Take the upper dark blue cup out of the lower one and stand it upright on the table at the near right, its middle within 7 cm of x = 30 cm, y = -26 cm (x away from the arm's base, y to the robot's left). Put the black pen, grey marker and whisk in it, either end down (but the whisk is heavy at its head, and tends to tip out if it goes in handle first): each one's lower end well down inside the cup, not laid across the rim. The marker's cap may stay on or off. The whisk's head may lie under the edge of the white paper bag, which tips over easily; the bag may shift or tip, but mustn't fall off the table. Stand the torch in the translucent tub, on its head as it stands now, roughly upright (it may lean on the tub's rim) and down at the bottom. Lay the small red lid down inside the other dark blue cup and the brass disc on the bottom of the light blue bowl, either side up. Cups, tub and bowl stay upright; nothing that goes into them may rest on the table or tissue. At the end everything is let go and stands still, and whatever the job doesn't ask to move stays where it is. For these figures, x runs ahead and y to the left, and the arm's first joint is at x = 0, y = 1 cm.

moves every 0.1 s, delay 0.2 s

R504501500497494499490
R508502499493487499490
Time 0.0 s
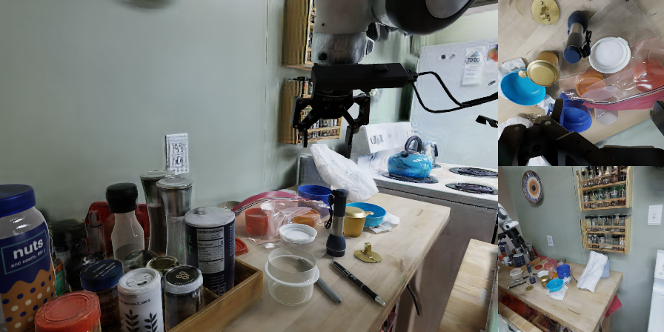C512 R541522396505594533400506500087e649419357

R511504498490482499482
R514504497488479499490
R516503496488478500482
R516502494487477500490
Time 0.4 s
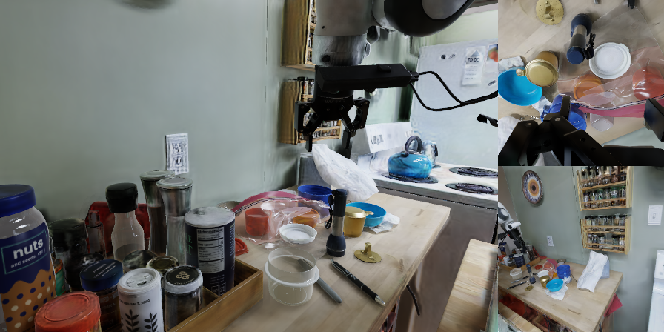C512 R542524397504596527401508486067e650419358

R516503493487477501484
R515503492487477501493
R513505492488477501494
R511506492488479501500
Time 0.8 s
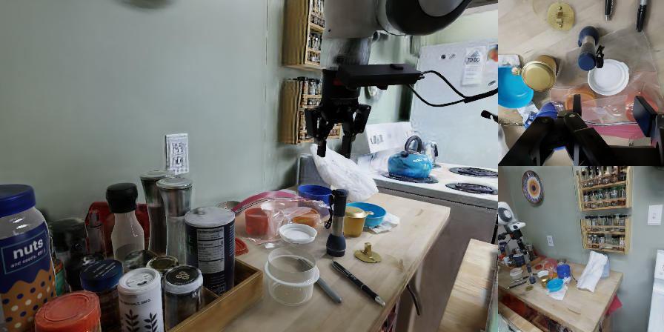C512 R546526397502599516407508465049e654419360

R508504493491483501500
R506505493492486501500
R504505493493488502500
R503506493493488502500
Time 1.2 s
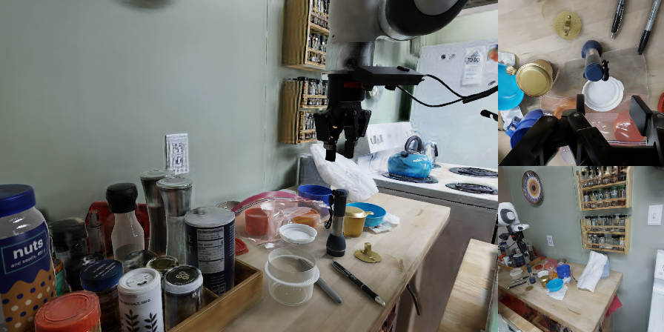C512 R549528397502600508414505449050e656419362

R502507494493488502500
R501505495494491502500
R500503495496494502500
R498501495497497502500
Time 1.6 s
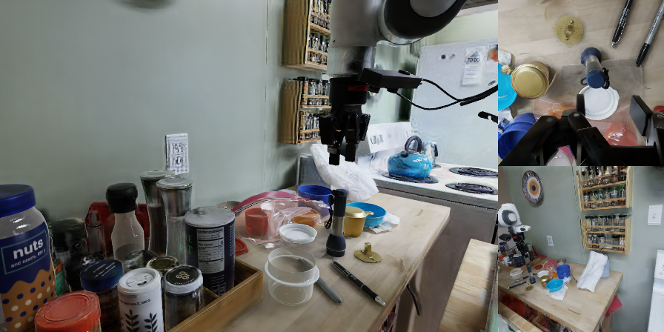C512 R550530396501600503420503441050e656419363

R498500495497498502500
R498500495497498502500
R498500495498498502500
R498500497
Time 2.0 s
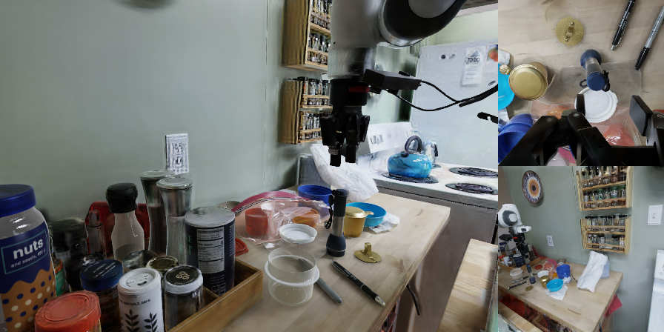C512 R550530396501600501421502439050e656419363

R499500497
hold
hold
hold
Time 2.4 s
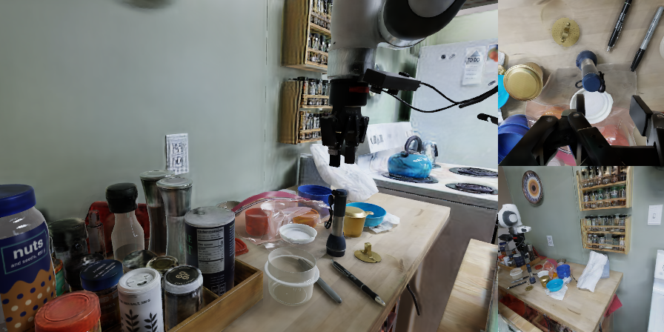C512 R550530395500600500421500438050e657419363

hold
hold
hold
hold
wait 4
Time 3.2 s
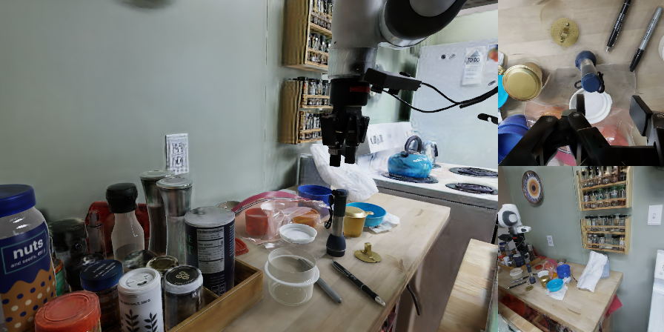C512 R550530395500600500421500438050e657419363

hold
R501502502500493499500
R502505503500485499500
R502507504500479500500
R502509504500476500500
R501509505501475500500
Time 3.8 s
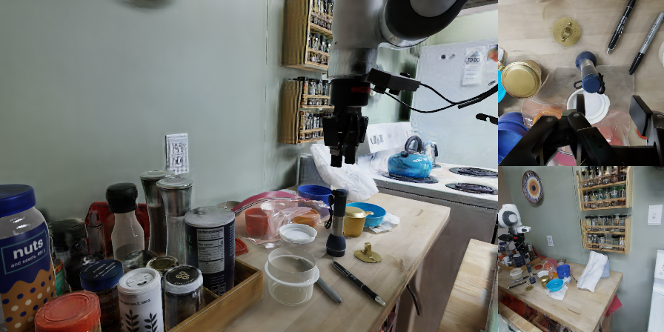C512 R550531395500600499429499430050e657419364

R501510505501474499500
R500510506502474499500
R500510507502473499500
R500511508503473499500
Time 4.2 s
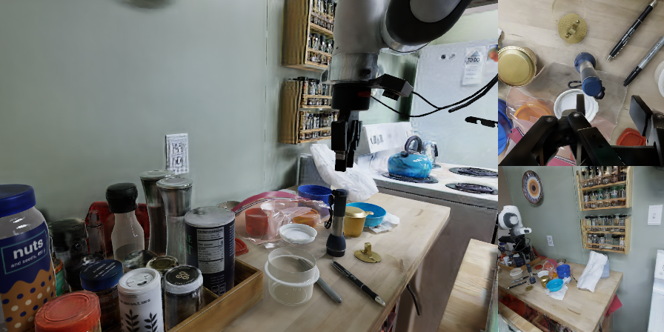C512 R551533394499600497449497414050e658419365

R499512509503473499500
R499513509503473499500
R498513509503474499500
R498513509504474499500
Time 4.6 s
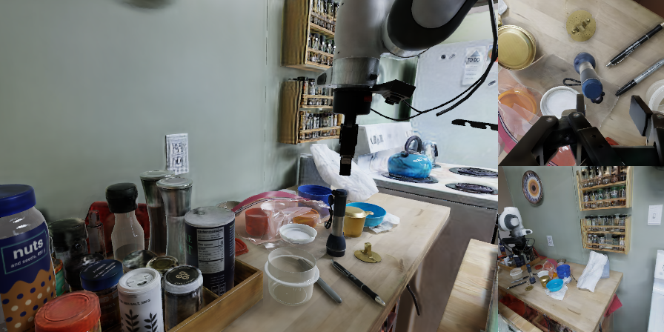C512 R552535394499600497473497404050e658420367

R498512509504473499500
R498512508504473499500
R498512508503473499500
R498519508503480499500
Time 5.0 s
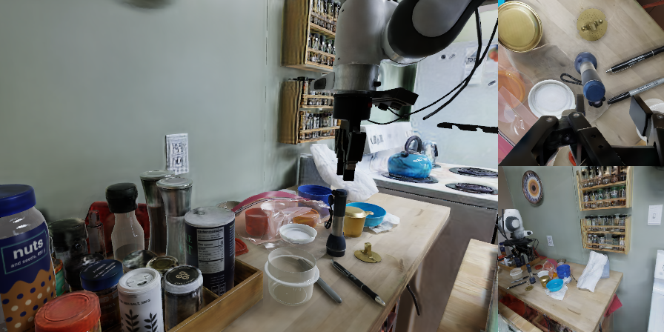C512 R552538395499600497499497400050e657419369

R497523508503486499500
R497526508504492499500
R497525508504494498500
R497522508503495498500
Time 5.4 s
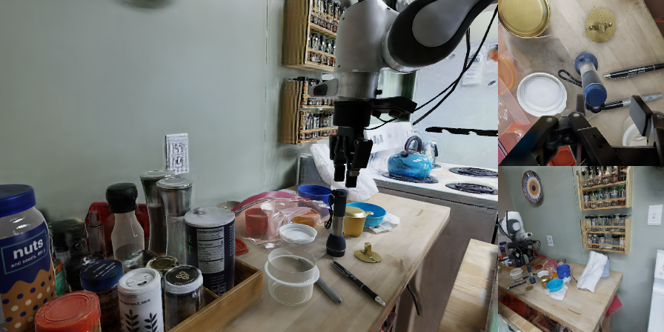C512 R552543395498600497515497401050e654419370

R497518508503496498500
R497513509503497499500
R497511508503498499500
R497511507503498499500
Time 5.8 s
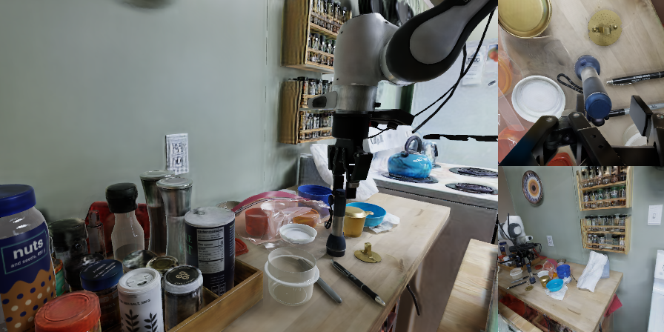C512 R552548395499600497518498402050e651419371

R497512507503498499500
R497513507503498499500
R497510507503498499500
R497508507502499499500
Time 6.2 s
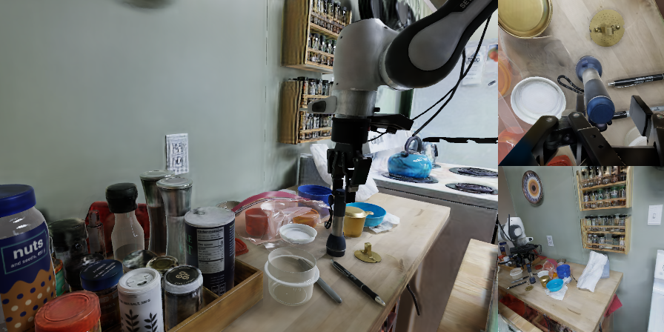C512 R552550395499600498518498402050e649419371

R497505507
R497504507
R497503506502498499500
R497503506502498499500
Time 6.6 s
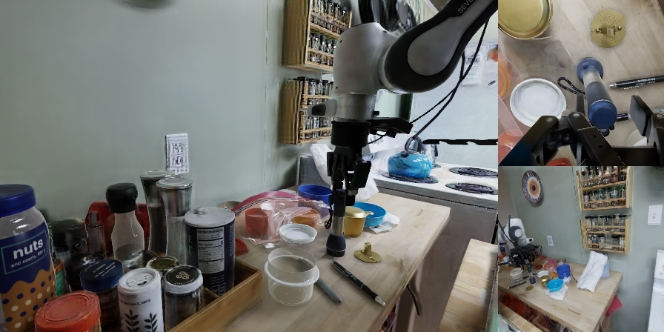C512 R552551395499600498518498402050e648419371

R497503505502499499500
R497502505
R497501504
R498500503
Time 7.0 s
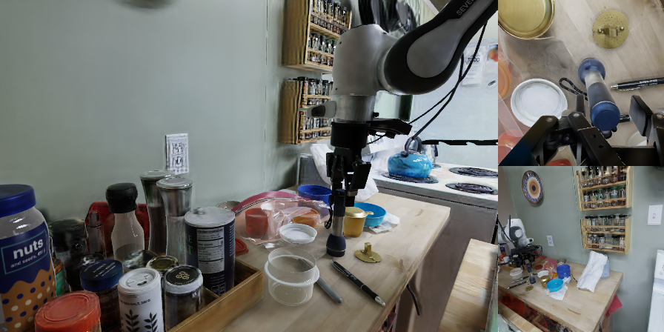C512 R552552396499600499519499402050e647419371

R498499501
hold
hold
hold
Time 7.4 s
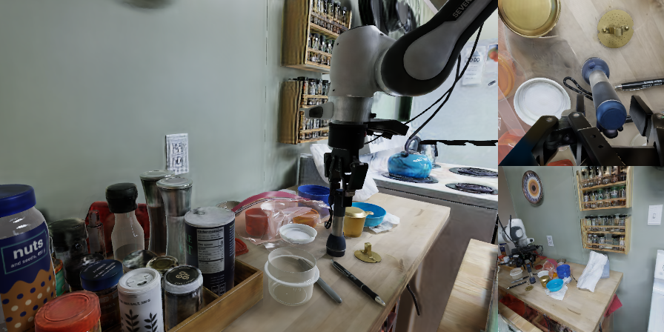C512 R551552397500600499520500402050e645419371

hold
hold
hold
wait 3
R502500500500500500460
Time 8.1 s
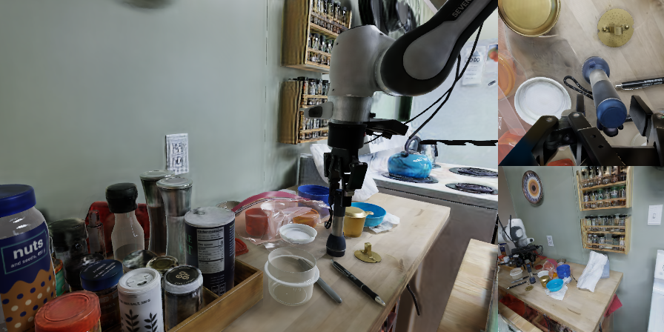C512 R551552397500600499519500402050e645419371

R502500500500500500460
R502500500500500500460
R502500500500500500462
R502500500500500500471
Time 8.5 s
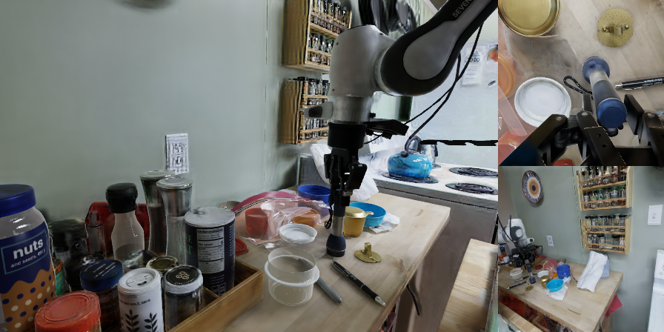C512 R551552397500600500519500402028e645419371

R502500500500500500472
R502500500500500500472
R502500500500500500472
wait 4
R501486499
R500472498
R491454489
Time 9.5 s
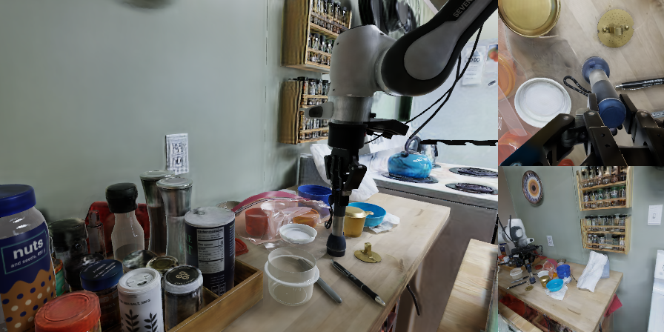C512 R551552397500600500519500402027e647419371

R481440480
R472443471
R468452464
R466464461
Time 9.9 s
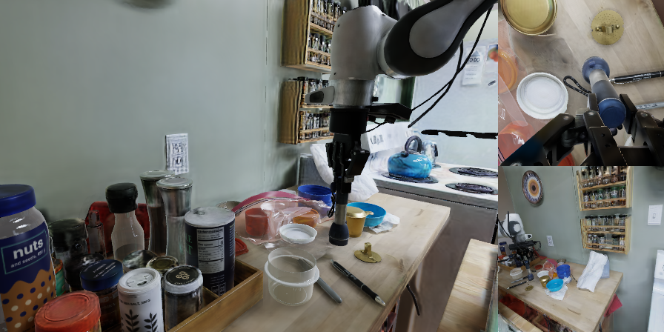C512 R549540393500600500519500402027e652419370

R474479470
R472485469
R469488466497500499490
R464487460497500498490
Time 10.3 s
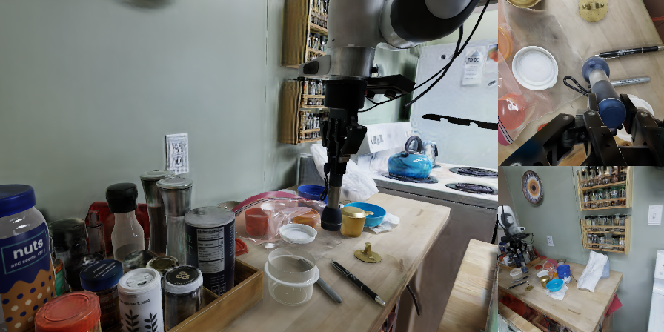C512 R543531385498600502519503402027e654419369

R468491466497500498490
R466493464497500498490
R464495462497500498490
R463496459497500498490
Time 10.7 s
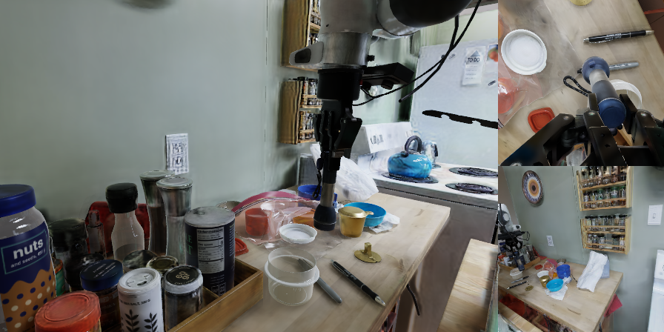C512 R537528377498600503520503402027e650419368

R468497464497500498490
R470501466497500498490
R474503470496501498490
R476505472496501498490
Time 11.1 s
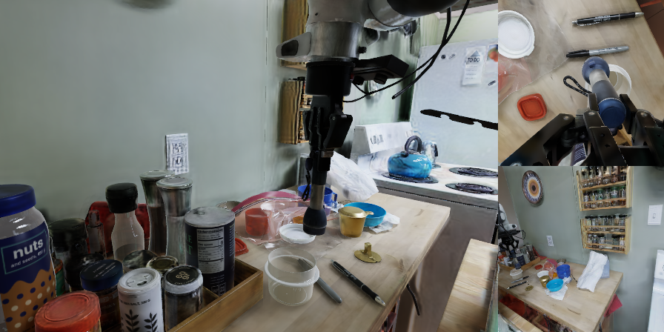C512 R530527369498600503520503402027e644418367

R477505474496500498490
R479504476497500499490
R480504477497500499490
R482503478496500499490
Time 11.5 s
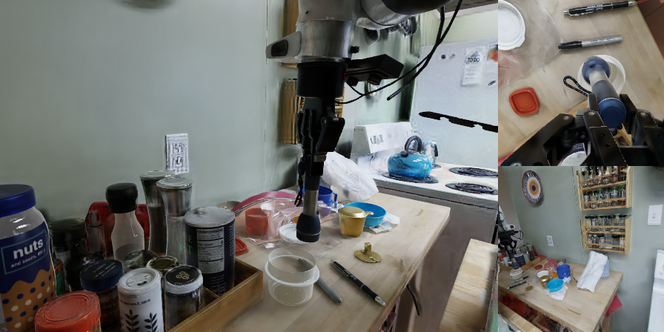C512 R526528365499600503519503402027e639419366

R482503479496500499490
R482503480496500499490
R483503480496500499490
R485503481496500500490
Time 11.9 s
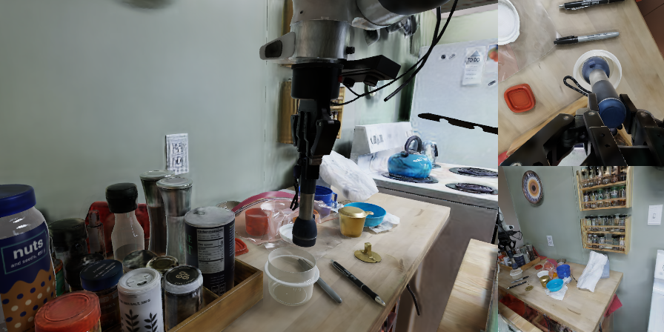C512 R524528363500600503519503402027e637419366

R487502483496500500490
R488501485496500500490
R488501485496500500490
R488501486496500500490
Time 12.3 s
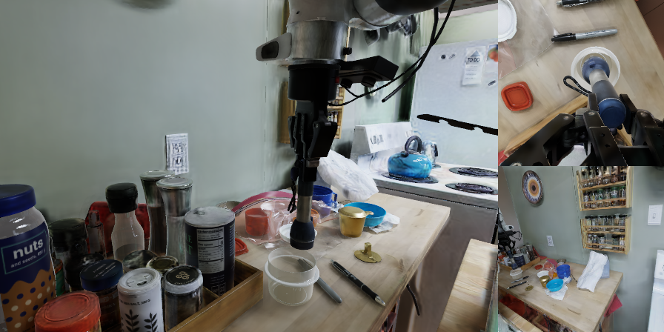C512 R523529362500600503519503402027e635419366

R489501486496500500490
R490501488
R492502492
R495501497
R498501500
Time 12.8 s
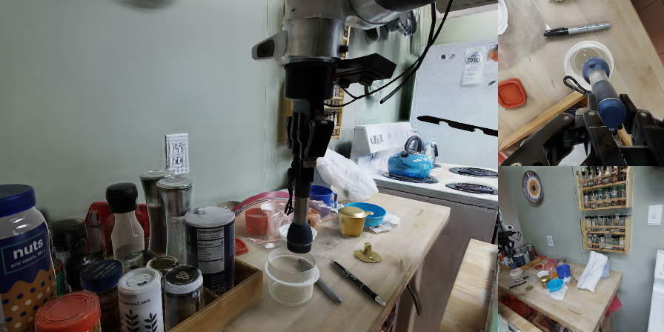C512 R521529358500600500518500402027e633419365

hold
R502499501
R502499502
R502499502
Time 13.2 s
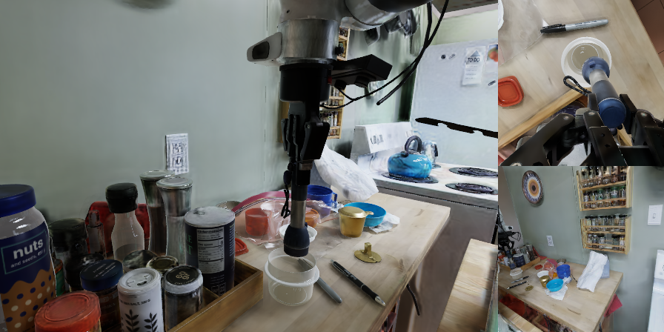C512 R520530358500600500519500402027e632419365

R502499502
R502499502
R502499502
R502499502
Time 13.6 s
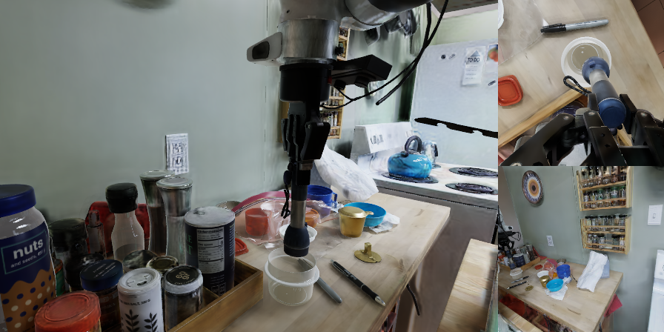C512 R520529358500600499520500402027e632419365

R502499501
R502499501
R502499500
R502499500
R502500500
R502501500
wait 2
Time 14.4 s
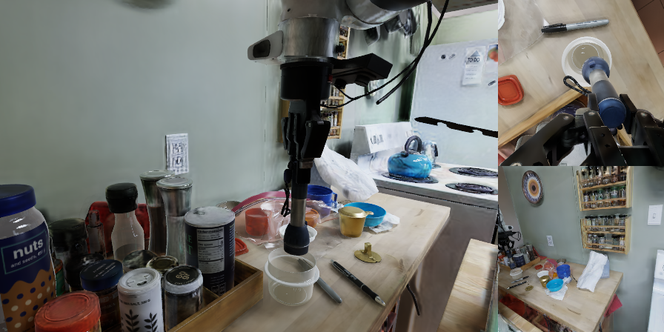C512 R520529358500600499520499402027e632419365

hold
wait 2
R500514501
R501529502
R502540502
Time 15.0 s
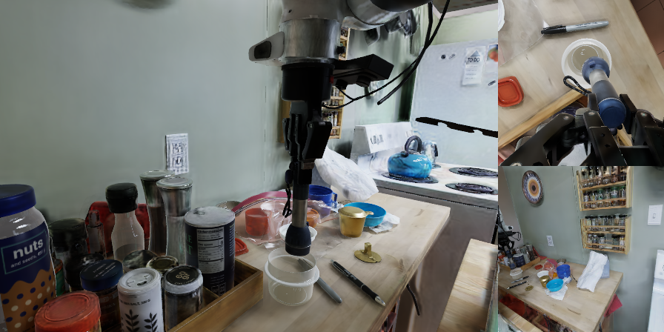C512 R521530358500600499519499402027e632419365

R501535502
R499533500
R496529500
R495526499
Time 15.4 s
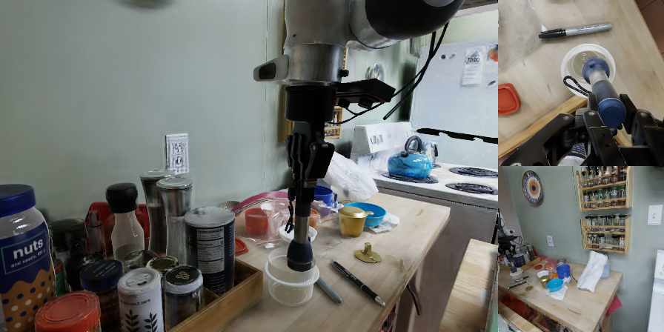C512 R523539359499600499519500402027e630420365

R495524499
R495521499
R495516499
R495514499
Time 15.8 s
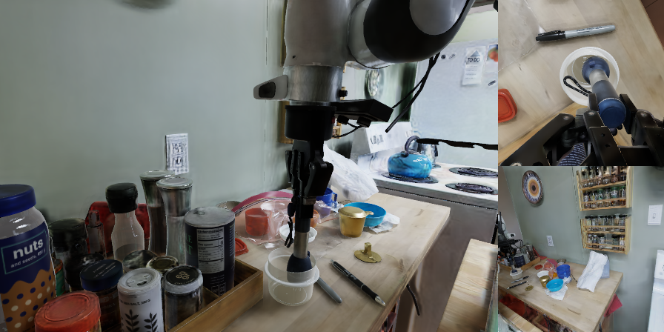C512 R523545359499600499519500402027e627420365

R496513499
R496514499
R496512499
R496513499
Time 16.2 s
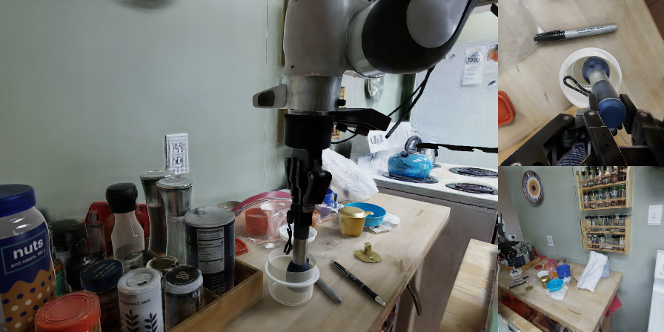C512 R522547359499600499519500402027e625421364

R496513499
R496511499
R496509498
R496507498
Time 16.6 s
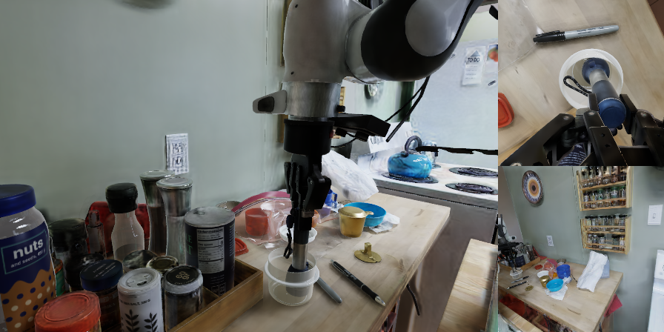C512 R522549359499600499519500402027e624421364

R496506498
R496505498
R496505498
R496505498
R496504499
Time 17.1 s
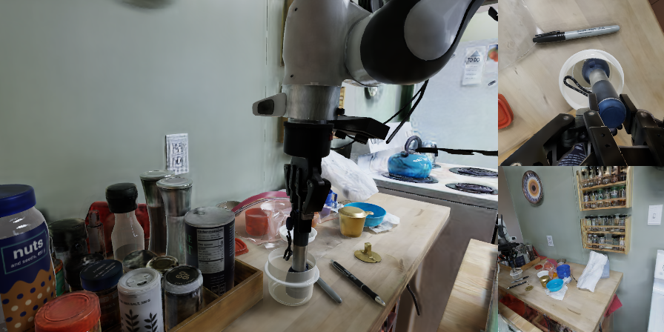C512 R522550359499600499519500402027e623421364

R496502499
R497500500
hold
hold
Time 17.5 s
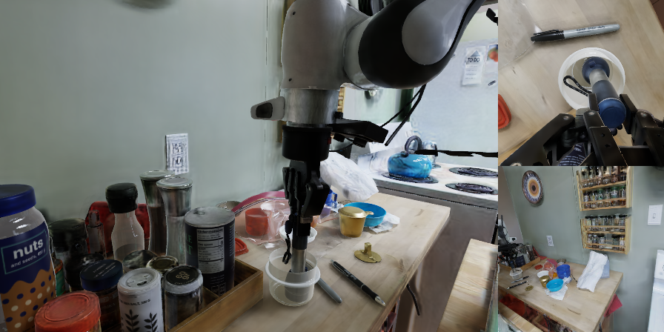C512 R521551359499600499520500402027e622422364

hold
hold
hold
R501500500500500499522
R501500500500500499522
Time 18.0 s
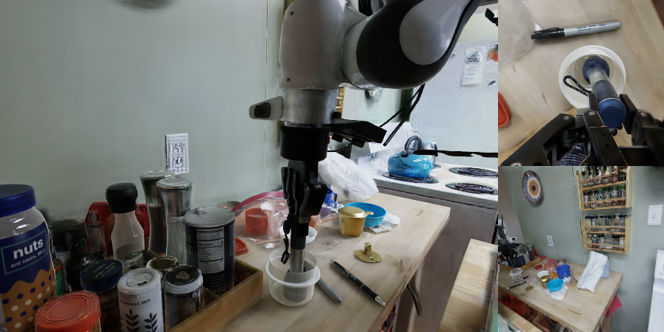C512 R521551359499600499520500402027e622422364

R501500500500500499522
R501500500500500499515
R502500500500500499507
R502499500
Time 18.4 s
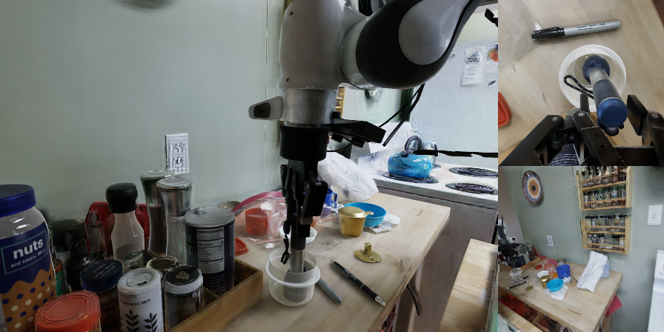C512 R521551359499600499520500402050e622422364

hold
hold
hold
hold
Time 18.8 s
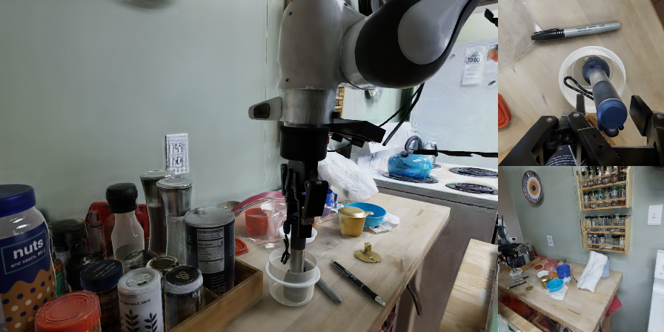C512 R521551359500600499520499402050e621422364

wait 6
R501482500
R501465500
R511460509501499499500
R523462518502498497500
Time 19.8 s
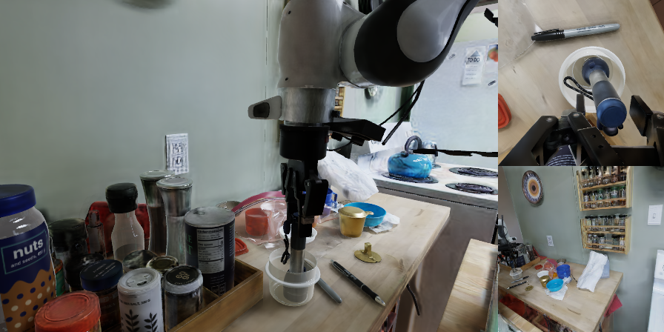C512 R521549359501600499520499402050e623421364

R528472521502498497500
R534485526503497496493
R539497530503496495493
R540503531504496495495
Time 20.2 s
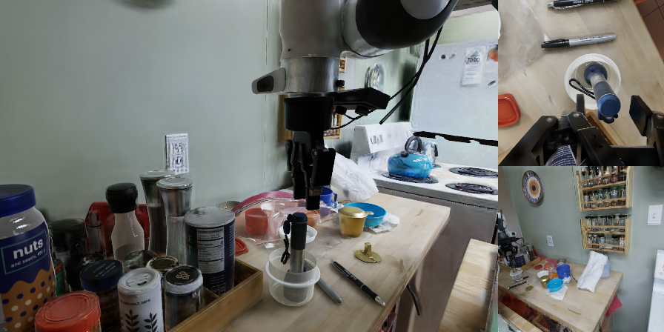C512 R526539362505600499521498402048e630420365

R541507534504496495500
R542509535504496496500
R540509533504496496500
R541511533505496496493
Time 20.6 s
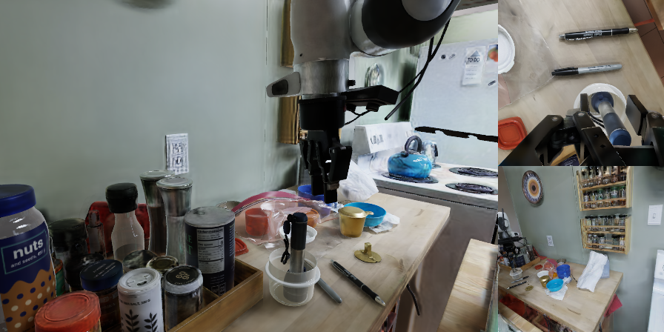C512 R536541370512599500524497403043e635419366

R542512533505495496493
R539512531505495496495
R539514531504495496500
R538516530504496496500
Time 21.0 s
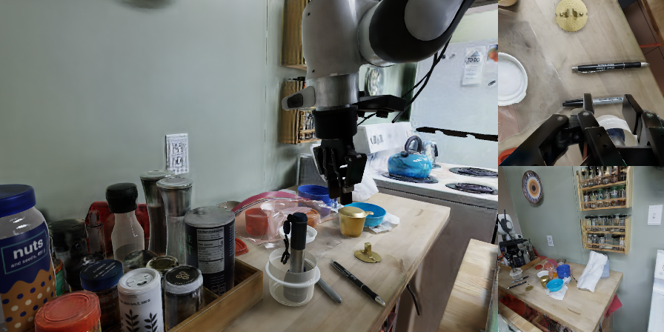C512 R547545379518598503527498404036e638419367

R536516528504496496500
R527512521504497498500
R521512517503497499500
R516513514503497501500
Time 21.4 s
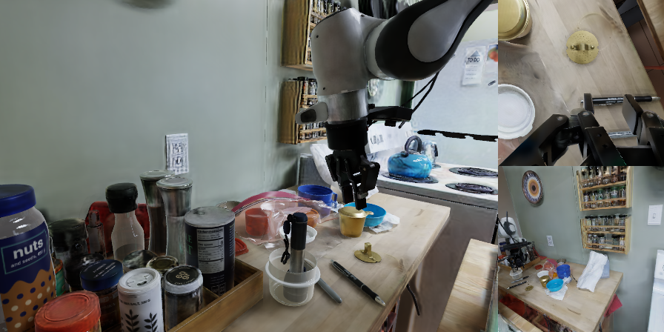C512 R557550386524597504529497404036e640419368

R513513514503497501500
R511514513503497502500
R508513512503498502500
R506512511503498503500
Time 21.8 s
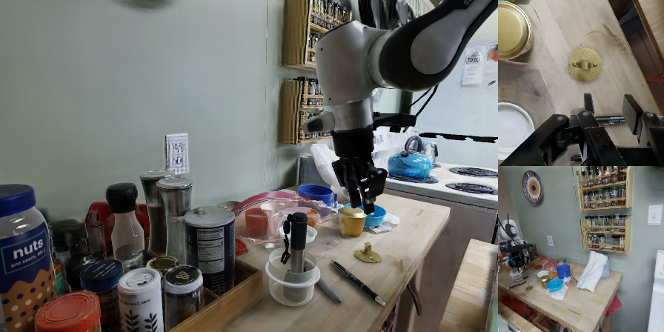C512 R561553388526596505530497405036e640419368

R505511511503498503500
R505511511503498502500
R505512511503498502500
R503511511503498502500
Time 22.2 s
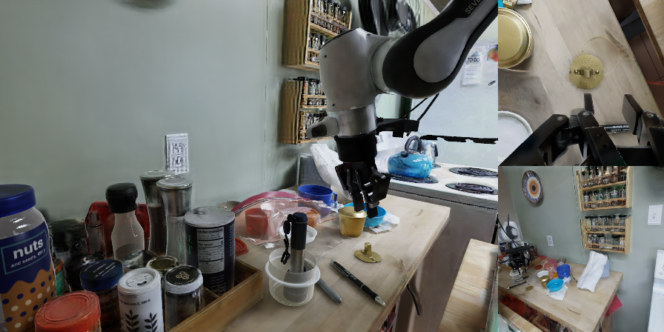C512 R563555389526596505531497405036e640419368

R501509510503498502500
R500507509503498502500
R499506508503498503500
R498506507503498503500
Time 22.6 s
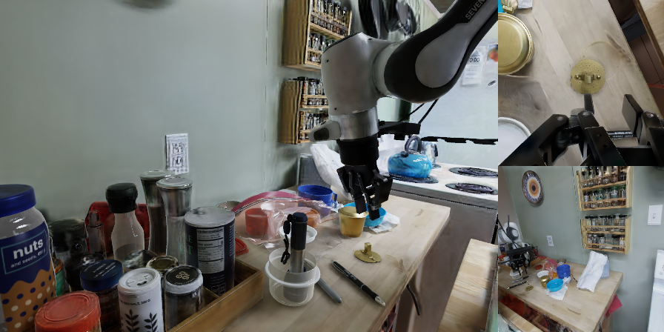C512 R565556390527596506531497405036e640419369

R499506507503498503500
R500505505502499502500
R500503503
hold
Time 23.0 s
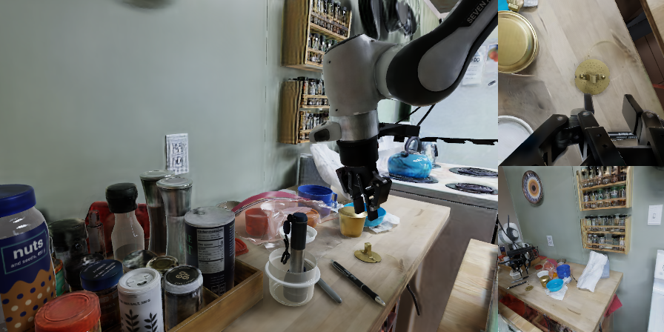C512 R564557391525597508533499406036e640419369

hold
hold
hold
hold
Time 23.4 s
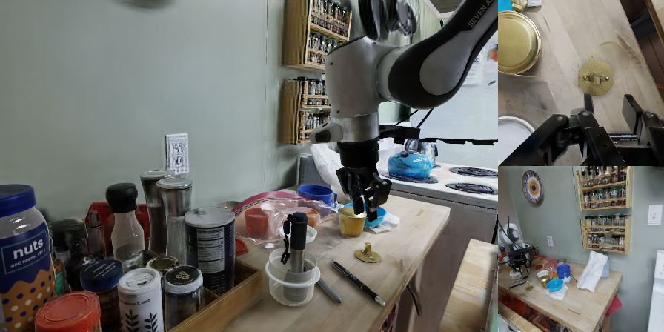C512 R564558392524597508533500406036e640419369

hold
hold
hold
hold
hold
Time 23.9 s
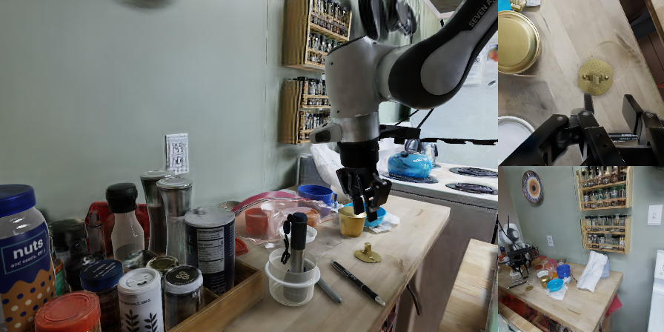C512 R564558391524597508533500405036e640419369

hold
R503514502500502500500
R506528503500504500500
R509538503500505500500
R508532503500503499500
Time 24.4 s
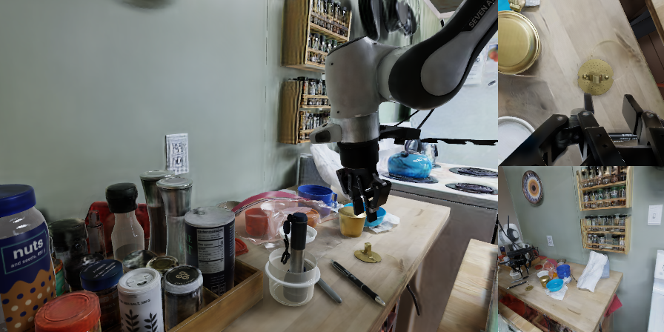C512 R564559392524597508531500405036e638419369

R507529503
R505525504
R505523504
R505521505
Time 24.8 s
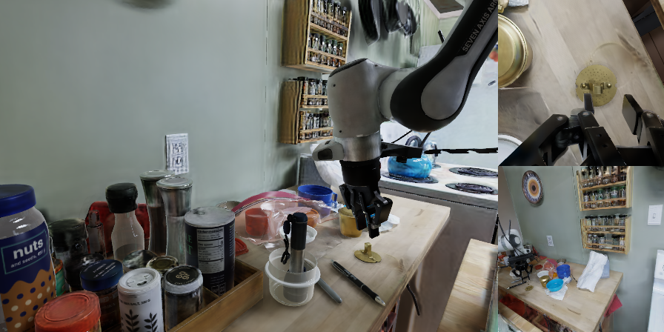C512 R567568392524597507529500404036e632420370

R505518505
R504515505
R504512504
R504511504
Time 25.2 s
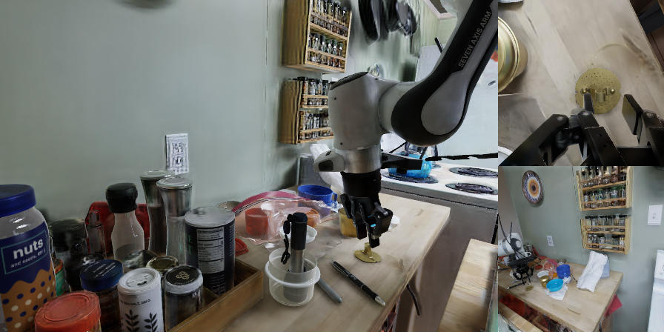C512 R568574392525597507529500404036e627420370

R504511504
R504512505
R504510505
R503508505
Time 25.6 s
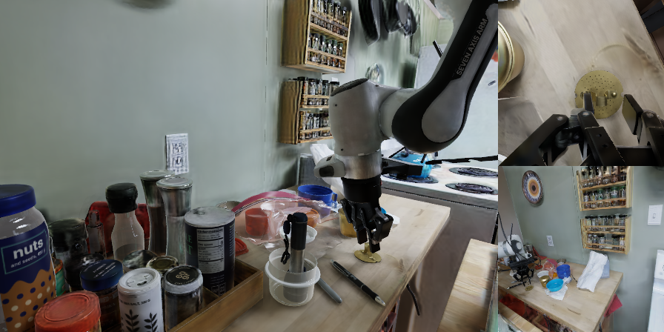C512 R568576392525597507529500404036e625421371

R503505504
R502503504
R502502504
R502502504
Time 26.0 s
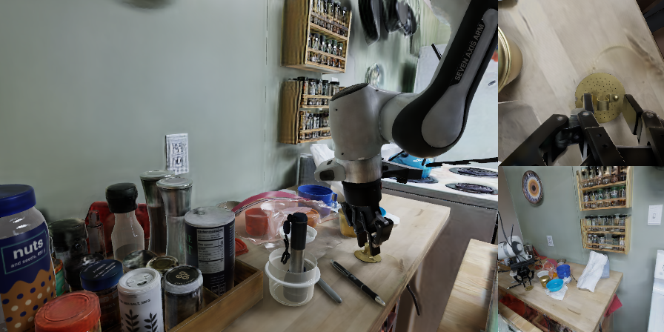C512 R569578392525597507529500404036e623421371

R502502503
R501502501
hold
hold
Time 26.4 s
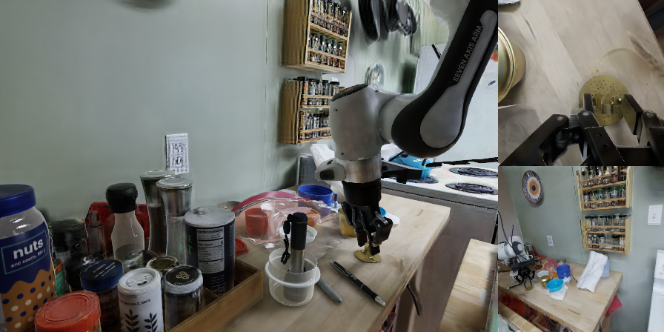C512 R569578394525597507528500404036e623421371

hold
hold
hold
hold
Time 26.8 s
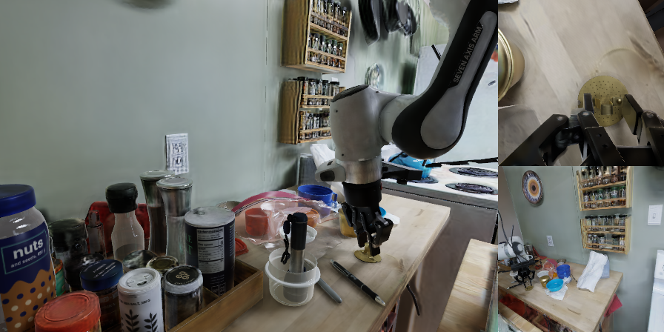C512 R569578393525597507528500404036e623422371

hold
R500499500500501500464
R500499500500501500464
R500499500500501500467
R500499500500501500476
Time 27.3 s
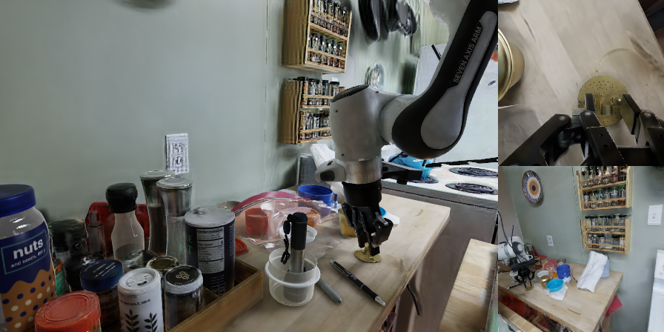C512 R569578393525597507528500404024e623422371

R500499500500501500484
R500499499500501500484
R500499499500501500484
hold
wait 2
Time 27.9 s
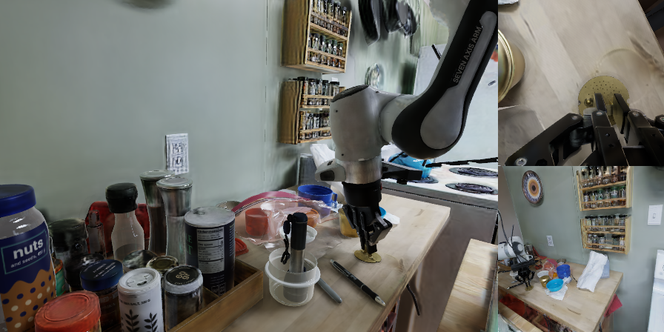C512 R569578393525597507528500404015e623421371

hold
R500486500
R500474500
R504455510
R508441520
R515438535
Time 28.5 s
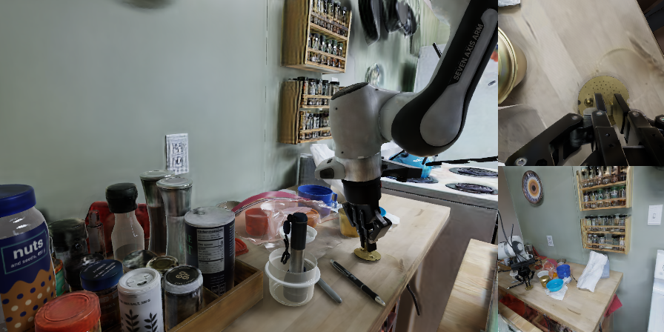C512 R569575394525596508527501404015e628421371

R521442548
R524456553499497500490
R525468551499496500490
R523478547499496499490
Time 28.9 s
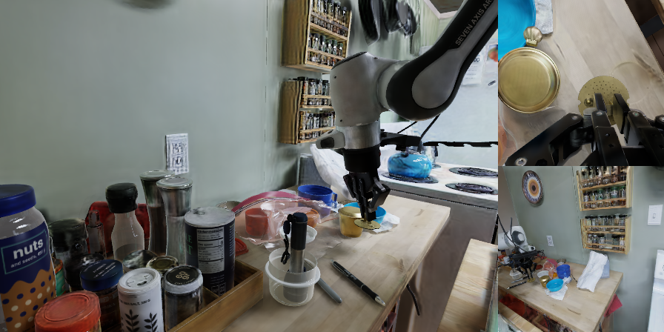C512 R572559405524597507524501403015e641419370

R521486545499496498490
R520490546500496498490
R519493547500496498490
R520499548500496498490
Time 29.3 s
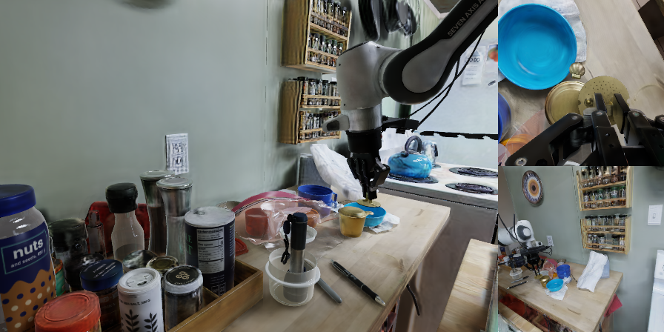C512 R578554419523597506524501403015e648419371

R519505549499496498490
R518510549499496498490
R514523545500496498490
R511534541501495498490
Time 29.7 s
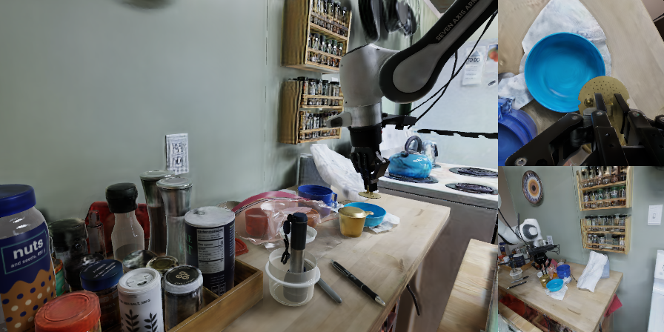C512 R584553431523597506524500403015e647419372

R508540535501495497490
R505532526500495497490
R503530519500496497490
R500527514500496498490
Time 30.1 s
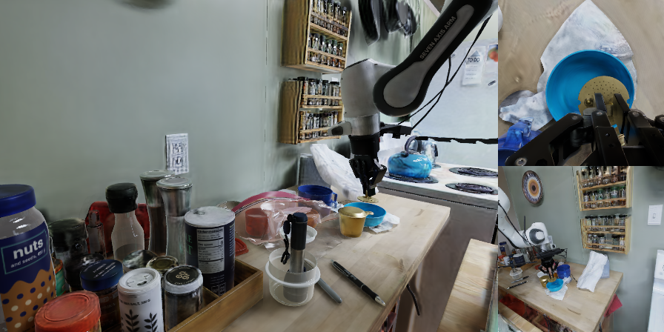C512 R587562439524597506524500403015e640419376

R500525511500496499490
R500523509500497499490
R500520508500497500490
R500514508
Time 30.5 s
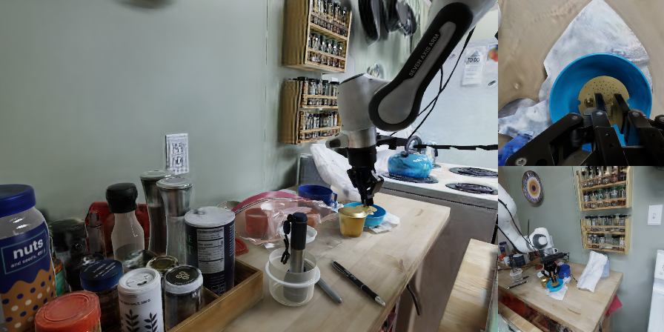C512 R587569441525597507526500403015e632421379

R500512507
R500511507
R500512506
R500511506
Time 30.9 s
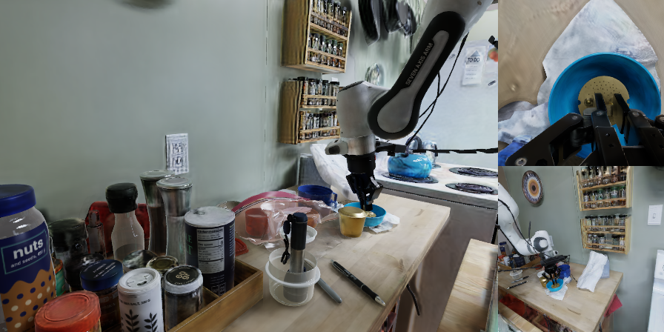C512 R587572441525597507526501403015e628422381

R500511506
R500511505
R500509505
R500507505
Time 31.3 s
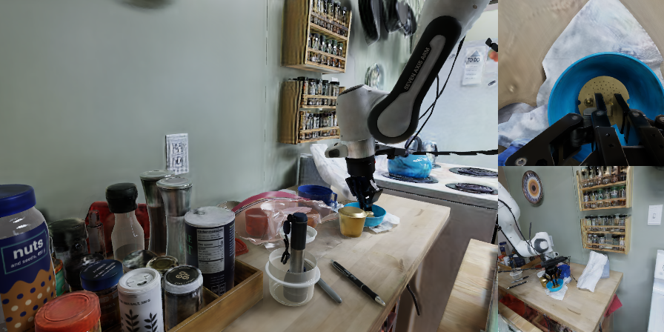C512 R587574441525597508526501404015e626422382

R499505505
R499504505
R499503505
R500502504
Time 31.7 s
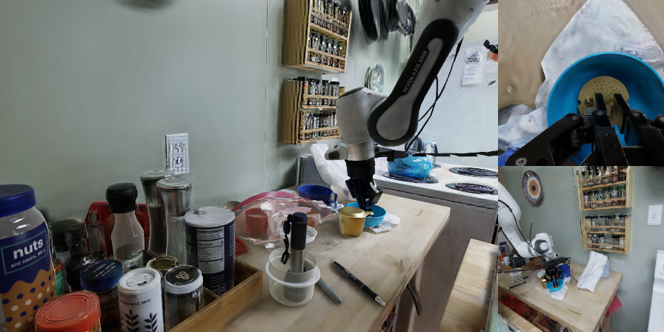C512 R587576442525597507527501404015e624423382

R500501503
hold
hold
hold
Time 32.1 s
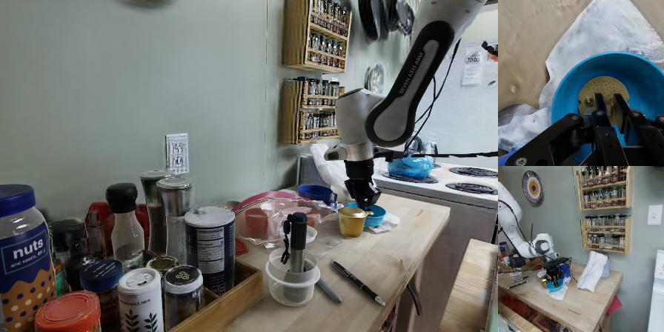C512 R587576443525597507528500404015e623423383

hold
R501500499500500500515
R501500499500500500515
R501500499500500500515
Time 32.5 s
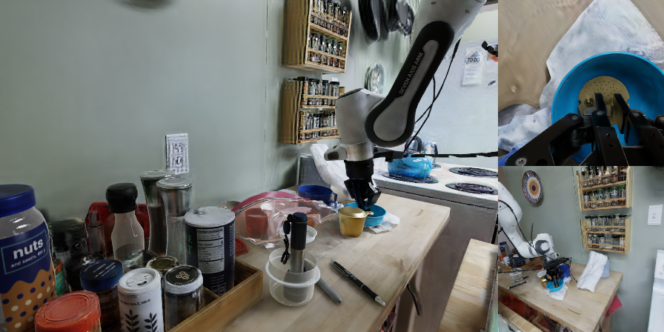C512 R587576443525597507528500404015e623423383

R500500499500500500508
hold
hold
hold
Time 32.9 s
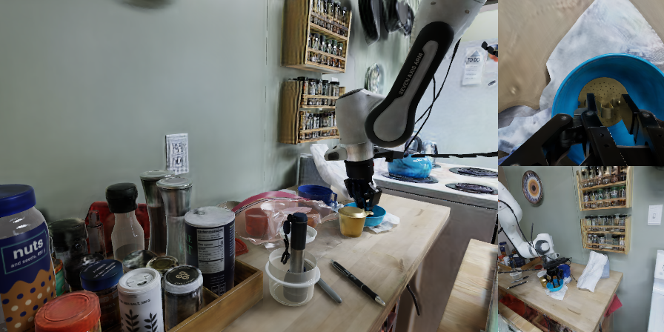C512 R587576443525597507528500404030e624423383

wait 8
R496485498
R492471497
R491459497500508502500
R491451498499516503500
R492449500499523505500
R492451502499527506500
R491455507499528506500
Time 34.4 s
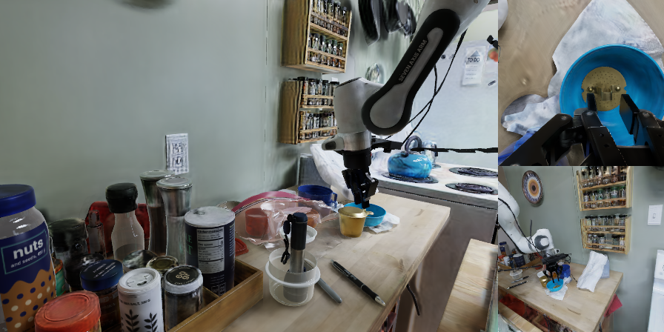C512 R583566443522597505519501402030e630421380

R492458511499529506500
R491462516499529506500
R490464519499530506500
R488468522498530505500
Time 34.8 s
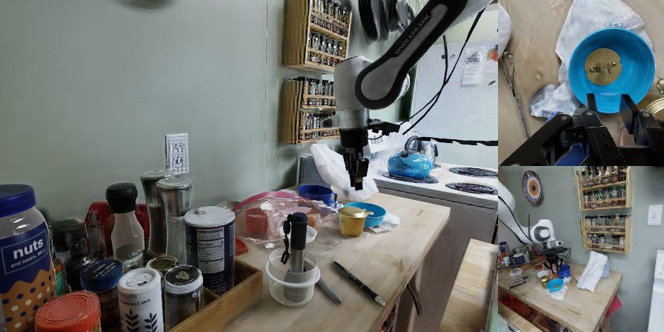C512 R578554446514599500493501400030e637420378

R487470525498530505500
R486474527498529505500
R485478530498529504500
R485484531498529503500
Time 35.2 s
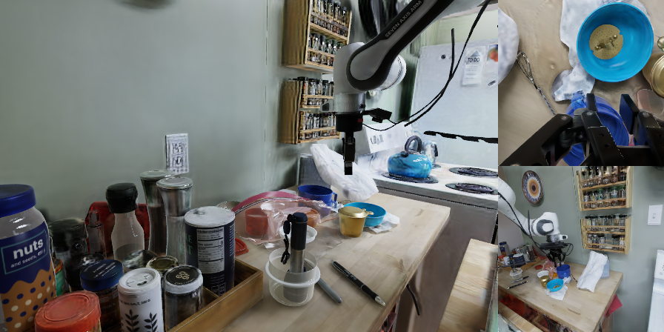C512 R573545453504600497466498406030e638420378

R485489530498527502500
R488494526497522501500
R491499522497517500500
R493503520497513499500
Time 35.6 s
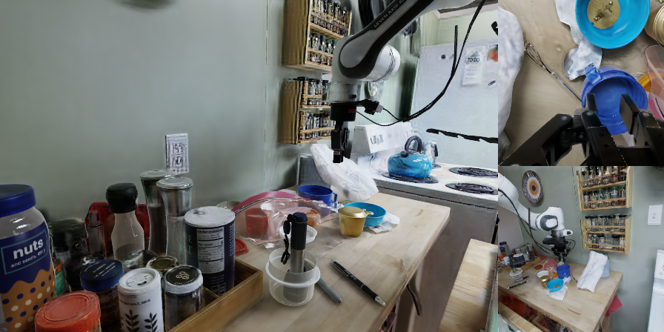C512 R568540461496600496445494417030e636420379

R494504517498511498500
R495504515498509498500
R496504514498508498500
R497503513498508498500
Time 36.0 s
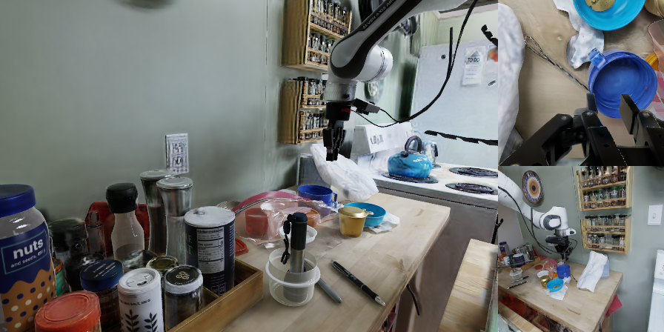C512 R565541465494600495437493422030e632421381

R497503513498508499500
R497503512498507499500
R498503510499506499500
R500502508499505498500
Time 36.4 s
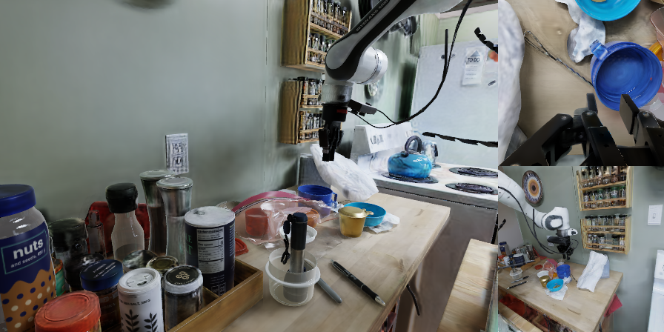C512 R563541467493600495434492425030e629422383

R501502506499504498500
R501501505499504498500
R502501505499504498500
R502501505499504498500
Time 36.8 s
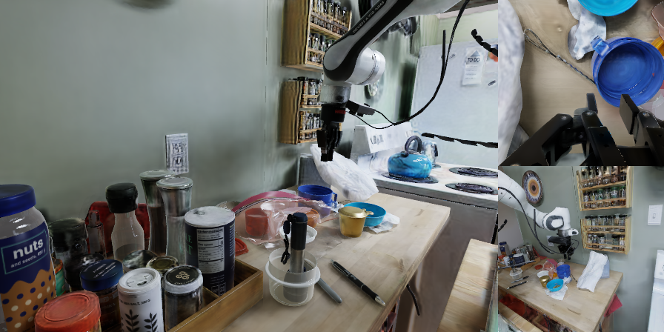C512 R563542468493600495433492426030e627422383

R502501504499503498500
R502501502
hold
hold
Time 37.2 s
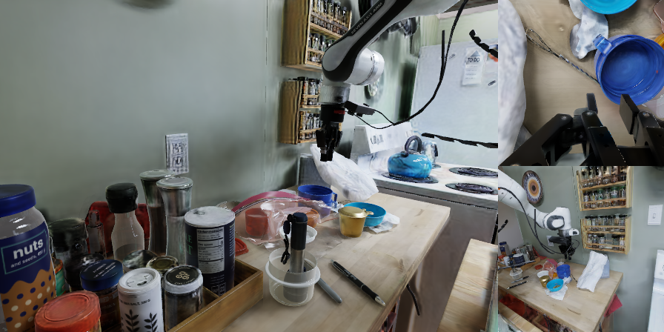C512 R563542470494600495431492428030e627423384

hold
hold
hold
hold
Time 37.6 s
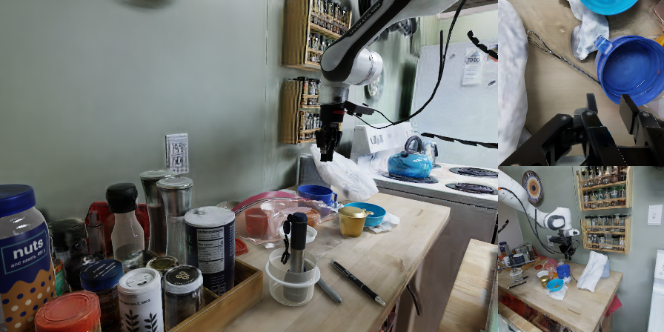C512 R563542470495600494431493428030e625423384

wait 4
R499514497
R498529495
R497542493
R497538496
R497539499
R497534501502498502500
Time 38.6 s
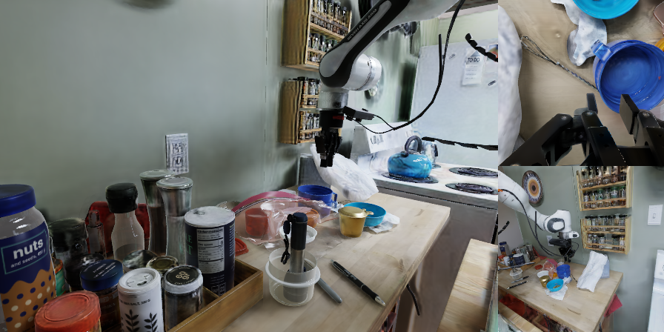C512 R563550467496600493430492429030e623424386

R497531502502498503500
R498528502502498502500
R499524502502498502500
R498520502502497502500
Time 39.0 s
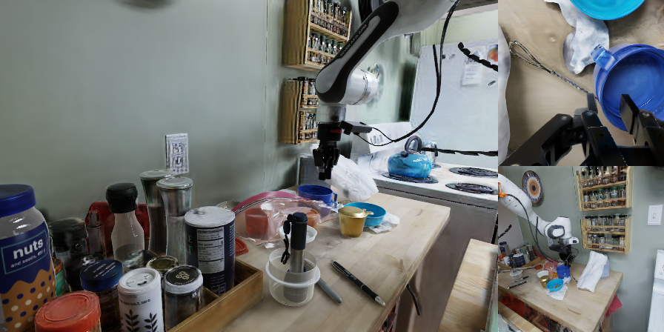C512 R562558467496600493429492430030e618426388

R498517502502497502500
R499512502502498502500
R499511503502498502500
R499511503502498502500
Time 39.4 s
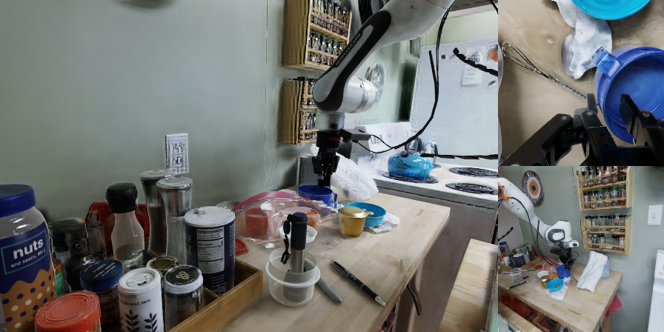C512 R562563466496600492429492430030e615428389

R499512503502497502500
R499512503502497502500
R500510503502498502500
R500508504503498502500
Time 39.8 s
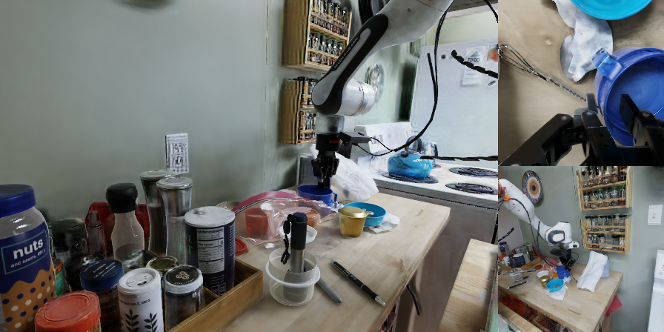C512 R561565466496600492429492430030e614429390

R500505504503498502500
R499504503502498502500
R500503503502498502500
R500503503502498502500
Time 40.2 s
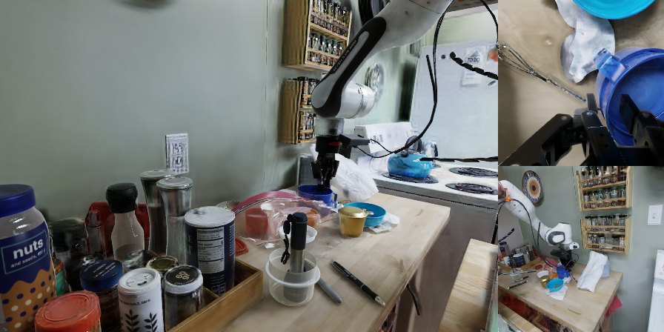C512 R561566466496600492429492430030e613429390

R500503502502498502500
R501503500
hold
hold
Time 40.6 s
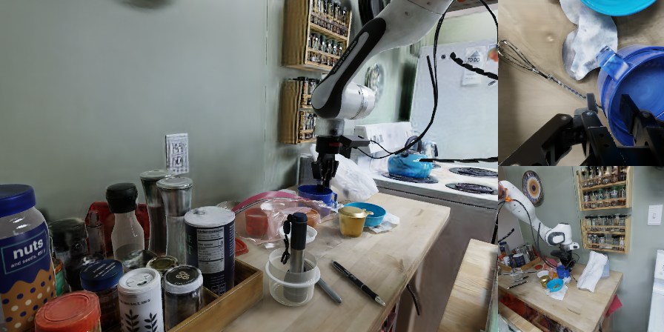C512 R561567467495600494430492429030e613429390

hold
hold
hold
R499499500500500500469
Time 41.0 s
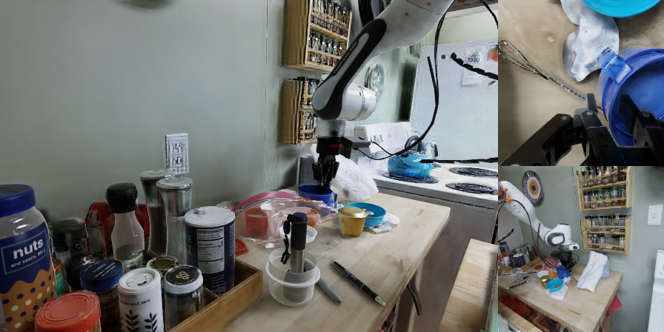C512 R561567467495600494431492428030e613429390

R499499500500500500469
R499499500500500500473
R500499500500500500482
R500499501500500500491
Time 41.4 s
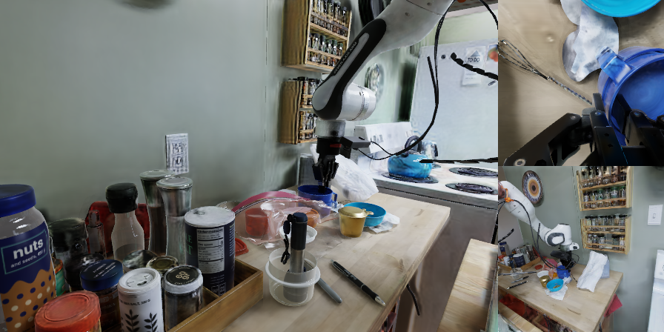C512 R561567467495600494431492428009e613429390

R500499500500500500495
R500499500500500500495
R500499500500500500495
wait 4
R501493500
R501487500
R510470501
R520453501
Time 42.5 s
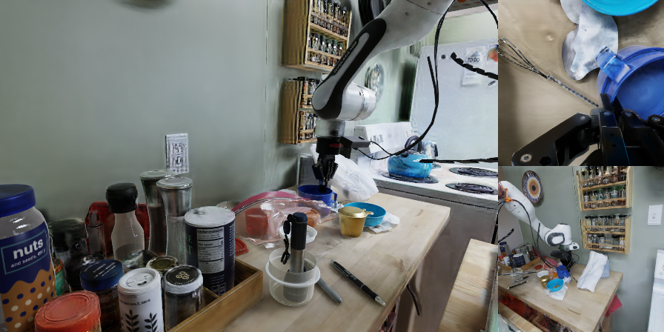C512 R561567467494600495431492428004e614428390

R536456500
R547465498
R555479495
R545490492
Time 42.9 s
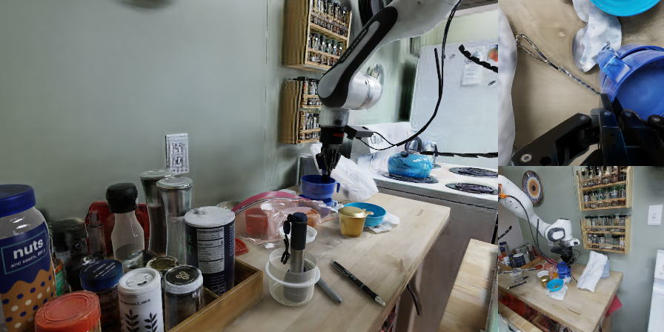C512 R567556470493600496432492427004e621425388

R544496491
R545499493
R550500495
R541499496
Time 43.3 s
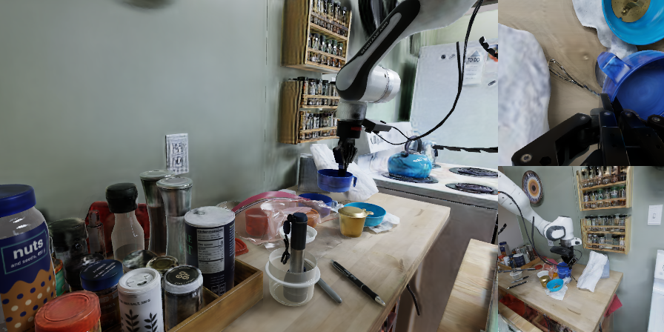C512 R579555470493600495430492429004e629423385

R542498497
R543499498
R548500498
R540500498
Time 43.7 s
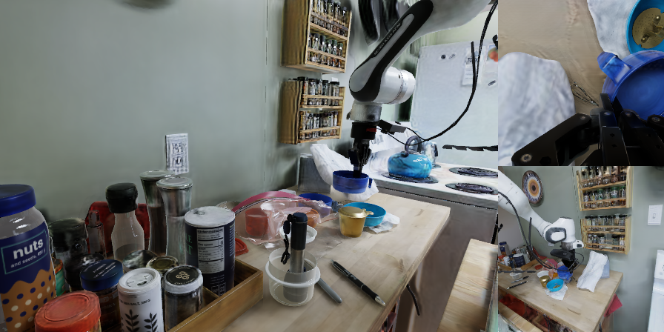C512 R592555470494600494430491429004e634422384

R540501499
R541502500
R546504500
R538503500
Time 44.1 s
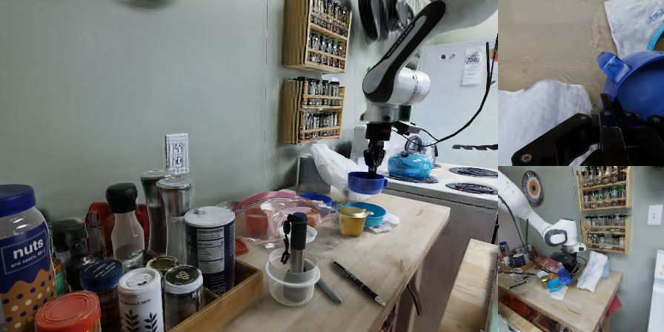C512 R604556470494600493430491429004e638421383

R540504500
R541505500
R546507501
R538505501
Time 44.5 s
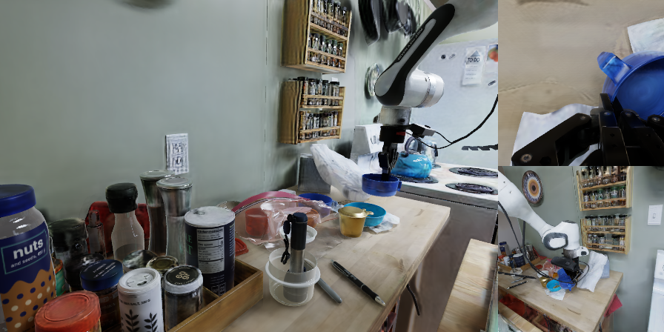C512 R616558471494600493430491429004e641421383

R539507501
R540510502
R544513502
R537512502
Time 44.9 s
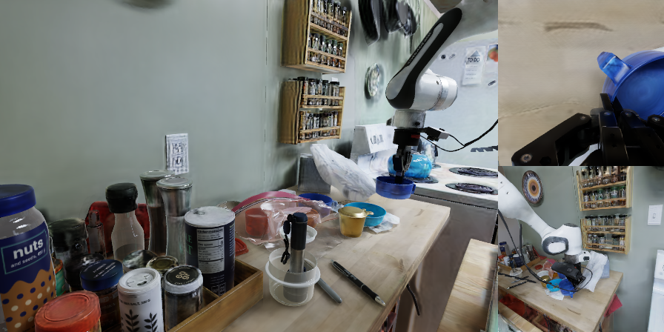C512 R627560472493600494430491429004e643421384

R531518503
R524522504
R520524504
R520524504
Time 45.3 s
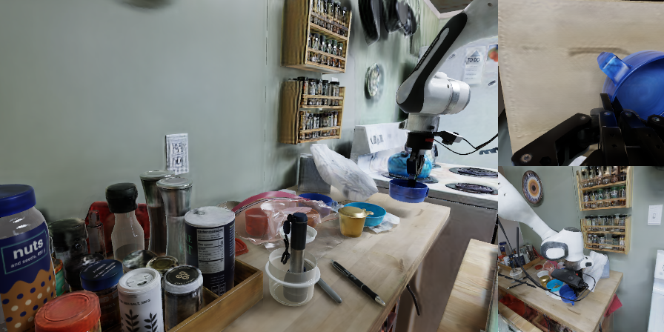C512 R637563471492600494431491428004e643421386

R518521504
R514515505
R510513505
R506511506
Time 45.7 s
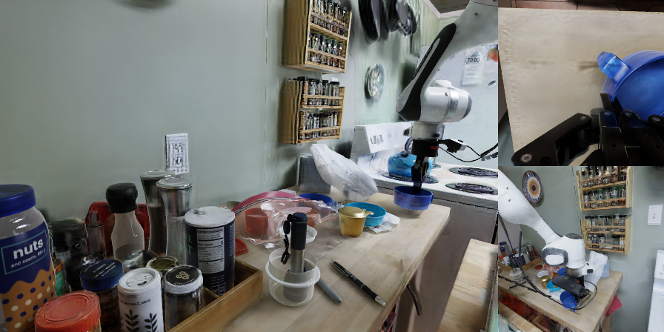C512 R641569471493600494431491428004e639423390

R504511506
R503511506
R503512506
R503512506
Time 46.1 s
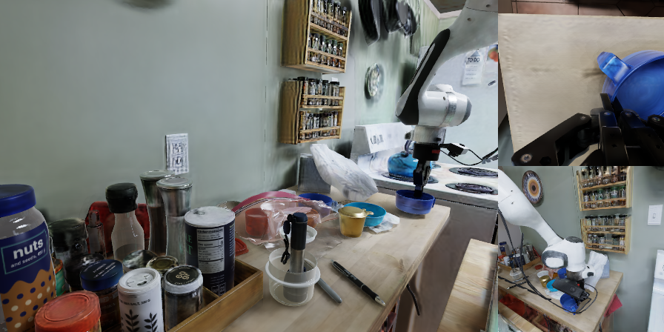C512 R642572471493600494431491428004e637424392

R503509507
R504506507
R503504507
R503502507
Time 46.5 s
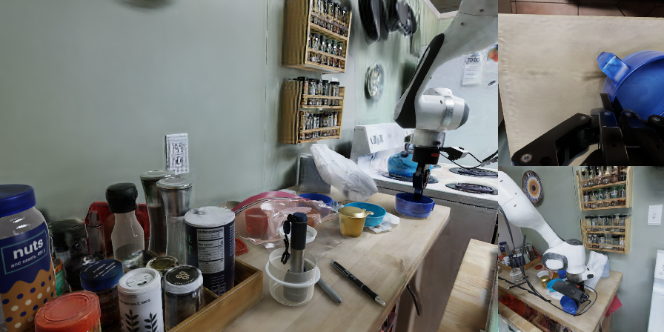C512 R642574471493600494431491428004e635424394

R503502507
R503502507
R502502506
R502502504
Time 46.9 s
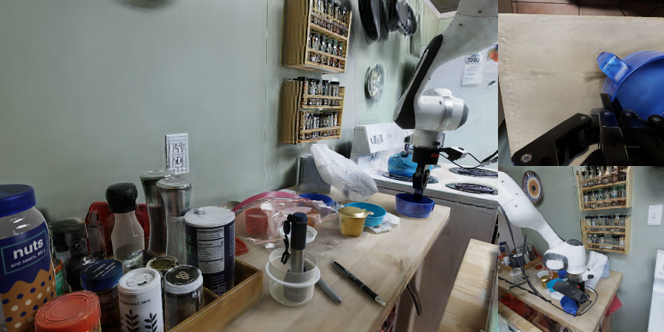C512 R642574472494600494431491428004e634425395

R501502502
R501502500
R501502499
R501502499
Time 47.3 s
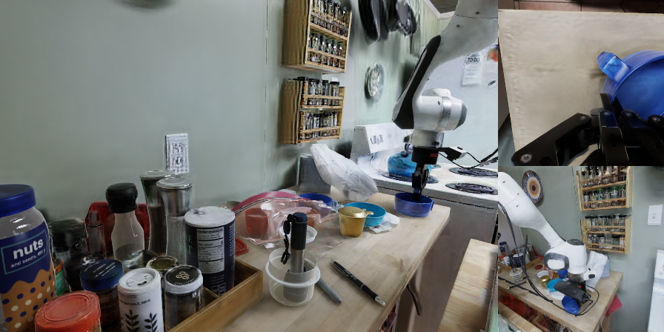C512 R642574473494600495431492428004e634425395

R501502499
R501502499
R501502499
R501502499
R501502499
R501502499
R501501499
R501501499500500500526
R501501499500500500526
R501501499500500500524
R499501497499500500515
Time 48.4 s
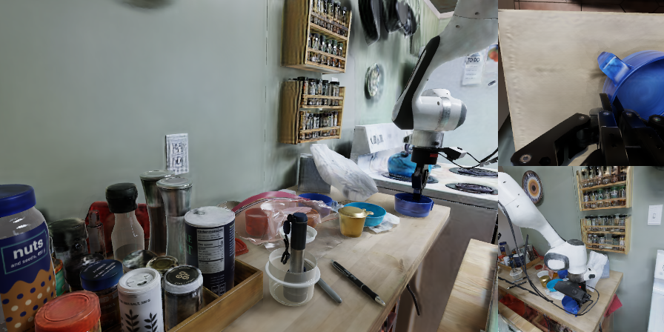C512 R643575473494600495431493428015e633425396

R497500496499500500506
R497499497
R497497499
R498496499
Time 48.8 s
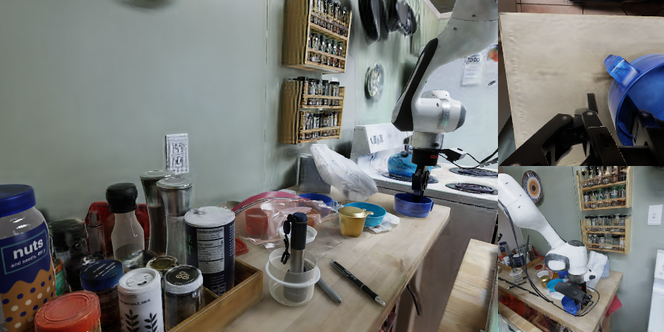C512 R643576473496600494431493428030e633426396

R498496500
R498496500
R498496499
R498496499
R498496499
R498497499
R499498498
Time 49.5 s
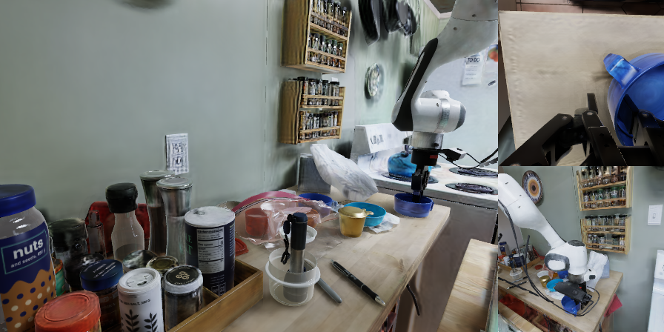C512 R643575473495600495431493428030e633426396

R500500497
R501500497
R501501498
hold
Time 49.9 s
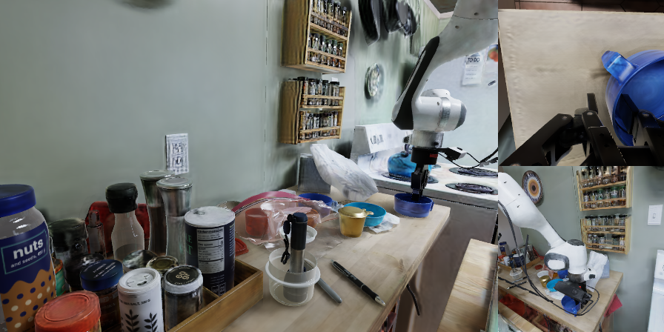C512 R643575473494600495431492429030e633425396

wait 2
R502485501
R503470502
R492459504499493498500
R479452506499486497500
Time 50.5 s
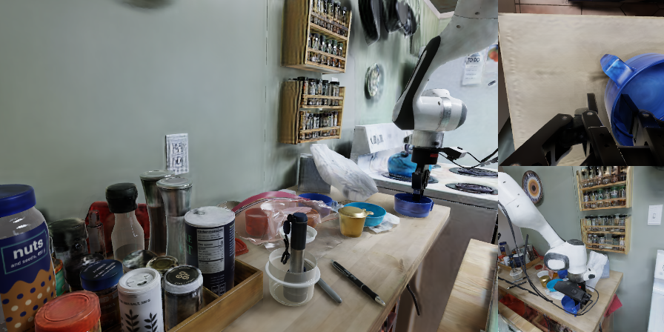C512 R644573472497600493431493428030e635424393

R465457507498481495500
R457465508498480494500
R465478508498484495500
R465486509498484493495
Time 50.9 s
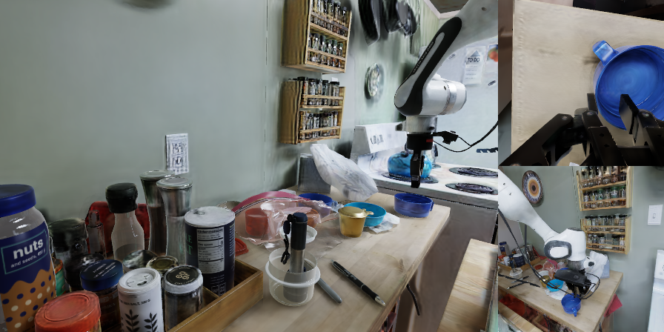C512 R636560473502600491443494418030e641421386

R464489509498482492495
R471492509498485492500
R466493510498484492500
R463494512497483491500
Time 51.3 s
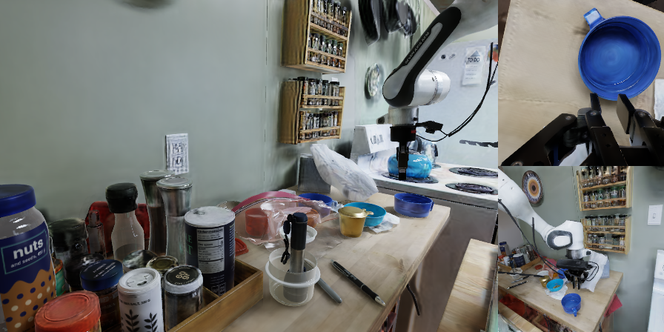C512 R625556473509599491458495409024e640421385

R470497512498485491500
R465499513497483490500
R462500514497481490500
R468502513497483491500
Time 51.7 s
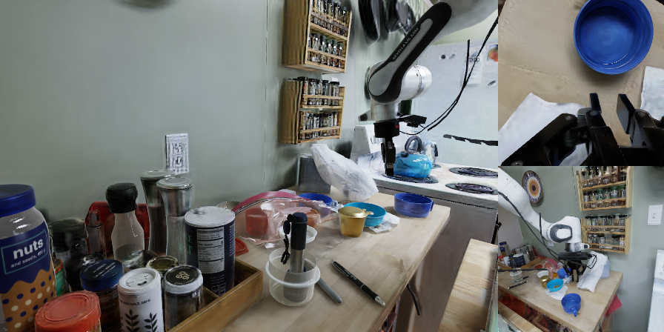C512 R615553474516598491471496404024e636422385

R464503513497481491495
R461504513496479491495
R467504512496482492500
R463506513496481491500
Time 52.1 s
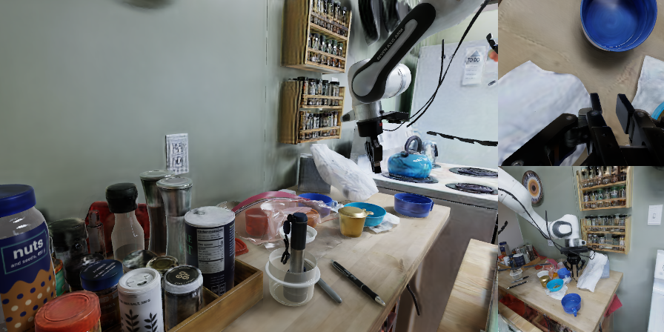C512 R605551475525597493486496401019e629423387

R460507513495479490500
R465508512496482492500
R461511511496481492500
R462513511495480491500
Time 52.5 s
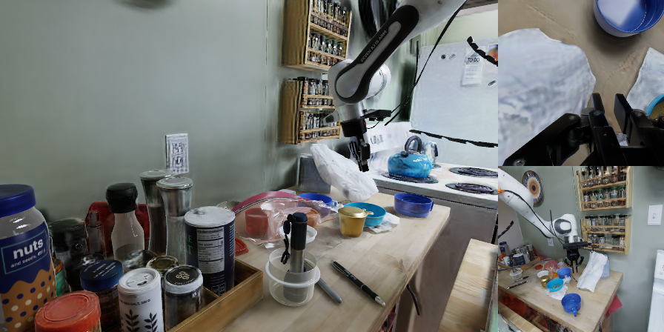C512 R594551477533594496502494400019e622425389

R465513510495481492500
R468517509496485493500
R473520508496489495500
R478521507496491496500
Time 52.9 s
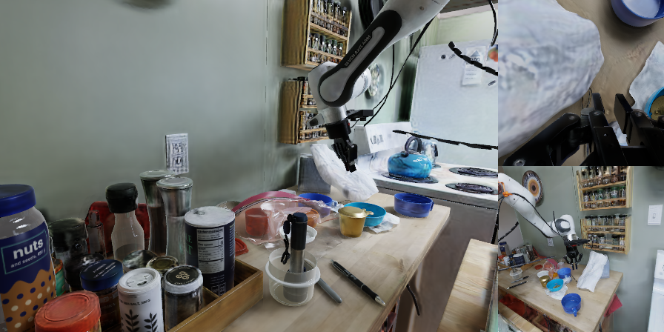C512 R585552478539592499517492402019e615429391

R482520506496492496500
R484518504496493497500
R484517503497494498500
R485516502497494498500
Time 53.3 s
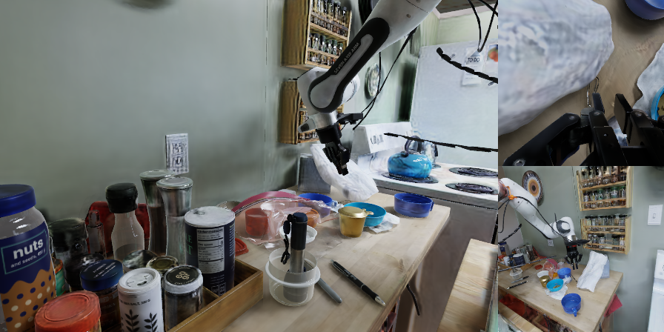C512 R581555479542591501522491403019e610431393

R485516502497494498500
R485516502496494498500
R487515502496495498500
R489514502497496499500
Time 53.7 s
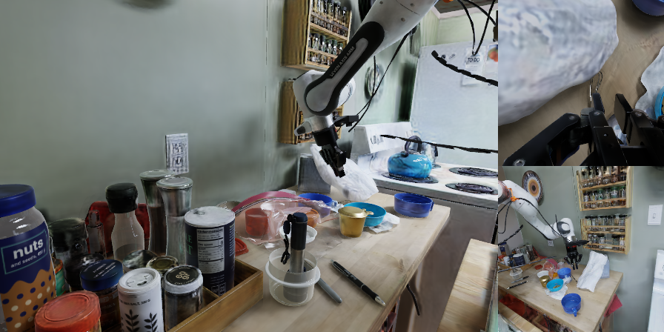C512 R578557479543590502524491403019e608433393

R491513501497496499500
R492512501497496499500
R492511500497496499500
R492511500497496499500
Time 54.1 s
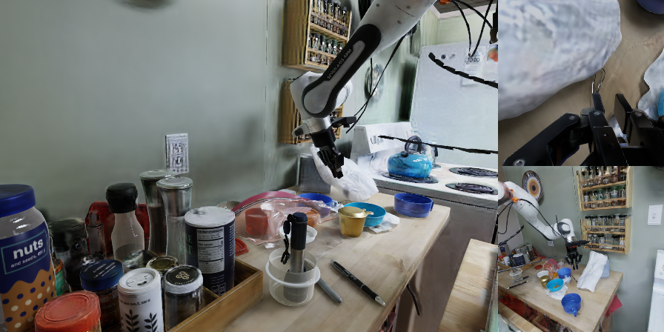C512 R577557479543590502524491403019e607434394

R493510500497497499500
R496508501
R498505501
hold
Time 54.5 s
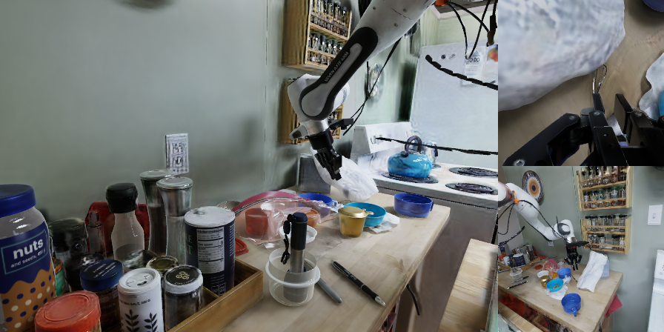C512 R576560479545589502528489405019e605435395

hold
R500498498
R500498497
R500499497
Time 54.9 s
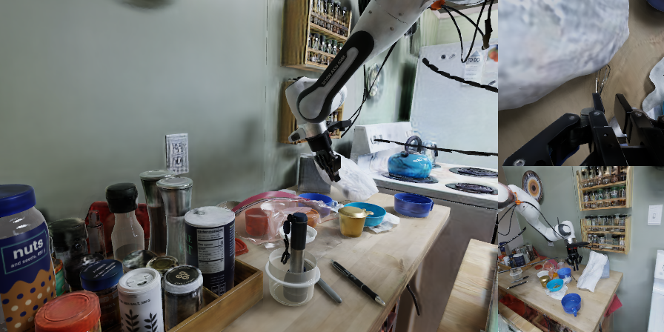C512 R576561480545589501528488405019e604436396

R500499497
R500499497
R500498498
R501498498
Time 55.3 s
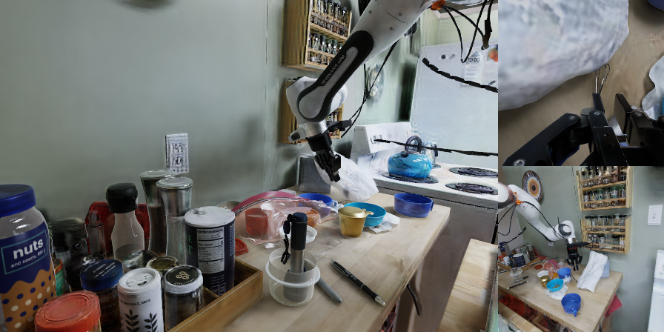C512 R575561480544590501527487405019e604436396

R501498498
R503513496
R506527494
R507538493
R505536497
R503536500
R500533502
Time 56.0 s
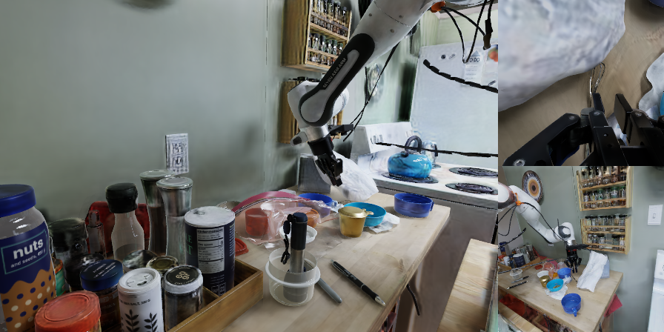C512 R577566477545589499528485405019e604437397

R499530503503501501500
R498528503503501501500
R498525503503502501500
R498522503503502501500
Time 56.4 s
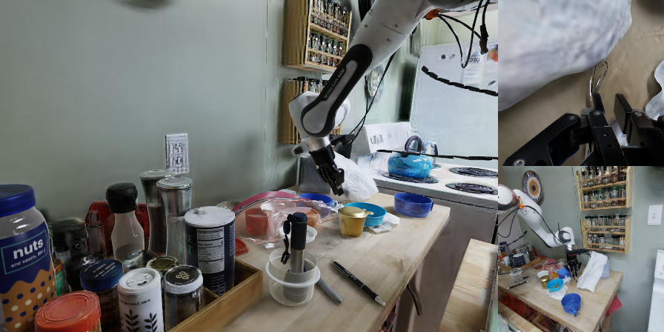C512 R578573476545589499529485405019e602439398

R498520503503502501500
R498519504503502501500
R498517504503502501500
R498516504503502501500
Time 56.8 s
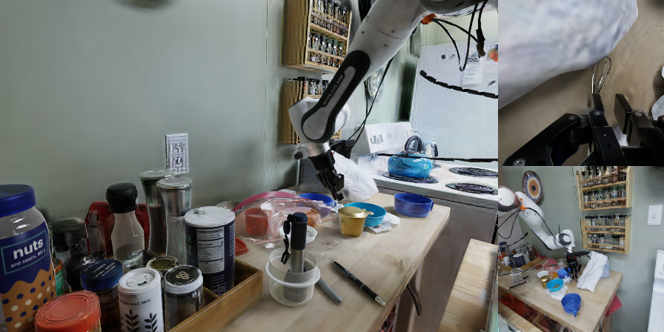C512 R578577476545590499528485405019e600441399

R498517504503502501500
R498515504503502501500
R498513504503502501500
R498511504504502501500
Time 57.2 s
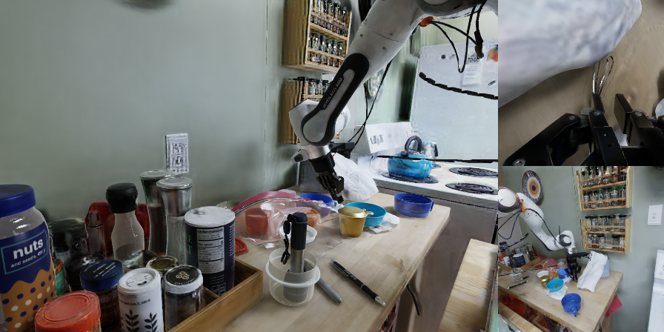C512 R578578476544590499528484405019e600441400

R498510504504502501500
R498510504503501501500
R498510504503501501500
R499509503
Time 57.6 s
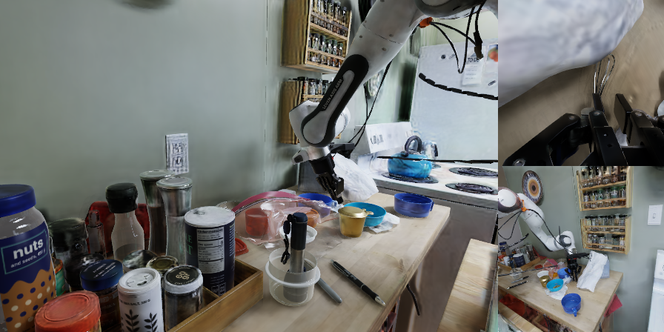C512 R578579476544590499528485405019e599442400

R500506503
R500503502
hold
hold
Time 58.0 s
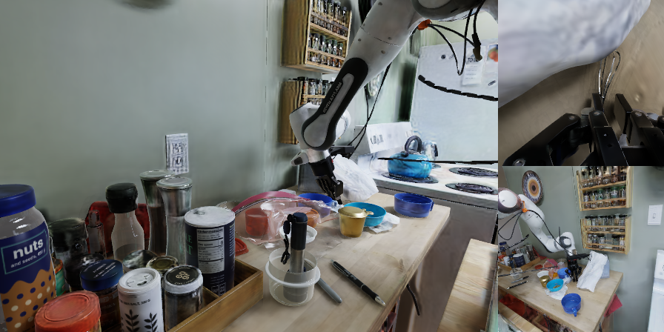C512 R578581476543590500527487405019e599442400

hold
hold
hold
hold
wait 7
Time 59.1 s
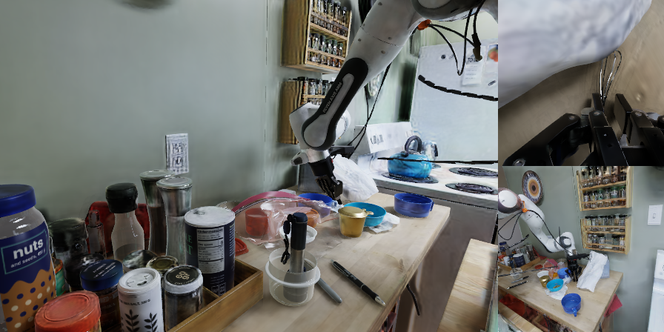C512 R577581477543590500527488405019e599443400

R501501500500500499480
R501501500500500499480
R502501499500500499483
R502500498499501499493
R502500498499501499495
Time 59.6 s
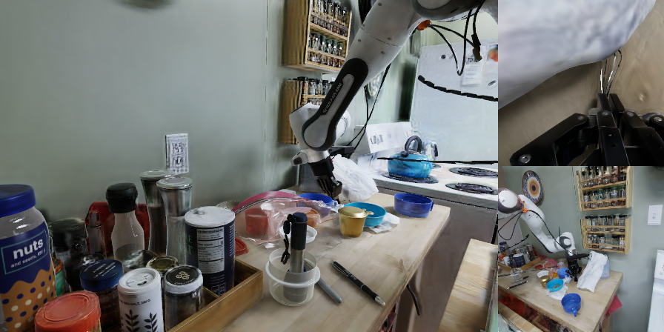C512 R577581477543590501528488405005e599443400

R502500498499501499495
R502500498499501499495
R502500498
R502500498
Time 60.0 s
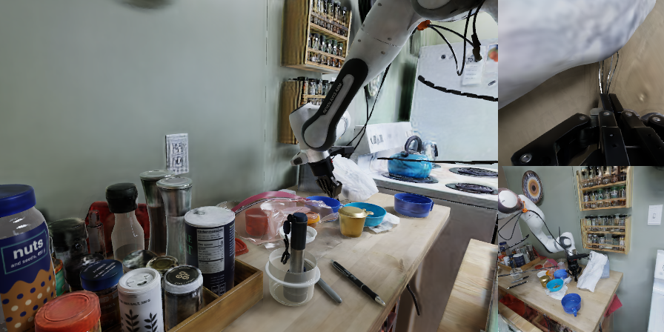C512 R577581477543590501528488405005e599443401

R502500498
R502500498
R494497503
R487494507
R480482510
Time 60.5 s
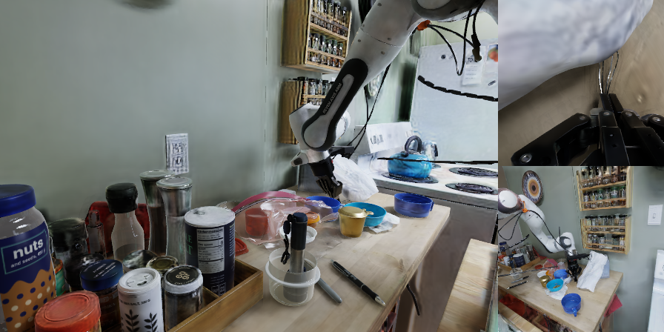C512 R578581477544590501527487405005e598443401

R474470513
R482459508502505504495
R492452502504511507495
R506452494505517510495
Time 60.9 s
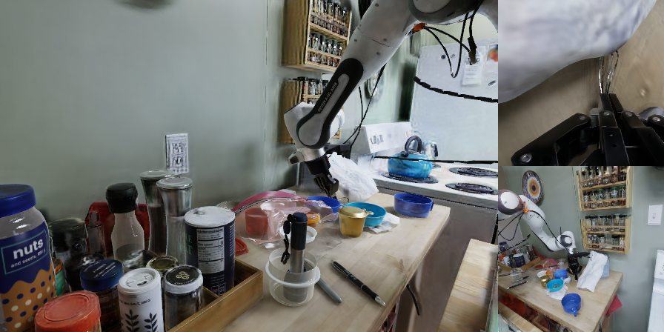C512 R574578479545589501526487404005e598443401

R517453489506520512495
R526457484506522513495
R530461481506523514495
R531467481507523516495
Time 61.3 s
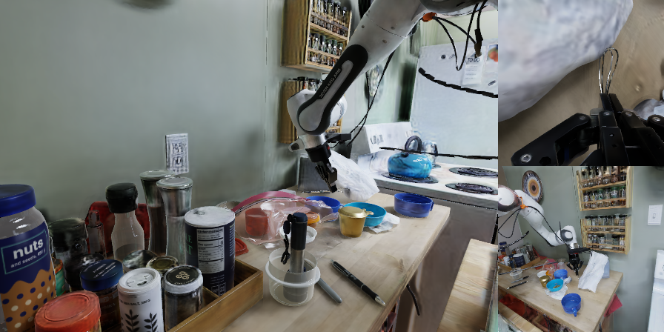C512 R578568480541591499509494401005e604438398

R530471482508523517495
R531474483509523517495
R531476484509523517495
R530478484509523517495
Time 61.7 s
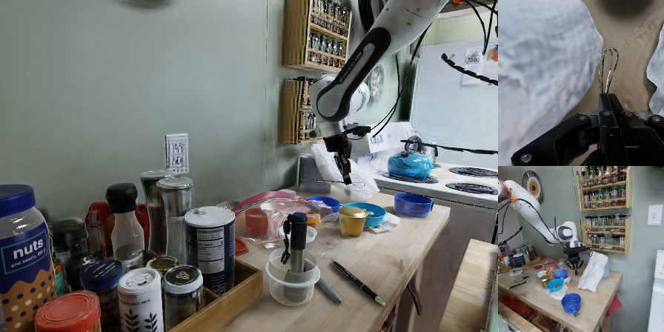C512 R589562478532595497485501401005e615430394

R530479485509523517495
R530480486509523517495
R530481486509522517495
R530483487510522516495
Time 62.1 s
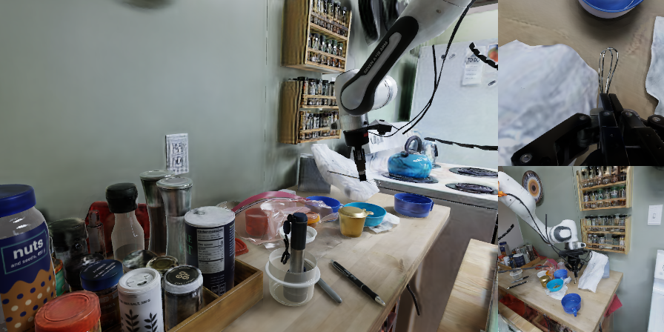C512 R600559477521598498461507408005e626425389

R530484488510522516495
R530485489510522516495
R531486490510522515495
R531488491511522515495
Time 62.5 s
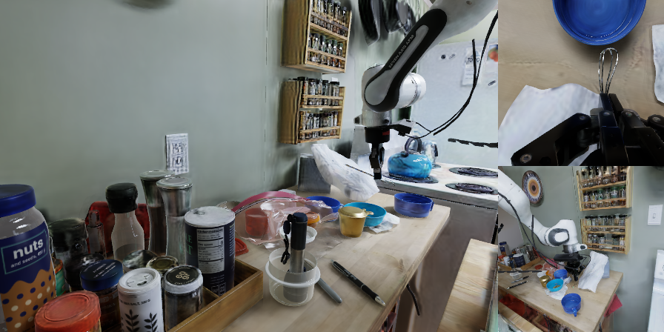C512 R612557475510599502439508421005e637421385

R531489492511521515495
R531499490510516512495
R531507489508511510495
R522509490506506507495
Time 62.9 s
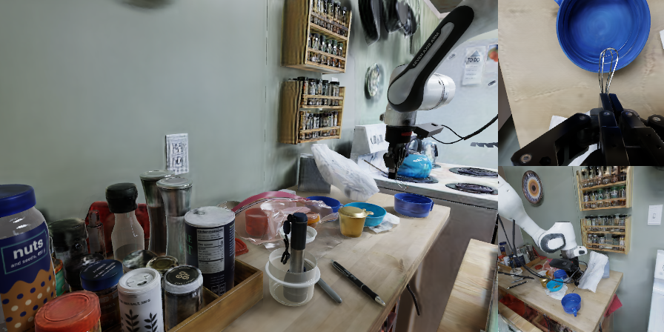C512 R624557474501600508422506438005e645420380

R512514490505503506495
R503516492505500505495
R499518494504498504495
R497518496503497503495
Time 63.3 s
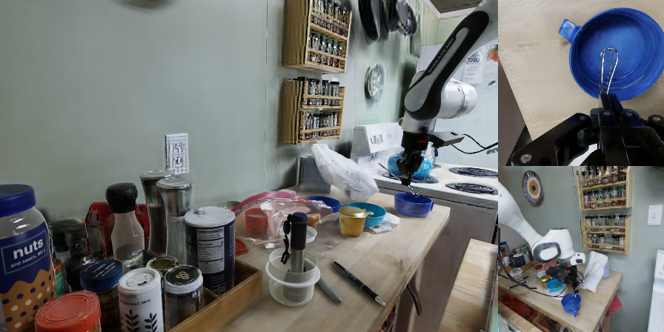C512 R631562471498599511417505444005e647420380

R497516498503497502495
R497513500503497502495
R497510501504497502495
R498507502504497502495
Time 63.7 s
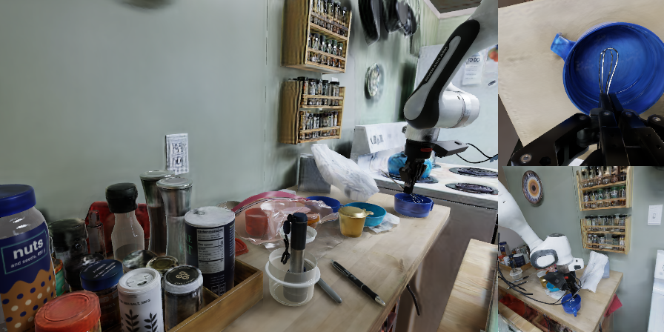C512 R632569469497599510417504445005e644421383

R498506501504496502495
R499505501504496501495
R499505501504497501495
R498502502504497501495
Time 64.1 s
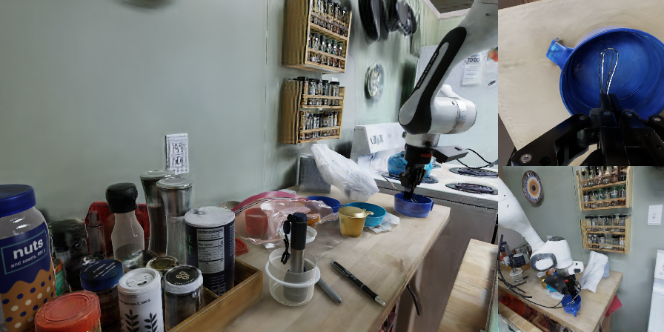C512 R632572468497599511417503445005e640421386

R498499502503497501495
R497497503503497502495
R496495504504497502495
R496495504504497502495
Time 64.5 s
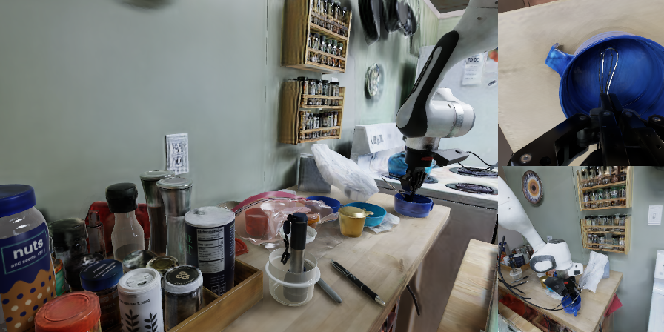C512 R633574468498599510417504445005e638422388

R496495504504497502495
R496496502503497502495
R498496500
R499497499
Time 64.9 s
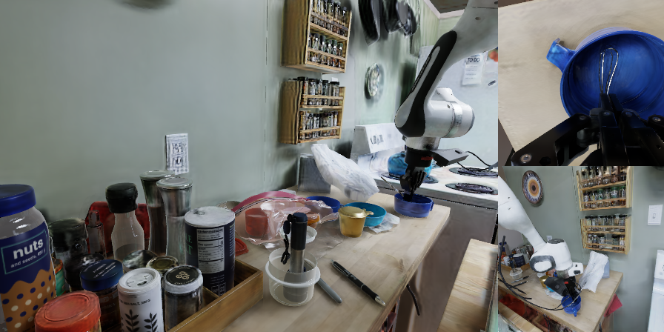C512 R632573469496599513418504443005e638422388

R499497498
R498497498
R498497499
R498498499
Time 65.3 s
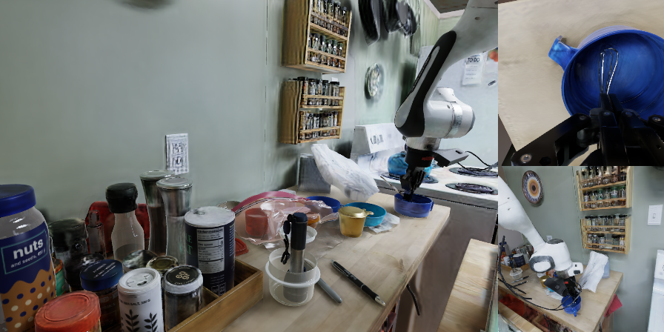C512 R632573469496599514419505442005e638422387

hold
hold
hold
hold
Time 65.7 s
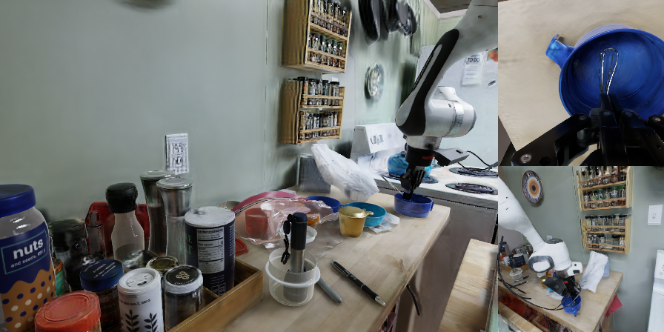C512 R631572468495599514419504442005e639422386

hold
R501501501500500499516
R501501501500500499516
R501501501500500499515
R501501501500500499506
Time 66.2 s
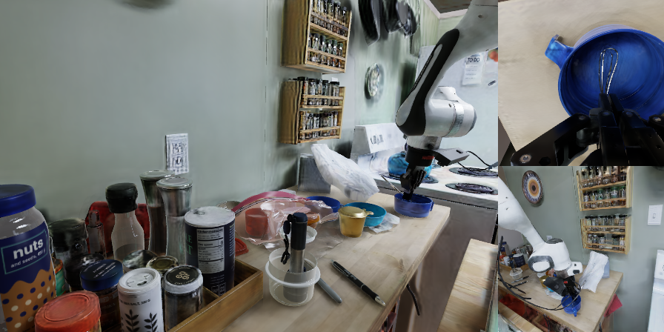C512 R631572468495599514418504442014e639421386

hold
hold
hold
hold
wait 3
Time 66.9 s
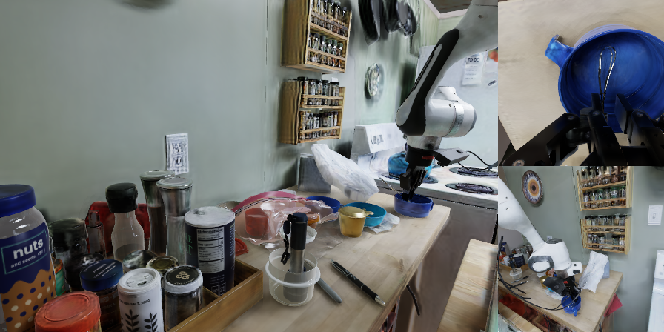C512 R631572468495599514419504442021e639421386

R501488501
R501475501
R500455499492502499500
R498438496484503499500
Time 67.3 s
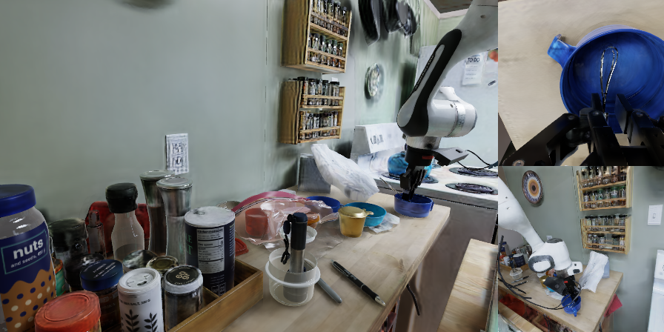C512 R632571469498599515420507441021e642421385

R499445499486503500500
R499458501492502501500
R500478497496501501500
R500492493497501500500
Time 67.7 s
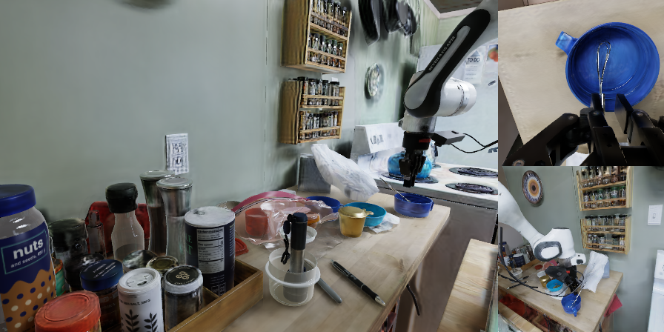C512 R632558470499600503419501442021e650420378

R500497493497501499500
R500497494
R500496496
R501496499
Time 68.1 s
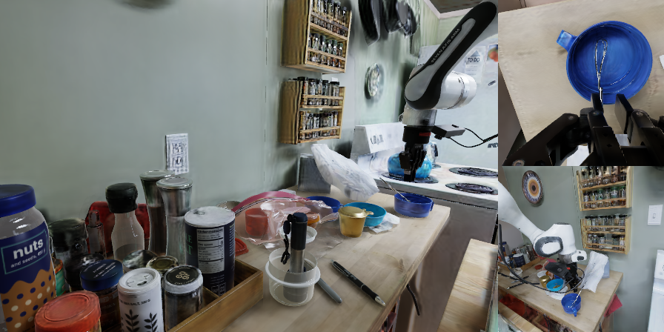C512 R632557469500600501418501442021e652420376

R500496500
R500496500
R499498500
hold
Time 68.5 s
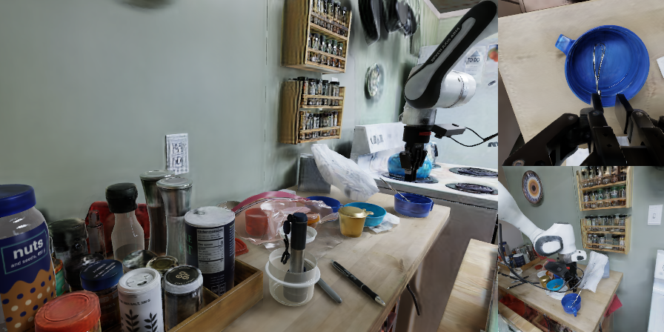C512 R632556468500600500418500443021e652420376

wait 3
R494501499e499500501
R479501495499501501500e496500502
R455501489498503501500e490500503
R427502478496505502500e484499505
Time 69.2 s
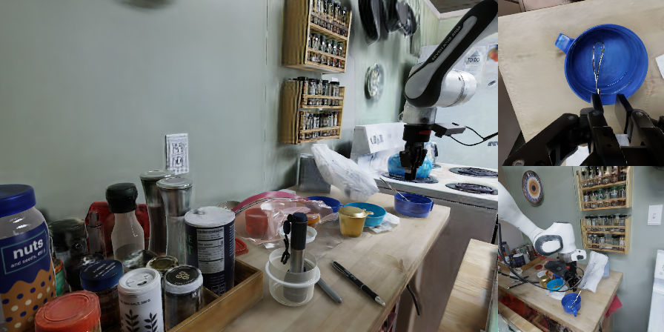C512 R631556468500600500418500443021e651419375

R402503465494506502500e478500505
R385505448492508502500e473500506
R378507431491509501500e469500505
R414508448493507501500e475501505
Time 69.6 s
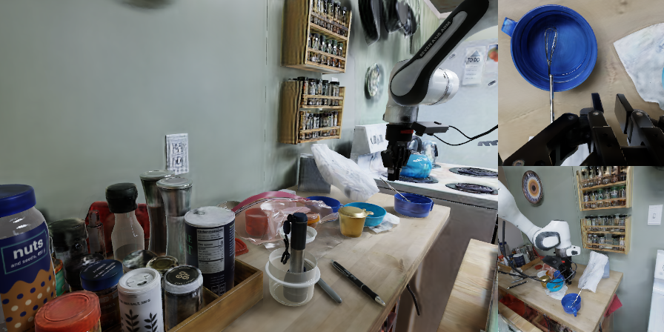C512 R607555459499600497415498447021e648419375

R418510437492508499500e472501504
R419511421490510498500e469501502
R412512397488511496500e466502498
R433511420491507496500e471502500
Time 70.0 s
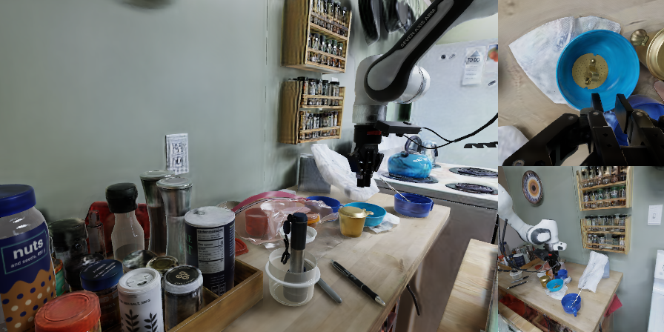C512 R579556438499599490412494453021e642419374

R441512412491507495500e471502498
R451512407490508494500e472503496
R456511396490509492500e473503493
R463510396491507492500e474503493
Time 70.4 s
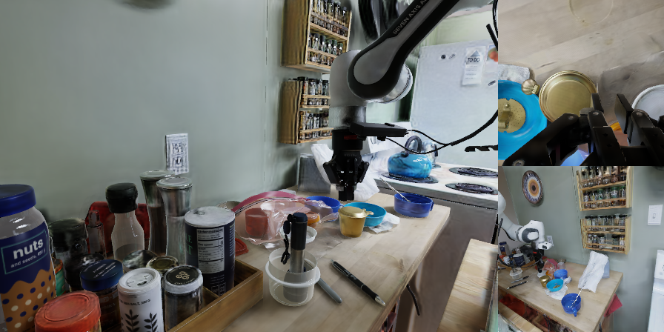C512 R559557410503598482409495459021e636419372

R473510412492506493500e478503494
R483509439494505495500e482503497
R491508468495505497500e485502501
R494507487496504498500
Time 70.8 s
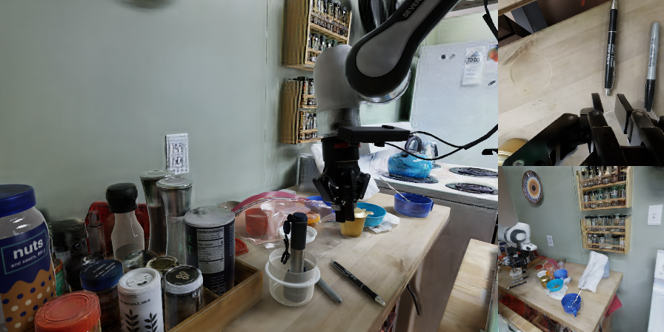C512 R550558381509597476407500463021e633419369

R496506494496503499500
R495506496496503499500
R495506495496503499500
R495506495496502499500
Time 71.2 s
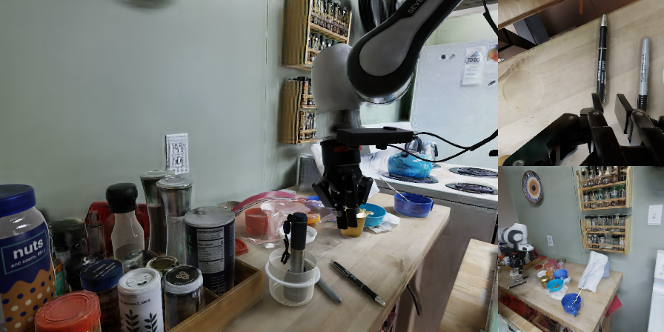C512 R550558379510597476407501464021e632420368

R496506496497501500500
R497504497
R498502498
hold
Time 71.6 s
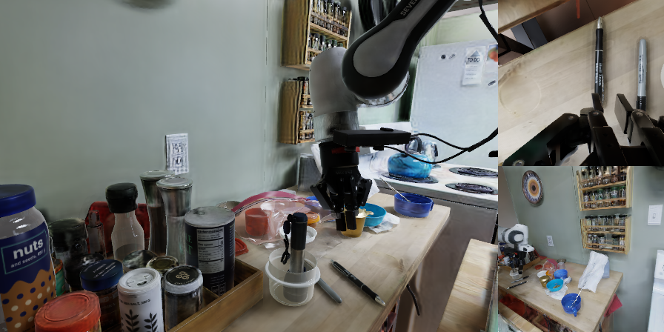C512 R549560378510596473406501467021e630420369

hold
hold
hold
hold
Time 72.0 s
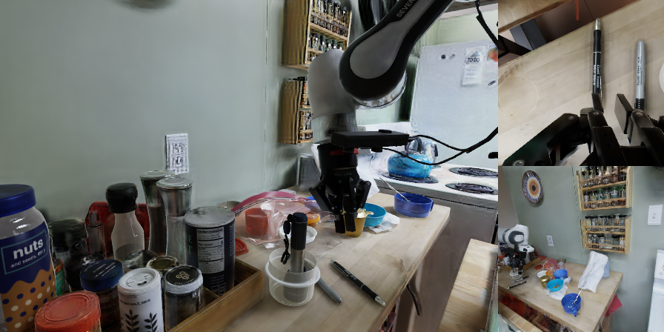C512 R549560378510596472406500466021e629420369

hold
hold
R500514502
R500528503
R500539504
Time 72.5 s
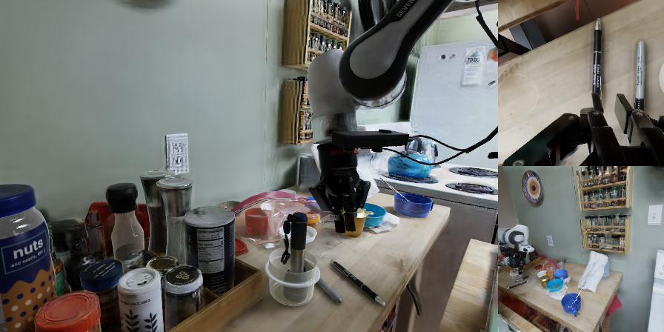C512 R549560378510596472406500466021e628420370

R501537504
R501536503
R499531502
R498527501
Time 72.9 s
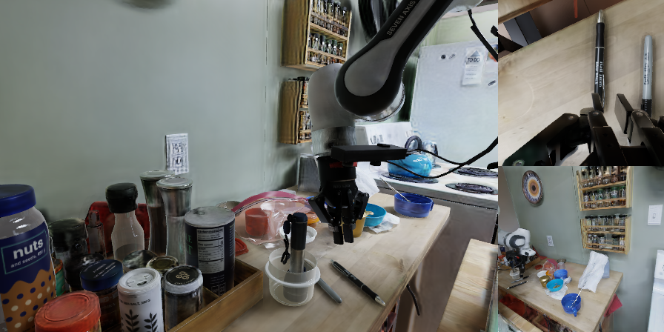C512 R549569379509596472406499466021e622422371

R498524500
R497520500
R497517499
R496515499
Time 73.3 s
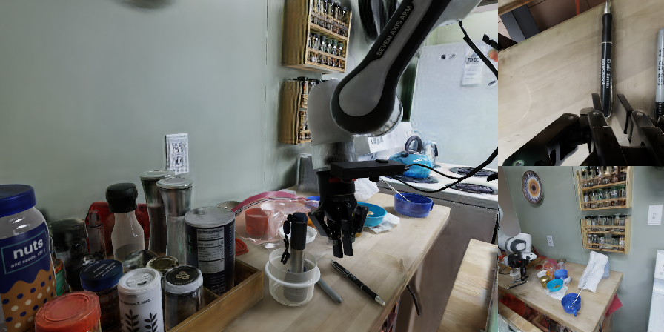C512 R550575379510596472406500466021e617424372

R496514499
R496512499
R496512499
R496512499
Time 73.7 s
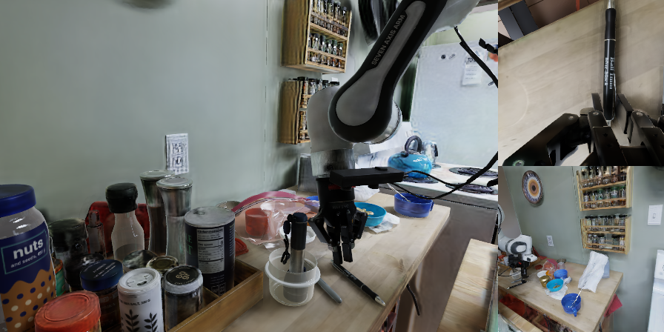C512 R550578379510596472406500466021e614425372

R496510498
R496508498
R496506498
R496505498
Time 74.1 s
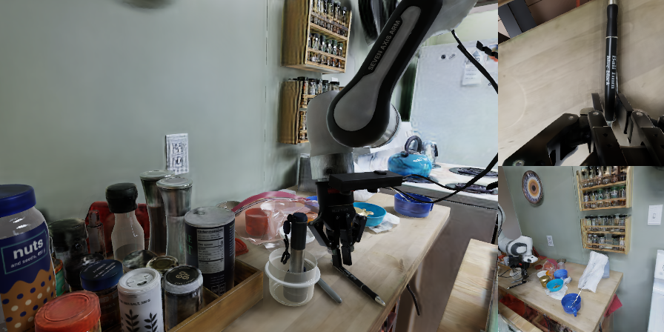C512 R550580380510596472406500466021e612425373

R497504498
R499503499
hold
hold
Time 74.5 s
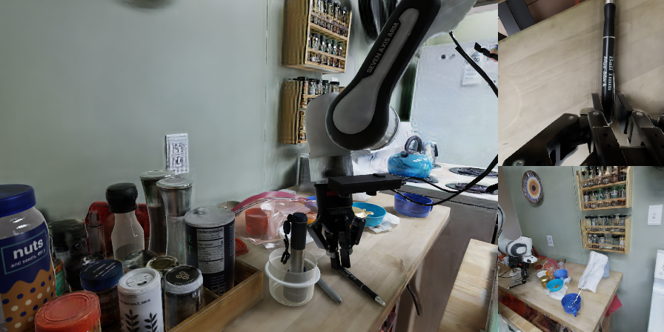C512 R549581379510596473406500466021e611426373

hold
hold
hold
R500499501500500500479
R500499501500500500479
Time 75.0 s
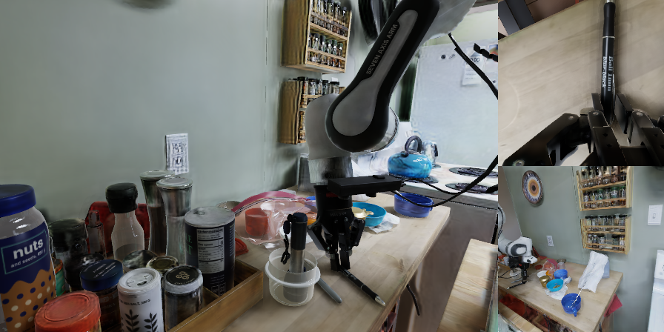C512 R549581379510596473406500466021e611426373

R501499501500500500482
R501499501500500499489
R501499500500499499489
R501499500500499499489
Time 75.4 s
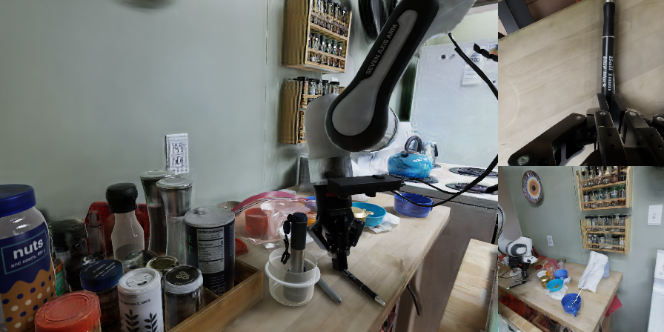C512 R548581379510596473406500466010e611426373

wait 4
R502486500
R501472500
R501449500
R501430501
R503418501
R505413500501503502490
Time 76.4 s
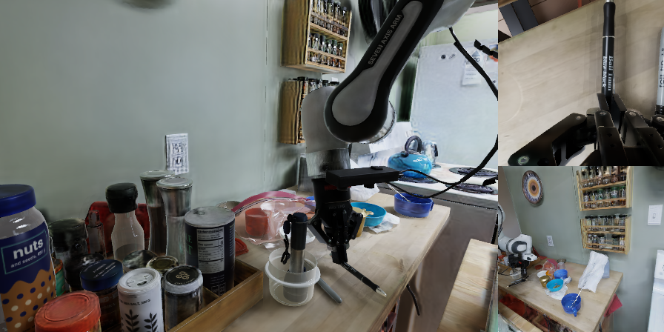C512 R548573379512595472407501463010e617424372

R506436500501503501490
R507462499501503501490
R507485499
R507499499
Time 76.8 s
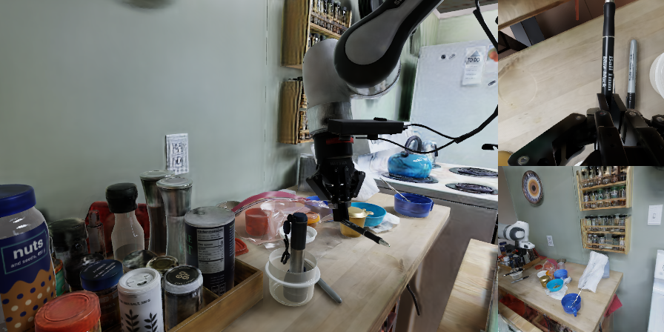C512 R547551379510596472407499464010e632420369

R507503499
R506503500
R504501500
hold
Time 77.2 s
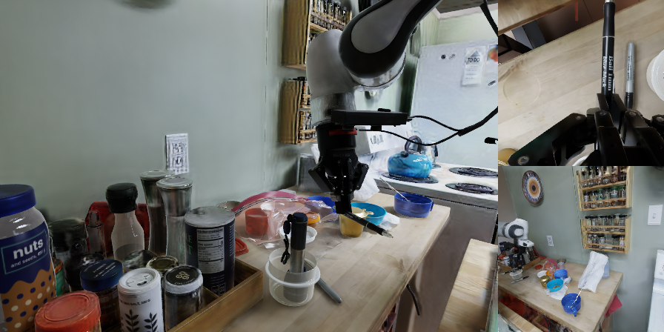C512 R548551379510596472406500465010e635419368

hold
R499498498
R499498498
R499498498
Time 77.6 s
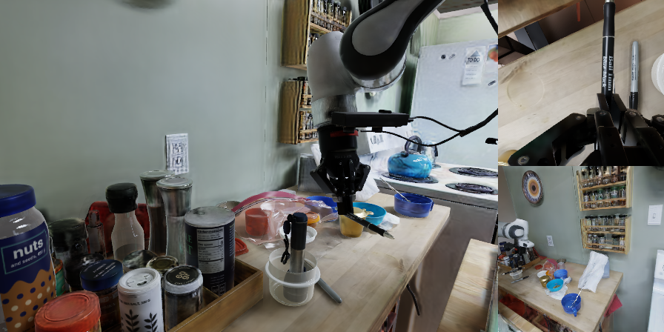C512 R549552379511595472406501466010e635419368

hold
hold
hold
hold
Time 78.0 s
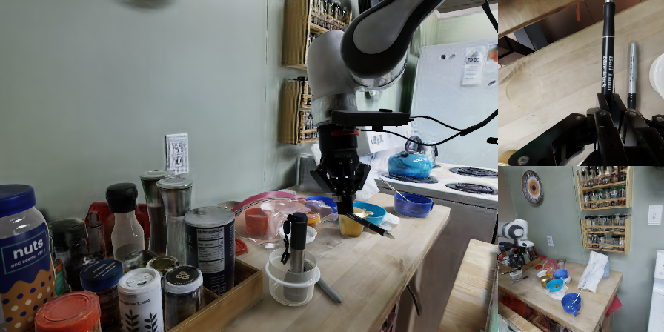C512 R549551379510596472406500466010e635419368

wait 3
R499501505e499500500
R499501516501500503490e501500501
R500502534502499506490e502500503
R503502555503498509490e504500504
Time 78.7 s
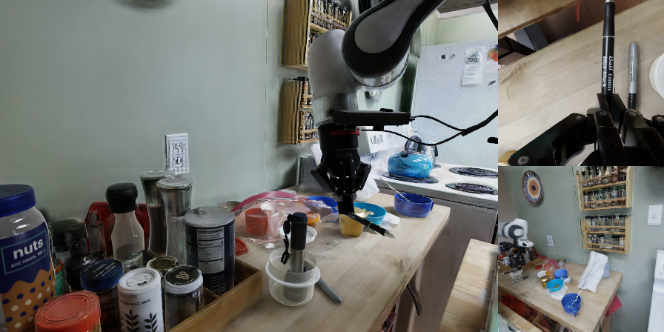C512 R549551380510596473406500466010e636419368

R509501576505497512490e507500505
R517500592507496514490e510499505
R527499603509495514490e512499505
R539497609511494514490e514499504
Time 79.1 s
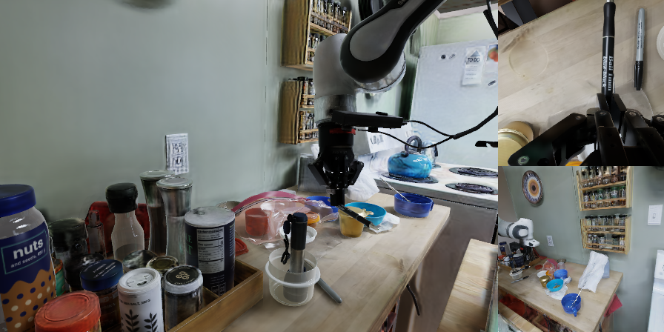C512 R549551399500598478406492466010e637419370

R551496612514494513490e515499502
R563494611517493512490e516499500
R574493606519493510490e516499498
R583492598520492507490e516499496
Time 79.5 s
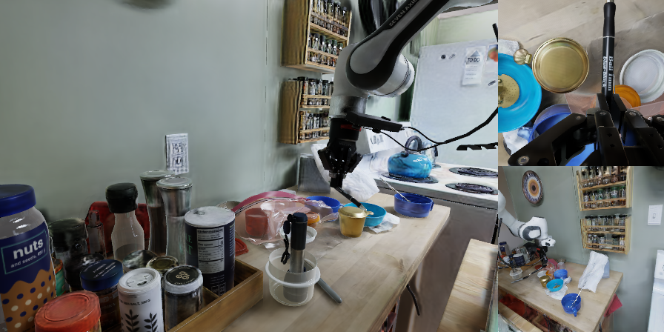C512 R562551434486599491409484462010e641419371

R589490588520492504490e515500495
R592490576519493501490e514500494
R590489564518493499490e513500493
R584490551516494497490e511500493
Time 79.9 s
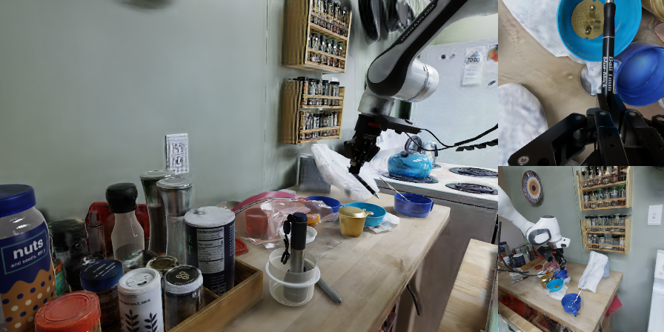C512 R588548463480597511412487455010e646419371

R574491539514494496490e508500493
R559492528511495496490e506500494
R541495518508495496490e503500495
R524497510505496497490e501500497
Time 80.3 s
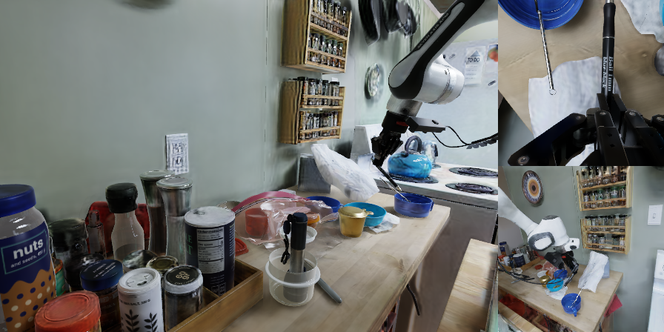C512 R611545477482595524413495452010e649419370

R512498505503496498490
R508499503502497498490
R507499503502497498490
R507499503502497498490
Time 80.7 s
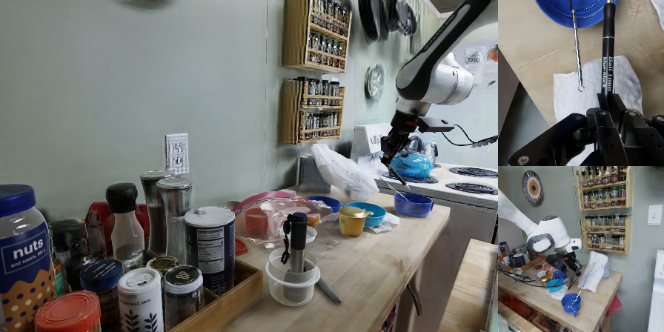C512 R615545479482595527413498450010e649419369

R507499503501498499490
R506499502
R504499501
hold
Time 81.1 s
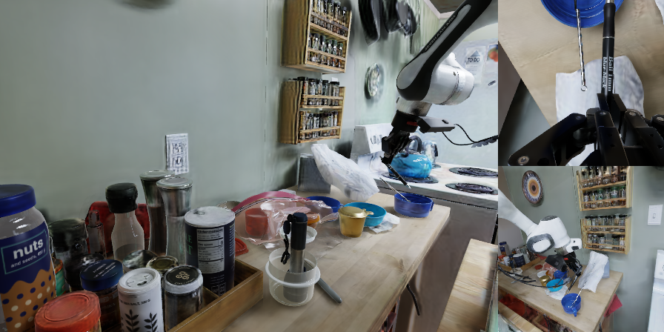C512 R617545479483595528414499449010e649419369

hold
hold
hold
hold
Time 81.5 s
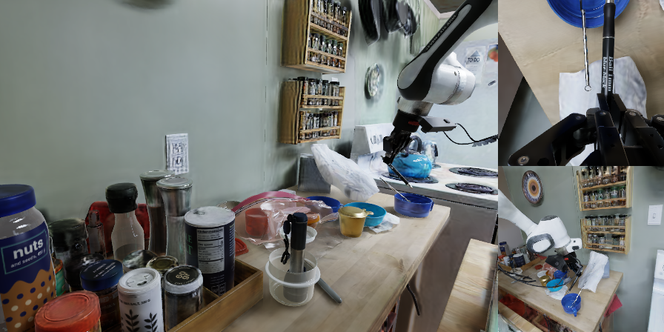C512 R617544480483595528414500448010e649419368

hold
R502515496
R503528493
R505536492
R503531496
R503529498
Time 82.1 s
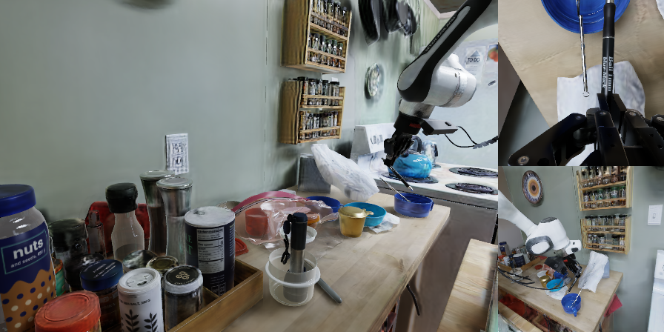C512 R618548477482594527414498448010e649419370

R502526501
R502524501
R502523501
R503520502
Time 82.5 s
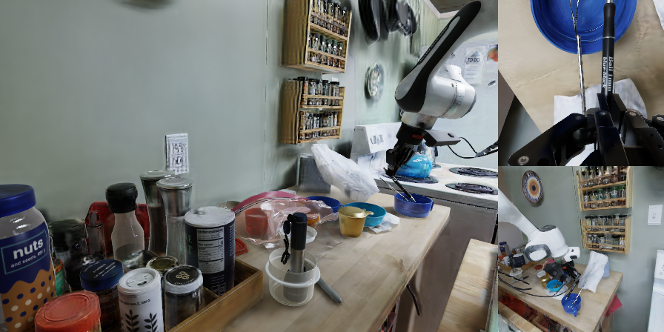C512 R619555475481594527414498449010e647419374

R503517503
R503513504
R502512504
R502512505
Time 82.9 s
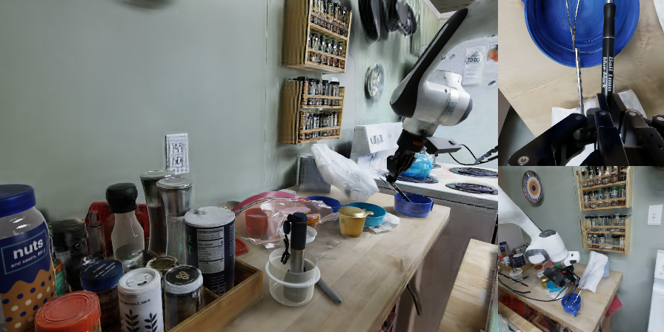C512 R619560474481595527414497448010e645419378

R502512505502500497490
R503511506502500497490
R503508507501500497490
R502505509501500497490
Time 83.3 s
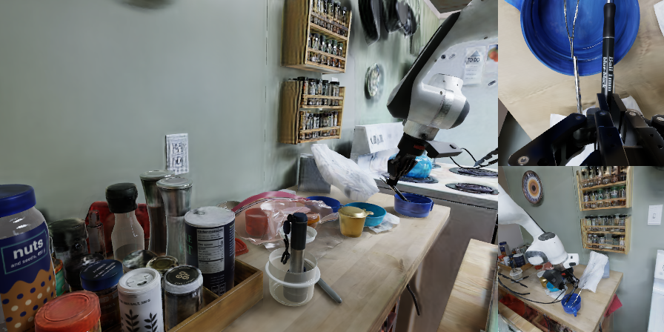C512 R619562473481594527414497448010e643420380

R502503510
R502502510
R502502510
R501502508
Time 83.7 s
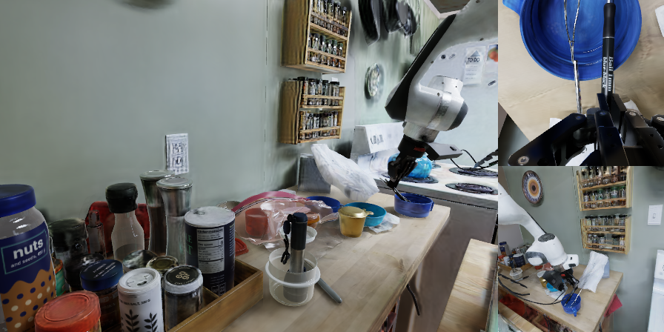C512 R620563473481594527414498448010e642420381

R501502506
R500502503
hold
hold
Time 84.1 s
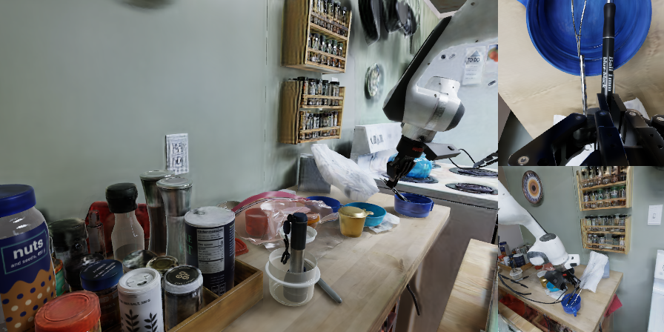C512 R620564475483595528415500448010e640420382

hold
hold
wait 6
R499499499500500501518
R499499499500500501518
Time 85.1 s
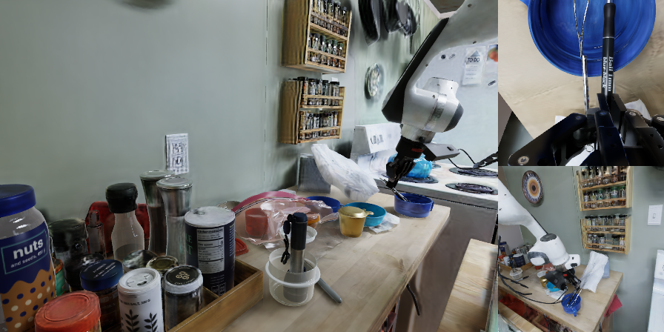C512 R620564475484595528414501448010e640421383

R499499499500500501517
R499499499500499500509
hold
hold
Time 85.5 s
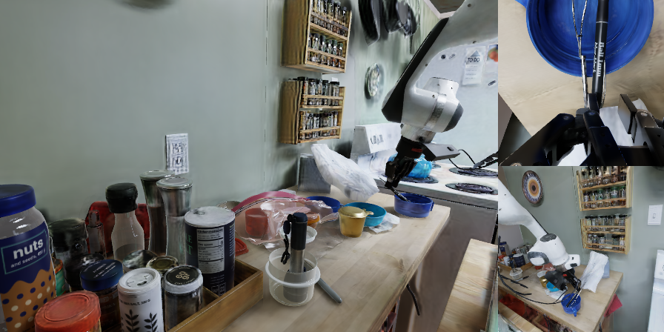C512 R620564475483595528414500449028e640421383

hold
hold
hold
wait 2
R501490499
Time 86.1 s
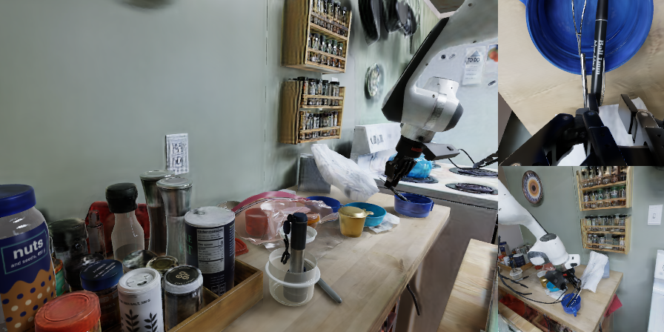C512 R620564475483595528414500448028e640420382

R501480499
R501461499
R501445496499503503500
R502453495500503503500
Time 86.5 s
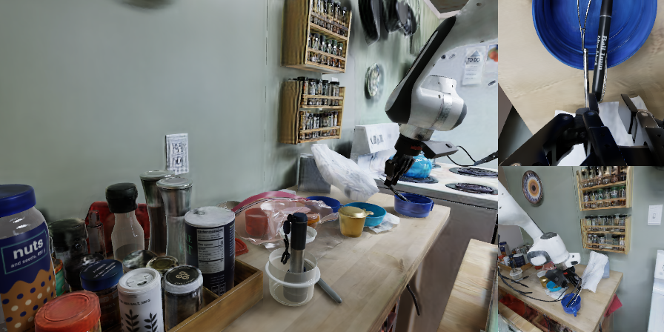C512 R619560476485595528416503446028e644420379

R503468494500503503500
R502486493499503502500
R501499493497503501500
R501504495497503500500
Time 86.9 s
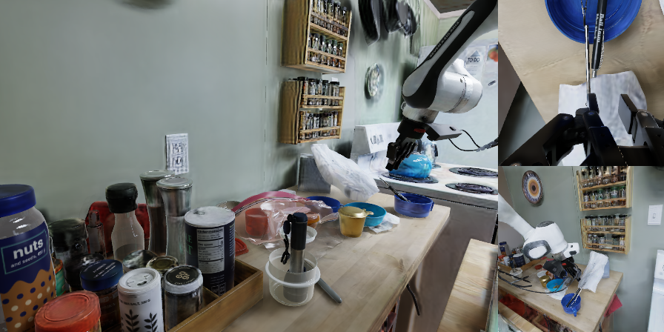C512 R620548476482594530416501446028e651419368

R501504497497503499500
R501503499498502499500
R502502500
R502502502
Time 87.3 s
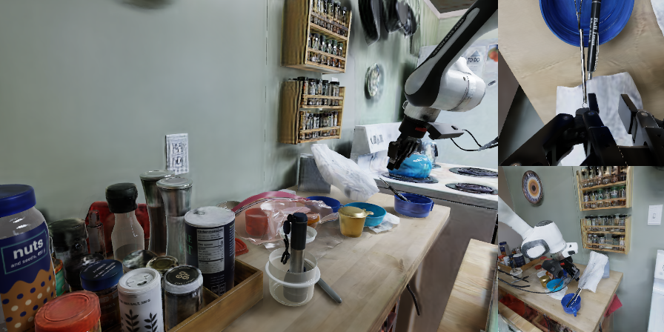C512 R619548474483594528415500448028e651419367

R501501502
R501501502
R500501502
R500500503
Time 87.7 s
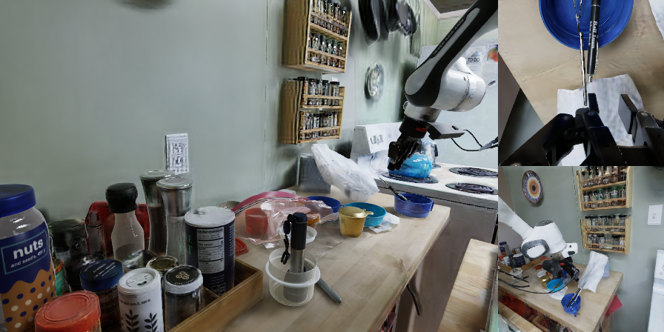C512 R620549474483595528414500448028e651419367

R500500503
R500499503
R499500502
hold
hold
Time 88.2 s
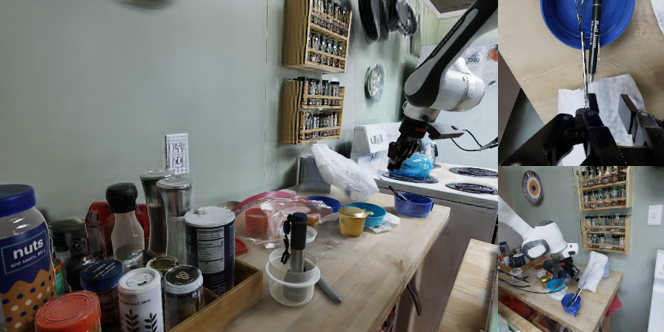C512 R620549475483595528414500448028e651419367

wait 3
R496500499e500500500
R485501497498501501500e498500503
R468503493495501502500e494500506
R448505488492502502500e488500511
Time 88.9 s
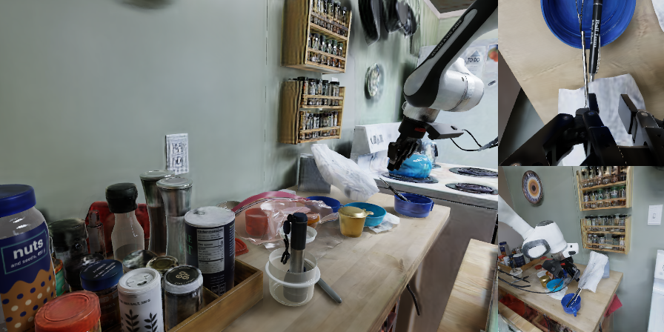C512 R619549475483595528414500448028e650419368

R429507481489503502500e482500516
R413509472486504502500e476501519
R402512461484504501500e471502521
R394514448482505500500e466503521
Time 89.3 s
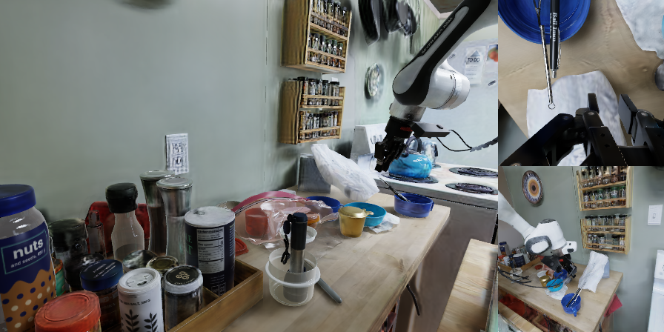C512 R602550469483597519414494450028e646419370

R391516434481506498500e462504519
R391516420481507496500e459505517
R397516407481507493500e458507513
R405516396481507491500e458508509
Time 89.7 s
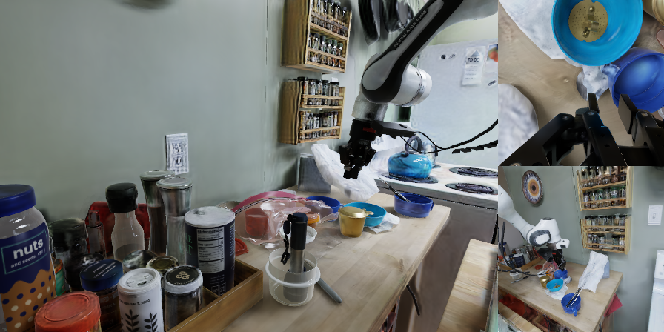C512 R570554449486599502412488454028e637419374

R417514388482507490500e459508506
R430512386484506489500e462509502
R444510389486506488500e465509499
R457508397488505489500e469509497
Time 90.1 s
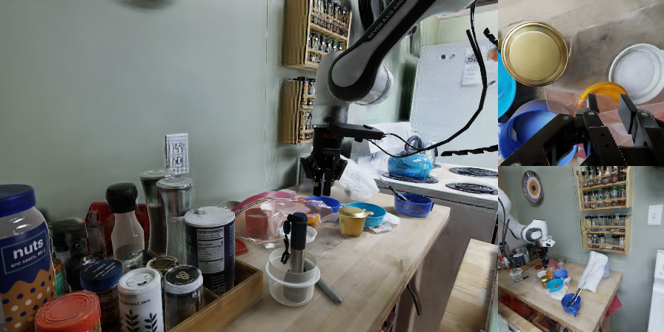C512 R543558415497599486409491460028e626421375

R469506410490505490500e473508495
R480504429491505491500e479506496
R488502453493504494500e485505497
R493501475495504497500e491503499
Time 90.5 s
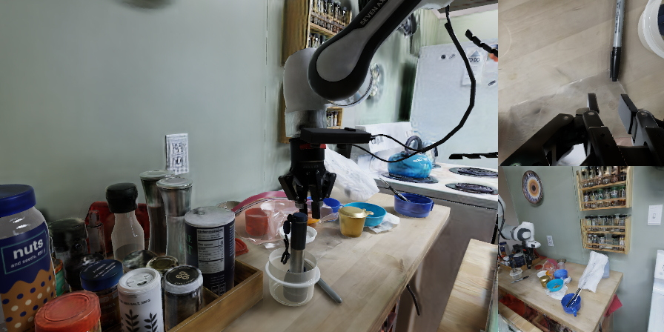C512 R533560385508597477407499463028e618423374

R496500489496503499500
R498499495497503499500
R498498496497503500500
R498498496497503500500
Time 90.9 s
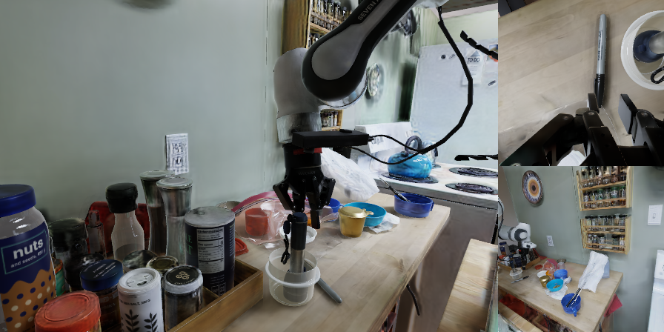C512 R531560380511596475407501463028e616424373

R499498496497502500500
R499499496
R499500497
R499500497
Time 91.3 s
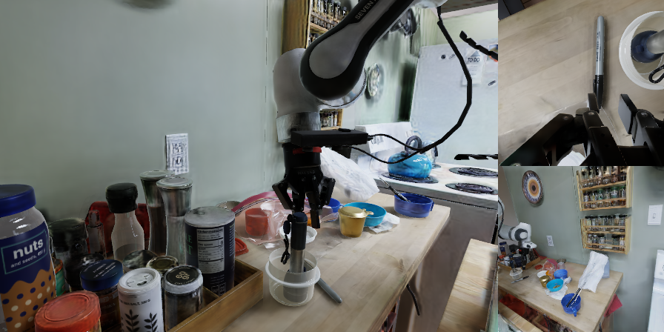C512 R531560380511596473406501466028e616424373

hold
hold
hold
hold
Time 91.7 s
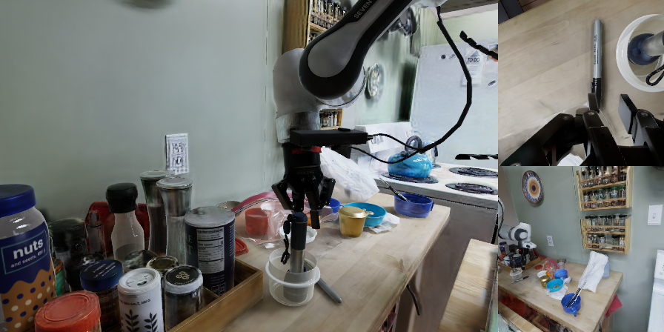C512 R531560379510596472406500466028e616424373

hold
hold
hold
hold
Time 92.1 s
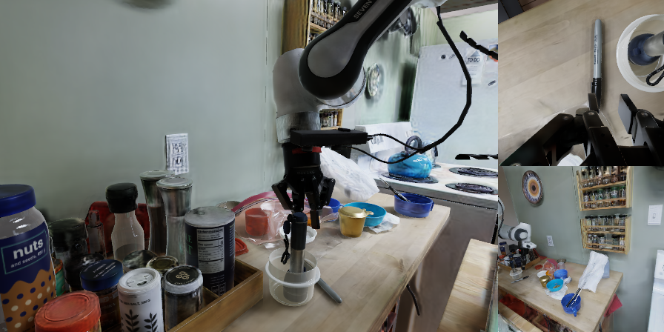C512 R531560379510596472406500465028e615424373

R499515502
R499529503500499500500
R498539504
R496535504
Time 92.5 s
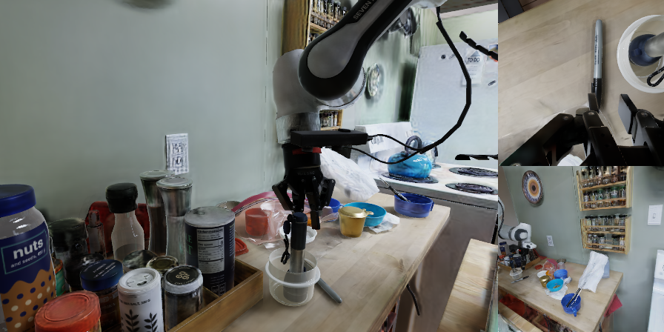C512 R531562379511595472406501465028e614425374

R495533503
R494527503
R494523503
R494520502502500503500
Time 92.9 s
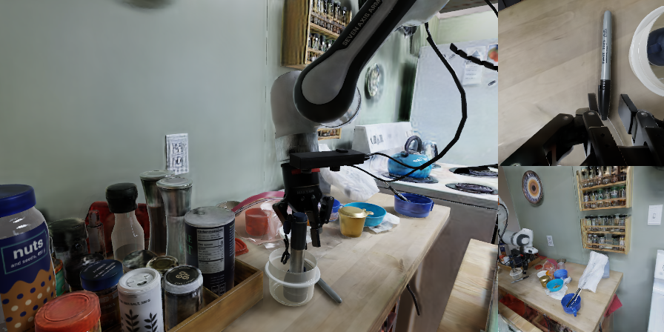C512 R532572380513595471407502464028e608428376

R494517502502500503500
R495514501
R495512501
R495511500
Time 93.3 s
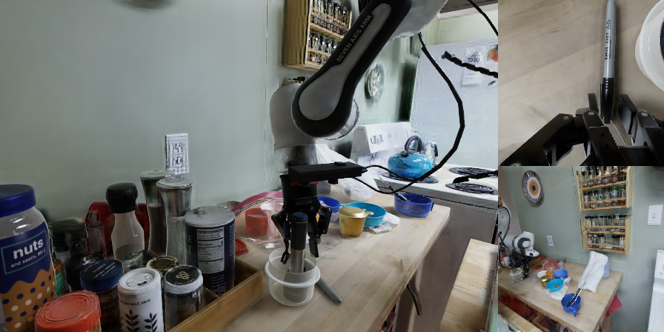C512 R532577380512595472407501464028e604430377

R495508500
R495508500
R495508500
R495507500
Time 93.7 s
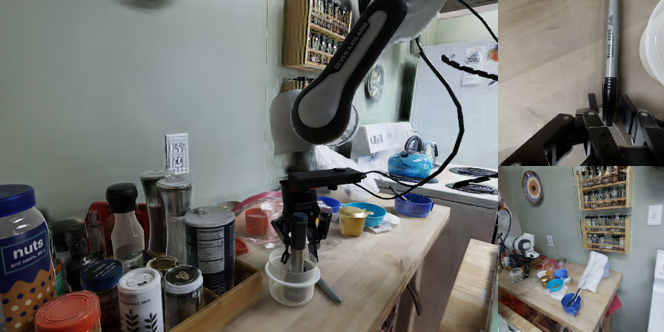C512 R532580380512595472407501464028e603431378

R495505500
R495503500
R495502500
R495502500
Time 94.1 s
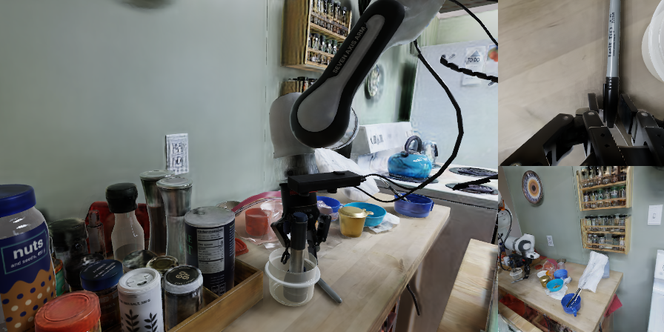C512 R532581380512595472407502464028e602432378

R497501499
R499501498
hold
R502500499
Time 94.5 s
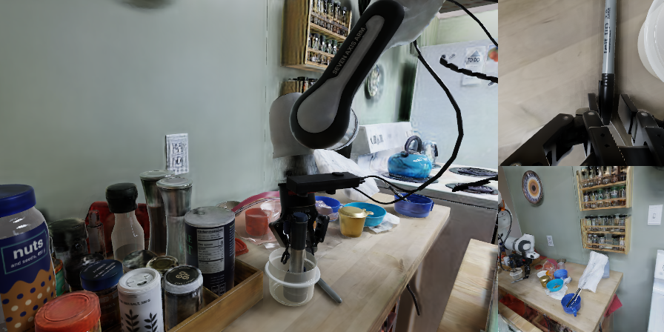C512 R530581380510596473407500464028e601432378

R503500500
R503500500
R502499500
hold
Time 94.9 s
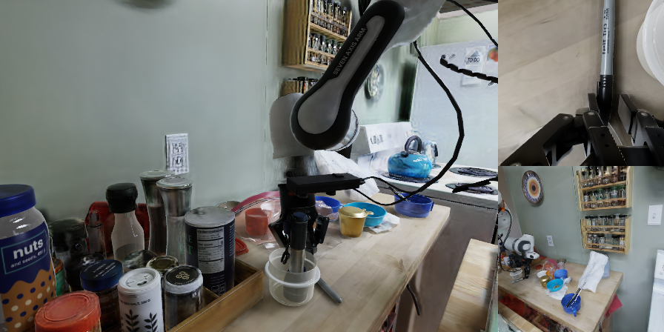C512 R530581380510596473407500464028e601432378

hold
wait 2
R500498500500500500472
R500498500500500500472
R500498501500500500475
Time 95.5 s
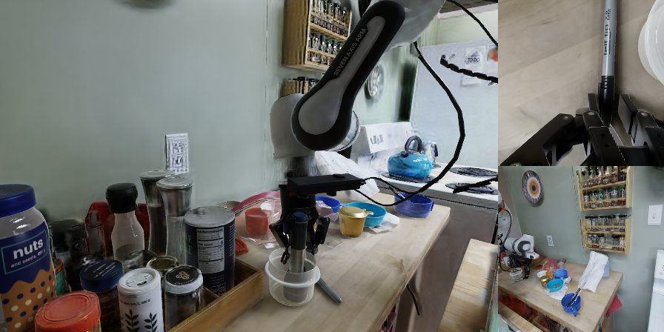C512 R530582380510596473407500464025e601432378

R500498501500500500484
R500498501500500500485
R501499501500500500485
R501499501500500500485
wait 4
R501489499
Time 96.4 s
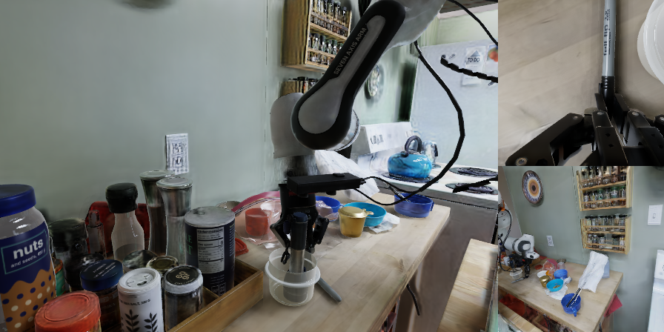C512 R530581380510596473407500464015e603431378

R501478500
R501460500
R503444499
R504434500
R504430500
R505449501
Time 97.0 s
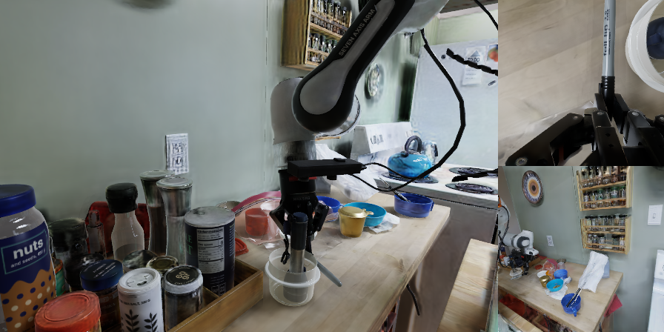C512 R529569380509596472407498463015e609427375

R505471502501501497490
R505490503501501497490
R505502503501502496490
R504505504501502496490
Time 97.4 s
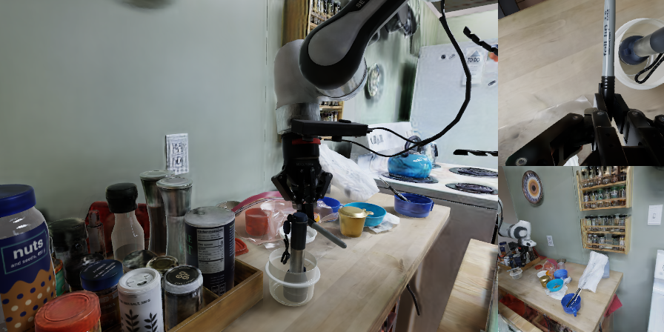C512 R529555379508596472407496463015e618423372

R502504504502501496490
R501503504502501497490
R499502503
R497502502
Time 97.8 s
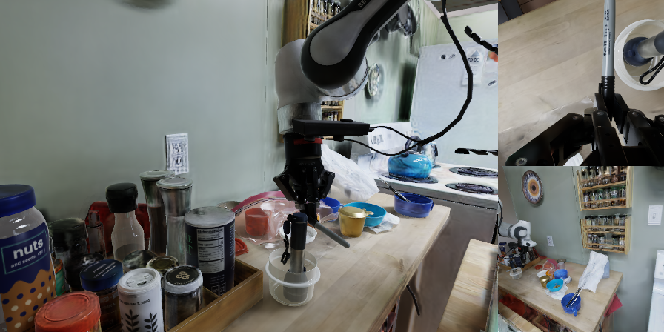C512 R531556380509596472407499464015e618423372

R496501501
R496500501
R497500500
hold
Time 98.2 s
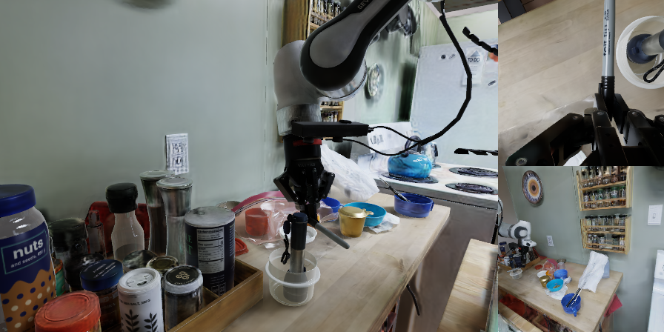C512 R531556380510596473407500464015e618423372

hold
hold
hold
hold
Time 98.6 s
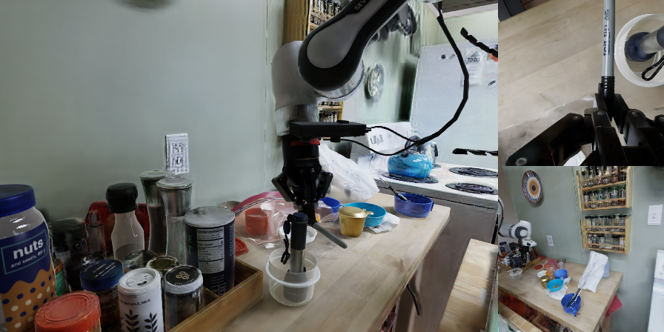C512 R530556380511596473407500464015e617424373

hold
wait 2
R501499504e501500500
R502499516500500502490e504499502
R505498533501499505490e507498504
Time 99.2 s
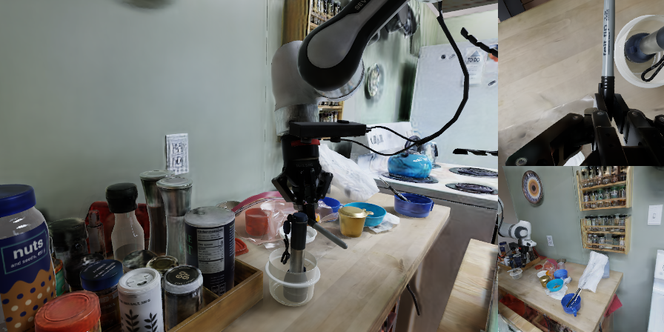C512 R530556380511596473407500464015e617424373

R509498555502498508490e512497506
R515496577504497512490e517496508
R525495594506497514490e523494508
R538493605509496516490e529492507
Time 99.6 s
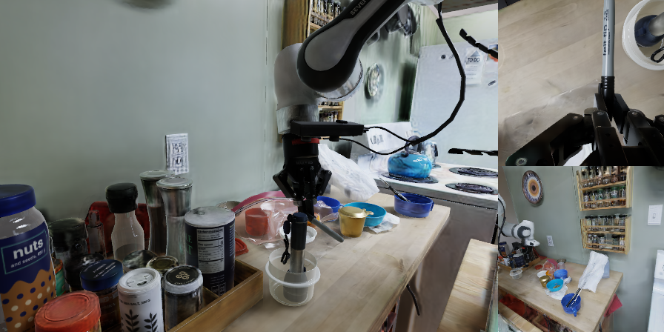C512 R531556393507596474406497465015e619423375

R552491610511495516490e534491504
R565489612514494516490e537491501
R578487610516494515490e540491497
R589486604518494513490e541491494
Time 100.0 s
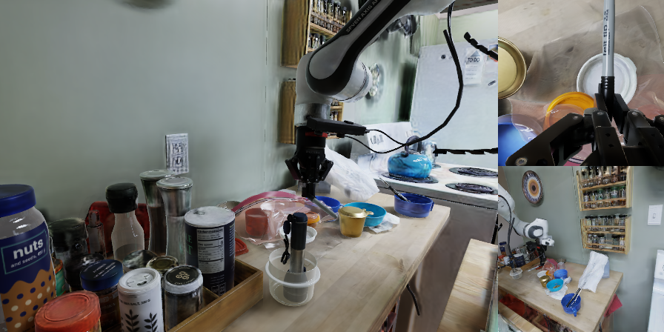C512 R543555427494598482408487463015e624422379

R599485595519493511490e541492490
R606484584520493508490e540493487
R609484572521493506490e538493483
R610484559521493504490e535494480
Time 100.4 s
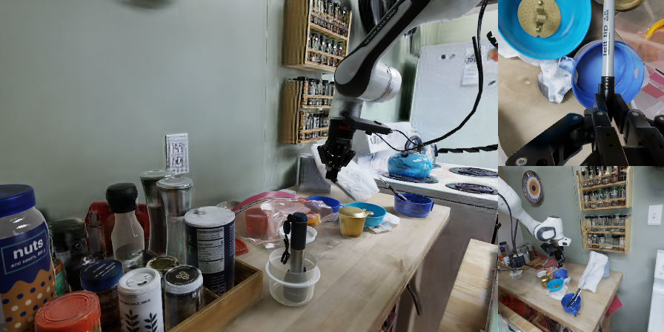C512 R571552461483599498411484458014e634421380

R606485545520494501490e532495478
R599485533518494499490e529496477
R588486523516494498490e525497477
R574488514515495498490e520497478
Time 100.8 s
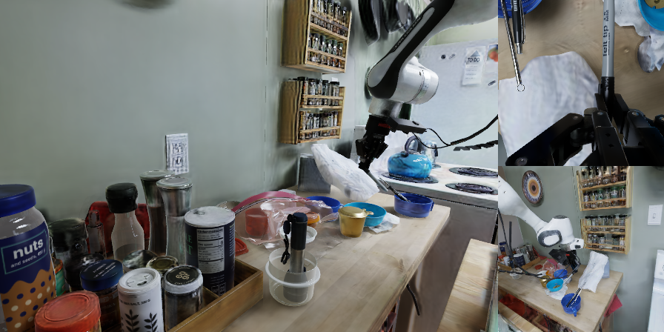C512 R604549480482597515412491453014e642419377

R558490508512495498490e516498480
R539492502510496498490e512499483
R522494499507496499490e508499486
R510495498506497499490
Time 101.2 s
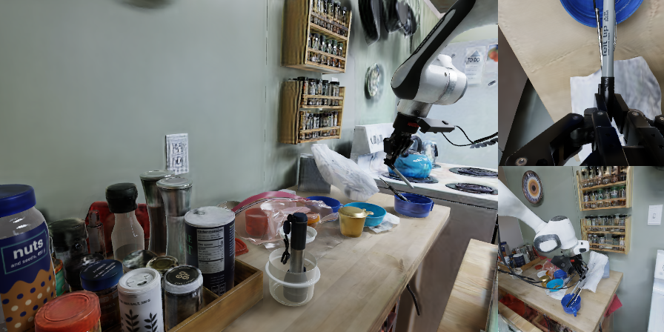C512 R624547485483596524413497451014e646419375

R506495498505497499490
R505496498505497500490
R505496498504497500490
R505496498504498500490
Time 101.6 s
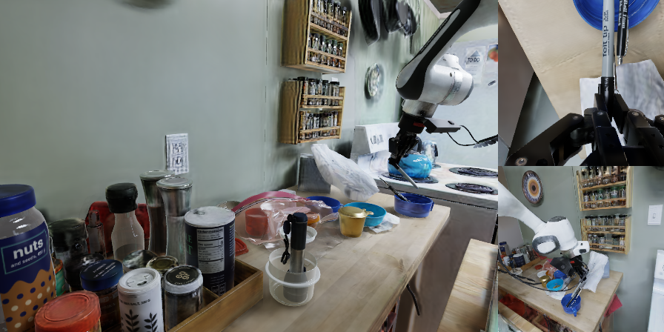C512 R625546485483595525413498450014e647419373

R504496498503499500490
R503496498
R500497498
hold
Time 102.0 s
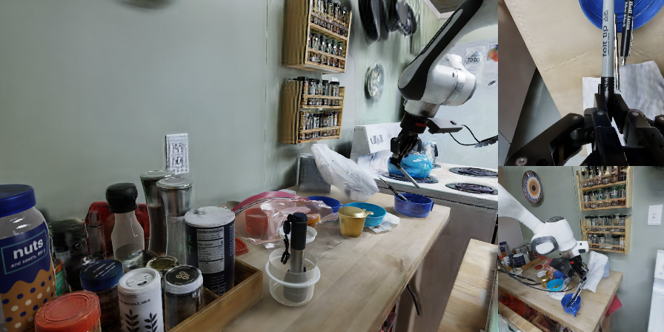C512 R627546484483595527414500449014e648419372

hold
hold
R500502502
R500502502
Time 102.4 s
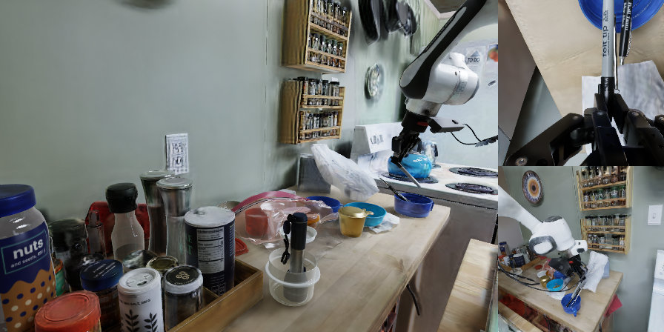C512 R626545484483595528415500448014e648419371

R500502502
R500502502
R500502502
R500502502
R503516498
R505528495
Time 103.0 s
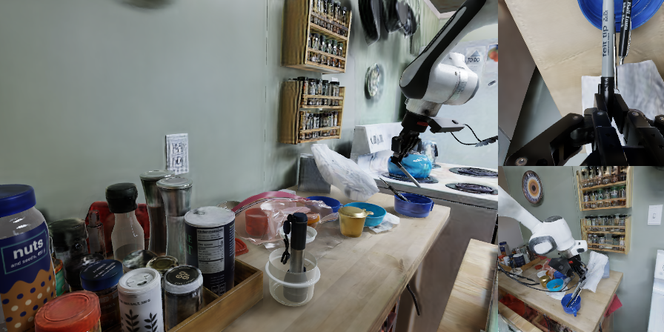C512 R626545484483594528414500449014e648419371

R505537492
R503530494
R502527495
R502521497
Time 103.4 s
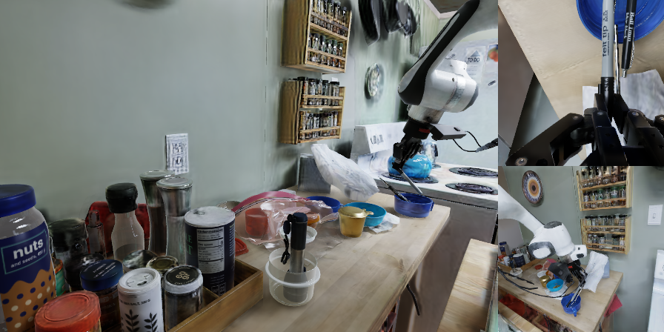C512 R628553482483595528414499449014e646419375

R502519497
R502517497
R501515497
R500513498
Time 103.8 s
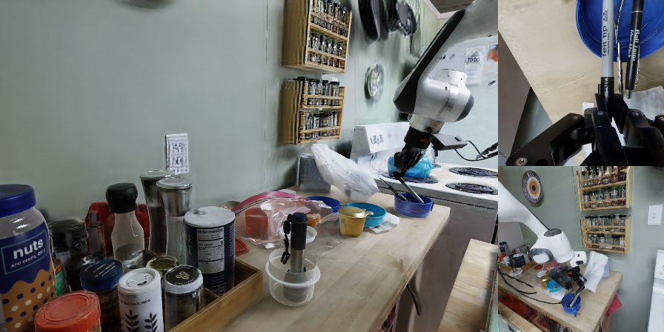C512 R629559480483595527414499449014e643420380

R500509499
R500508500
R500507501
R500508501
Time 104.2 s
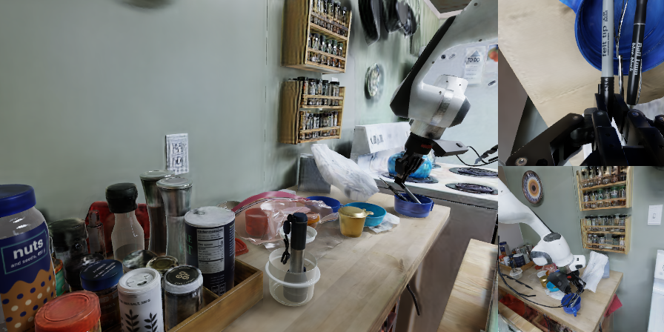C512 R629562479483595527414499449014e641421383

R499506502
R499504504
R498501506
R498500506
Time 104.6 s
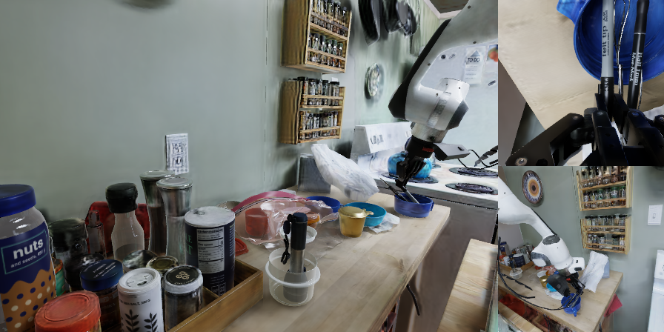C512 R630564478483595527414499449014e640421384

R498500505
R498500505
R498500504
R499500503
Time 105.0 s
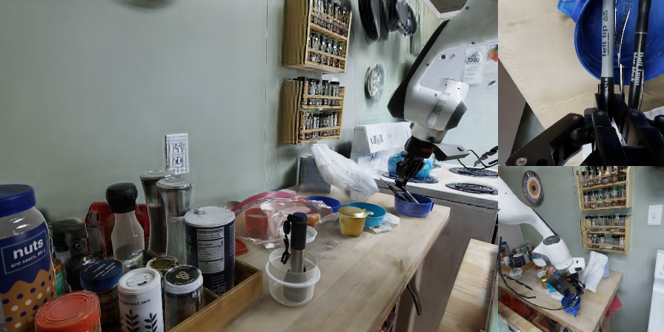C512 R630564478483595527414499449014e639421385

hold
hold
hold
hold
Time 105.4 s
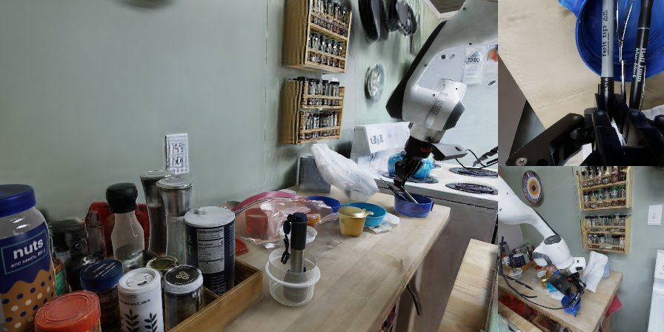C512 R629564479483595528414500449014e639421386

hold
R500500499500500500516
R500500499500500500516
R500500499500500500516
R500500499500500500509
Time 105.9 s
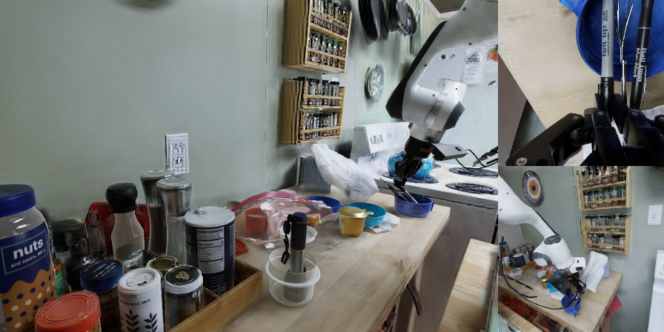C512 R629564479483595528414500449022e639421386

hold
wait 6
R500490499
R500480499
R500460499500500501540
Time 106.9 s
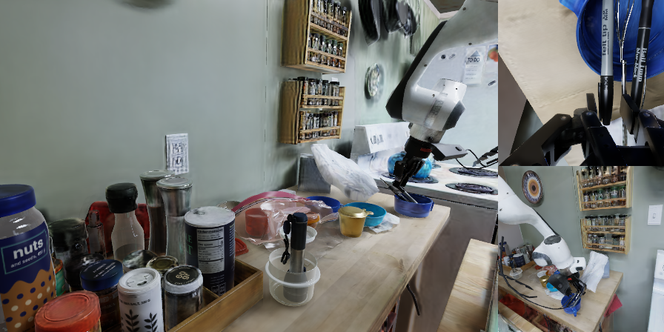C512 R629564480484595528414500448031e640421385

R500442496500501502540
R499450492500502504540
R500463489500502504540
R500480487499502503531
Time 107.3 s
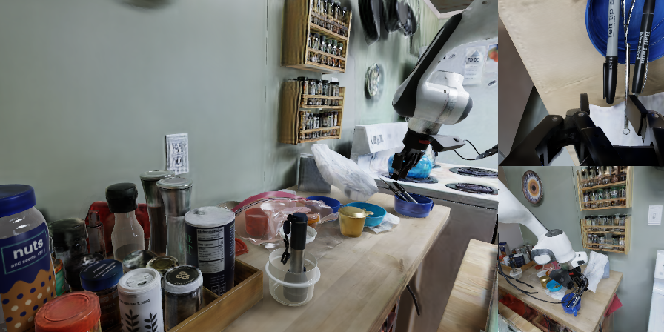C512 R629554482485595528415502447051e644420379

R499493487498501501522
R500498490497501500514
R500499492497501500505
R501498494
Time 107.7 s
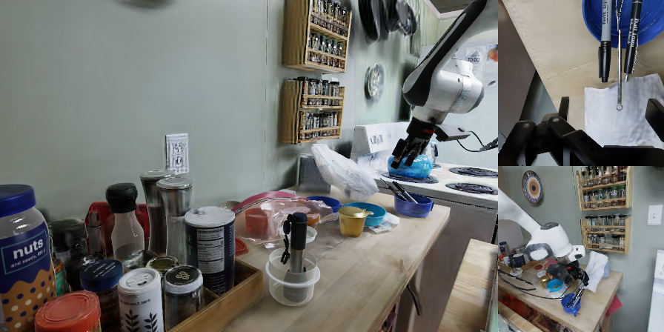C512 R629550481483594530415501447083e649419372

R501497496
R501497498
R500498499
hold
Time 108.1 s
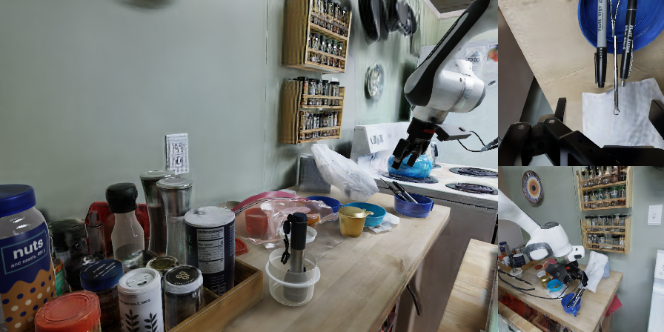C512 R630550479483594528415500448083e649419371

hold
hold
hold
R490500503500497499500e496500505
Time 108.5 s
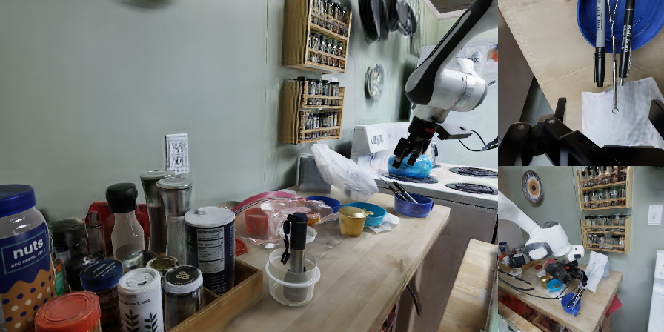C512 R629549479483594528414500448083e649419370

R464499509499489496500e488501514
R423499514498477493500e476502527
R374500514496464490500e459505541
R395504513497471492500e462505540
R364512502496465489500e445510547
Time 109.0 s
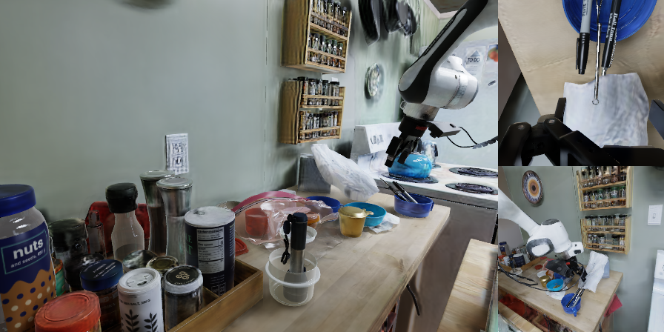C512 R613547479482595524426503433083e646419372

R335521478495455487500e429517549
R367520480496464489500e440516540
R338525451496458489500e426523536
R392523466497471491500e443520526
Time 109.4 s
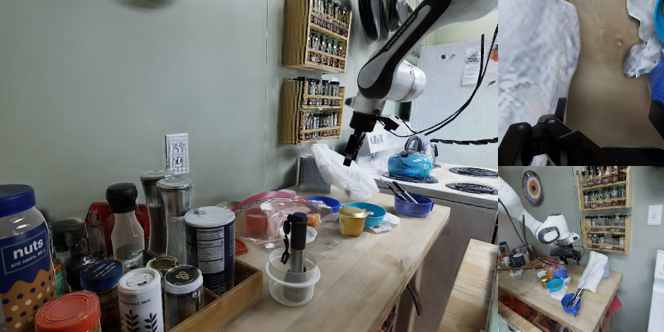C512 R569547472484598513459506409083e634421379

R367527432497463490500e431526519
R406522452498473492500e447522514
R382526413498465491500e435529506
R416523437498475493500e450524505
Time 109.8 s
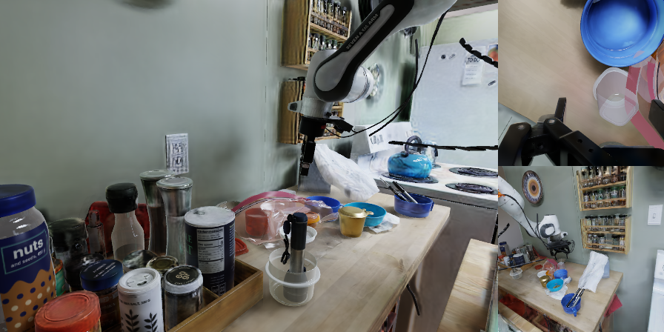C512 R534552453489599506494505400083e619425384

R402526405498469493500e441530497
R404529386498467492500e439534490
R427525412498474494500e450529492
R437525414498477495500e454529490
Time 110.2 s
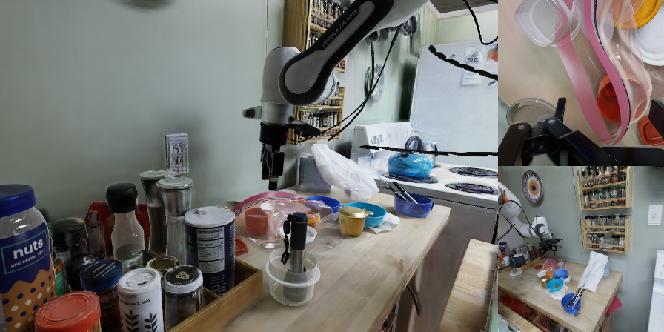C512 R507556425495600502525503403083e606431383

R457521442499484496500e464524493
R471517467499489497500e474519497
R482513485499494498500
R489511496499497498500
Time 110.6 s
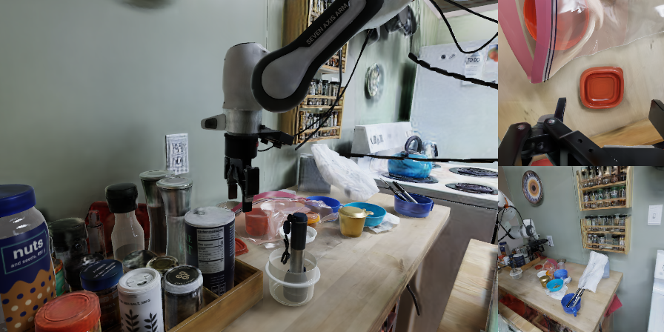C512 R493560401499600500544501410083e597435380

R492510500
R493510499
R493510499
R494510499
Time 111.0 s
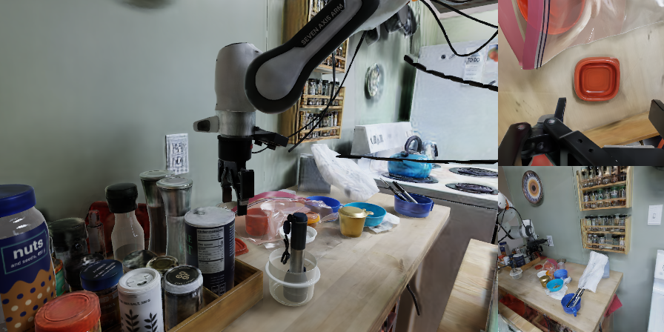C512 R492560400500600500544500410083e595437380

R495507499
R497504498
R498500498
R500498498
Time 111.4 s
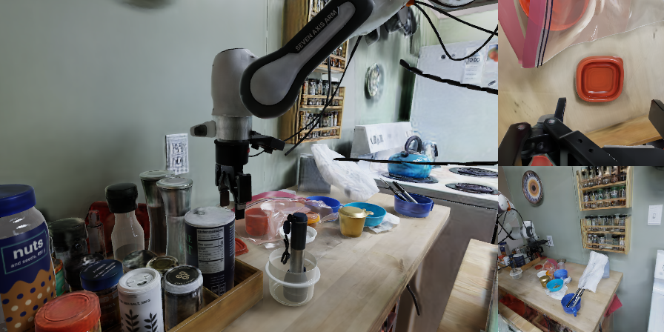C512 R490563401501600500546499411083e593439380

R501497498
R502497499
R502498499
R502498499
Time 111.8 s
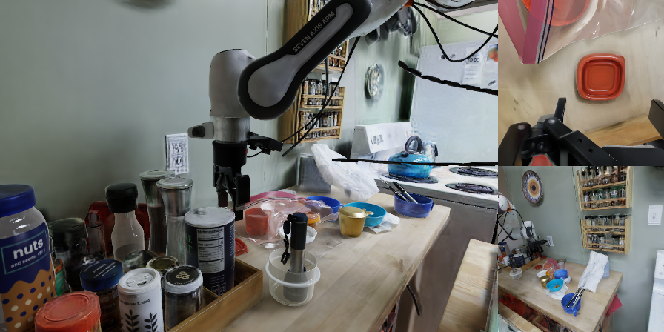C512 R490563400501600500546500411083e592439380

R502498499
R502498499
R502498498
R502498498
R503513498
R503528498500499501500
R503538498
R499536499
R496536500
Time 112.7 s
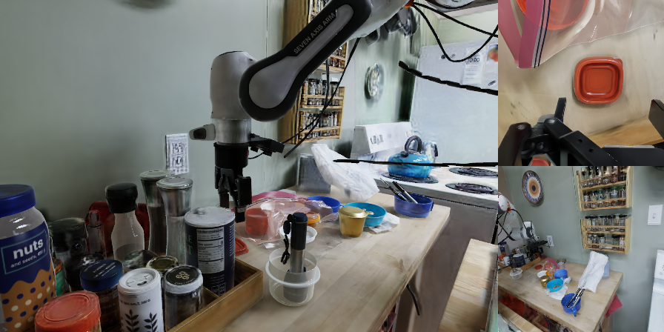C512 R492566400502600500546499411083e591440380

R494533501
R493529501
R493527501
R493523502
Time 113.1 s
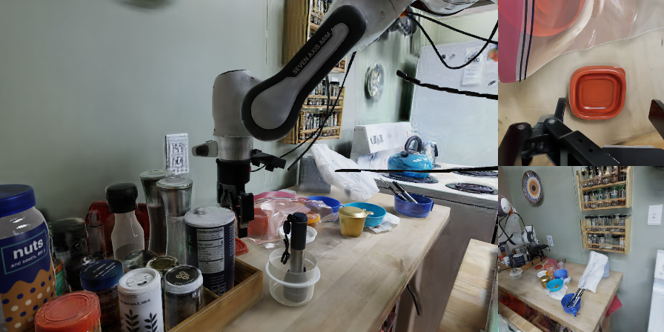C512 R492574399502600499546498411083e589443381

R493520502
R493518502
R493518502
R493515502
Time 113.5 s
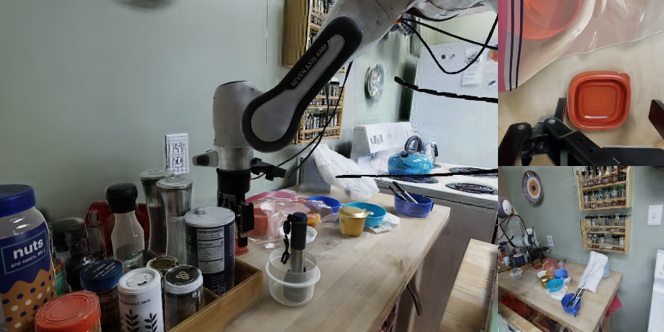C512 R493579399502600499546498411083e587445381

R493515502
R492515502
R492514502
R492512502
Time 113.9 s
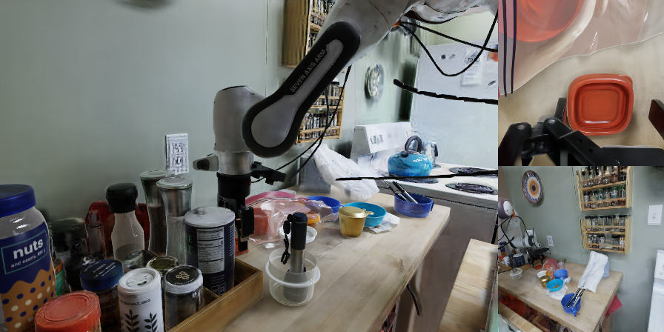C512 R493581399502600499546498411083e586445381

R492510502
R492509503
R492508503
R494508503
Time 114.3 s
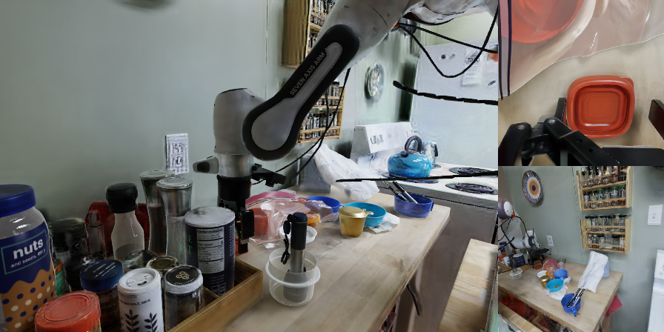C512 R492582399501600499546498411083e585446382

R495506502
R497503502
R498501501
hold
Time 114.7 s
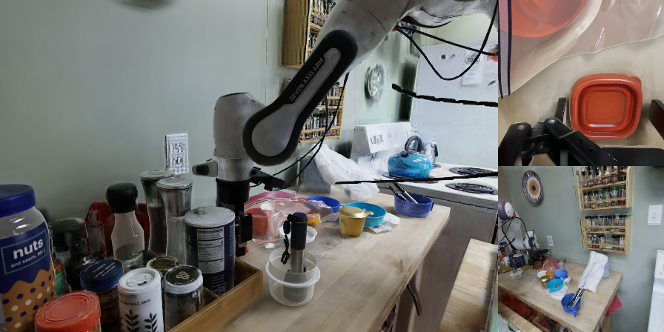C512 R491584399500600499547500412083e584447382

hold
hold
hold
hold
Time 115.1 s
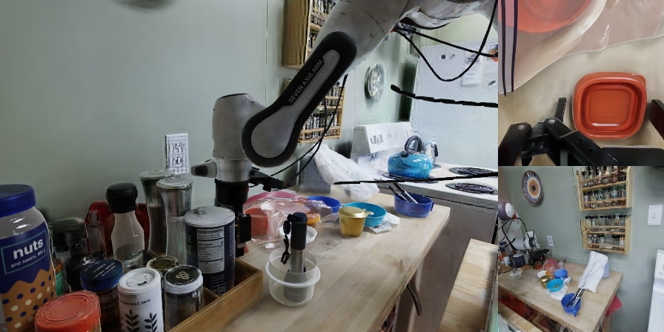C512 R491584400500600500548500412083e584448382

R501499500500501499460
R501499500500501499460
R501499500500500499460
R501499500500500499460
R502500499500500499460
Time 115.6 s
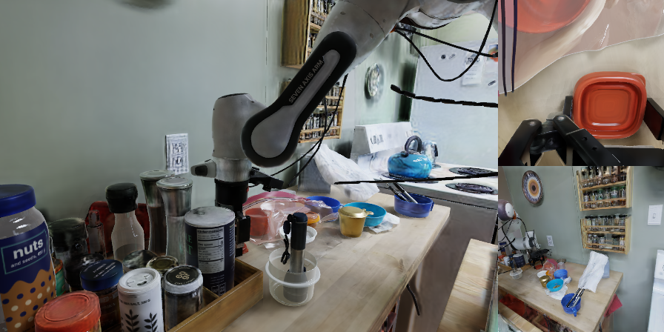C512 R490584400500600500547500412071e584448382

R502500499500500499460
hold
hold
hold
hold
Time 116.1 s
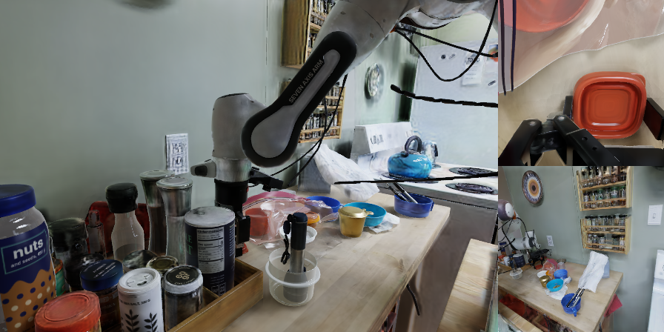C512 R490584400500600500547500412071e584448382

R501486501
R502473501
R506453506
R512435510
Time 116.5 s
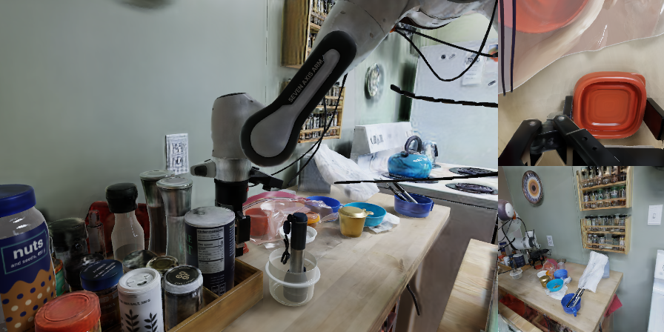C512 R491583400501600500547500412071e585446382

R524430519
R535431526499501501490
R544447529
R547461529497499501490
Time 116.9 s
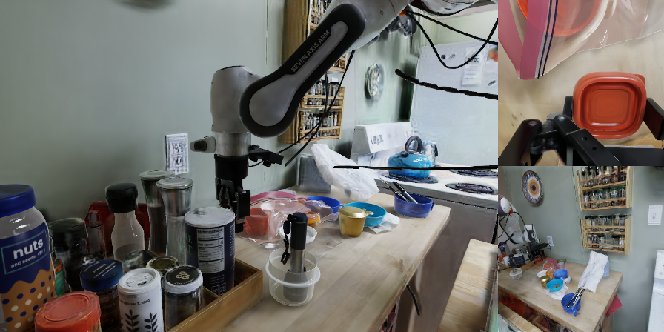C512 R492565405501600502545501411071e592440381

R546473525497498501490
R545481523496498502490
R543485522496498502490
R542486523496498502490
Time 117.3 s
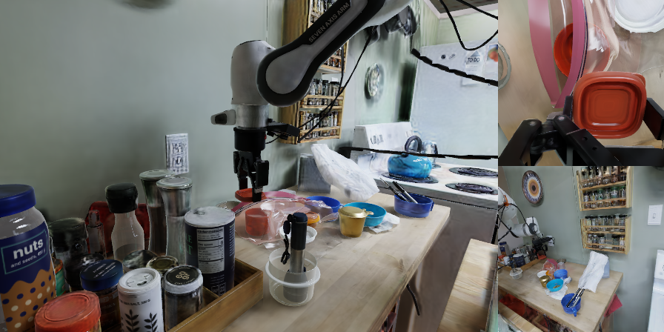C512 R504555416502600503544502410071e602432381

R542488524496498503490
R542490524496498503490
R541491524497498503490
R540494524497498503490
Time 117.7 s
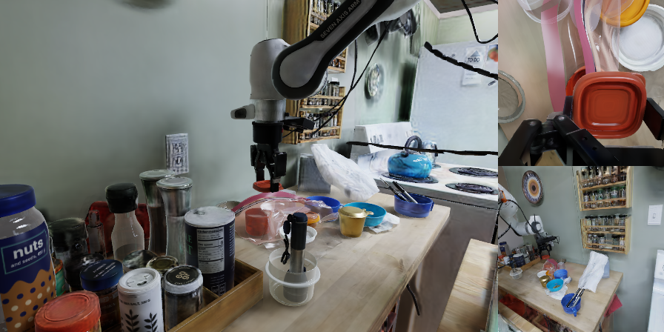C512 R515553426503600502544501410071e609429382

R539496524497498504490
R538498524497498504490
R537500525498498505490
R536502526498498505490
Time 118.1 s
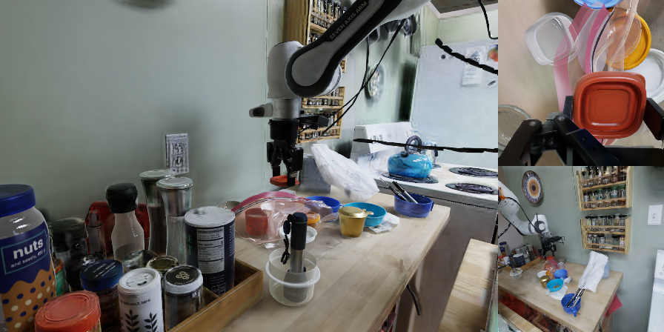C512 R527552436505600501543499410071e614427382

R534504526498498506490
R533507526498498506490
R532509526499498506490
R530510524499498506490
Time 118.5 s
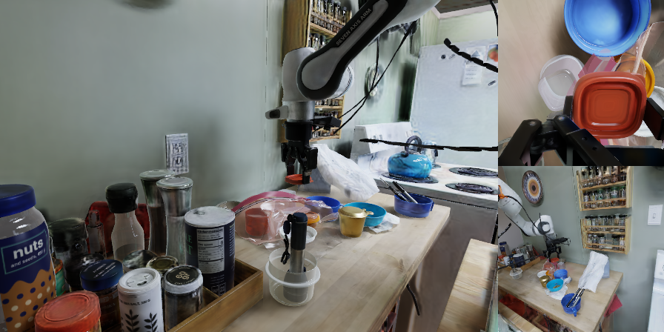C512 R539554445505600500543498410071e617426384

R521507516499498506490
R515509512499498505490
R510511509500498505490
R508512508500498505490
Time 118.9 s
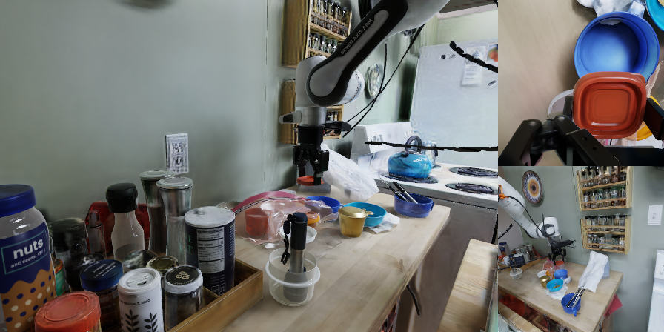C512 R548557453505600500543498410071e618426386

R507514508500498505490
R505513508499498505490
R503512508499498505490
R502511507499498505490
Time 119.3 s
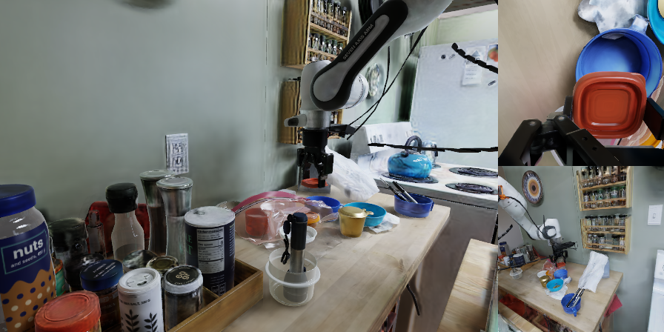C512 R551560455505600500543498410071e618426387

R502510507500498505490
R501510507500498505490
R501509506500499505490
R500507505500499505490
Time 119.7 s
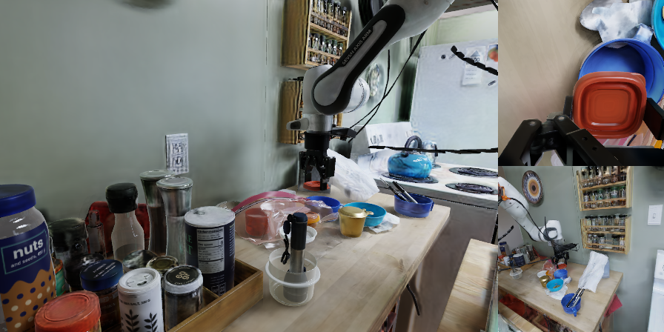C512 R552562456505600500543498410071e618427388

R499505503500498505490
R498503502500498505490
R497503502500498505490
R497503502500498505490
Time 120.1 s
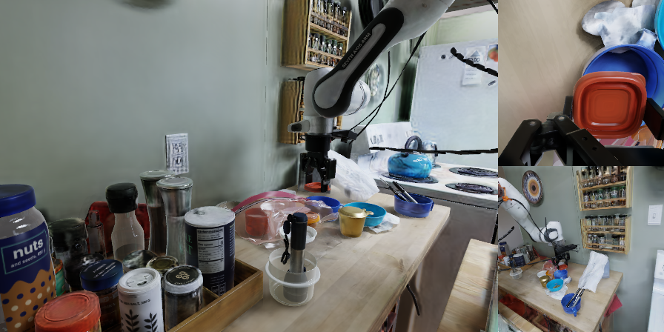C512 R553563457505600500543498410071e617427389

R497503501500498505490
R498502501499499504490
hold
hold
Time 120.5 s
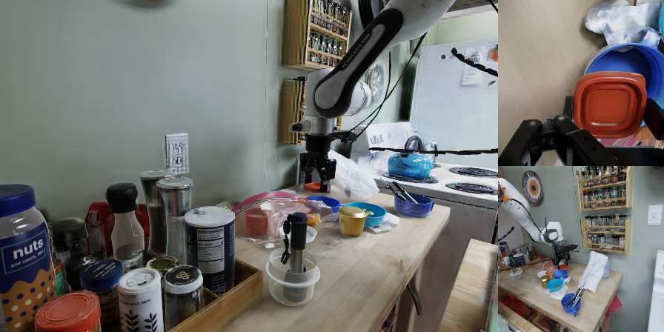C512 R553564458501600500543499410071e617427389

R498500499
R498500498
hold
hold
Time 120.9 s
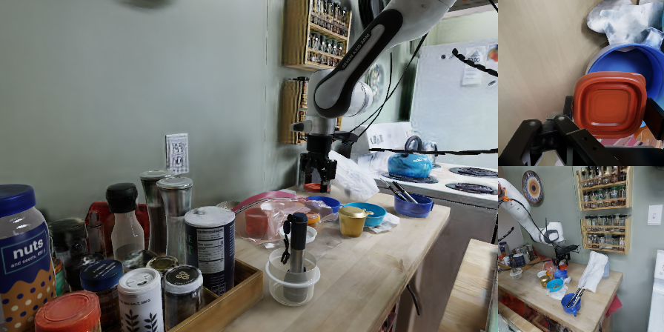C512 R552564458500600499544500410071e618427389

hold
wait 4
R506503491
R512506484
R512506483
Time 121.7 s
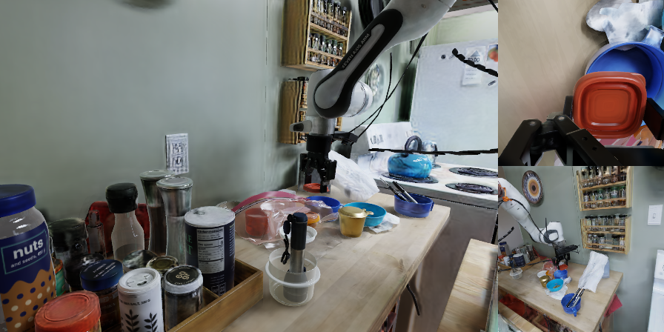C512 R553564457500600499544499410071e618427389

R510508484
R508508487
R506508489
R505508490
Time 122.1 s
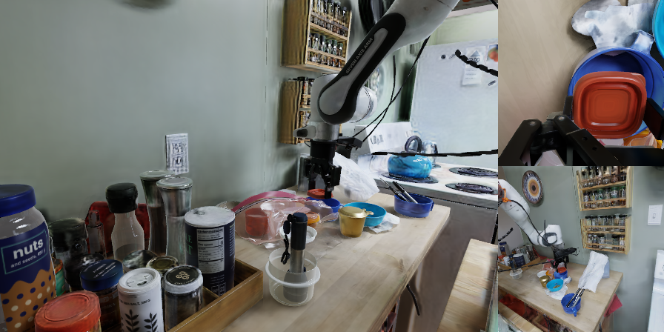C512 R556568453501600499544499410071e618427389

R503507493
R501507496
R499508498
R498508499
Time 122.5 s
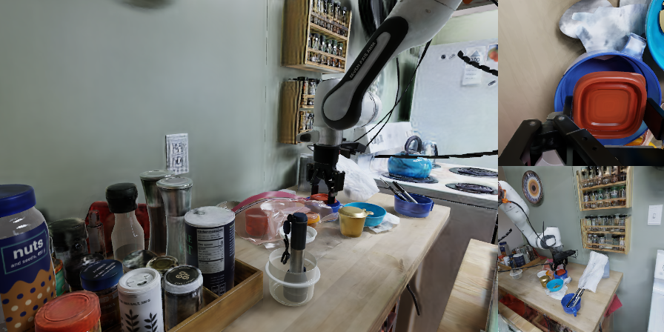C512 R557571451500600499544499410071e617427389

R498509499
R498509499
R498507500
R498505500
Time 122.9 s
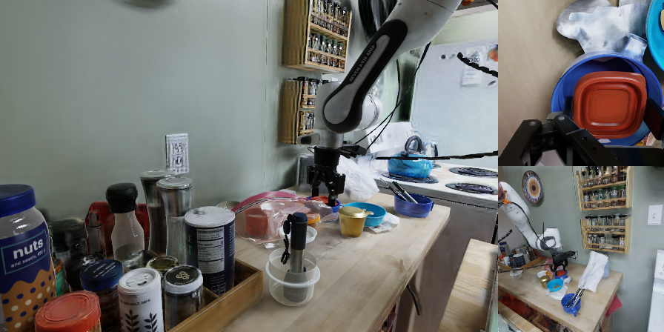C512 R557573451500600499544499410071e617427390

R498502500
R498501500
R497500500
R498500500
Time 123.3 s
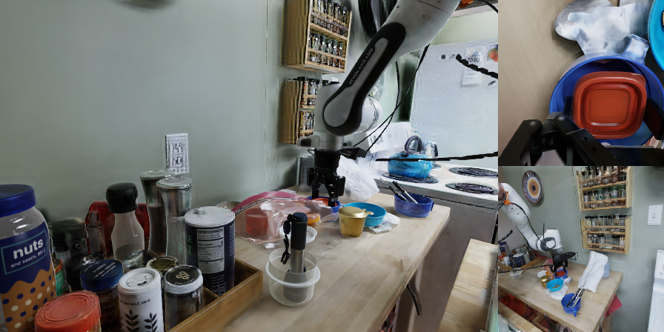C512 R557574451500600499544499410071e616428390

R498501500
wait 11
R497499504
R495499507
R494500510
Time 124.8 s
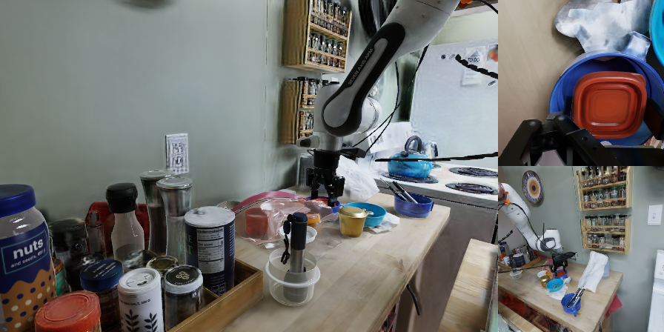C512 R557574451500600499544500410071e615428390

R493501511
R494501511
R495501511
R497501509
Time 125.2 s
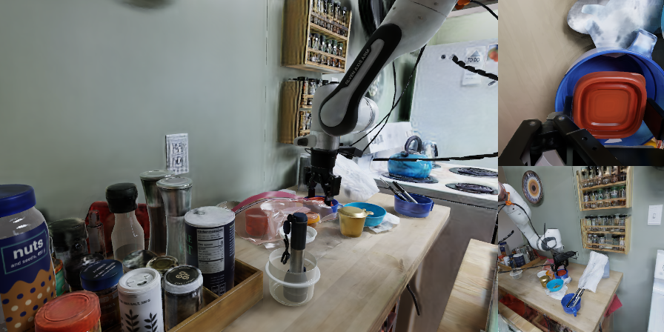C512 R554574454499600500544501410071e614429391

R498500508
R499500507
R499499507
R501499505
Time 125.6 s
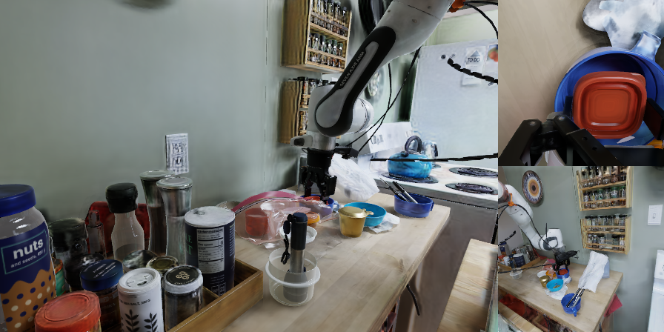C512 R552575456498600501544502410071e613430393

R503499503
R504500501
R505499500
R504499500
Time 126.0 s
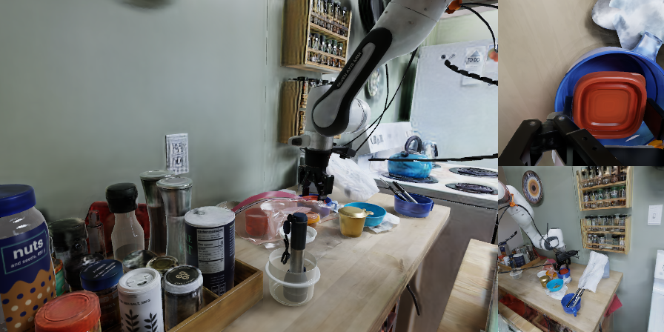C512 R551575458499600501543501410071e612431393

R503499500
R502499500
hold
hold
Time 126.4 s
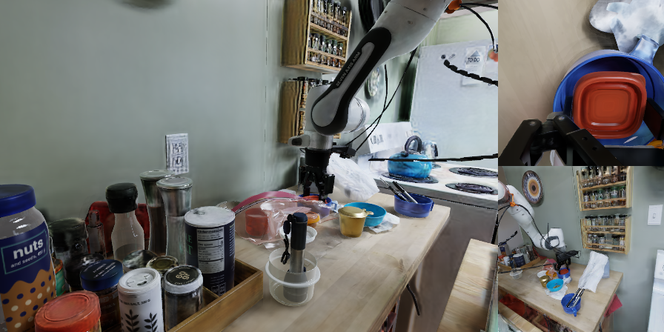C512 R552574458500600499543499410071e612431394

hold
hold
hold
R499500499500500500514
R499500499500500500505
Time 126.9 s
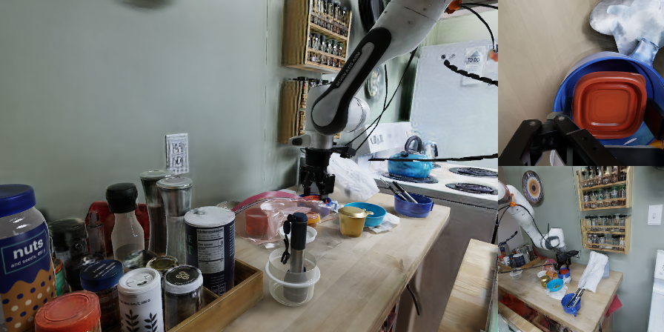C512 R552574458500600499544499410071e612431394

R499500499500500500505
hold
hold
hold
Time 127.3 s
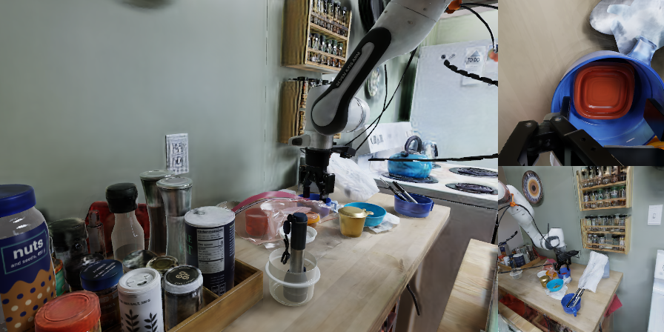C512 R552574458500600499544499410075e612431394

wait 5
R501485500
R501470500
R501453500501500500506
R501440500501500500506
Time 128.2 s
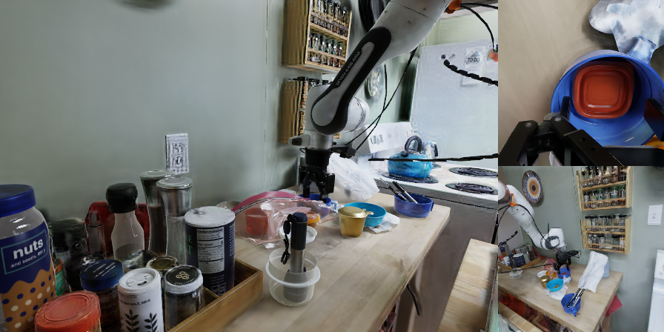C512 R552573458500600499544499410075e613430393

R503434499502500500511
R505433500502500500506
R507452500
R508472501
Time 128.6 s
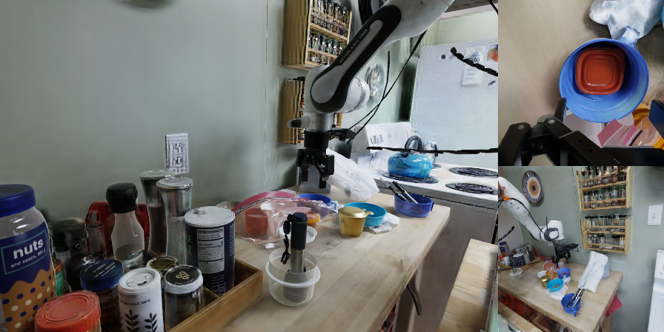C512 R550556457499600498544499410088e619426388

R509489501502501498500
R509499502502501497500
R508502502502501497500
R506501502
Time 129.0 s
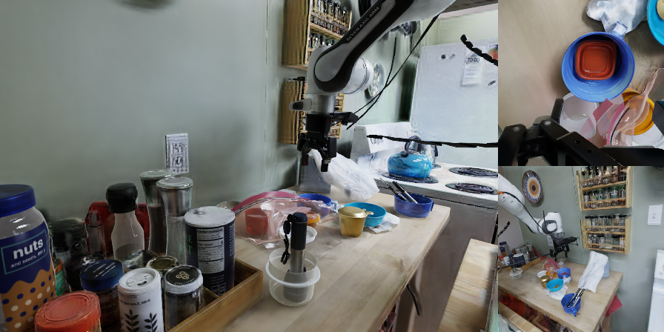C512 R551549457498600498545499411088e624423384

R503500500
hold
hold
R498499499
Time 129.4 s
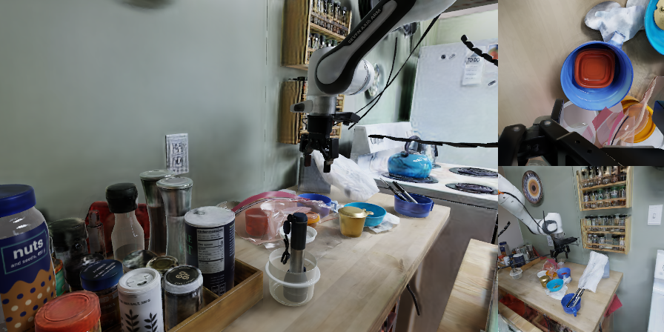C512 R553550458501600499544499410088e624423384

R499499499
hold
hold
hold
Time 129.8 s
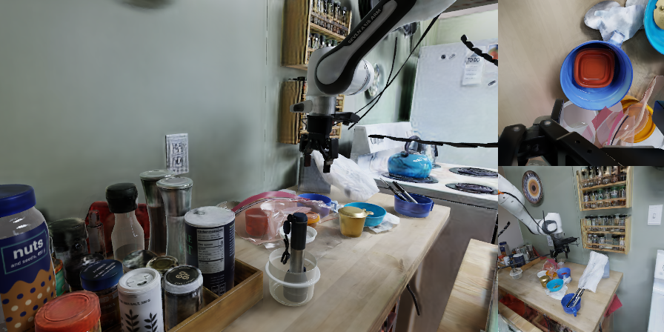C512 R552550458501600499544499410088e624423384

R495502489500492501488
R491505478500484501488
R487508469500477501478
R485509465501473501488
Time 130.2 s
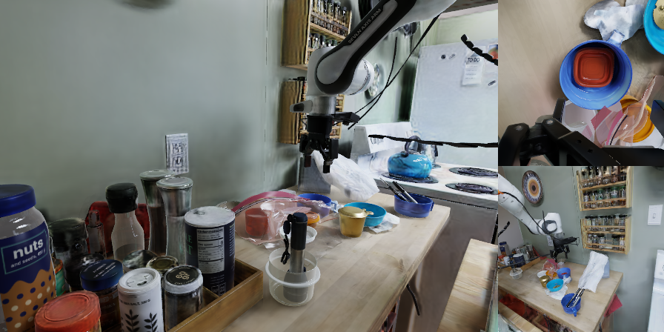C512 R552550456501600499547499412076e624423383

R485509464501471501476
R486509465501471502485
R486509466500471502476
R487509467500471502483
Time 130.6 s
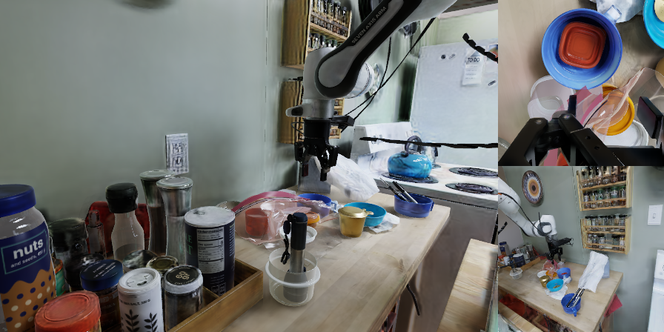C512 R547553444502600499568498427056e624423381

R486509467500471502479
R486509466500471502488
R485510466500471502477
R485510467500471502487
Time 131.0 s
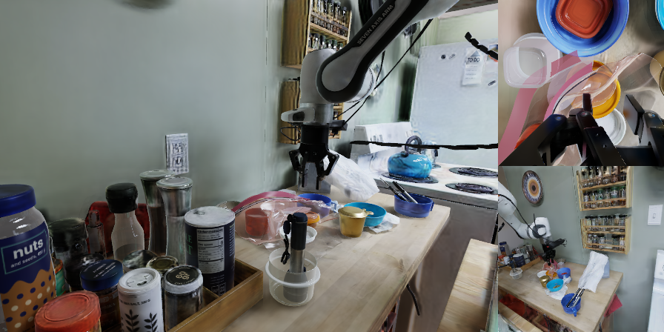C512 R543556434502600499585498448029e623422379

R485517468500477502485
R486523470500483502493
R488524477500488501500
R490528485500492501500
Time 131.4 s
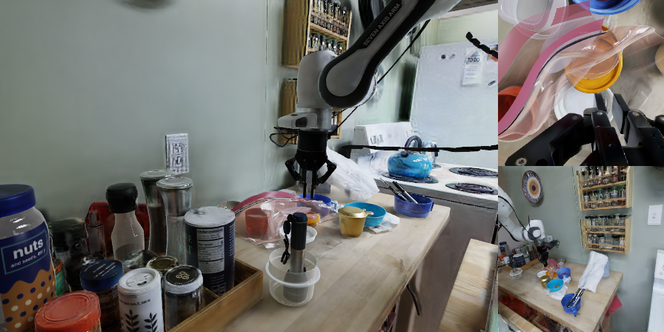C512 R540559423501600500595499468012e622423377

R491530492500495501500
R491530496500497501500
R492528497
R491524497
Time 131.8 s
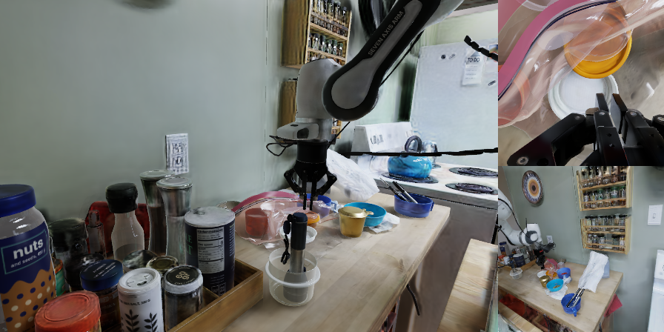C512 R539565418501600500596499473012e619424378

R492520498
R492518499
R492517500
R493515501
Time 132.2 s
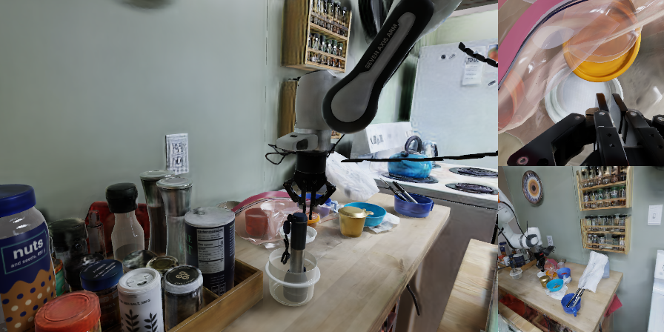C512 R538570417501600500597499474012e615425380

R493515501
R493515501
R493512501
R493510501
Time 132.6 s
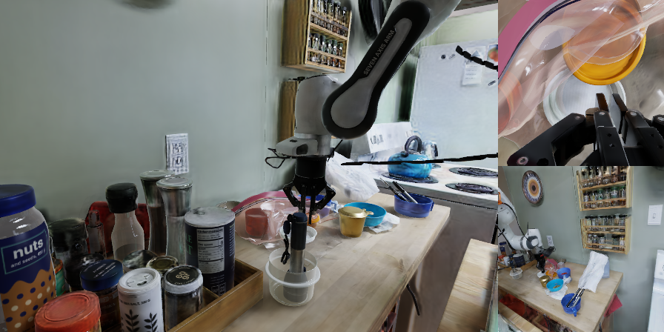C512 R538573417501600500597499475012e614426381

R493508501
R493507501
R493506501
R493506501
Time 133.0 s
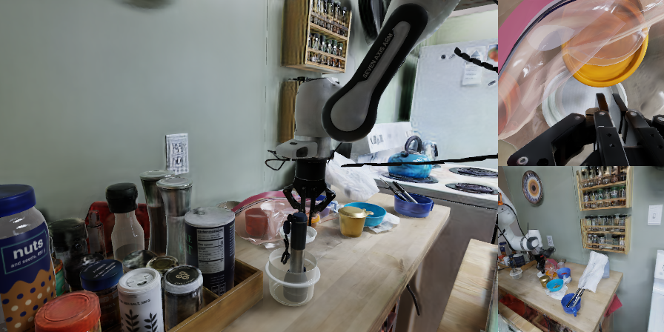C512 R538574417501600500597499475012e613427381

R494505501
R496503502
R498501503
R500499503
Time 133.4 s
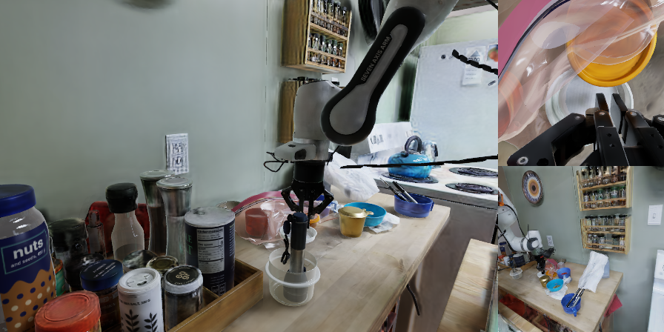C512 R537576417500600500597500475012e611427382

R501498502
R501498501
hold
R501499499
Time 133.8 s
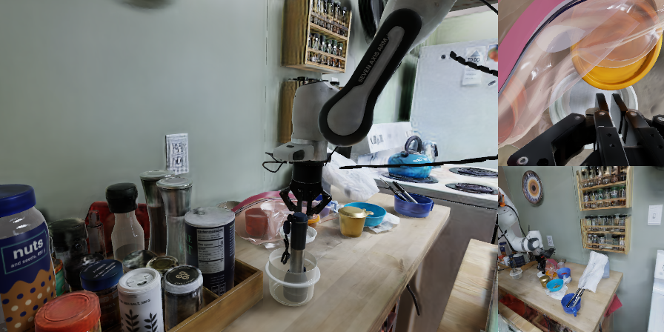C512 R536576418500600500597500474012e611428382

R501499499
R501499499
R502499499
R502499499
R502499499
R502499502
R503499505
R504499508
R504499510
R504499511
R504499511
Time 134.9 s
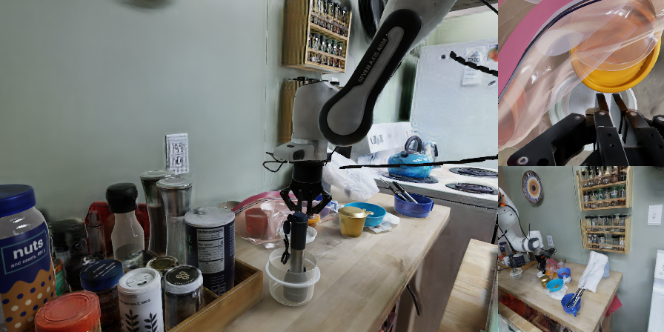C512 R537576419500600500596500473012e611428383

R503499512
R503499512
R502499510
R501500507
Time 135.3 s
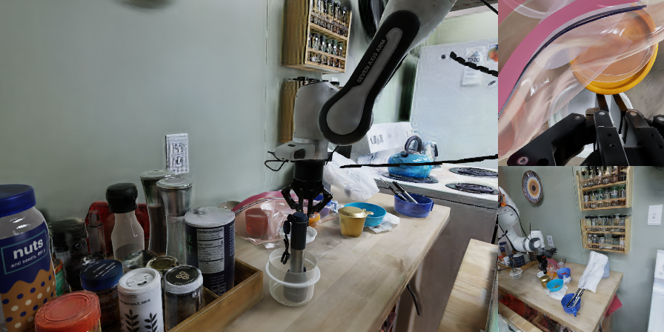C512 R538576421500600500596500473012e611428384

R501500504
R501500503
R501501503
R501501503
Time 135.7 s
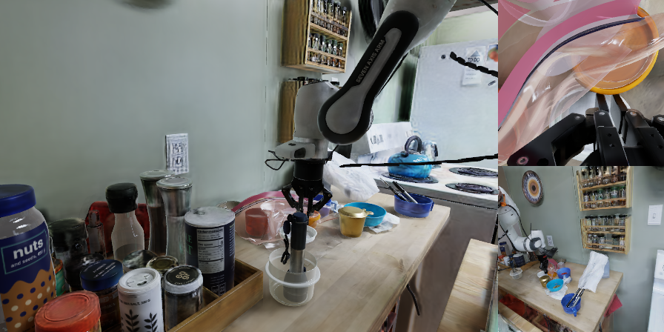C512 R538575422500600500596500473012e612428384

R500501502
R500501501
hold
hold
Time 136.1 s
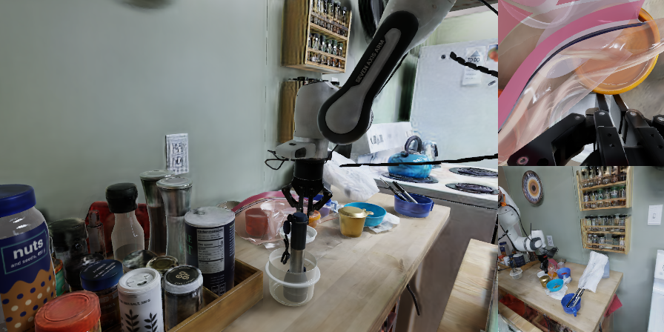C512 R538575423500600500597500474012e612428384

R499501498
R499501498
R499501498
R499501499
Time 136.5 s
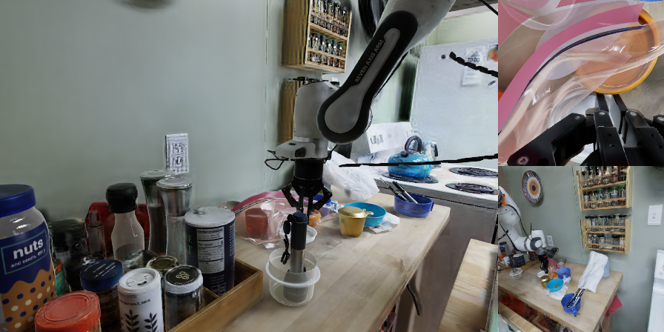C512 R538575423500600500597500475012e611428384

hold
hold
hold
hold
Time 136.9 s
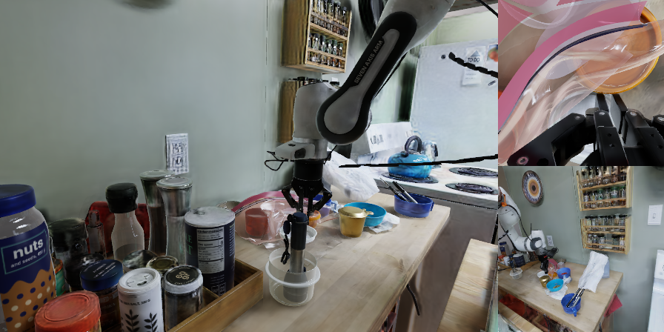C512 R538576423500600500597500475012e611428384

hold
R499489495500500500510
R498479492500500500510
R498461490500500500525
R499444489500500501518
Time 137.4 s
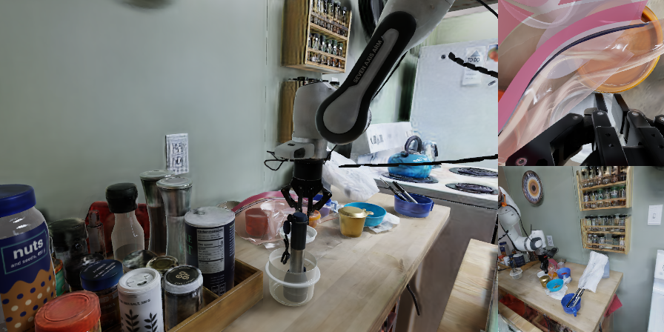C512 R537575423501600500597499475022e612427383

R500430488501500501536
R502423486501500501527
R504442488501500501518
R506464491501501501510
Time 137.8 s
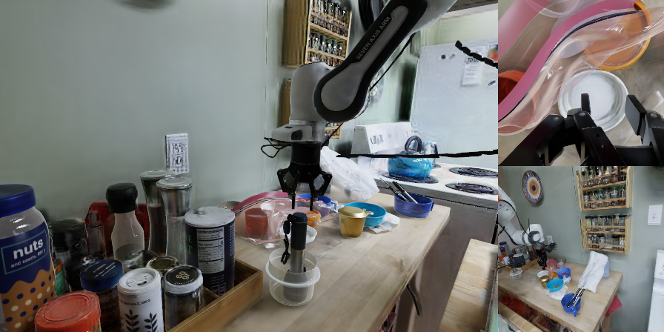C512 R535560421501600499597499476050e619424378

R507485494
R508498496
R508502497
R507501497
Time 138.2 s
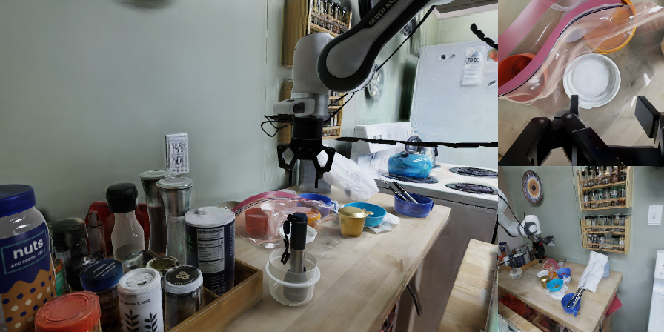C512 R535550419500600500597500476060e626421374

R504500498
R502498499
R501497501
R501497502
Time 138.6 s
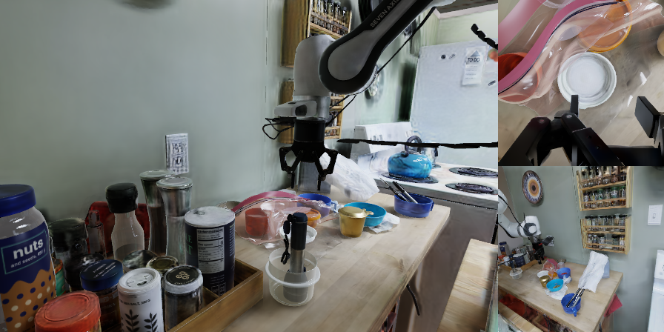C512 R536551418501600499597499476060e626421374

R501497503
R501499502
hold
hold
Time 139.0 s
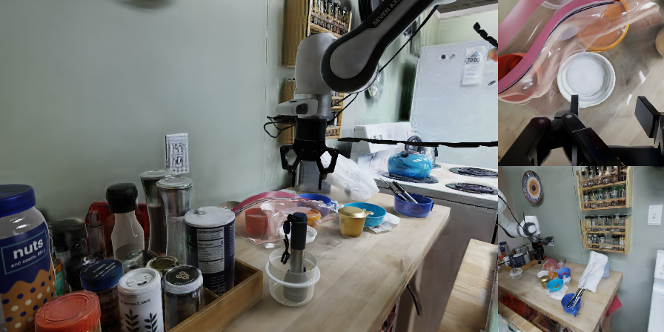C512 R537550418500600499597500475060e627421373

R498501501
R499501501
hold
hold
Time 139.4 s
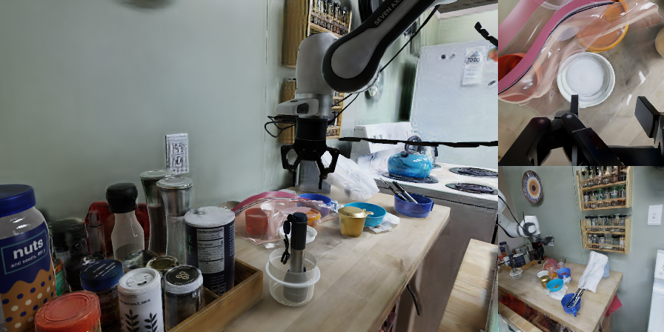C512 R537550418500600500597500475060e627421373

hold
hold
hold
hold
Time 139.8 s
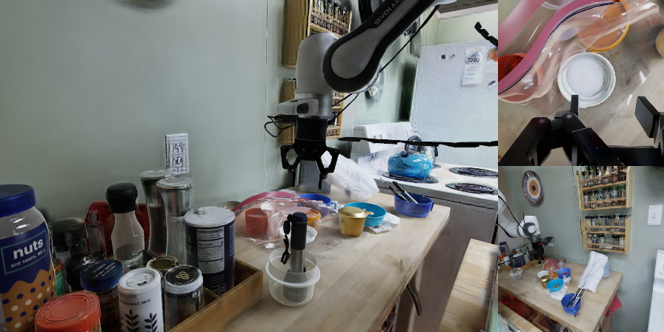C512 R537550418500600500597500475060e627421373

hold
hold
hold
hold
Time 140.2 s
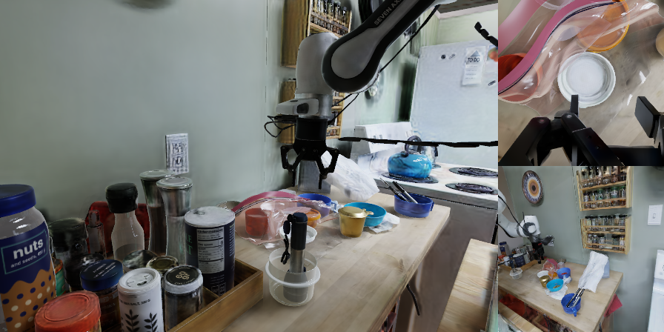C512 R537550418500600500597500475060e627421373

hold
hold
hold
hold
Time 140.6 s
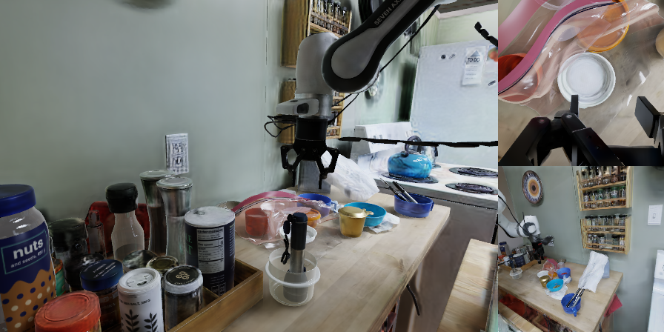C512 R537550418500600500597500475060e627421373

done
